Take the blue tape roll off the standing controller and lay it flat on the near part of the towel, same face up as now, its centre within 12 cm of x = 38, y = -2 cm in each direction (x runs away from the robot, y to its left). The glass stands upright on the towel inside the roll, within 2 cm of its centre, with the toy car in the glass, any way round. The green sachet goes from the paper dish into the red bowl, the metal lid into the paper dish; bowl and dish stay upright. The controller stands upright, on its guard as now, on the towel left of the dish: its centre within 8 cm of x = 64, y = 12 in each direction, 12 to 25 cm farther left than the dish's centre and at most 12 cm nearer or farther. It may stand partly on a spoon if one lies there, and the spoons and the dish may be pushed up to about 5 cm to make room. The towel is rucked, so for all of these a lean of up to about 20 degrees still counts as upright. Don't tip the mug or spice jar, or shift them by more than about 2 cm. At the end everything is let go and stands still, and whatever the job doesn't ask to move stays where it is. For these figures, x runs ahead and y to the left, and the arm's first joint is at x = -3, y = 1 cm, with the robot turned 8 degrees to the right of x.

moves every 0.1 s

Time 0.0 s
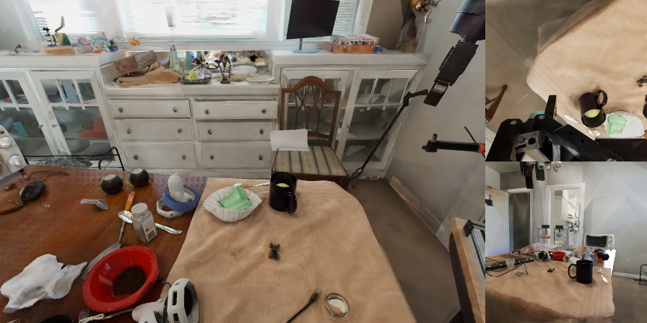C531 R594538365486599507436497424088e696477283

R488508503500496499460
R476516506500492499460
R464523509500488499460
R458527512500486498461
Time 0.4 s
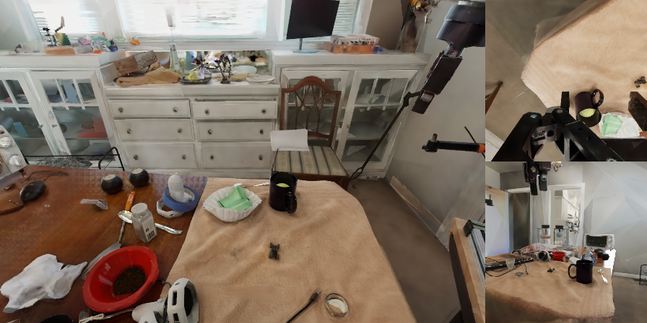C531 R590540366486599507439497421064e694475286

R455529513500485498471
R455528514500484498481
R454525515500484498491
R454523516499484498500
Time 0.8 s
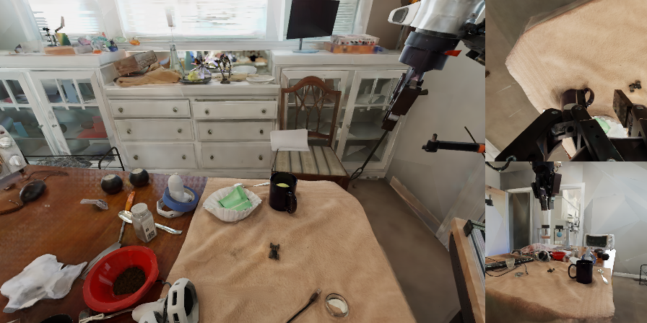C531 R577551368488599506453499412035e683467296

R453522517499485498500
R453522517499485498500
R452523517499485498500
R452523517499485498500
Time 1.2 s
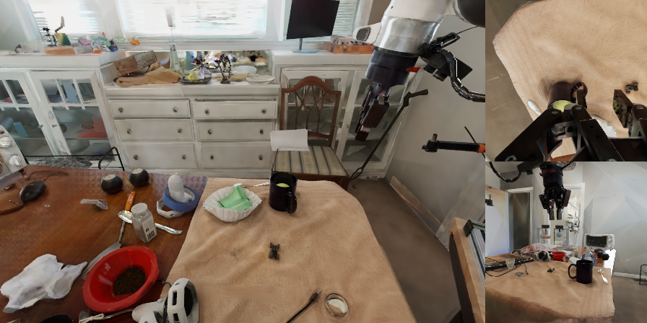C531 R565559371490599505466501406035e670462305

R451523517499485499500
R451524517499485499500
R451524517499485499500
R450524516499485499500
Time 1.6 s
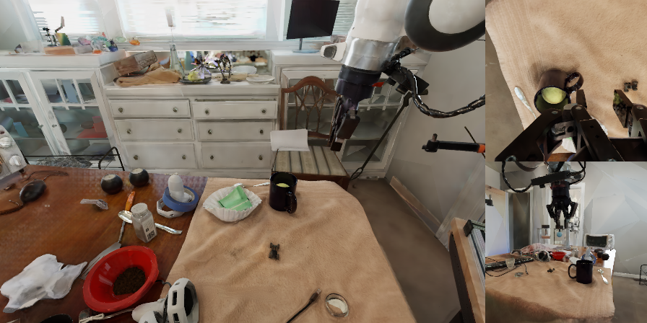C531 R553566374491600503479501402035e656460313

R450524516499485499500
R450524517499485499500
R450525517499485499500
R450525518499485499500
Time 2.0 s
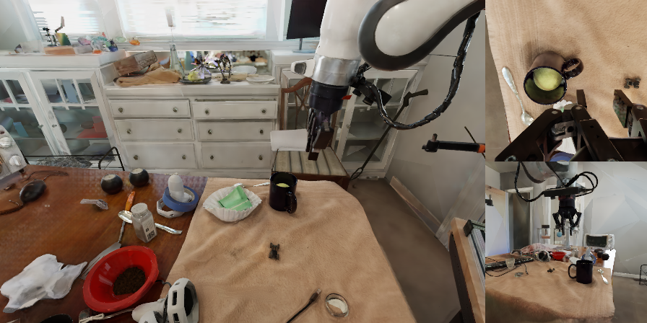C531 R541574377493600501494501400035e642462320

R449525518500485499500
R449525518500485499500
R448525517500485499500
R448526516500484499500
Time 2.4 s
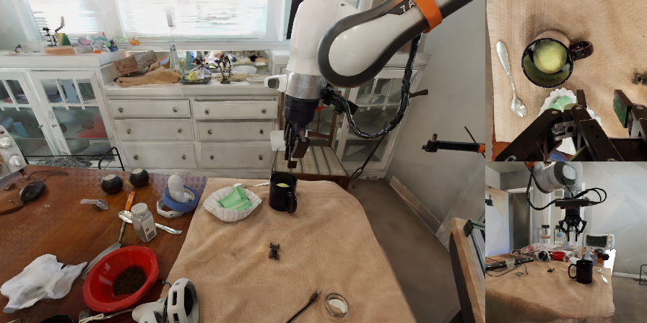C531 R531581380495600501506501400035e629465325

R447526516500484500500
R447526515500485500500
R447526516499485500500
R447525516499485499500
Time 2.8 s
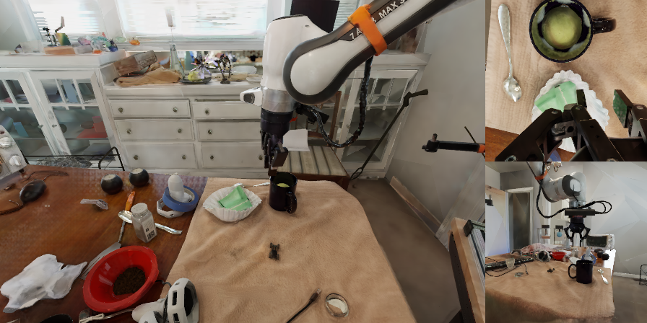C531 R517590383497600501522502403035e615473330

R448525516499485499500
R449525516499485498500
R451525515498485498500
R453524515498485498500
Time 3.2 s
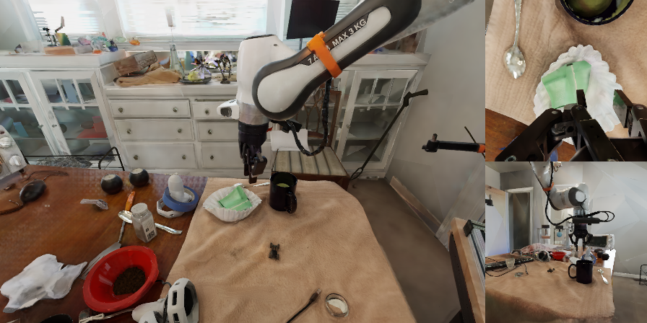C531 R504598386497600501536502407035e604482335

R464517513498489498500
R468515513499490498500
R471512512499491498500
R473510512499491498500
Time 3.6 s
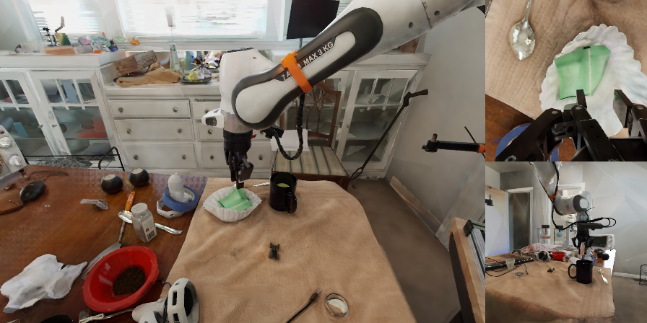C531 R495604388498600500544501410035e596491338

R477508511499492498500
R480507511500493498500
R483506510500494498500
R485504509500494498500
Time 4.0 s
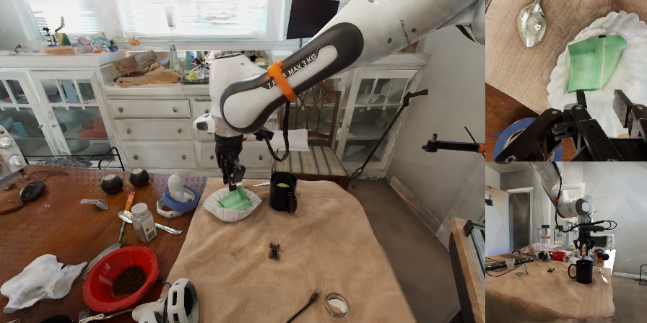C531 R490607389499600500549500413035e592497340

R487503508500495498500
R488502508499495499500
R489502508499495499500
R490502508499495499500
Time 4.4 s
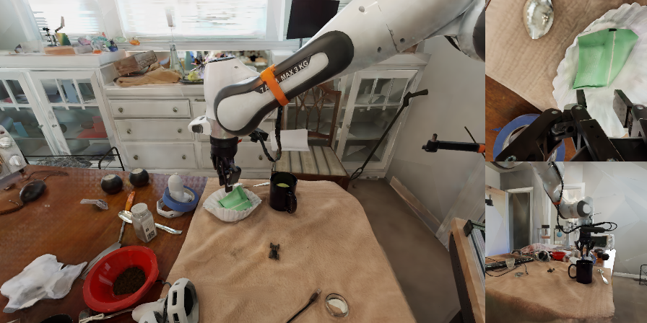C531 R487608390499600500552500414035e590500340

R492501507500496499500
R494499505500497499500
R496498504
R498497504
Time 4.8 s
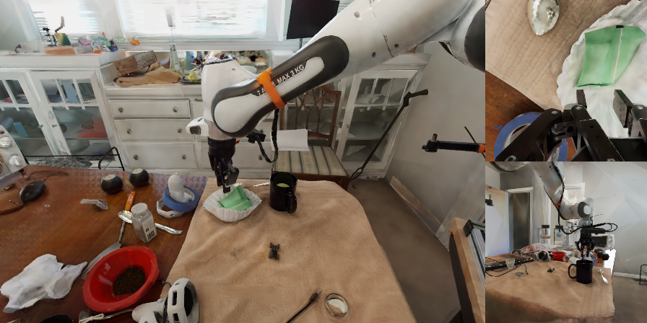C531 R486609390499600500553500415035e589502341

R499496504
R499496504
R499497504
R499499503
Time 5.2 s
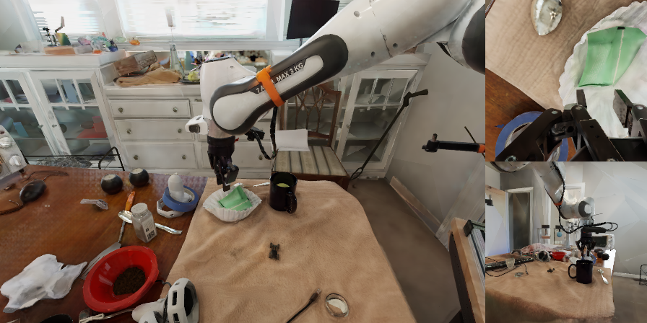C531 R486608391500600500554500416035e589503342

hold
hold
hold
hold
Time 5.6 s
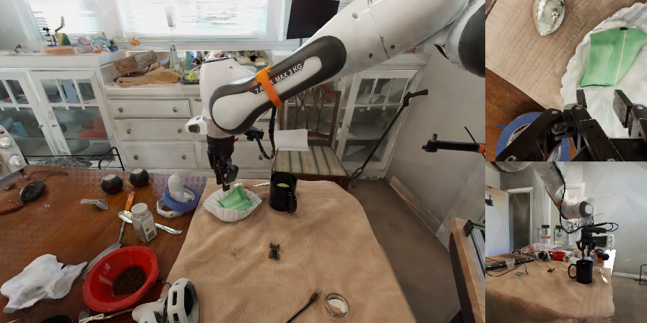C531 R485609392500600500555500416035e589504342

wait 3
R507510502500502500500
R512519504500503500500
R514522505500503500500
R511525504500503500500
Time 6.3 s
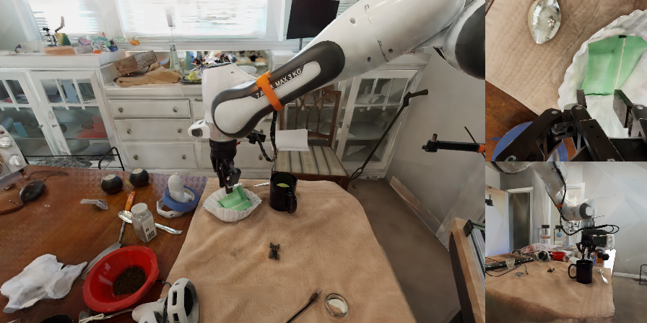C531 R487612392502600499554498416035e589504343

R505524503501502501500
R501522501501502502500
R499519500502502503500
R499515500502502503500
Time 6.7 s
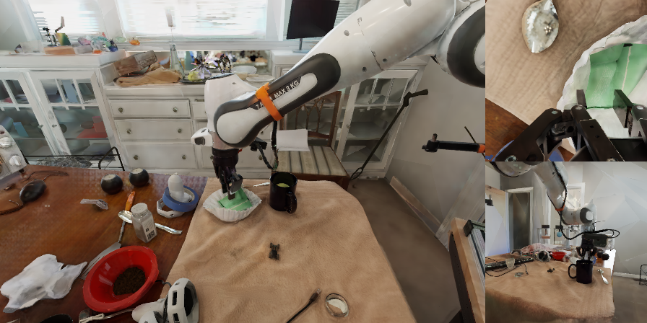C531 R489618393503600498553497415035e588507344

R499513500502502503500
R500511500501502502500
R500511500
R499512500501502502500
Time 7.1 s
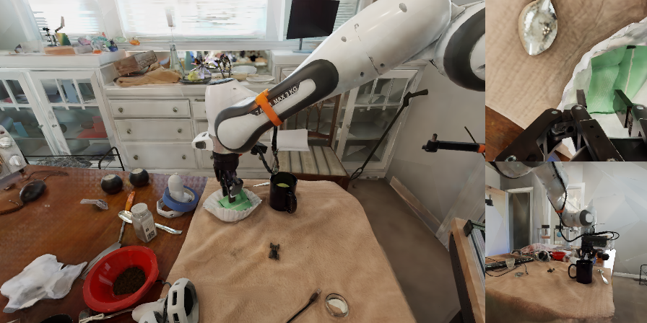C531 R489621392503600498553497415035e587508344

R499511501501502503500
R498509501502502503500
R498506501502502503500
R499504501501502502500
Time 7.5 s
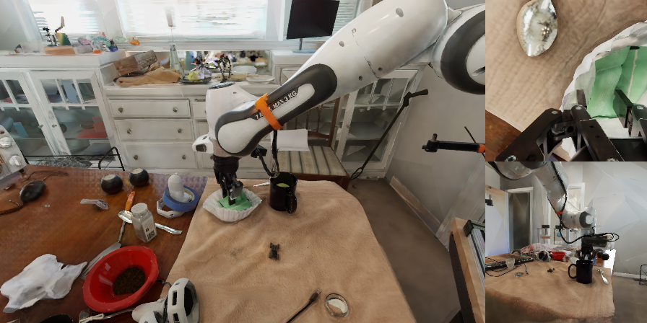C531 R489623393502600499553497415035e587509344

R499502500501502502500
R499502500501502502464
R500502500501502502464
R501502499501502501468
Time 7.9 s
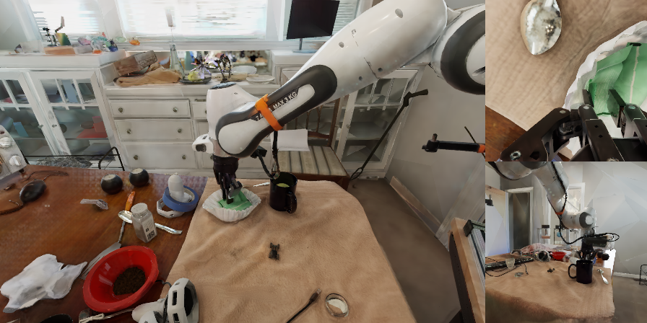C531 R488623393501600499553499415020e587509344

R503502498500501500476
R504503497500501500484
R504503497500501500484
R504502497500501499484
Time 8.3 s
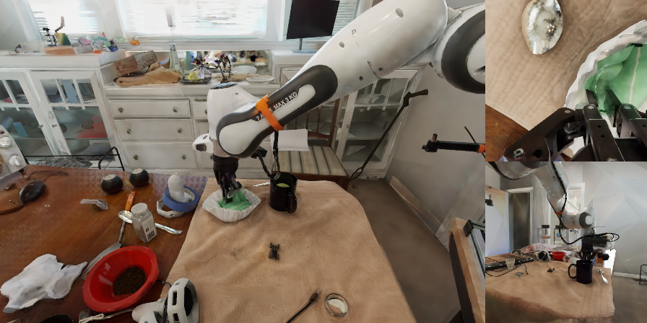C531 R488623393500600500552500415016e587509344

R504502497
R504502497
R504502497
R504502497
R504502497
R504502497
R504502497
R504502497
R504502497
R504502497
R504502497
R504502497
R504502497
R504502497
R504501497
R504501497
R504501497
R504501497
R504501497
R504501497
R504477497
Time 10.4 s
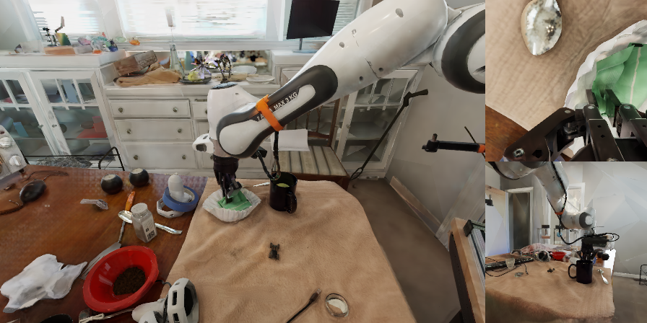C531 R488623393500600500552500414016e588508344

R504453497
R504429497
R504411497
R505428497
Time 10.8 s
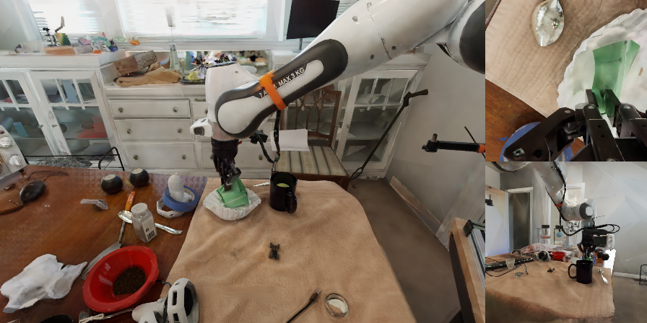C531 R488611393499600500552500414016e590503343

R501430491499501499490
R495433485
R486446476499505501490
R477456469498508503490
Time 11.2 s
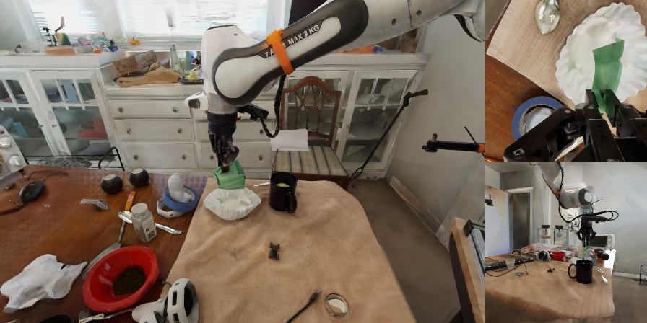C531 R485591390497600500549501413016e594495340

R471469465498509504490
R468479463497510504490
R466483463497510504490
R463484464497510505490
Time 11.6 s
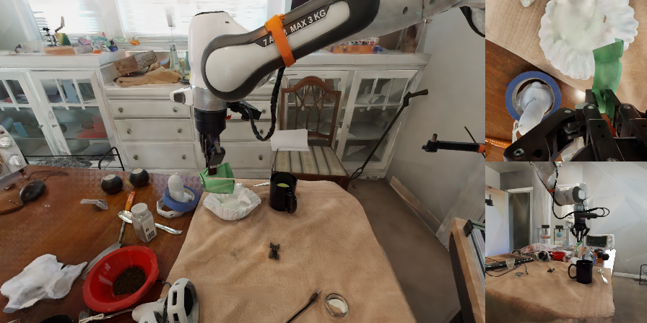C531 R478587378494600499540502409016e593494336

R460484465498510506490
R458485466498510507490
R456486467498511508490
R455487468498511508490
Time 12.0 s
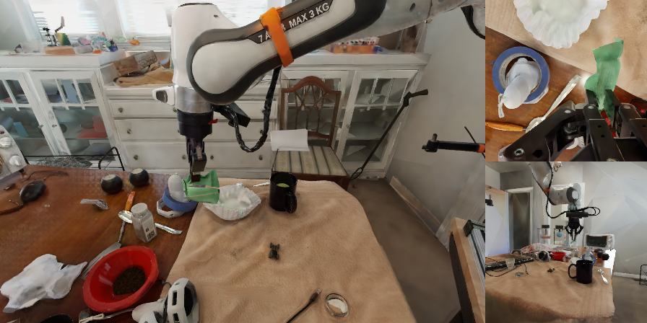C531 R471584368490599499532502405016e591494332

R455488468498511508490
R454488468498510508490
R454489467498510508490
R453490467497510508490
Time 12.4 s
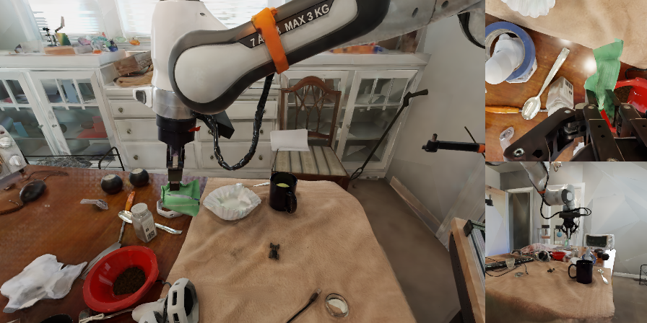C531 R461582357483599499522503402016e588496328

R453492467497510507490
R453494467498510507490
R453499468498511508490
R453504468499511508490
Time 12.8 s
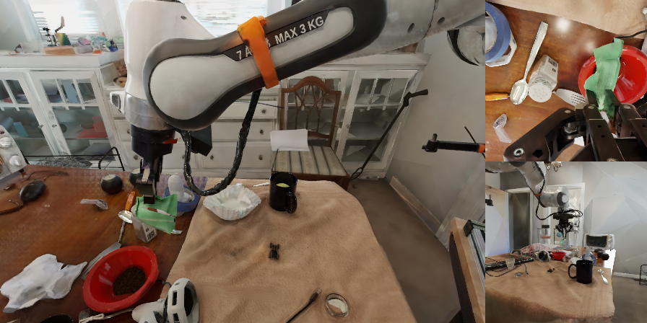C531 R452581346478598499511501401016e584501324

R456512471499511508490
R457517473499511508490
R460522476500511508490
R461525478500511508490
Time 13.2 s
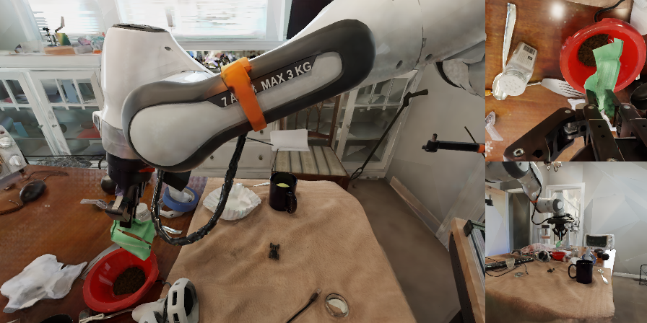C531 R443587335472596499500499400016e580508320

R466529483501508506490
R471529488501506505490
R477523495501504504490
R481519500502502504490
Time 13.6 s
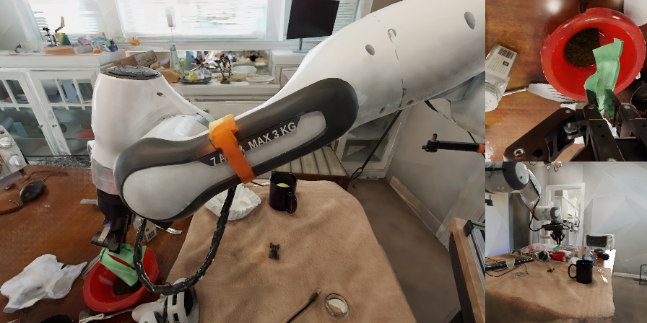C531 R437599329469595501492498400016e576518317

R485515503502501503490
R487511504502500503490
R488509503
R489506503
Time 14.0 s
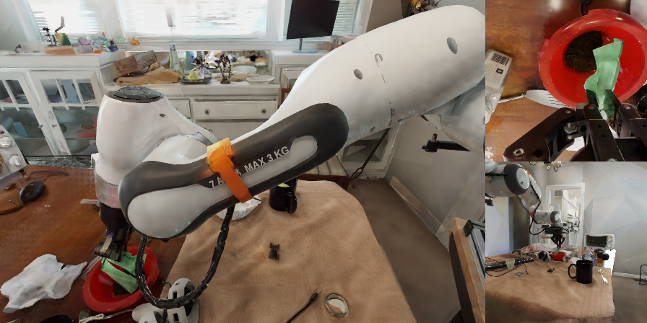C531 R436605329468595501492498400016e575522317

R489504503
R489501503
R490500503
R490501503
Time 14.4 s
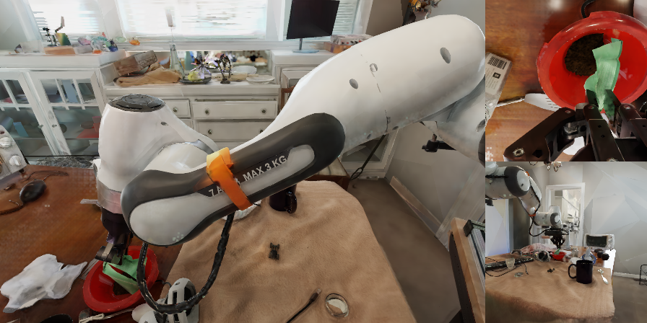C531 R436608329467595501492498400016e575523317

R490503503
R490502503
R490499503
R490496503
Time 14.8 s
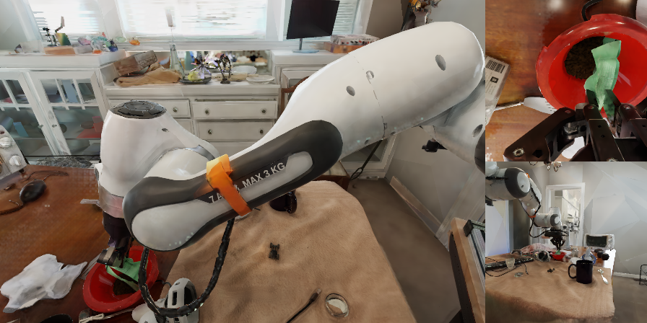C531 R436610329467595501492498400016e574525317

R490494503
R491494503
R491494503502500501520
R492494503501500501520
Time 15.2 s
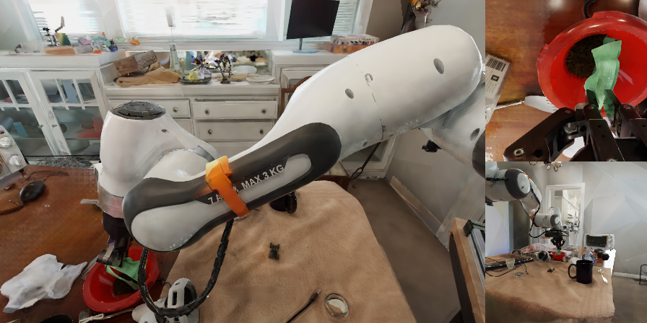C531 R435610329467594501492499400016e574525317

R493494501501500501520
R496494500501500500511
R498494500
R500496500
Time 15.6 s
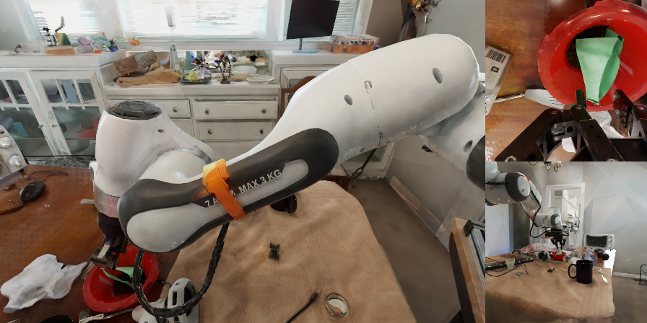C531 R433609330466594503492500400036e574528317

R501498500
hold
R502501501
R502501501
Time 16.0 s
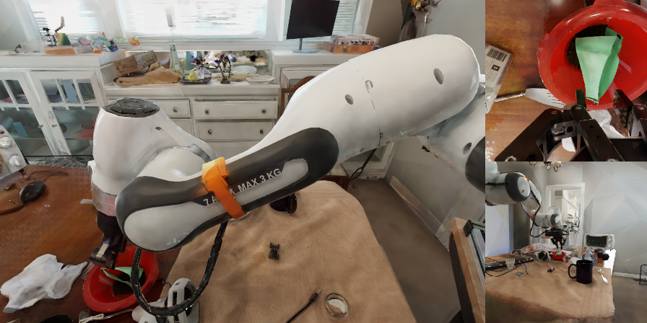C531 R433608330466594503492500400036e574528317

hold
hold
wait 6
R510478501
R519455502
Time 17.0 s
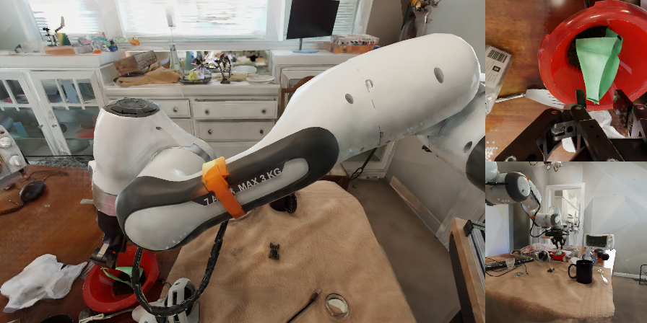C531 R433607330467594503492500400036e574526317

R524448513499501502500
R528448523498502503500
R529465535497503504500
R529483540496503504500
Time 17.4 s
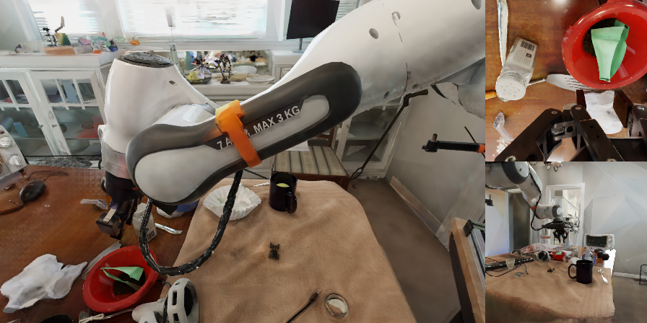C531 R438593338465593504487499401036e578512319

R526495541496502505500
R523499539496501505500
R520498536496500506500
R518495535496500507500
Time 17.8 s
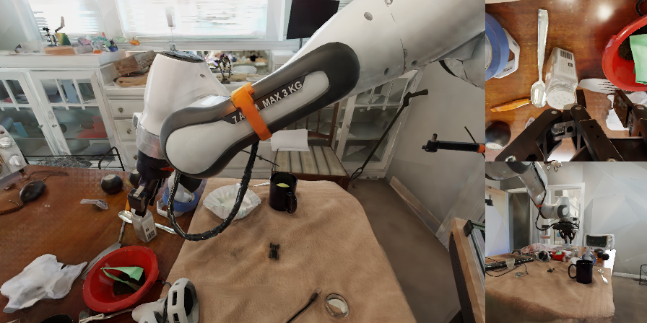C531 R444594354462592503482496402036e582506326

R516493535496500507500
R516492536496500507500
R515492537496501507500
R514492537496501507500
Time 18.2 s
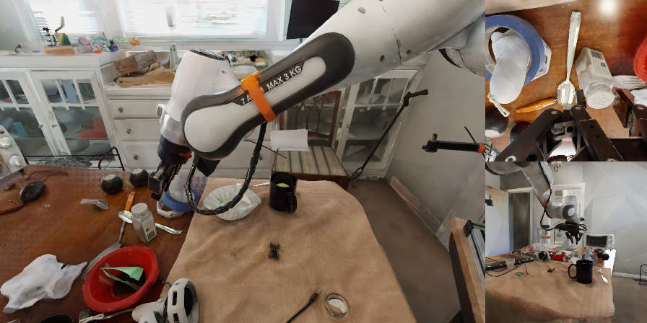C531 R449594367458591502478492403036e585503332

R514492537496501508500
R513492537497501508500
R513492538497501508500
R513492539498501508500
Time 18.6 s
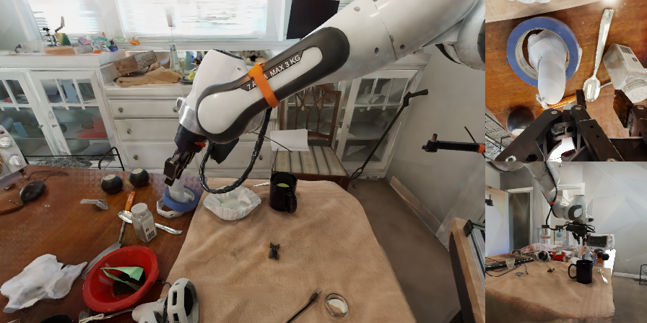C531 R453594381454589500475487404036e588502339

R512492539498501508500
R512493539498501508500
R511498538497501508500
R510504538497502509500
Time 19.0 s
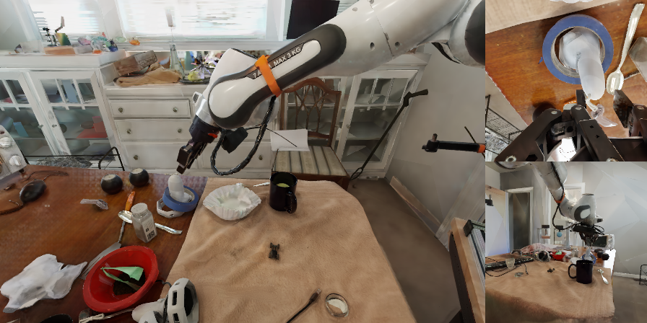C531 R458594394450587499472483406036e591502345

R504504526498501507500
R500514518499501507500
R496520510500500507500
R493523506500500507500
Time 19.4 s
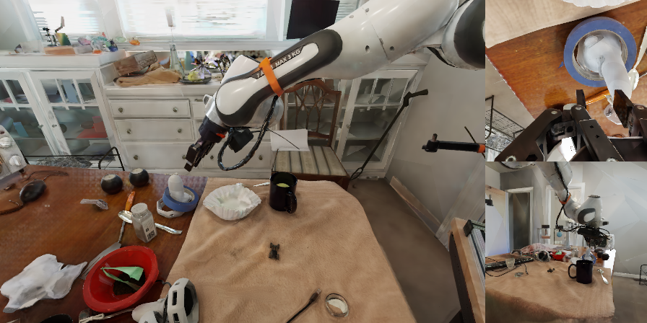C531 R461598401447585498470479407036e592504349

R493519505500500507500
R494515505501500506500
R494511505501500506500
R494508504501500506500
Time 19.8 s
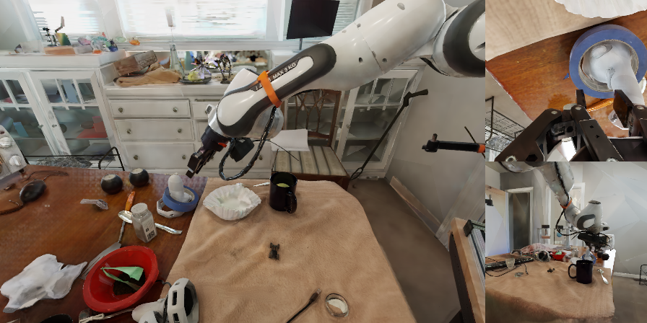C531 R461604402446584498469478408036e592508351

R494507504501500505500
R494507504501500505500
R494507504501500505500
R494507504501500505500
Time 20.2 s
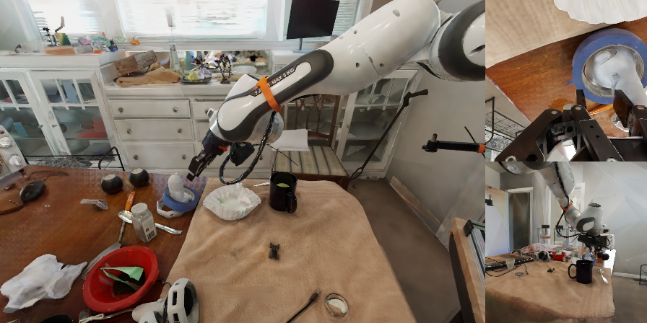C531 R461607402445583498468477408036e591509352

R494506504501499505500
R494503504501499505500
R493499504502499505500
R493497504502499505500
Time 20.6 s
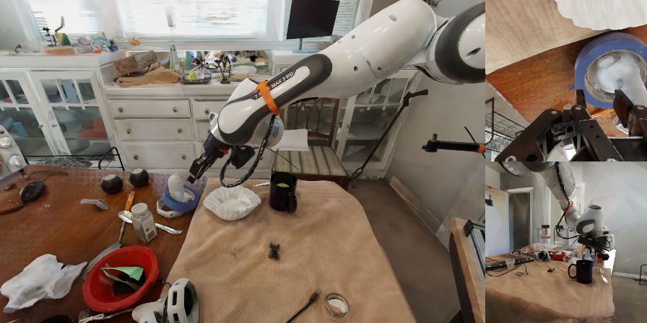C531 R461609402444583498468476408036e591510353

R492496503502499504500
R493496502502499504500
R494498502501499503500
R496499502
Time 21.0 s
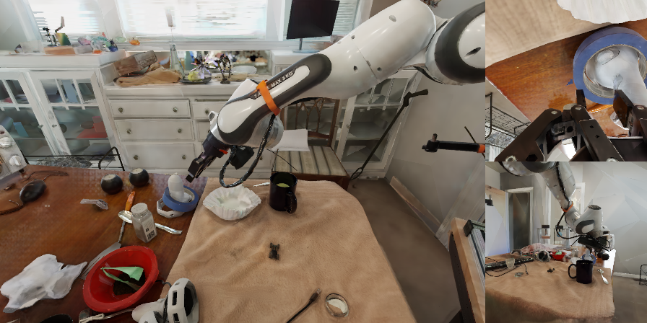C531 R460608402442582498469476408036e591511353

R497500502
R498499502
R498499501
R498499500
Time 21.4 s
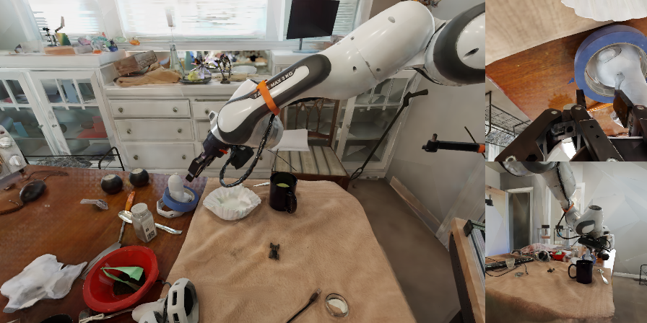C531 R459608403441581498470476408036e592511354

hold
hold
hold
hold
R497512501500499500500
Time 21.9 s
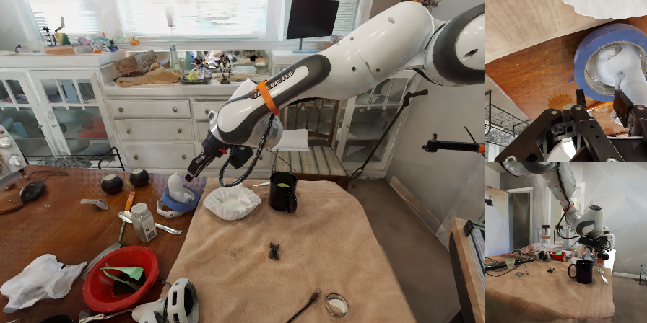C531 R459608403441581498470476408036e591512354

R493521503500498501500
R493521503
R492523505500498501500
R492520506500498501500
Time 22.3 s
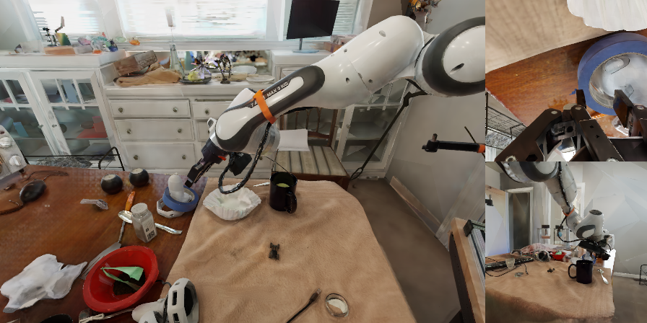C531 R458615403441581497471476407036e590517355

R491517506500497501500
R492515505
R494511504
R495509502
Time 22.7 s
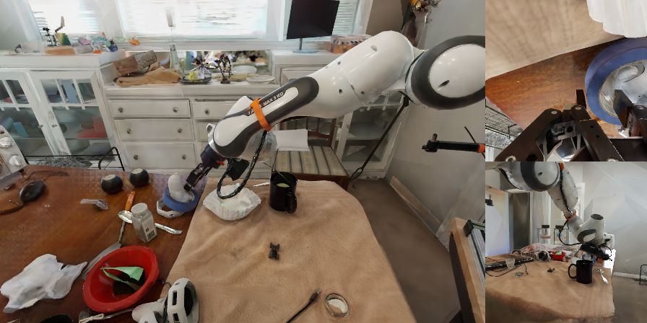C531 R456619405440580497472476407036e589522356

R496508502499497500500
R496508501499497500500
R496509501499497499500
R497509501499497499500
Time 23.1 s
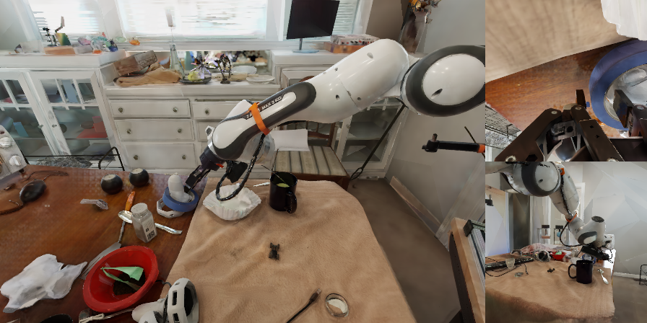C531 R455621405439579496473475407036e588525356

R498506500500497499500
R499504499
R500502498
R500501498
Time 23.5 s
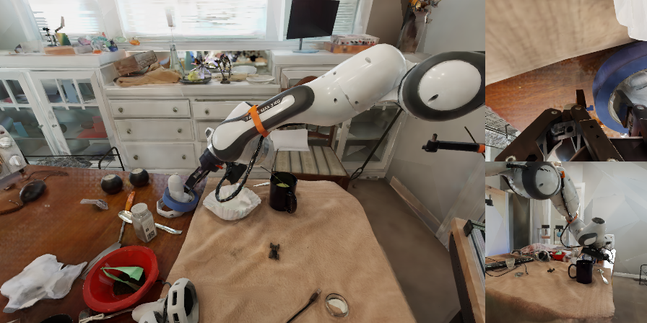C531 R454622406439579496474475407036e588528356

R501500497499498498464
R501501497499498498464
R501501498499499499467
R501501500500500499478
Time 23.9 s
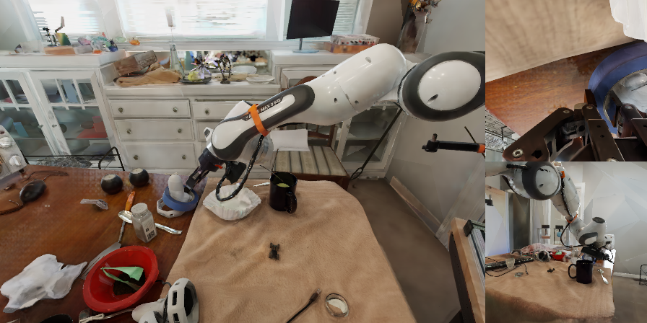C531 R454622405440580495476475406018e588528356

R502501501500501499482
R501501501500501499482
R501501501499501500482
hold
hold
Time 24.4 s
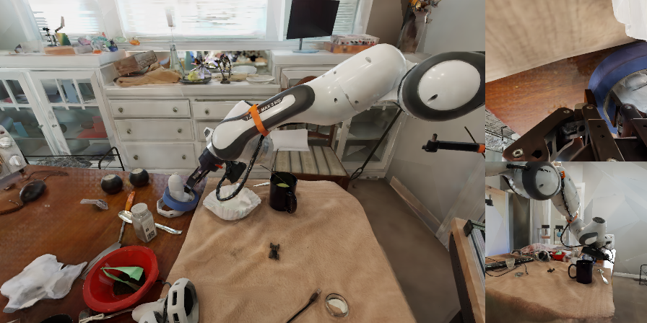C531 R454622405440580494476475406018e588528357

hold
hold
hold
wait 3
R502495499502500493490
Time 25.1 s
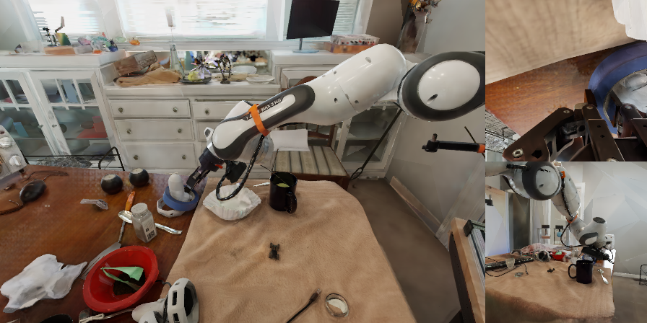C531 R454622405440580494475475406018e587528356

R502489498504500487490
R503484498507500481490
R503479498508500478490
R500472498507500484490
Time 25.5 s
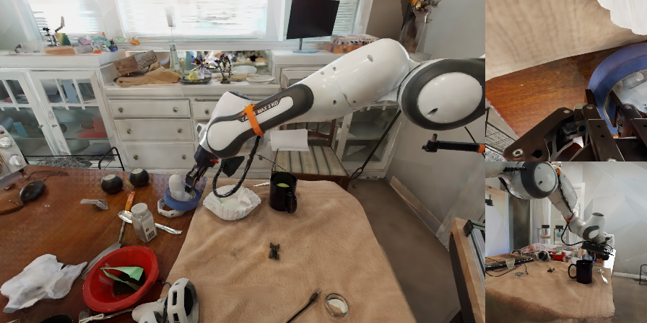C531 R456621405454589497473483405017e585528352

R497466499505501491490
R493450500503501496490
R493438500
R497423500
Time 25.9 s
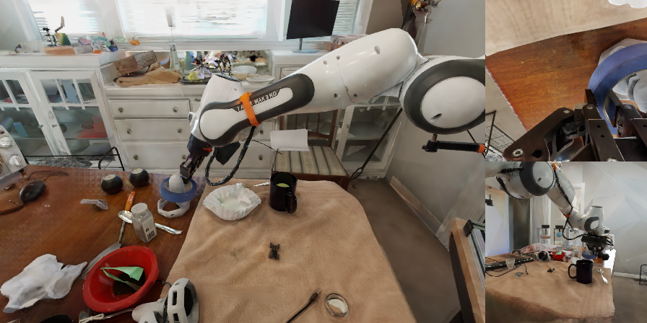C531 R454610405459591500472487405017e584525349

R501413499
R503433498
R504457497
R504480496
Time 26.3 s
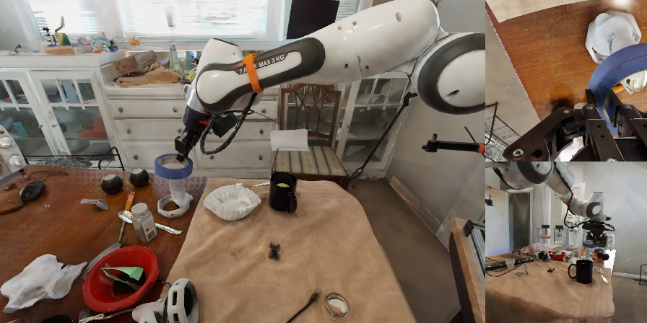C531 R453592406459591500472487405017e585518348

R504494496
R503497496
R502495496
R501493496
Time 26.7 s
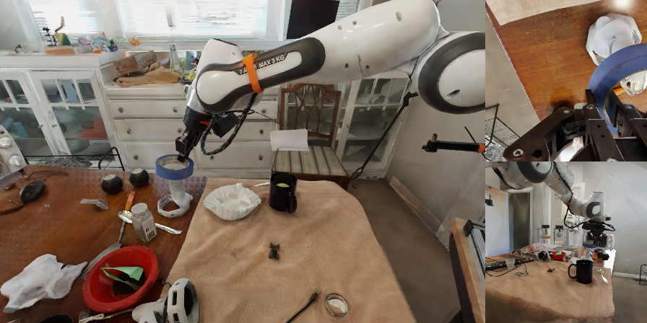C531 R454593406460591500471487405017e585518348

R501492496
R502493497
R502495499
R501498500
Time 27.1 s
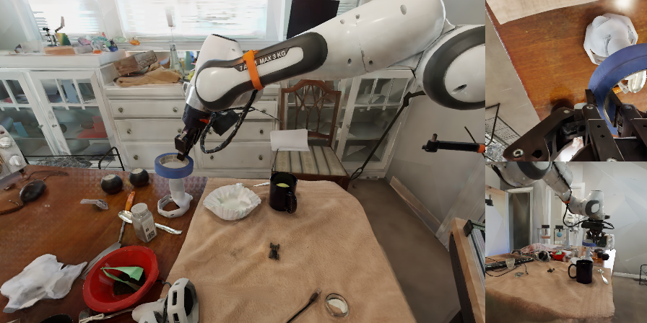C531 R454590405460592501471488405017e586515347

hold
R499502500
R498502500
R498501501
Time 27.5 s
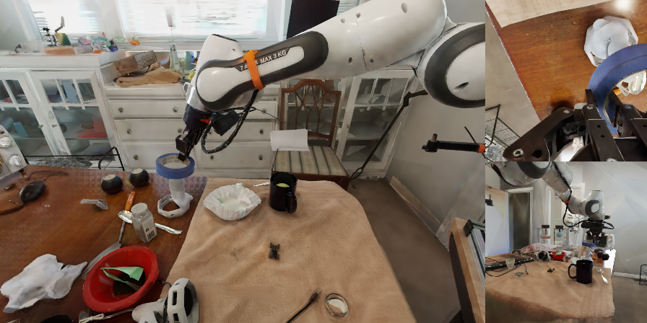C531 R455591405461592501471488405017e586515347

R497499501
R497499501
R497500500
R498500500
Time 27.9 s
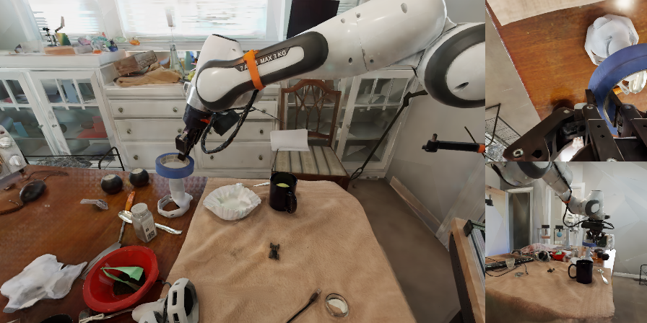C531 R455591405460592501471489405017e586515347

hold
hold
hold
R511496494
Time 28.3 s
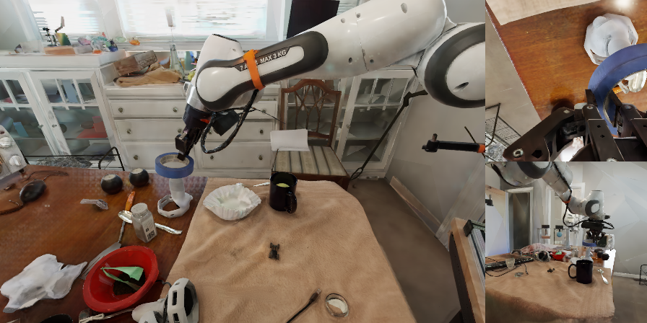C531 R455591405460592501471488405017e586515347

R524491488
R538491481500499499490
R549490475500497498490
R556492471500496497490
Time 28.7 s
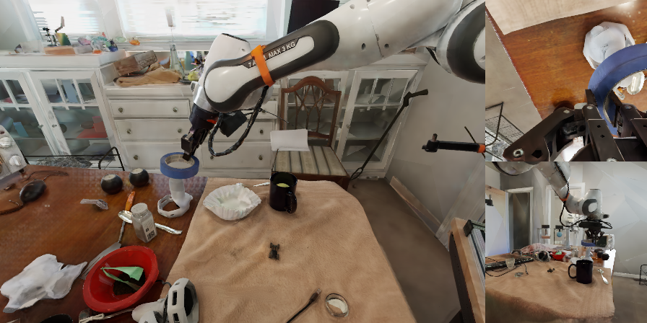C531 R460589403459591502469489405017e590504345

R560495468500495496490
R561498467500495496490
R561499467501495496490
R560499467501495497490
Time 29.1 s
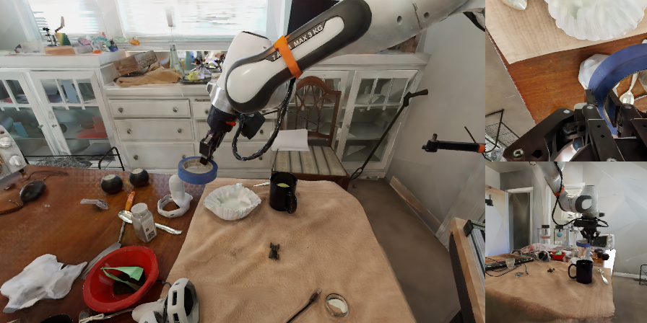C531 R473590397462592502471490405017e597492342

R559499468501494497490
R558498469501494497490
R556497470501494497490
R555496470501495497490
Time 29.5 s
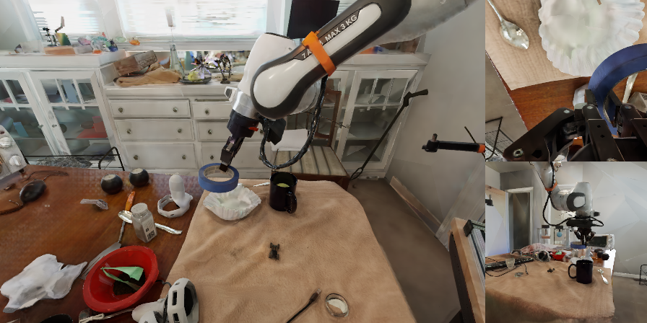C531 R487591390465594502473492404017e605482338

R554496470501495498490
R553496471501495498490
R553496471502495498490
R552496472502495498490
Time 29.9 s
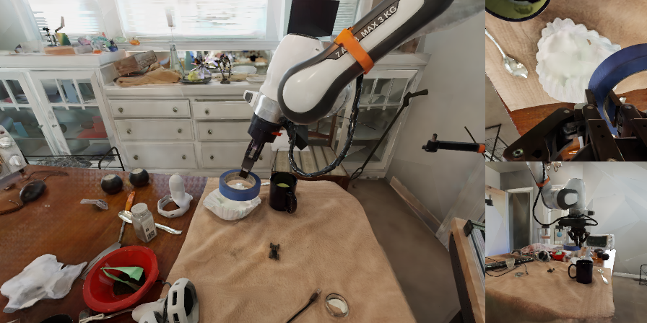C531 R501592383467594502474493404017e613474333

R552495472502495498490
R551495473502494498490
R551494473502494498490
R550496474502494498490
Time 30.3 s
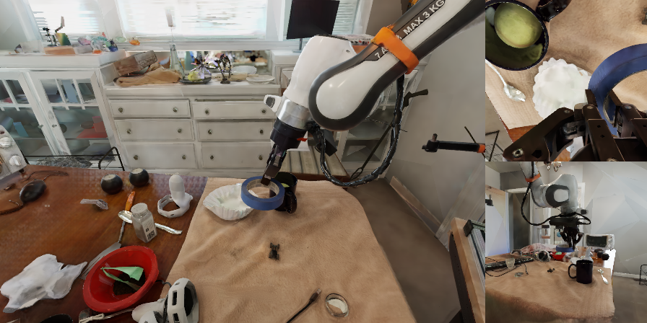C531 R517593376470596502477495403017e623468328

R549497475502495499490
R547502475502495499490
R546506476502495499490
R544513477502495498490
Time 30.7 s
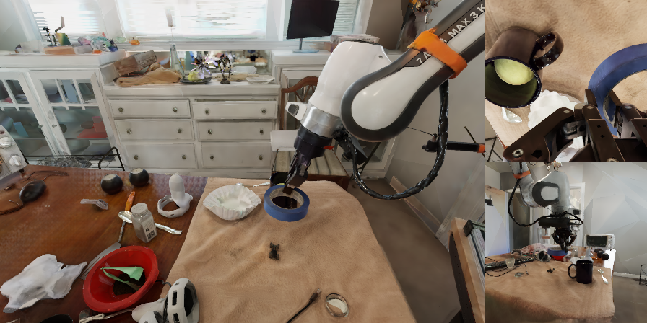C531 R530596369473596502479496402017e630465324

R541517479502495498490
R538521481502494498490
R535524482502494499490
R532526483503494499490
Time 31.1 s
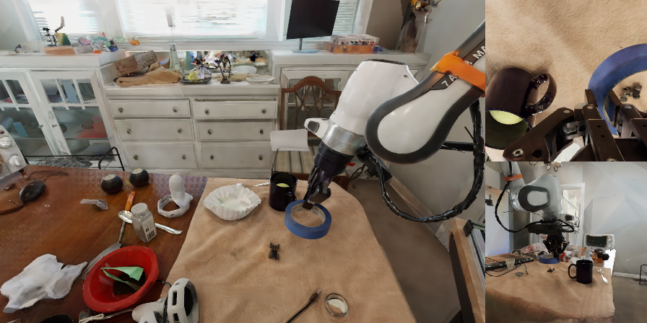C531 R541603364475597502481497402017e633464322

R531527483503494498490
R525528485502495498490
R518528488502495499490
R510527492502496500490
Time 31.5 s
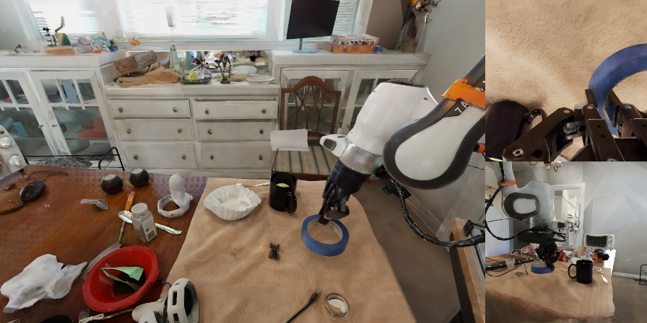C531 R552612359477597503483499401017e631464322

R503525495501496500490
R499522498501496500490
R496519500501496500490
R494516502501497500490
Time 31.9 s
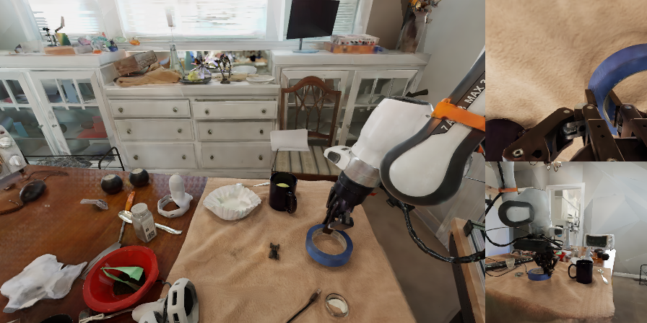C531 R554618358478597504484500401017e627466324

R493513502500497501490
R491510502500497501490
R490510502500497501490
R488510502500497501490
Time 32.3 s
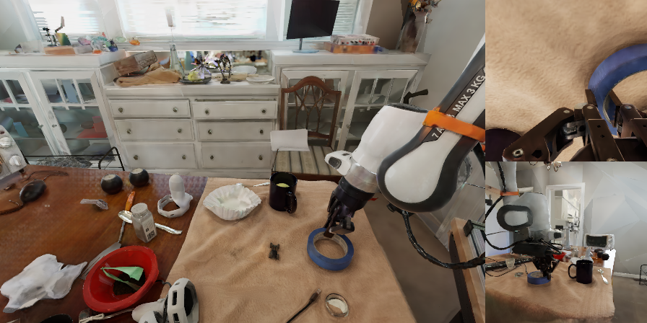C531 R556621358478597504483500401017e624467326

R487509502500497501490
R487507502500497501490
R487505502500497501490
R487505502499497501490
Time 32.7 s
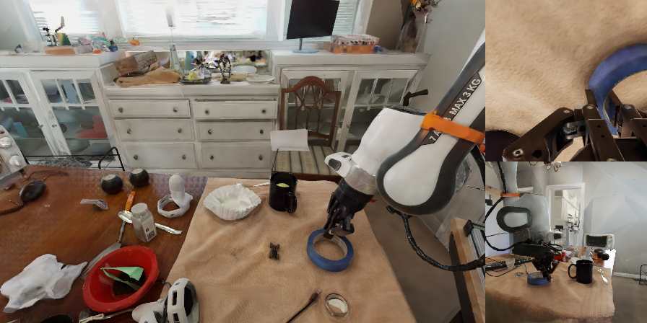C531 R556622358478597504484501401017e623468327

R487505502499497501490
R487505502499497501518
R488505501499498501518
R488504501499498501518
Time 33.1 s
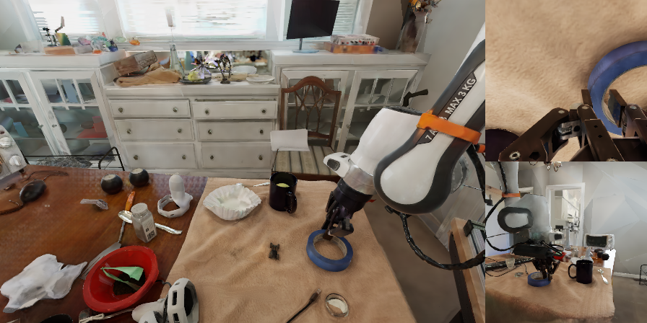C531 R555623358478597504485500401025e623468328

R490504501500498501510
R493502501
R497501501
hold
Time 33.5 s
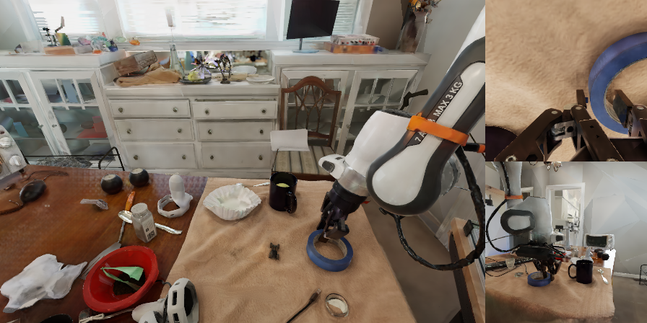C531 R552624358477597503486500401035e621470330

R501498500
R502497500
R502497499
R502498499
R502498499
R502498499
R502498500
R502498500
R502498500
R502498500
R502498500
R502499499
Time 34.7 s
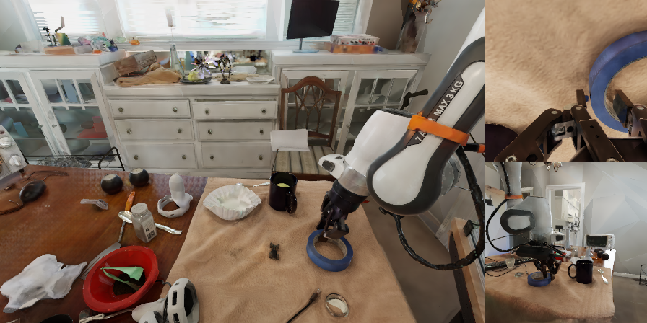C531 R552624359477597503487500401035e621470330

R502499499
hold
hold
hold
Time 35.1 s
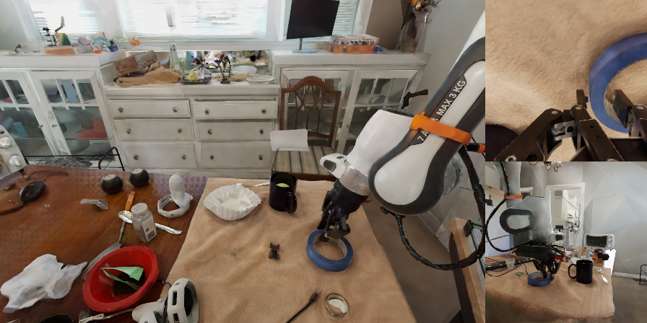C531 R553624358477597504487501401035e621469330

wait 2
R499476498
R499452497
R495443483499502498500
R494442469498504498500
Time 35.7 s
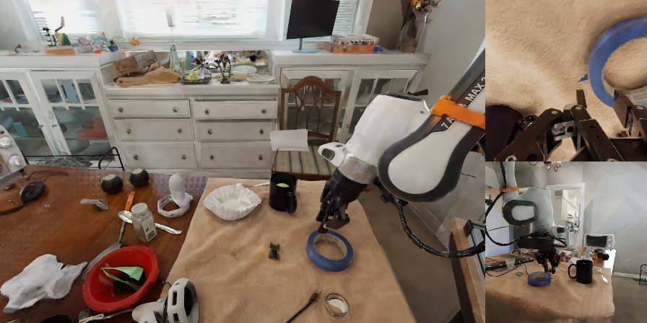C531 R550614358477597504487501401035e628465324

R494458456498505496500
R495476451498506495500
R494489451498506494540
R491497451498507494540
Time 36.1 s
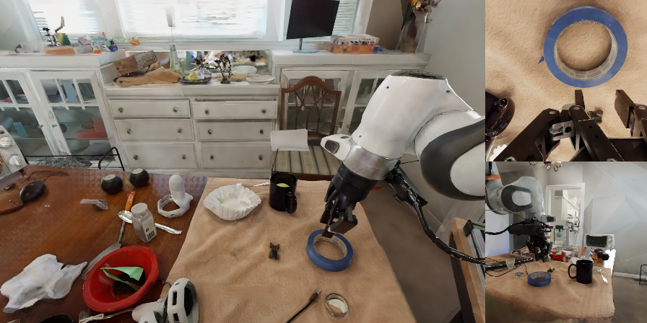C531 R548605344480598503482500402043e638462316

R489500452498507494539
R487499452498506494530
R484498453498506494520
R482496454499506494510
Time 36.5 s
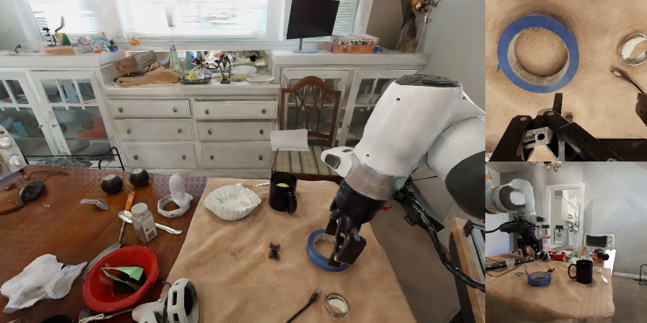C531 R546605330484599502477499403077e638462313

R481497454499506494500
R480498453499506494500
R480499453498506494500
R479501452498506493500
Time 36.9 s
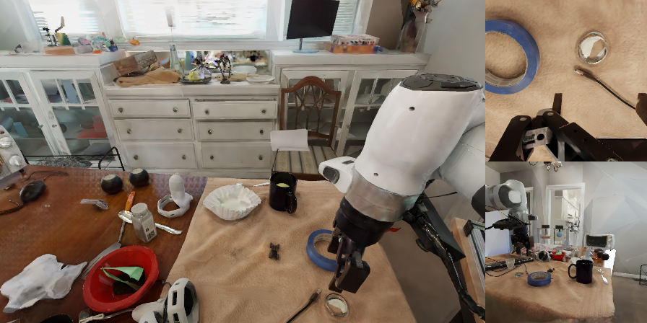C531 R542603316488599502472499404077e637462311

R478502452498506493500
R478503452498506493500
R478504453498506493500
R479504457499506493500
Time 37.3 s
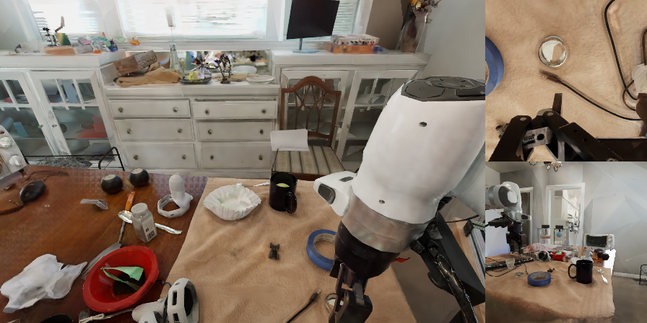C531 R539602304492600501468498405077e634463310

R482505465499505494500
R483505470499504495500
R485506475499504495500
R487506479500503495500
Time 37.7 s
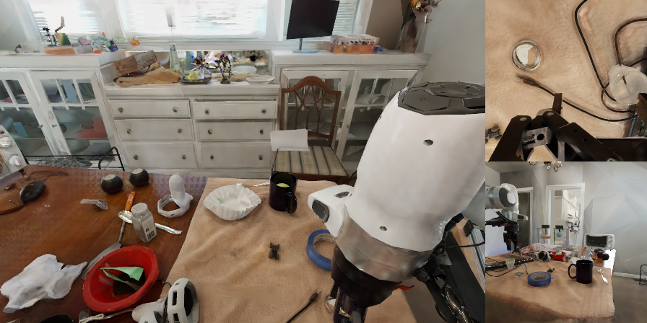C531 R535601294495600500464498407077e630464310

R488505481500503496500
R490505483500502496500
R491505485500502496500
R491505487500502497500
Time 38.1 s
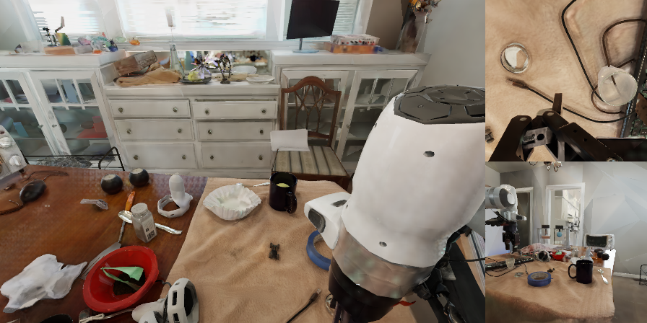C531 R534601290497600499463498407077e628464310

R491505487500502497500
R492505487500502497500
R493505489501502497500
R493505491501501497500
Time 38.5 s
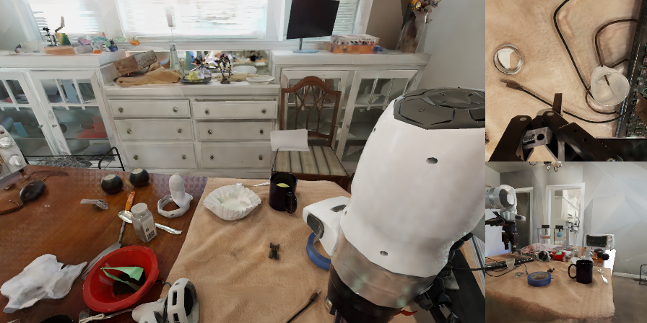C531 R533601288497600499462498408077e627465310

R494505494501501497500
R494505495501501497500
R495505496501501497500
R495505496
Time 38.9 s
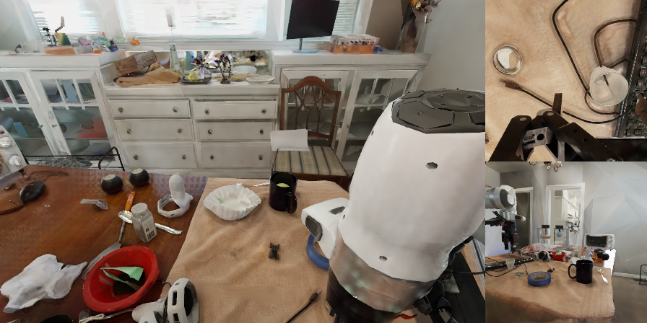C531 R533602287498600500462499408077e626465310

R495505496
R496504496
R498502498
hold
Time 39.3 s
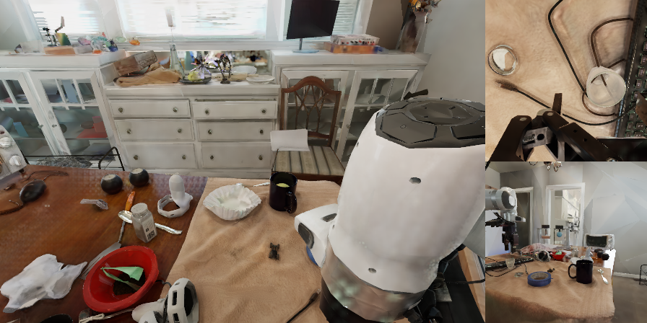C531 R531603286500600500461500408077e623466311

hold
R501498501
R501498501
R501498501
R501498501
R501498501
R501498501
R501498501
R501498501
R501499501
R502499501
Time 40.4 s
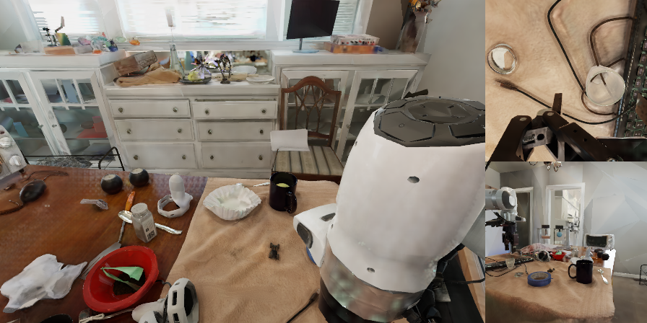C531 R531603286500600500461500408077e623466311

R502500501
R502500501
R502501500
R502501500
R502501500
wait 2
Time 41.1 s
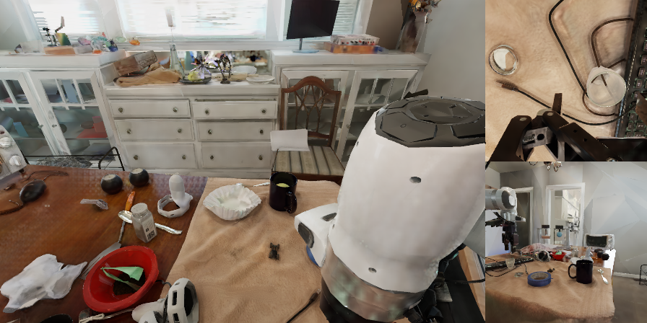C531 R532603287500600500461500408077e623466310

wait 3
R494510494
R490519489
R488523486
R487529487
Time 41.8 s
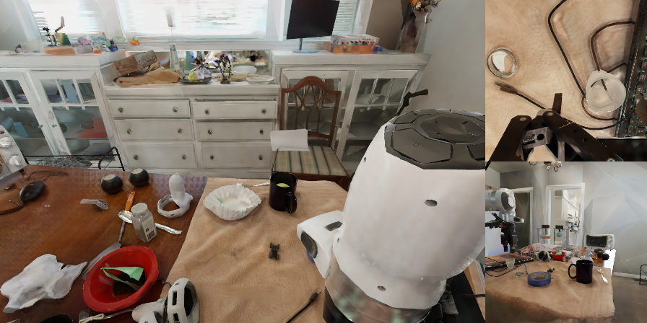C531 R532605285501600502462502408077e621467310

R486530490
R486528494497501501500
R486525496497501501500
R486521497
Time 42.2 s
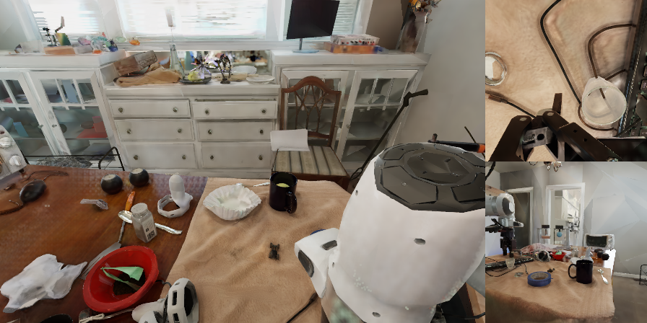C531 R532611284501600501462501408077e617469311

R486519497
R487517497
R488517497
R488518497
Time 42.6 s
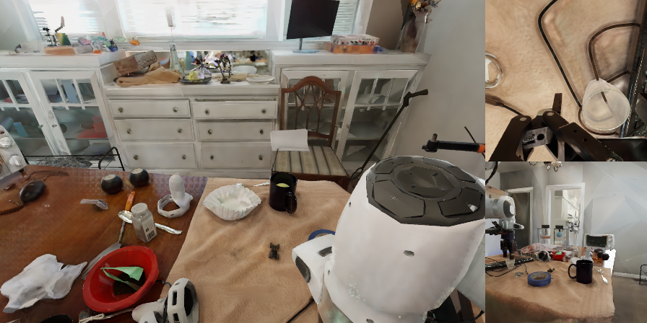C531 R532614284501600501462501408077e614470312

R488515497
R488513497
R488510497
R488508497
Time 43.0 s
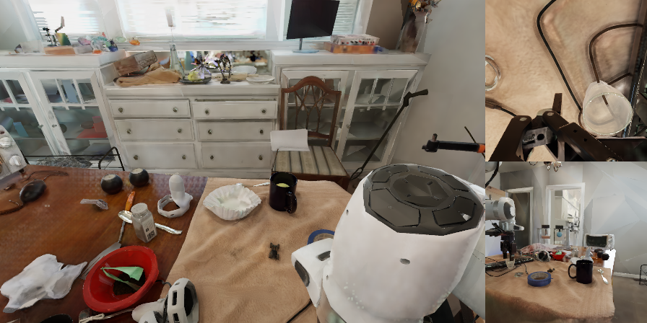C531 R532616284501600501462501408077e613471312

R488508497
R488508498499501502460
R490508498499501501460
R493506498499501500460
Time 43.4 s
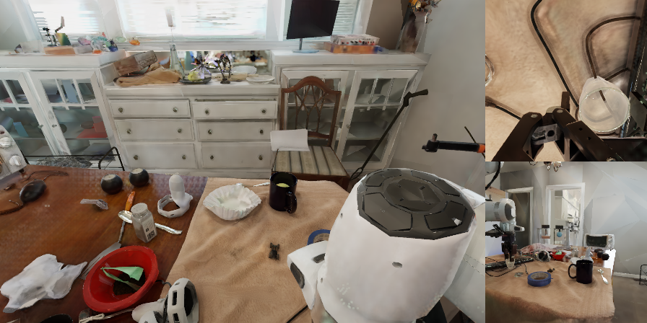C531 R530617283500600500461500408059e611472312

R496504499499500500460
R498501500500500500460
R501500500500500500460
R502500500500500500460
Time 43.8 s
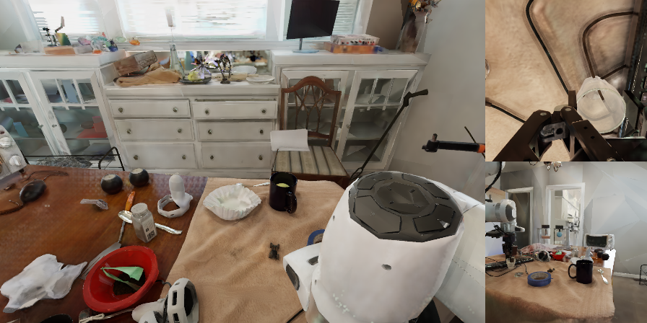C531 R529617283500600499461499408051e610473312

R502500500500500500460
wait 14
R504477507
R507454513
R513450526500503500490
R519452538501505499490
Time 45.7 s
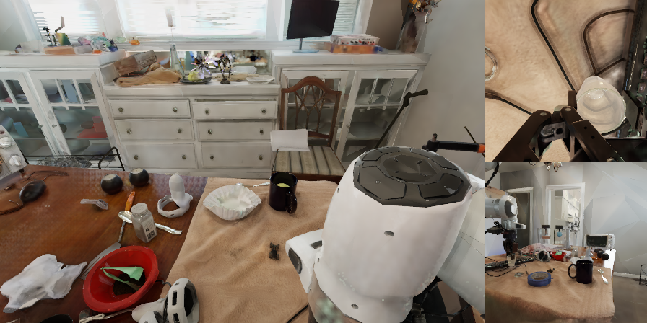C531 R529611286499600499458498409051e615470312

R525465547501507499490
R529479549501507498490
R530487549500507498490
R528490549500507498490
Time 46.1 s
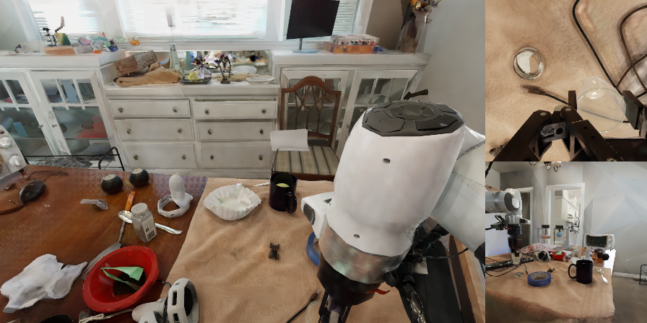C531 R535607299499600500450500413051e625465312

R525490549500507499490
R523490548500508500490
R522490547499508501490
R521490547499507501490
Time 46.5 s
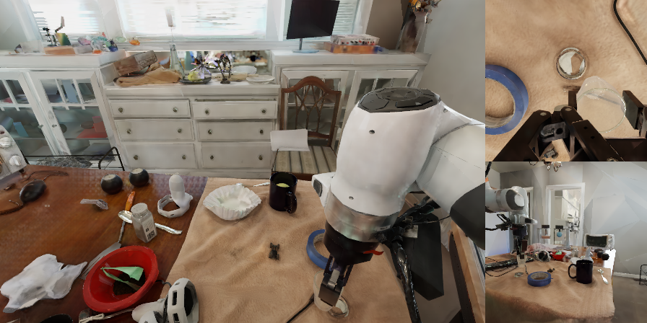C531 R542607313501600500442501419051e630464313

R521490547499507501490
R520490547499507501490
R520491546499507502490
R520491546499507502490
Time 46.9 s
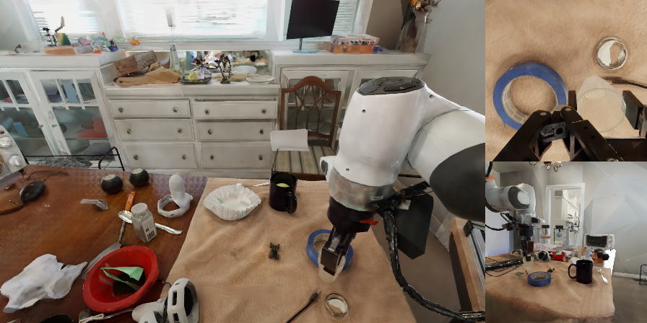C531 R547607325501600500435501424051e634463315

R520491546500507502490
R520491546500508502490
R517498542500507502490
R514504536499505502490
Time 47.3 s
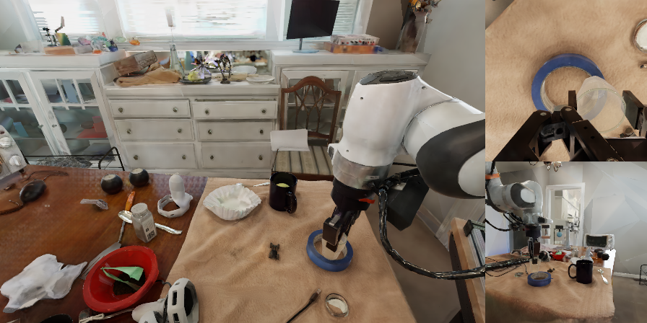C531 R554607340501600500427501431051e636462316

R511508529499504501490
R506512520
R501515512
R498515508
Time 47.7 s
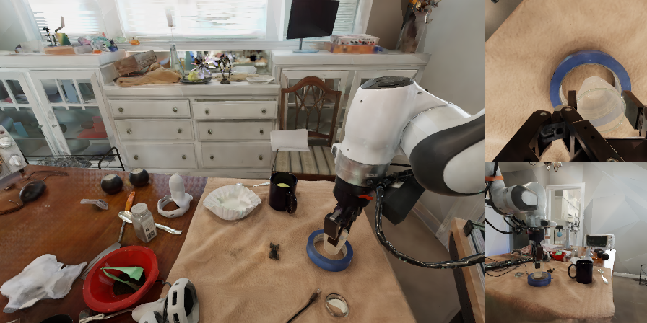C531 R557611344500600500424500435051e635463318

R497514507
R497512508
R497508508
R497507508
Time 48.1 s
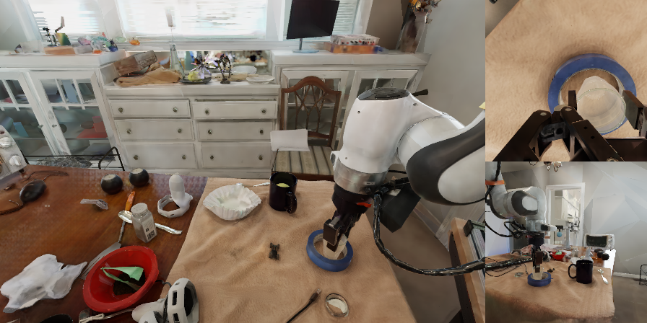C531 R557615344500600499425500434051e632464320

R496506508
R496507508
R496505508
R496503508
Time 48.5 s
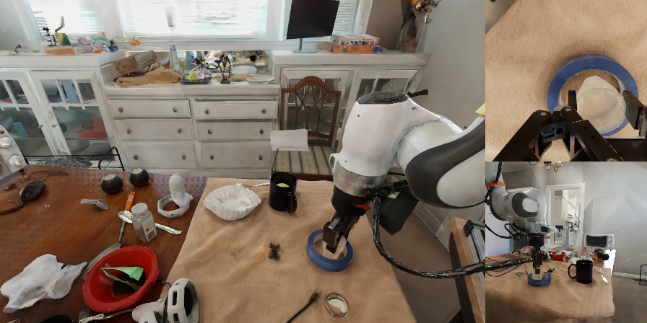C531 R557616344500600499425499434051e630464321

R497503508
R497503507
R497503507
R497503506
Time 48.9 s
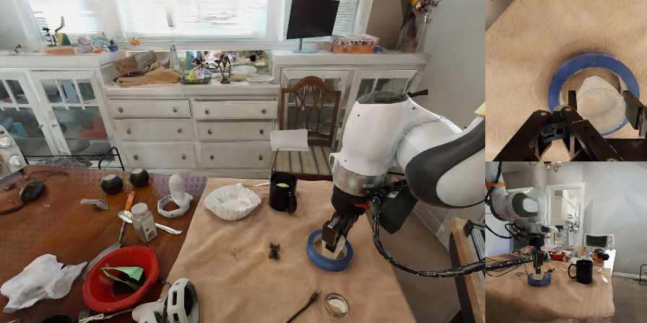C531 R557616345499600500425499433051e630464321

R498503505
R498503504
R498503504
R498503504
R498503504500499500523
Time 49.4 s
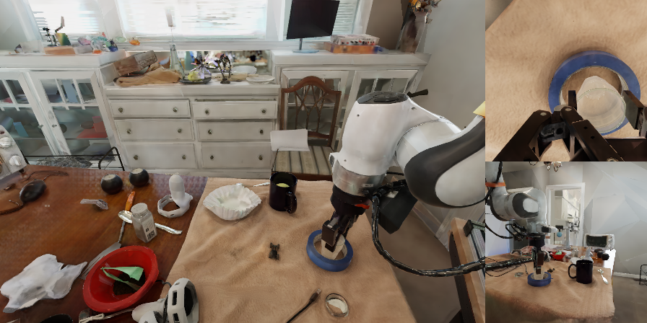C531 R556616345499600500425499434051e630464321

R498503504500499500523
R498503504500499499523
R498502503500500499516
R496499502500500500507
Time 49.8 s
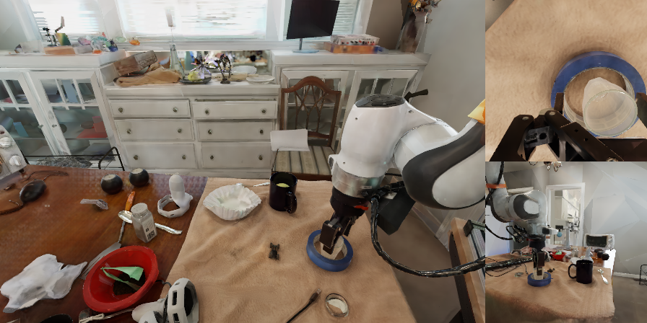C531 R557618346500600500426500433074e629465322

R496497501
R497496500
R499497499
R500497498
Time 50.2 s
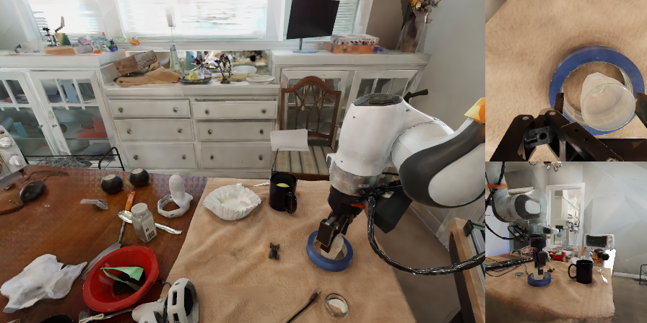C531 R556618347499600500425499433074e628465323

R501498498
R501498498
R502498499
R496476498501502500500
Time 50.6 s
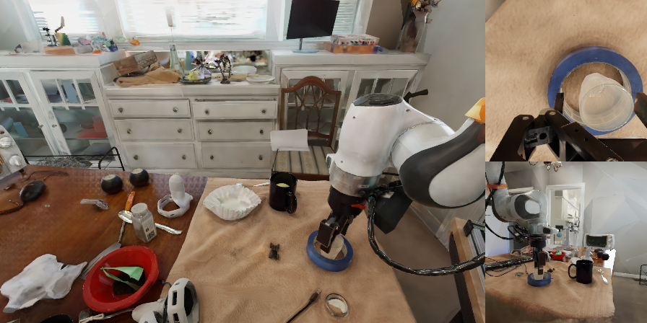C531 R555617346499600500426499433074e629465322

R490454498503505501500
R481455497508512502500
R475465496512518504500
R472483494514521504500
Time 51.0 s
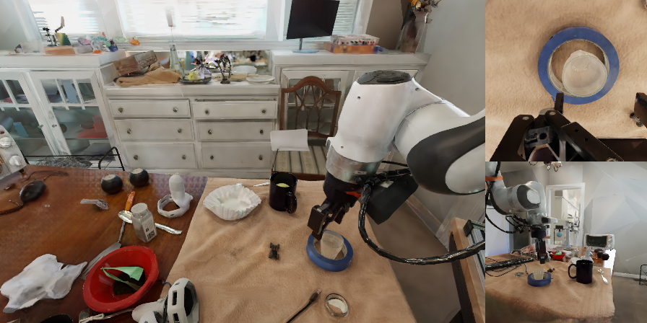C531 R549606346496600509419502441074e634463318

R470498493514523504500
R466506493514523505473
R462510494514524505473
R459512494514524504476
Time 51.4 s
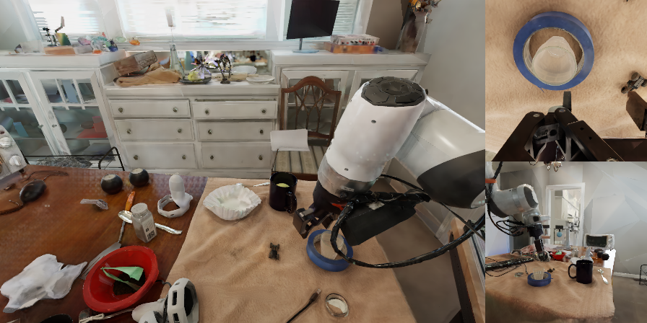C531 R540605345493597525408503462055e630464319

R458513494514524504486
R467512495510517503500
R470512496509515503500
R474511499509514502500
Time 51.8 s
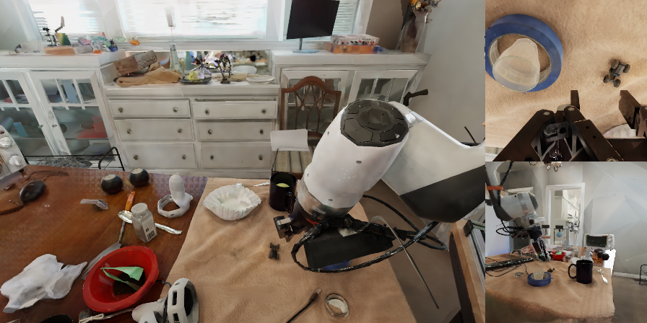C531 R532607343494593535403502478047e622467320

R476510500509514502500
R479509499508511501500
R482510498507509501500
R485510499506508500500
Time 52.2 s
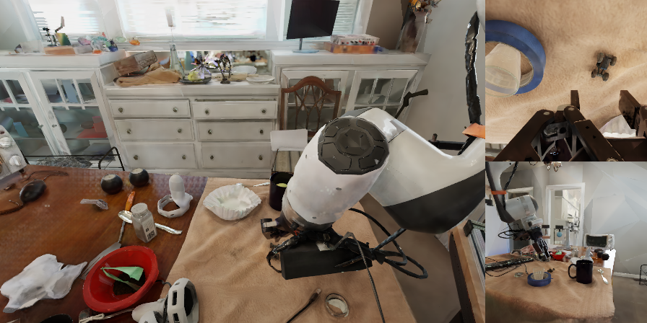C531 R526608343496590544400500491047e615470320

R487509499505507500500
R487509499505506500500
R488508499505506500500
R488508499505506500500
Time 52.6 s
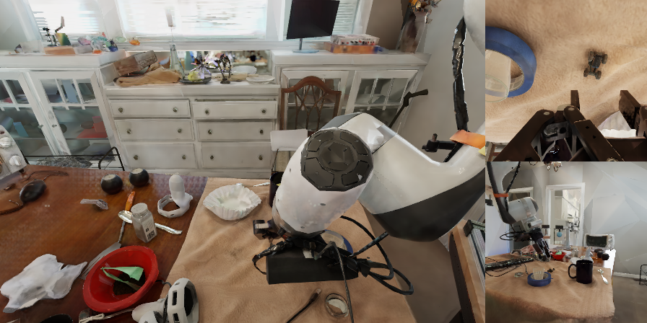C531 R523608343498588547400499498047e612472320

R491508499504504500500
R494508499503502500500
R497507499
R499506499
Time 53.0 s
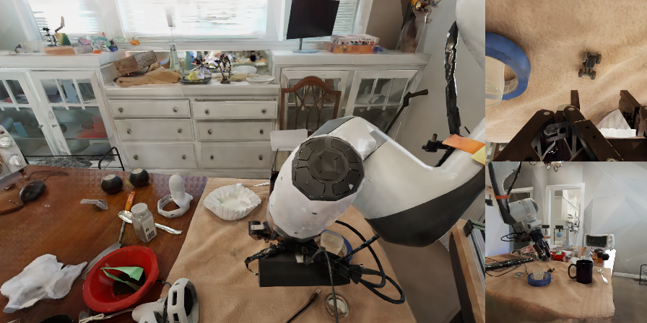C531 R521609342498587548400498500047e610473320

R500506499
R500506499
R500505498
R499504499
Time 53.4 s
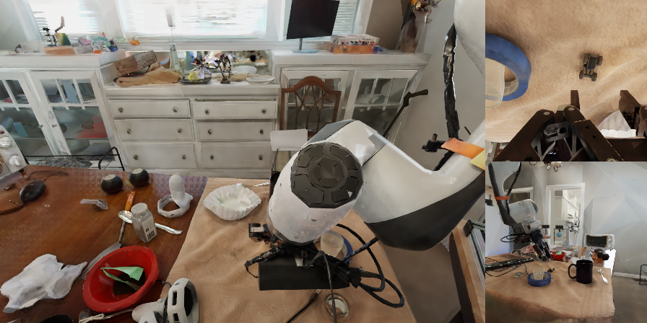C531 R521610342499587549400499500047e609474319

R499502499
hold
hold
hold
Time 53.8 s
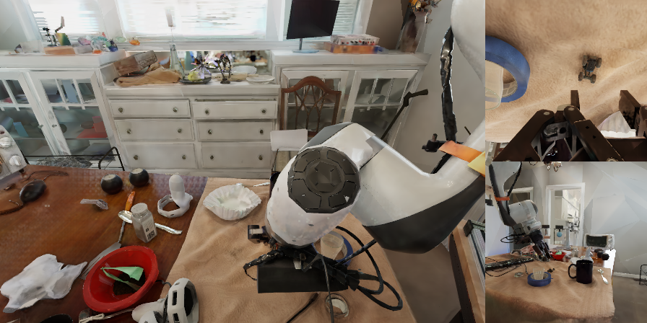C531 R521610342499587550400499500047e608475319

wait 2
R500512503500508500495
R500522506500514500495
R499526506500515499500
R498530503499511499500
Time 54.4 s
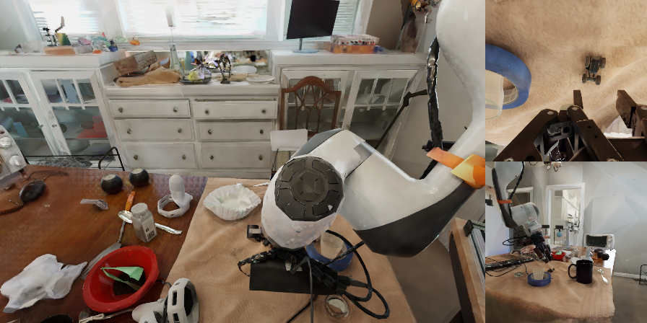C531 R521613344503586551400498509041e605477319

R498528500498507499500
R499524499498505499500
R500520499498503500500
R499515499
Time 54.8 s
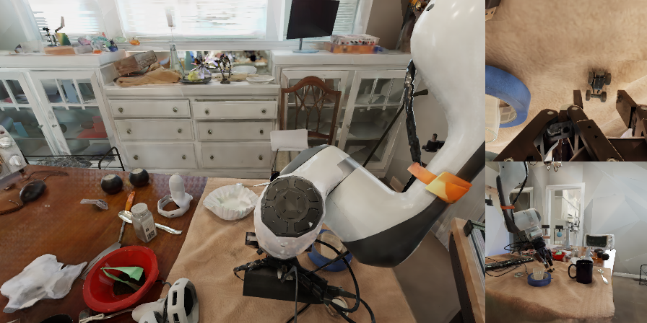C531 R521621345507586551401500515041e600481320

R498512498
R497511498
R497512498
R497513499
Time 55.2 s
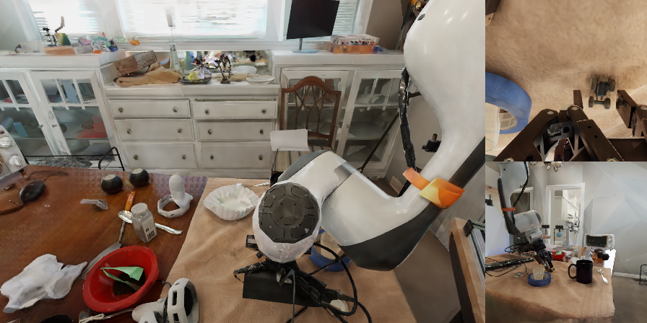C531 R522623346508586551401500516041e599482321

R496512498
R496509498
R495507497
R495505497498499502500
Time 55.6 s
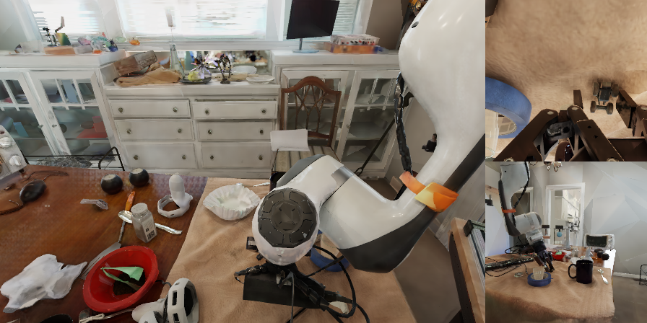C531 R522625346509585551401501516041e597484321

R495504496498499502500
R495504496498499502460
R496504497498499502460
R498503498499500501462
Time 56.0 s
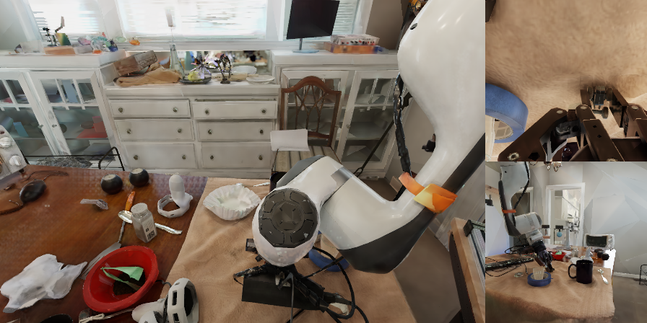C531 R521626345507586550401500515028e597484321

R500501499499500501472
R500501499499500500476
R501501499499500500476
R501500499500500500476
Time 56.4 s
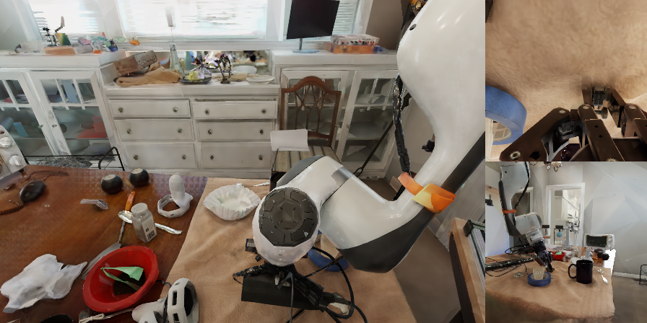C531 R521626345507586550401499515024e598483321

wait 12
R502477494
R502453487
R507445487493495497490
R515443489487490494490
R522453497482486491490
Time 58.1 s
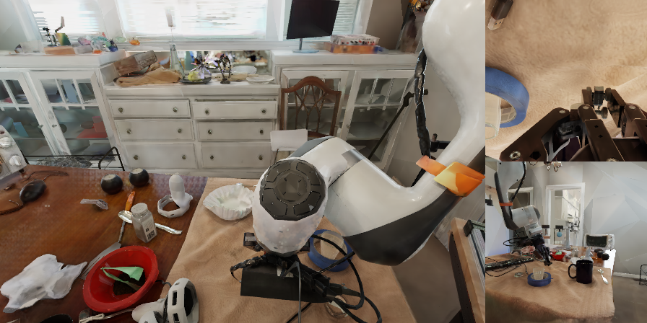C531 R520616341506590544401501511024e604478320

R525465504480484491490
R525475506478482492490
R523481505477481492490
R523482503476481493490
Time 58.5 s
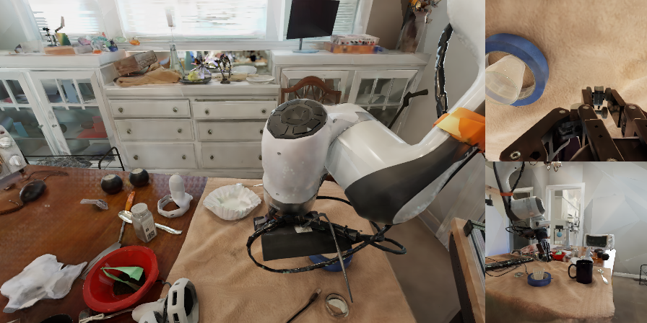C531 R526610343509596526401511494024e612473323

R521482502476481493490
R520482502476480494490
R521481502477480494490
R523481502477480493490
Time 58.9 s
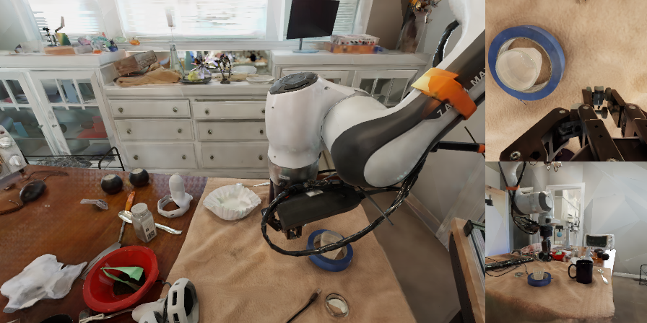C531 R530607344512599507404513477024e616471326

R524480501477480492490
R522480501476480491490
R518480500476481492490
R515481500475481492490
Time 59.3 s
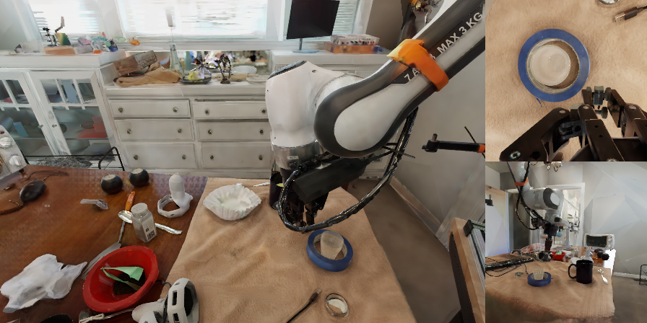C531 R539604346522597488411514456024e619471330

R512483499474481492490
R513487500474481493490
R512490501475483493490
R509492501479486495490
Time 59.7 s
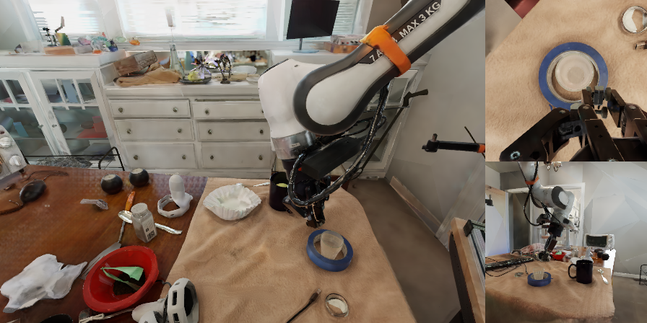C531 R545602348533591474421511439024e617473334

R507493500481489496490
R505493499484491497490
R504493498486492498490
R503493498487493499490
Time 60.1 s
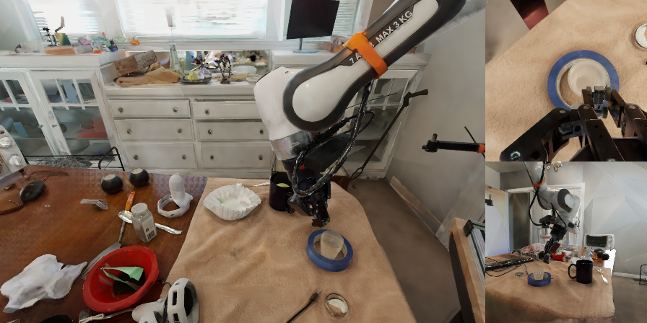C531 R548603349538587468426508433024e615475338

R503492498488494499490
R503492498488494499490
R503492498488495499490
R500491498490496499490
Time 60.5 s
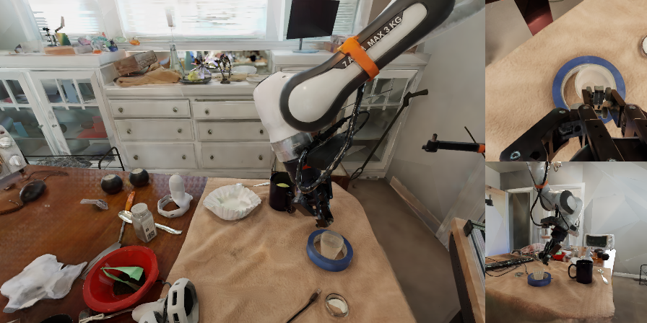C531 R551604350542583464430505429024e614477340

R498490497492497500490
R496490497493498500490
R495489496494498500490
R495489497494499500490
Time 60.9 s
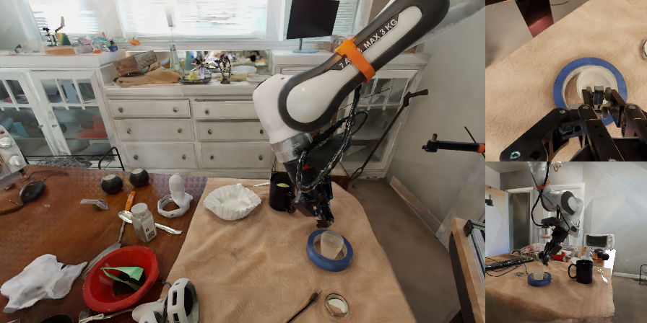C531 R551604350543583463431504428024e614477341

R495489497494499500490
R496490498495499501490
R497494499496499501490
R499497499
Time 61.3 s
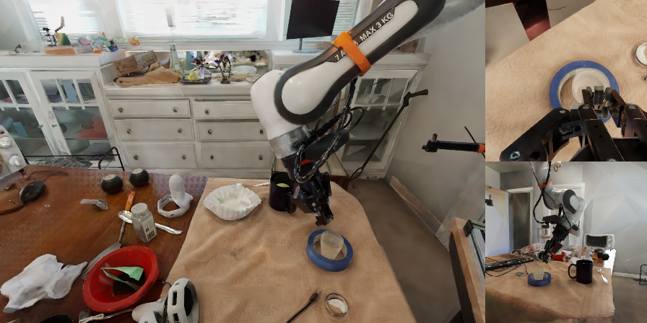C531 R550602350543581460432500427024e614478342

hold
hold
hold
hold
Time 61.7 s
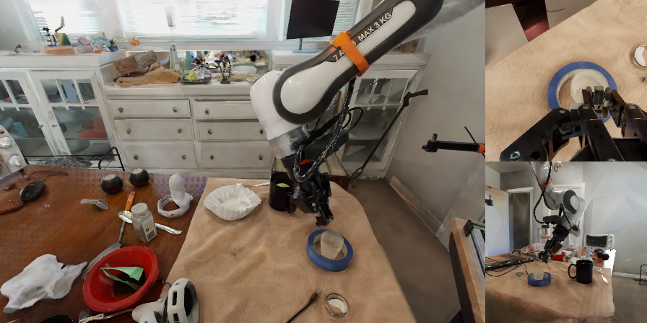C531 R550602349543581459432499427024e614478342

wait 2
R509504494
R515507488
R518508487
R516512488
R513514492503501502490
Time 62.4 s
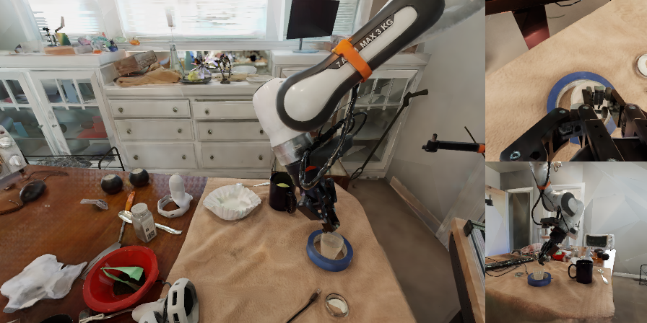C531 R553604346545579458432499427024e614478342

R510514495503501502490
R508512496503501503490
R505511498503501503490
R503512499503501503490
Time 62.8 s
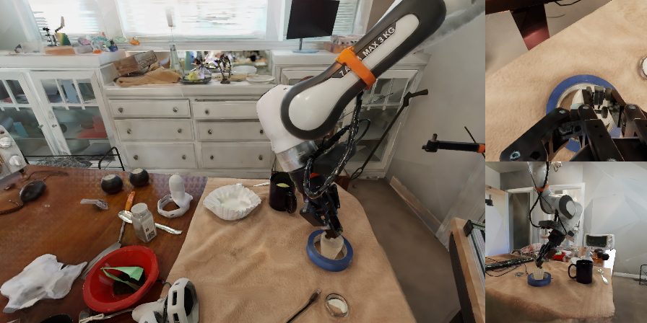C531 R555607345545579458432500427024e614478342

R503512500503501502490
R502513501503501502490
R502514501503500502490
R501512502503500502490
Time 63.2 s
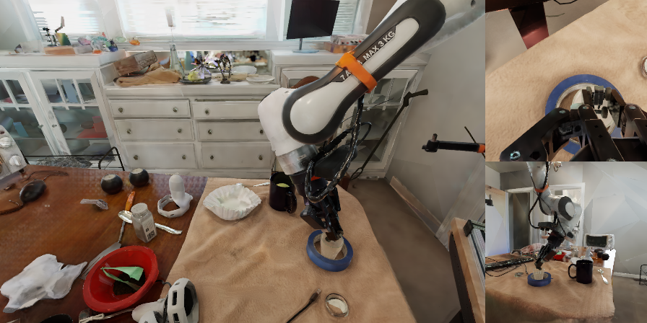C531 R555609344544579458432499427024e614478342

R501510502503500502490
R501508503503500502490
R501507503503500502490
R501507503503500502490
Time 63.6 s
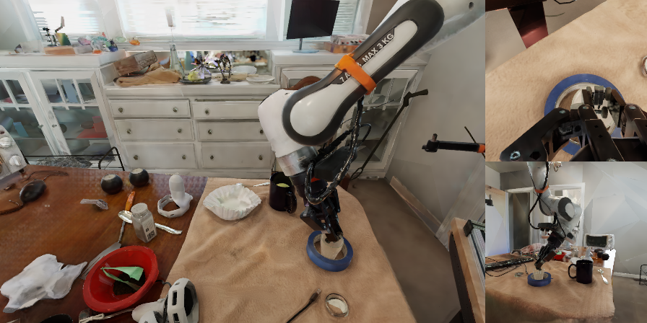C531 R555610344544579458432499427024e613479343

R501507503503500502490
R502506503503500501514
R503503502502500500508
R503501502502500500508
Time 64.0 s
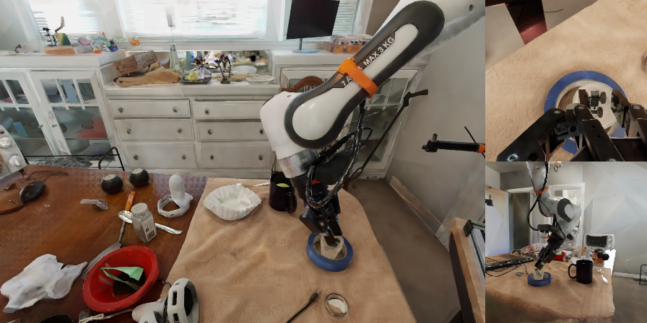C531 R555612344543580458431499427031e613479343

R502499502
R502499501
R502499501
R502499501
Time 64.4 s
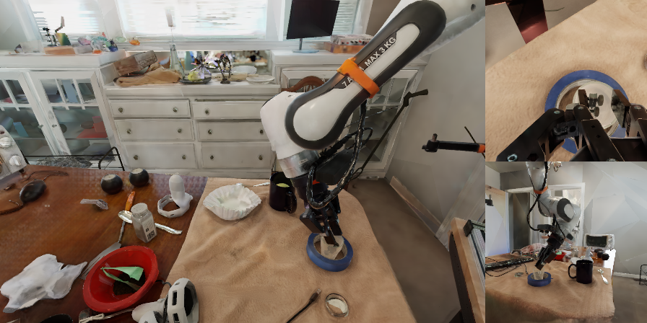C531 R555612345543581459431499427032e613478342

R501499501
hold
hold
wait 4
R497485489503495506500
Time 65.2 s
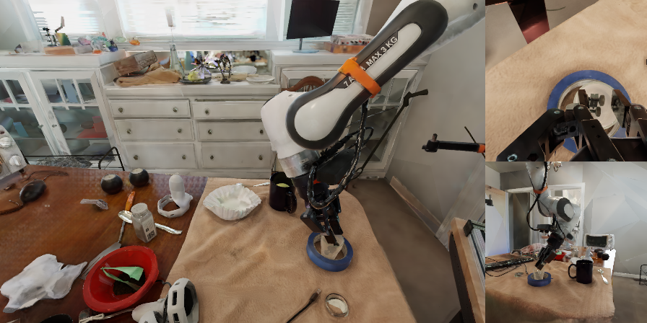C531 R556611345543581460432500427032e614477341

R494471478506489511500
R493475467509484516500
R495484460510481519500
R498496459510480520500
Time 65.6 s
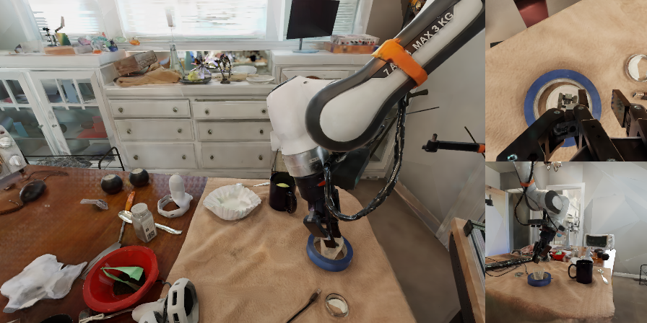C531 R551606336534590472442497419032e619471332

R501505461510480520500
R502509464510480520530
R501509468509481519530
R502506477507485514526
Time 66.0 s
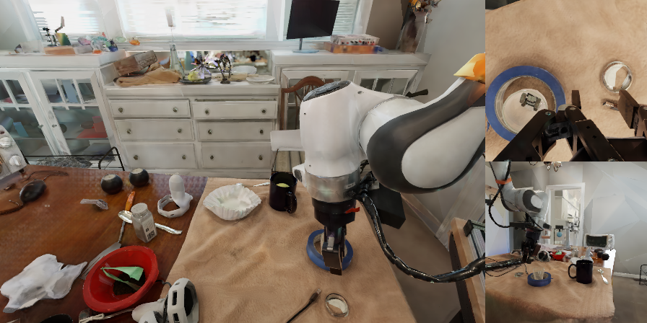C531 R550609325519597486457496410049e626466322

R502504481506487512517
R500503485506488510507
R498503486505489510500
R498502487504490508500
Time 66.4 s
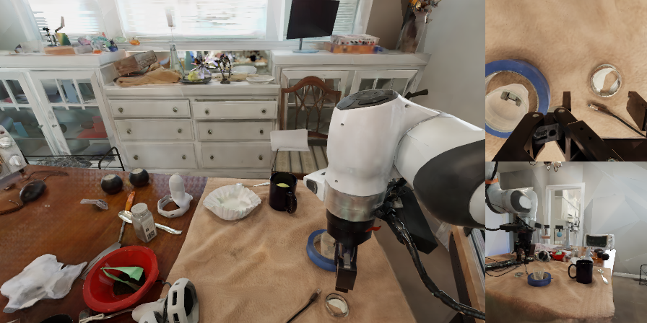C531 R549611320511599493466497406061e629464317

R498501489503491507500
R498501491503492505500
R498501491503493505500
R498501491503494505500
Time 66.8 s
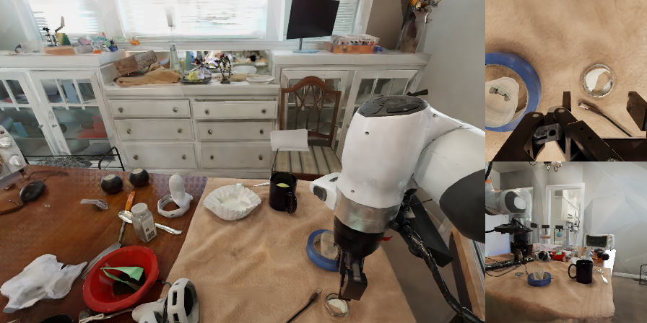C531 R549611317504600497473498404061e630464315

R497501490503494505500
R498501492502496504500
R499500494501498502500
R499499497
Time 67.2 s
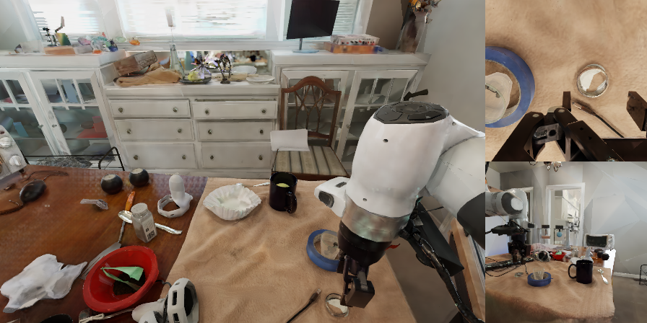C531 R549612315500600499477499403061e631464315

R498499498
R498498498
R498499498
R498499498
hold
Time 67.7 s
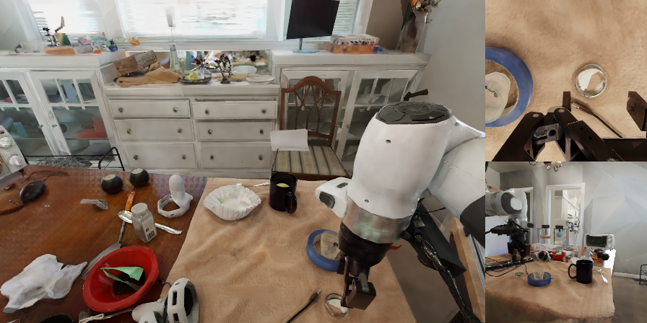C531 R549612314500600499477499403061e631464314

hold
R499500502
R499500503
R499500502
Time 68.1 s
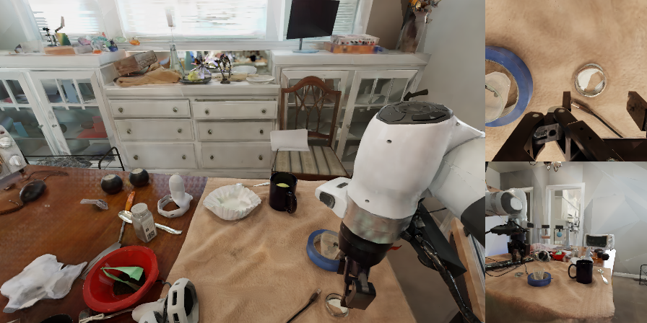C531 R549612314500600499477499403061e631463314

hold
hold
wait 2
R499512500
R499522500
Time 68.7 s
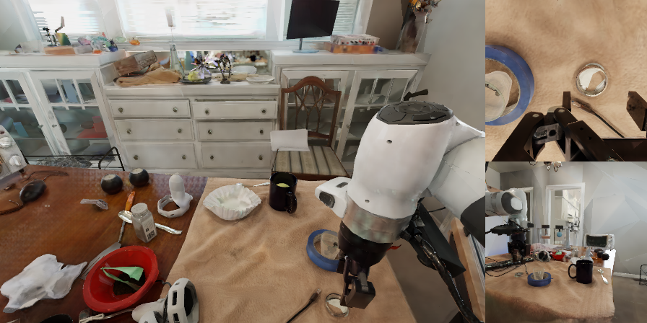C531 R548612315500600500478500403061e630464315

R500523499
R501529498
R500530498
R500529498
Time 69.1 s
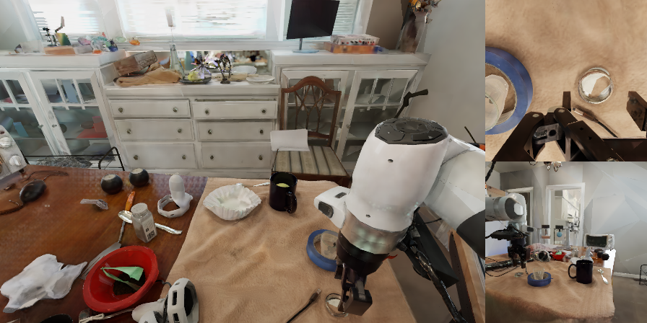C531 R549618315500600501478501402061e626466319

R499526497
R498523496
R497519496
R497518496
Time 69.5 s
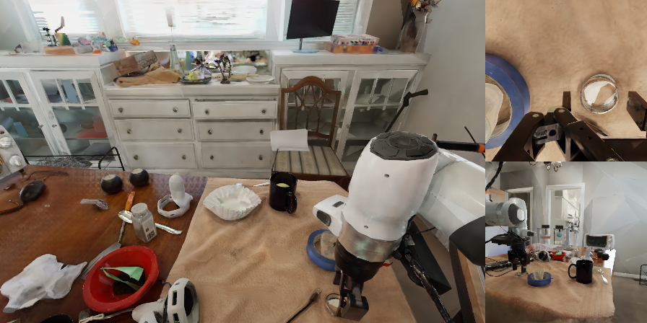C531 R549622315500600500478500403061e622468322

R498517496
R498517496
R498516497
R498513497
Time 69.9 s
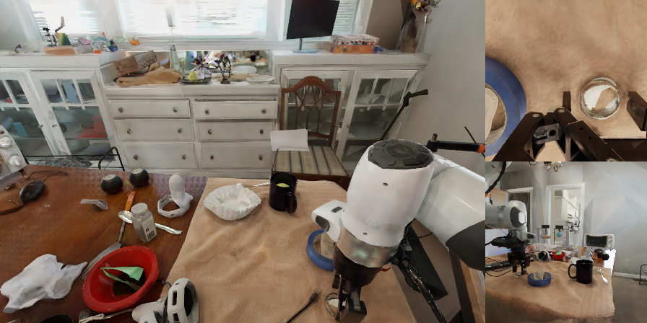C531 R549625315500600500478500403061e619469323

R498510497
R498508497
R499507498
R499506498500500500460
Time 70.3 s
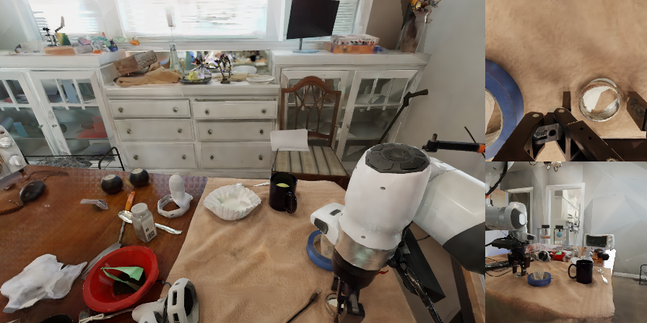C531 R549627315500600499477499403060e617470324

R500504499500500500460
R500502499500500500460
R500501500500500500460
R502502502500500499460
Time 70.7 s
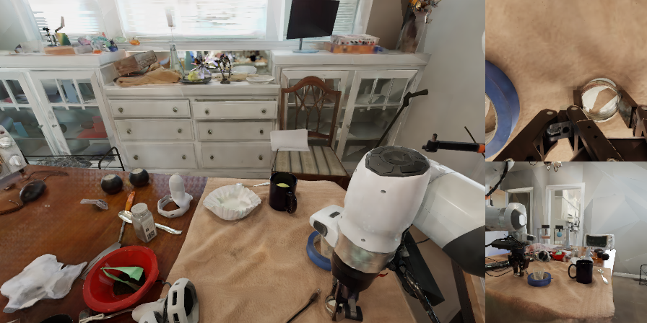C531 R548627314499600499477499403042e616470324

R502501502500500499460
R502501501500500499460
R503501501
R503501501
R503501501
R503501501
R503501501
R503501501
R503501501
R502501501
R503501501
R502501501
R503501501
R503501501
R499480506
R495458511
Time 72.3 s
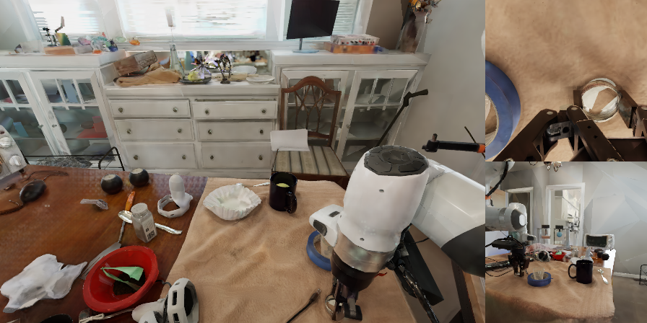C531 R548627314500600499477499403042e616471324

R486456523
R478457533502497501490
R474466538502496501490
R474475538501496500490
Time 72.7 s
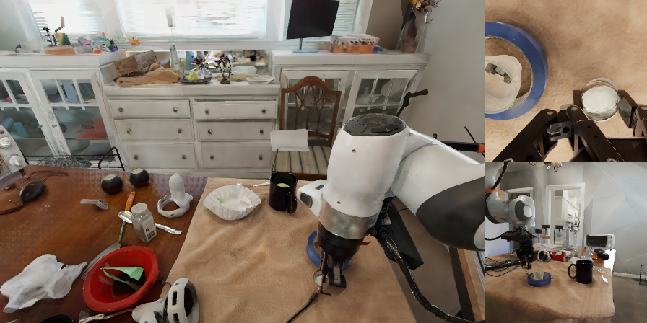C531 R542618324500600500477500403042e622468323

R472480537500496500490
R470482537499496500490
R468484536499496500490
R467486536498496500490
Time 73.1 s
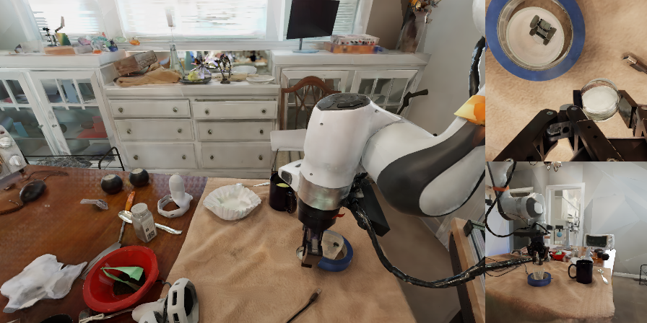C531 R535614336500600501479501402042e621469327

R466486535498497500490
R465486535498497500490
R465486535498496500490
R464485535499496500490
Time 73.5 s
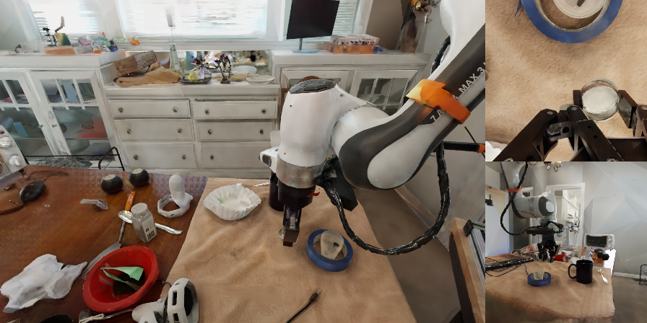C531 R526611347500600501480500402042e617472332

R464485535499496500490
R464485536499496500490
R464485536499495500490
R464484537499495500490
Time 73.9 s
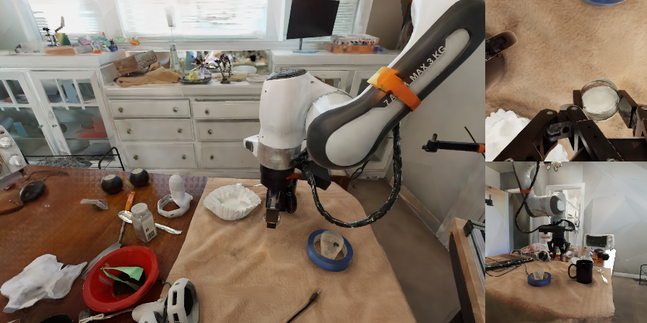C531 R518609358500600500481500402042e614476337

R463484537499495500490
R463484537499495500490
R462486537499496500490
R462487537499496500490
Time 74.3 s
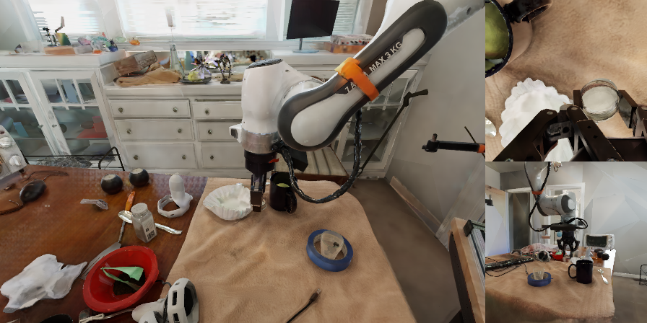C531 R510606370501600500483500402042e609481342

R461490538499496500490
R461493538499496501490
R460499537499496501490
R461504536499497501490
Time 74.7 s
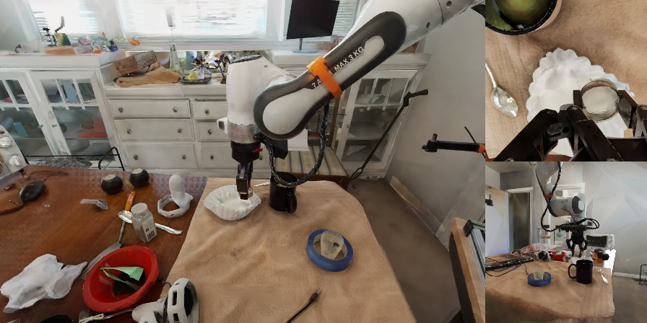C531 R501607382501600500483500401042e604489347

R465516529499497501490
R470524520499497501490
R477520510499497500490
R481518503500497500490
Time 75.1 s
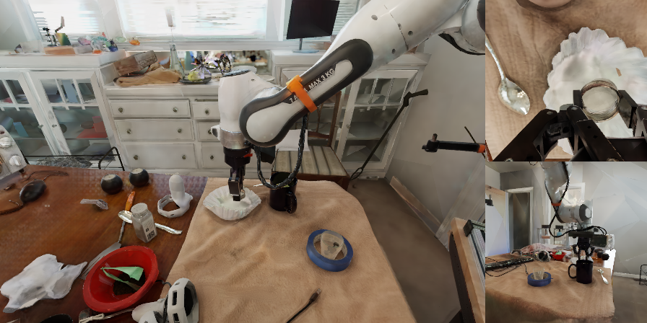C531 R497616389501600499483499401042e598498352

R483513499500497501490
R485509498501497502490
R486506498501497502490
R486502499501497503490
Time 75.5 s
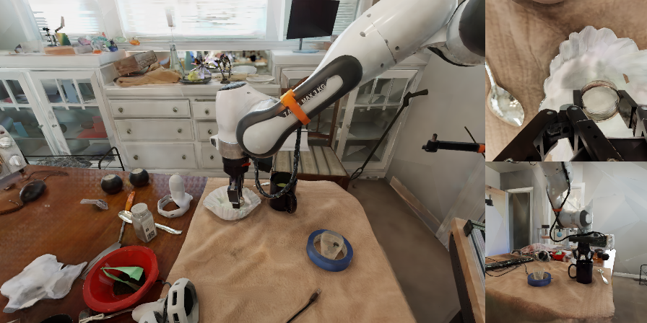C531 R497623389503600498484499401042e596503353

R485500499501497503490
R485499499501497504490
R485499499501497504490
R485499499501497504490
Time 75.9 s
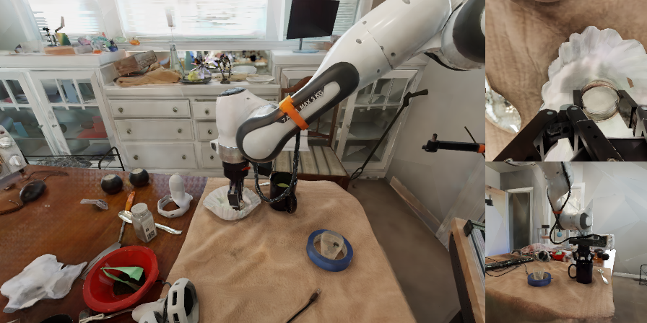C531 R497626389504600498484499401042e595504353

R485499500501497504490
R485497500501497504490
R485495500501497504490
R485495499501497504490
R485494499502497504490
R485494499502497504490
R485494499501497504490
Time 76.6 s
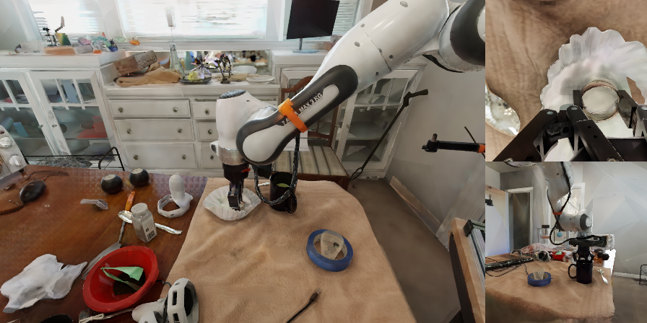C531 R496627389503600499484499401042e595505353

R485494499501498504490
R487495499501498503514
R491496499500499502512
R495496499500499501512
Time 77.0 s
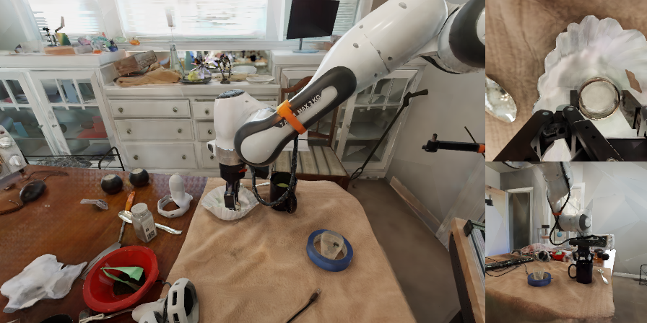C531 R493626389501600500486500401048e594506353

R499496500500500500506
R501497500
R502498500
R502499499
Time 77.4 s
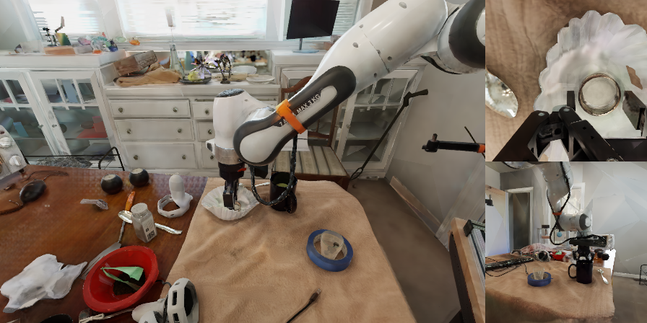C531 R492626389500600500486500401054e594506352

R502499498
R502499498
R502499498
R502499498
R502499499
R502499499
R502499499
R502499499
R502499499
R502499500
R502499500
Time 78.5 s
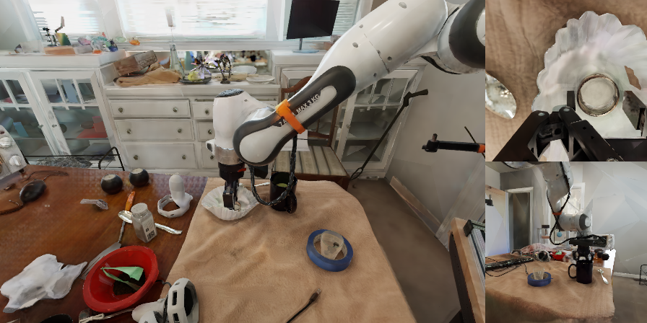C531 R493626389500600500486500401054e594506352

R502499500
hold
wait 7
R501476499
R501451499
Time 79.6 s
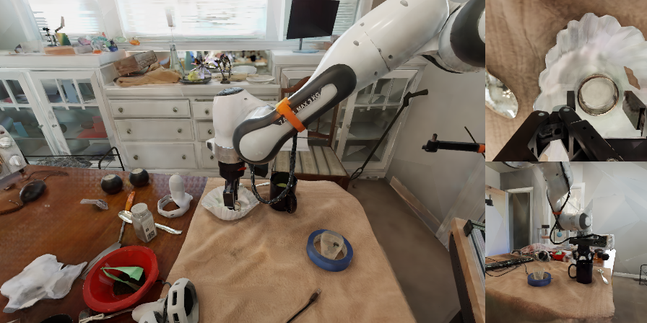C531 R493624389501600500486500401054e594504352

R494430500500499501500
R489419500499498502500
R476434500499493509500
R465454502499489515500
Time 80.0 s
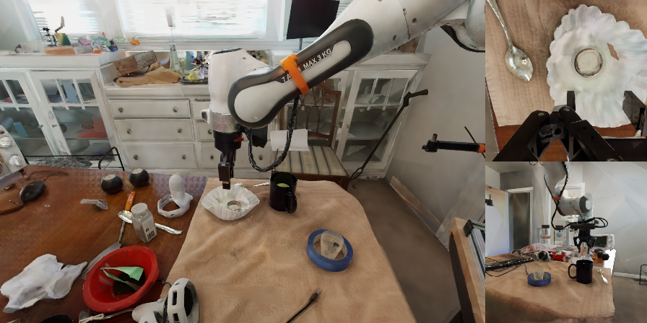C531 R490604389498600500487500401054e598496349

R457477505498486518512
R451490508498486520512
R446496511498486521509
R444497512498487521500
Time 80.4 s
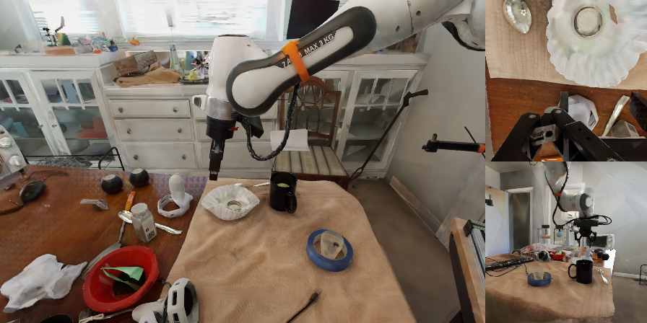C531 R480595389483599498501498400066e599495350

R453500511498490517500
R457500511498492516500
R460499511498493515500
R461498511499493514500
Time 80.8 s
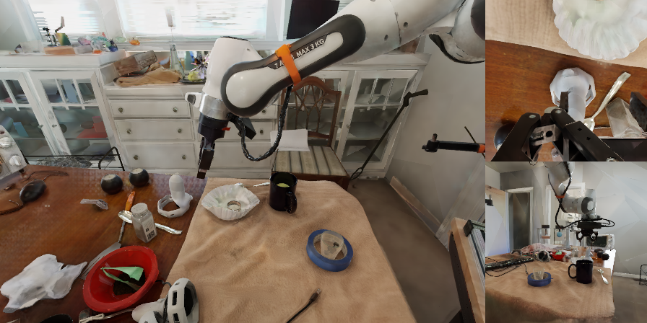C531 R469594390471595494513498401066e597501353

R465498511499494513500
R470499511499496512500
R473500511498497511500
R476500511498498510500
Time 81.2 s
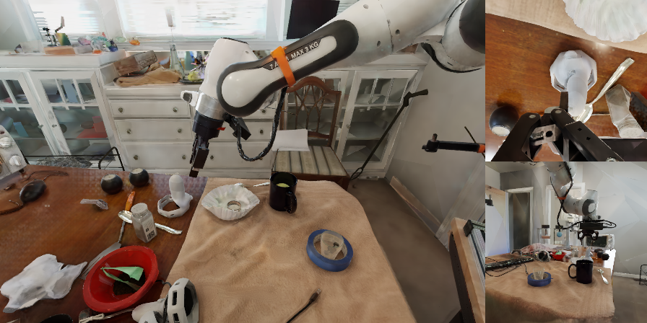C531 R464593390465593492518498402066e596504355

R477499511499498509500
R477499511499498509500
R477499510499498509500
R479499510499498509500
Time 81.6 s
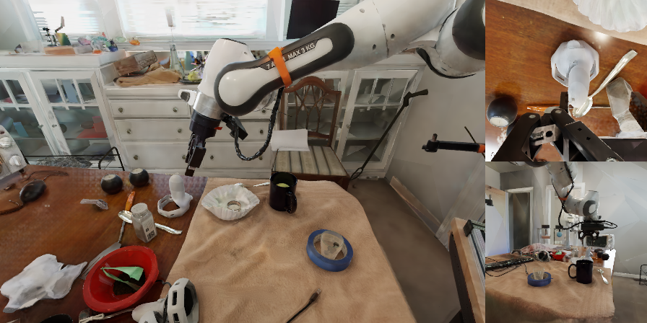C531 R461593390462592491521499402066e596506355

R482500510499499508500
R485501510499500507500
R487501510499501506500
R488501510499501506500
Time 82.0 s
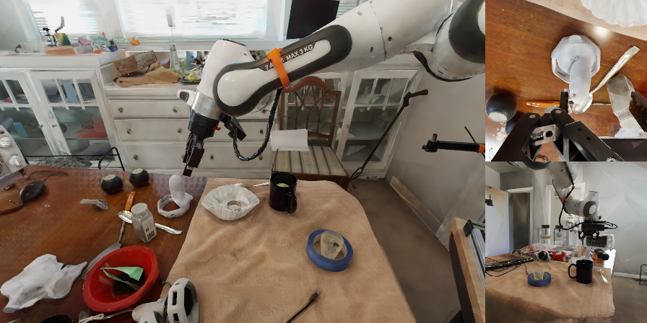C531 R459593391460591490522499402066e595507356

R489500509499501505500
R489501509499501505500
R491501508499501504500
R494502507499501503500
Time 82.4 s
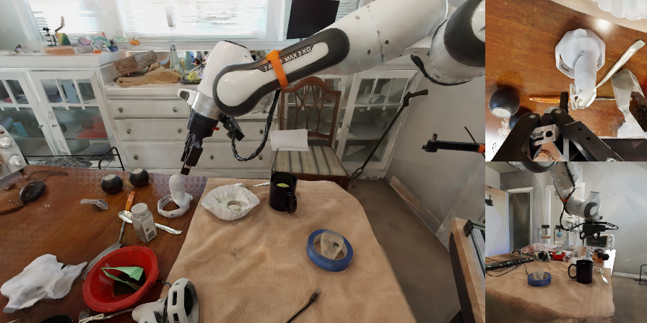C531 R457592392458590490521499402066e595509357

R496501504
hold
hold
R501498498
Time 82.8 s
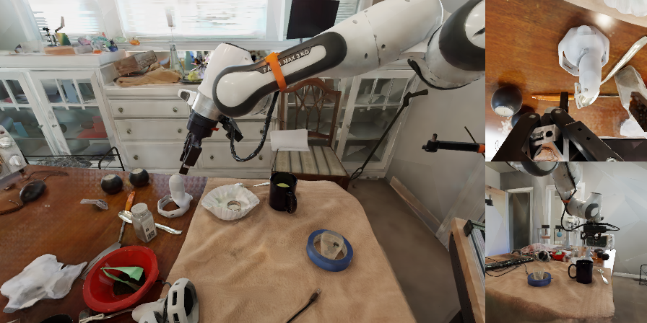C531 R456593393456589489521498402066e595511358

R502499498
R502500499
R503500499
R503500500
R503500499
R503500499
R503500499
R503500500
R503500500
R503500500
R503500500
R503500500
R502500500
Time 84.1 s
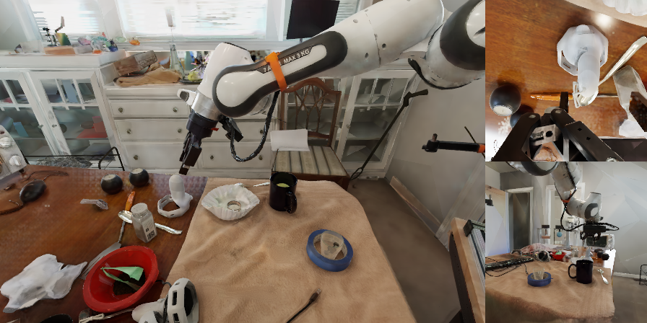C531 R456593393456589489521499402066e595511358

hold
hold
hold
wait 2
R495511499
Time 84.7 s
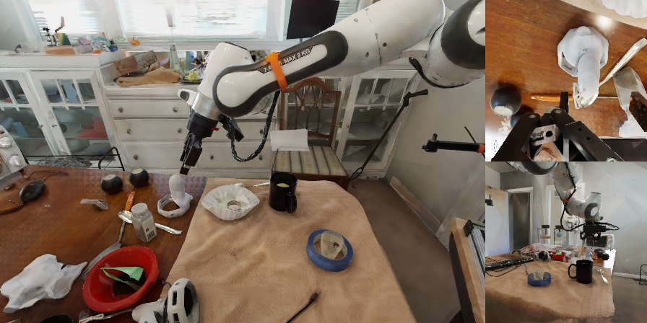C531 R457593393456589490521499402066e595510357

R492521499
R491521499
R487525499
R484524502
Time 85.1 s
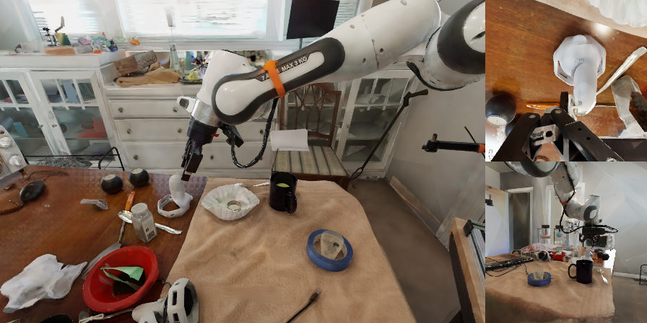C531 R457598391459590490522499402066e593512357

R482522504500501503500
R481519505500501503500
R482515505500501503500
R483513506500501503500
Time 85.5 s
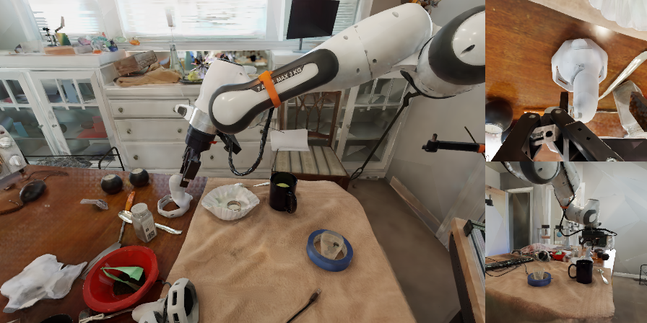C531 R455603391459591489522499402066e591516357

R484512506500501503500
R484513506500501503500
R485513506500501503500
R485514506500501503500
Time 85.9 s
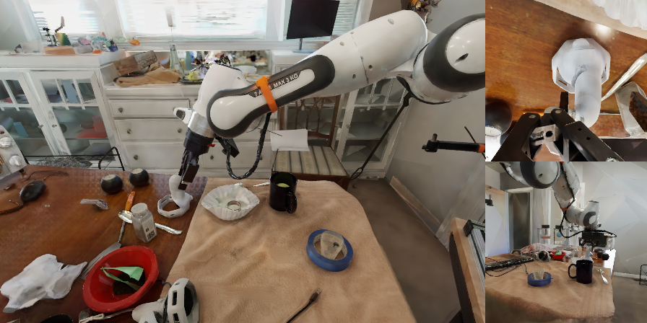C531 R454605391459590490522499402066e590518356

R486511506500501503500
R487508506500501503500
R488506506500501503500
R489505506500501503500
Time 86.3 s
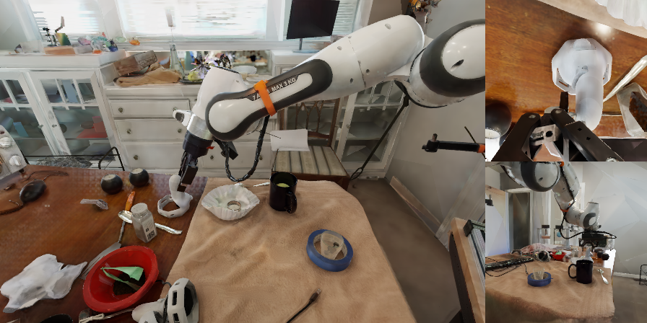C531 R453606391458590490522499402066e589520356

R490505506500501503460
R491504506500501503460
R492501505500501503460
R494498504500500502460
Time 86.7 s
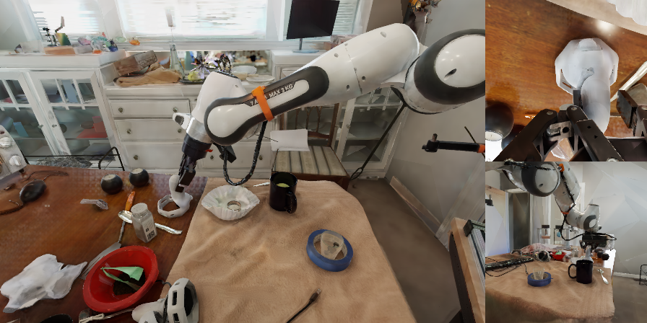C531 R452608392457590490521499402042e589523356

R496496502500500501460
R498495500500499501468
R500496499499499500468
R501496498499499500468
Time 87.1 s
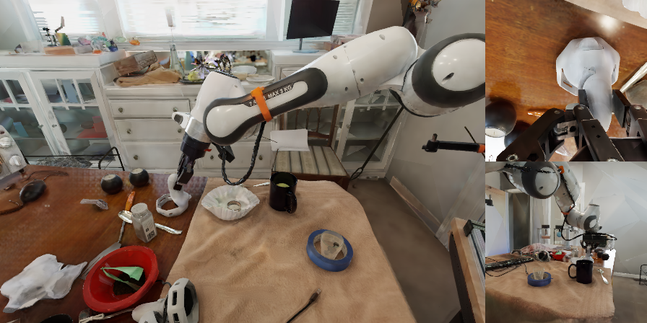C531 R450608392456589491520500402031e588524356

R502497498
R503499499
R503500499
R503500500
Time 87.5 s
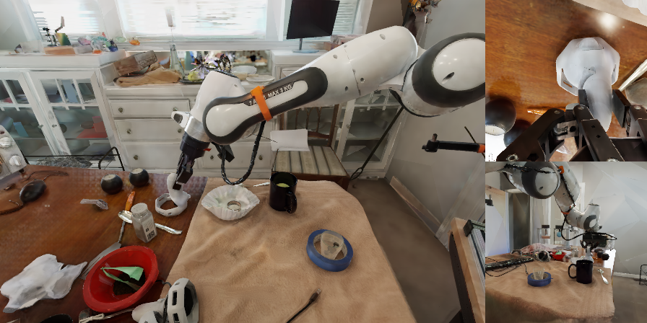C531 R450607392455589490521500402031e588524356

R503500500
R503500499
R502500499
R501500499
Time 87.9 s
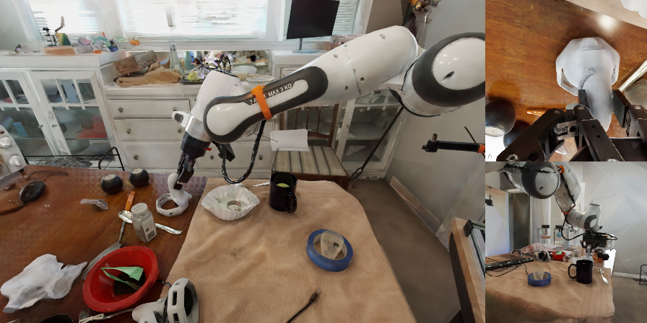C531 R450607392456589490521499402031e588524356

hold
hold
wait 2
R512478500
R524457500
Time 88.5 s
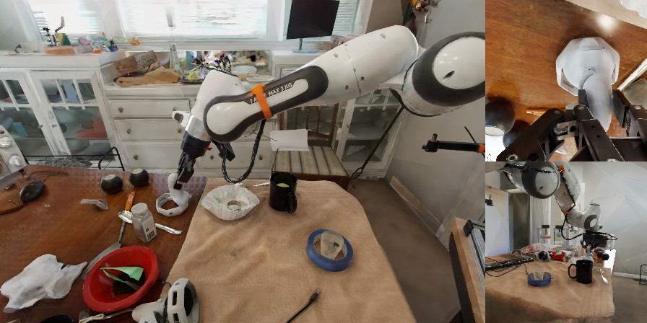C531 R451606392456589489521499402031e589522356

R531436494
R536423487
R540437474
R543458463500500497490
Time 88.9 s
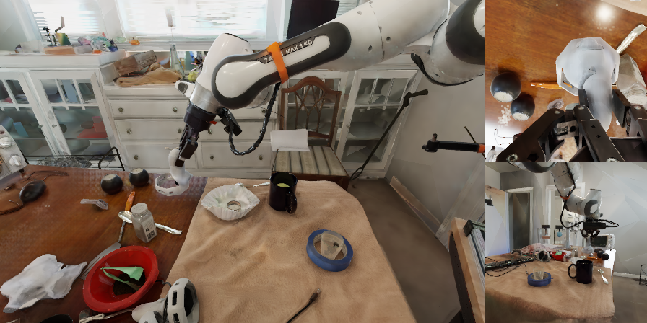C531 R454587392453588489522500402031e595509357

R546482456500501496490
R547497455500502497490
R546503457501504499490
R546504458501505499490
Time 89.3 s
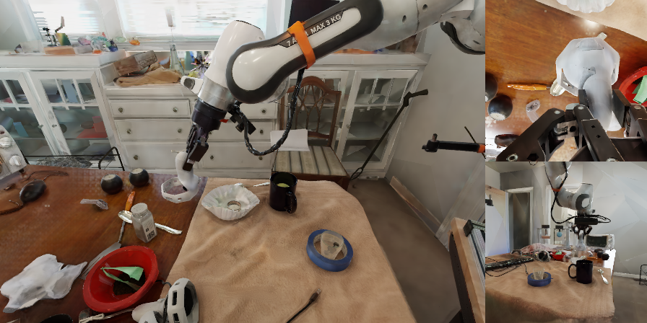C531 R463582379456589487525498403031e603495354

R546502460501505500490
R546499460501505500490
R545499461501505500490
R545501462501505500490
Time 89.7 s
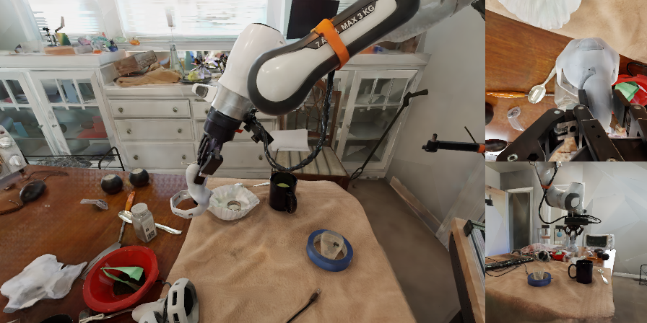C531 R474583365457589486526497403031e609485349

R544506464502506500490
R542511466502506501490
R540517468502506501490
R538520470501505501490
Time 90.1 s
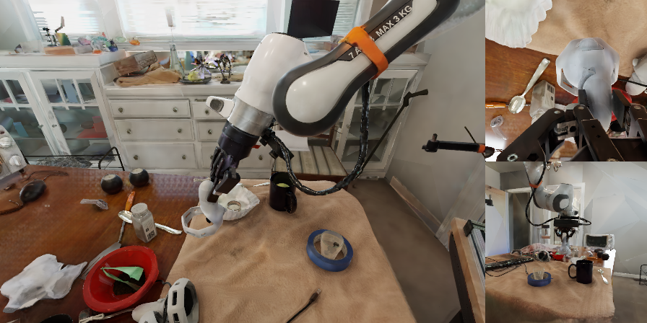C531 R483588353458590487526498403031e613479344

R536523474501505501490
R531523478501505502490
R525517485501506502490
R519516491501506502490
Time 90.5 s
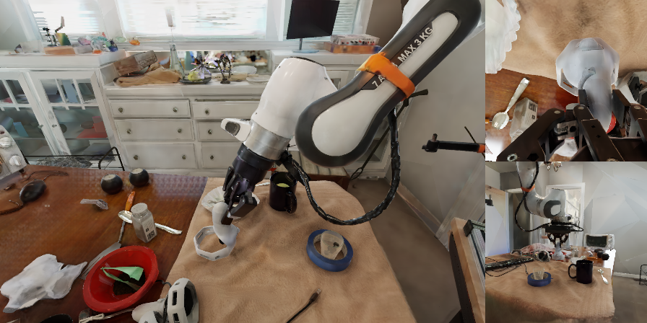C531 R490596345458590486526497403031e614478342

R514513495502506502490
R509510498502505502490
R506510501502505502490
R503509503502505502490
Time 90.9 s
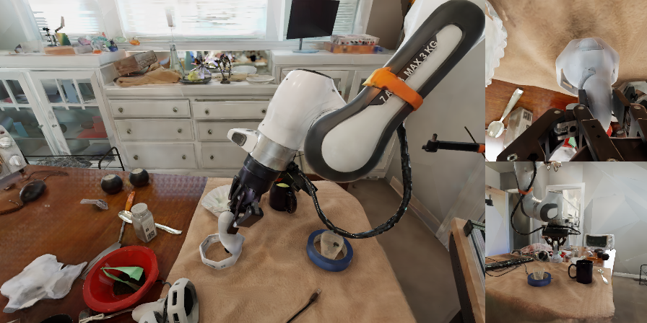C531 R493600343458590487525497403031e614478342

R502510504502505502490
R501510504501504502490
R500509504501504503490
R499509504501504503490
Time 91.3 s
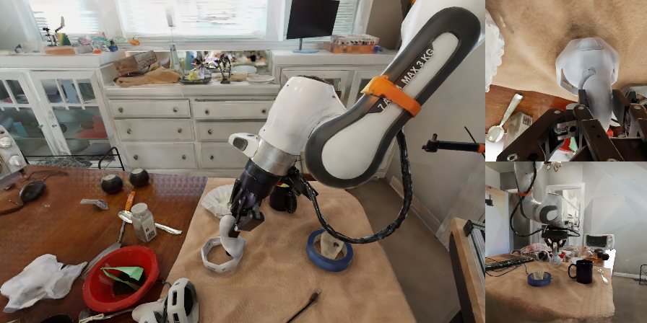C531 R493603343458590487524497403031e612479342

R499510505502504503490
R500509504502504502490
R499506504502503502490
R499503503501504502490
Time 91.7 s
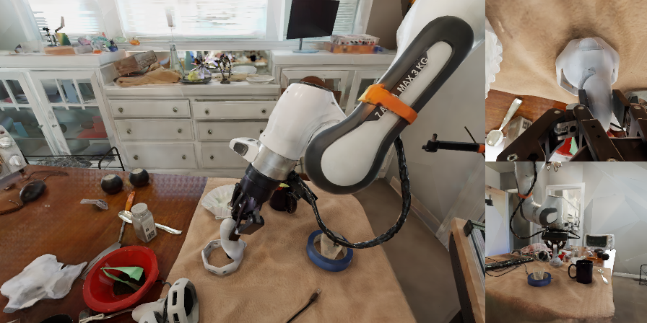C531 R493605343458590487524497403031e611480342

R499500504501504503490
R498500505501504503490
R499500505501504503490
R500501504501503502490
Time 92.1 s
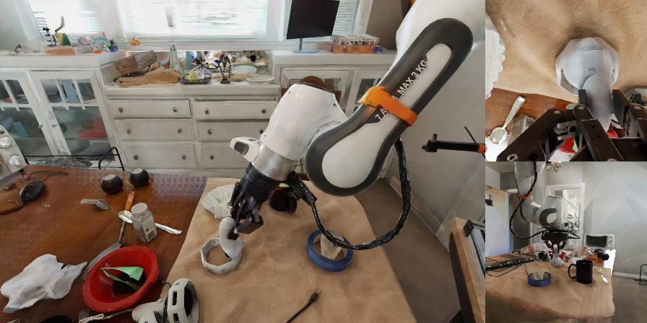C531 R493605344457589488523498403031e611480342

R501501502501502501534
R501500500501501500534
R501499499501500500534
R501499500500500500526
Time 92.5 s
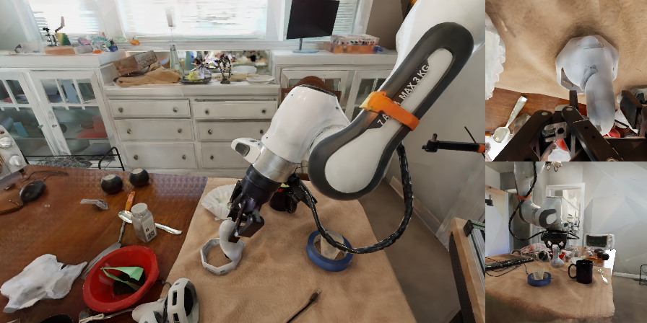C531 R493605344455589490521499402049e611480342

R502499501500500499516
R502500501500500499507
R502500501
R502500501
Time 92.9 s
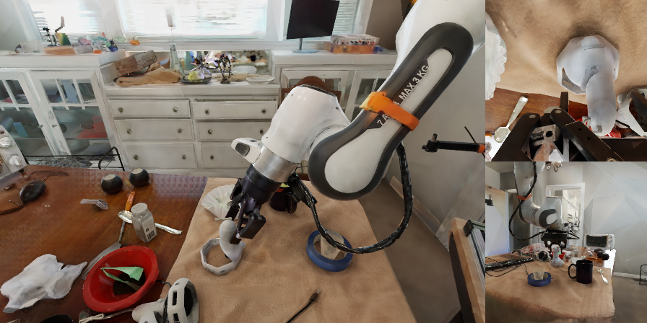C531 R493605344455589490521499402066e611480342

R502499500
R502499500
R502499500
R502499500
R502500500
R502500499
R502500499
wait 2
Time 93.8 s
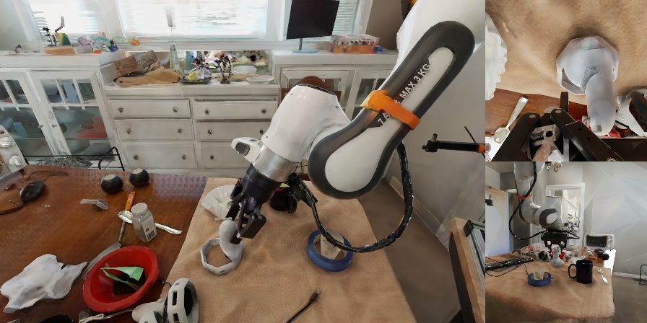C531 R493605344456589490521499402066e611480342

hold
R511478502
R521456504
R527435506
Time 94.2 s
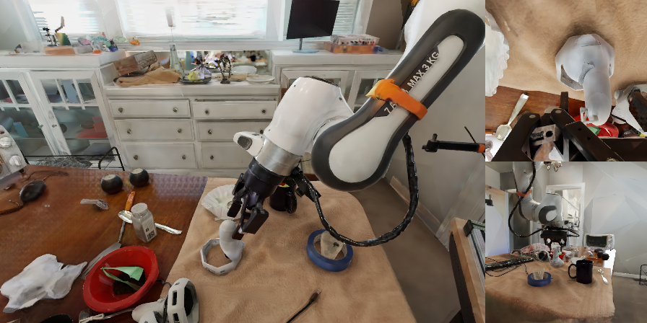C531 R494602344456589489520498402066e613478342

R531422507
R528433506
R524447503503498500500
R516470501503498500500
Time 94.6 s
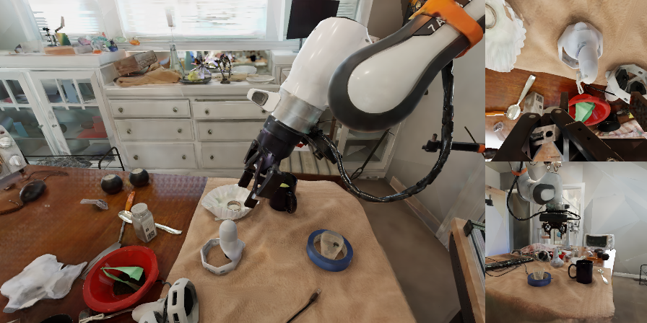C531 R501580346456589489519497402066e628467331

R509485501502498500500
R504494502
R500497502
R497496503
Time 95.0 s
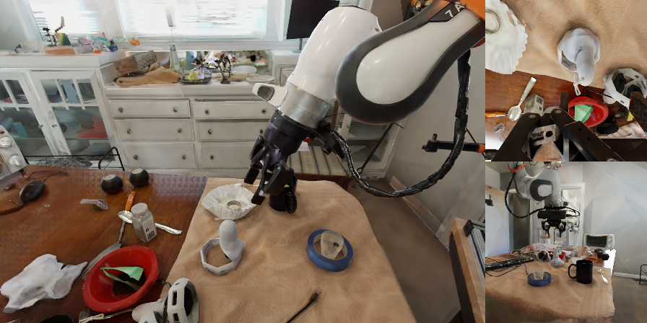C531 R504579346458590490520499402066e631465327

R496495502500498503500
R495495502
R495495501
R495496501
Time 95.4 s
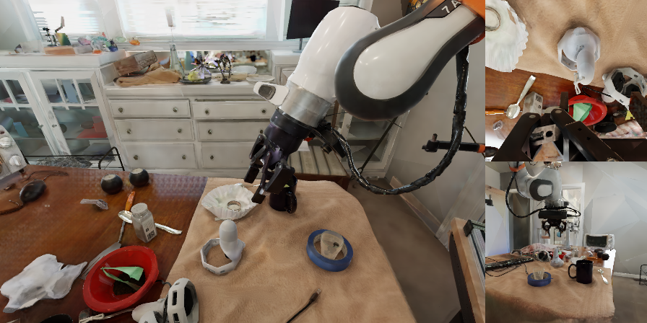C531 R504578346457590489521499402066e631465327

R495497501
R496497501
R497498501
R498499501
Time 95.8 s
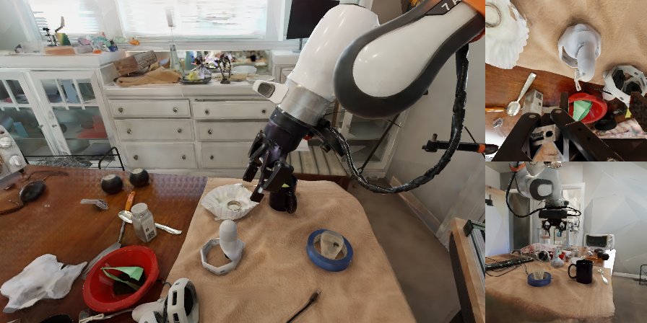C531 R503577346456589489522499402066e631465327

hold
hold
hold
hold
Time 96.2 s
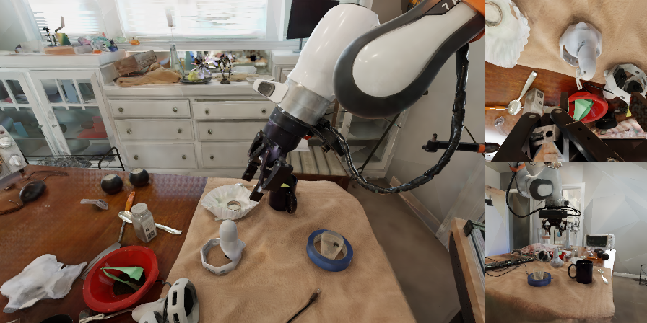C531 R503577347456589490521499402066e631465327

hold
hold
hold
hold
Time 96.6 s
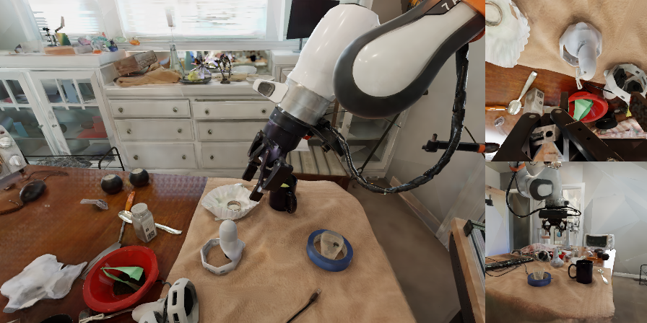C531 R503577347455589490521499402066e631465327

hold
hold
hold
hold
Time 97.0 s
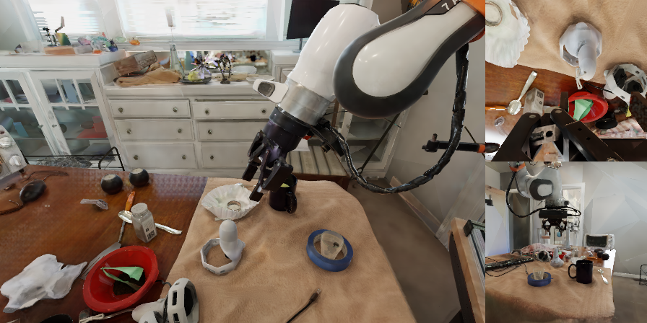C531 R503577347455589490521499402066e631465327

hold
hold
hold
hold
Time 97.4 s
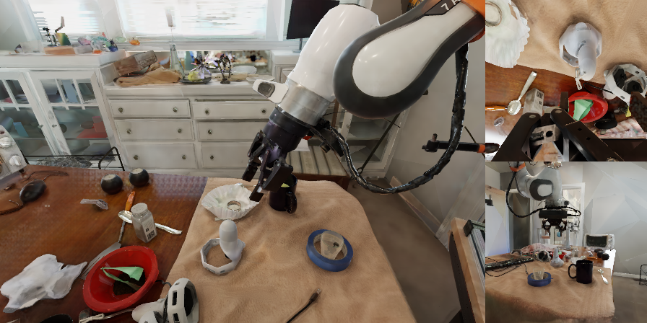C531 R503577347456589490521499402066e631465327

done
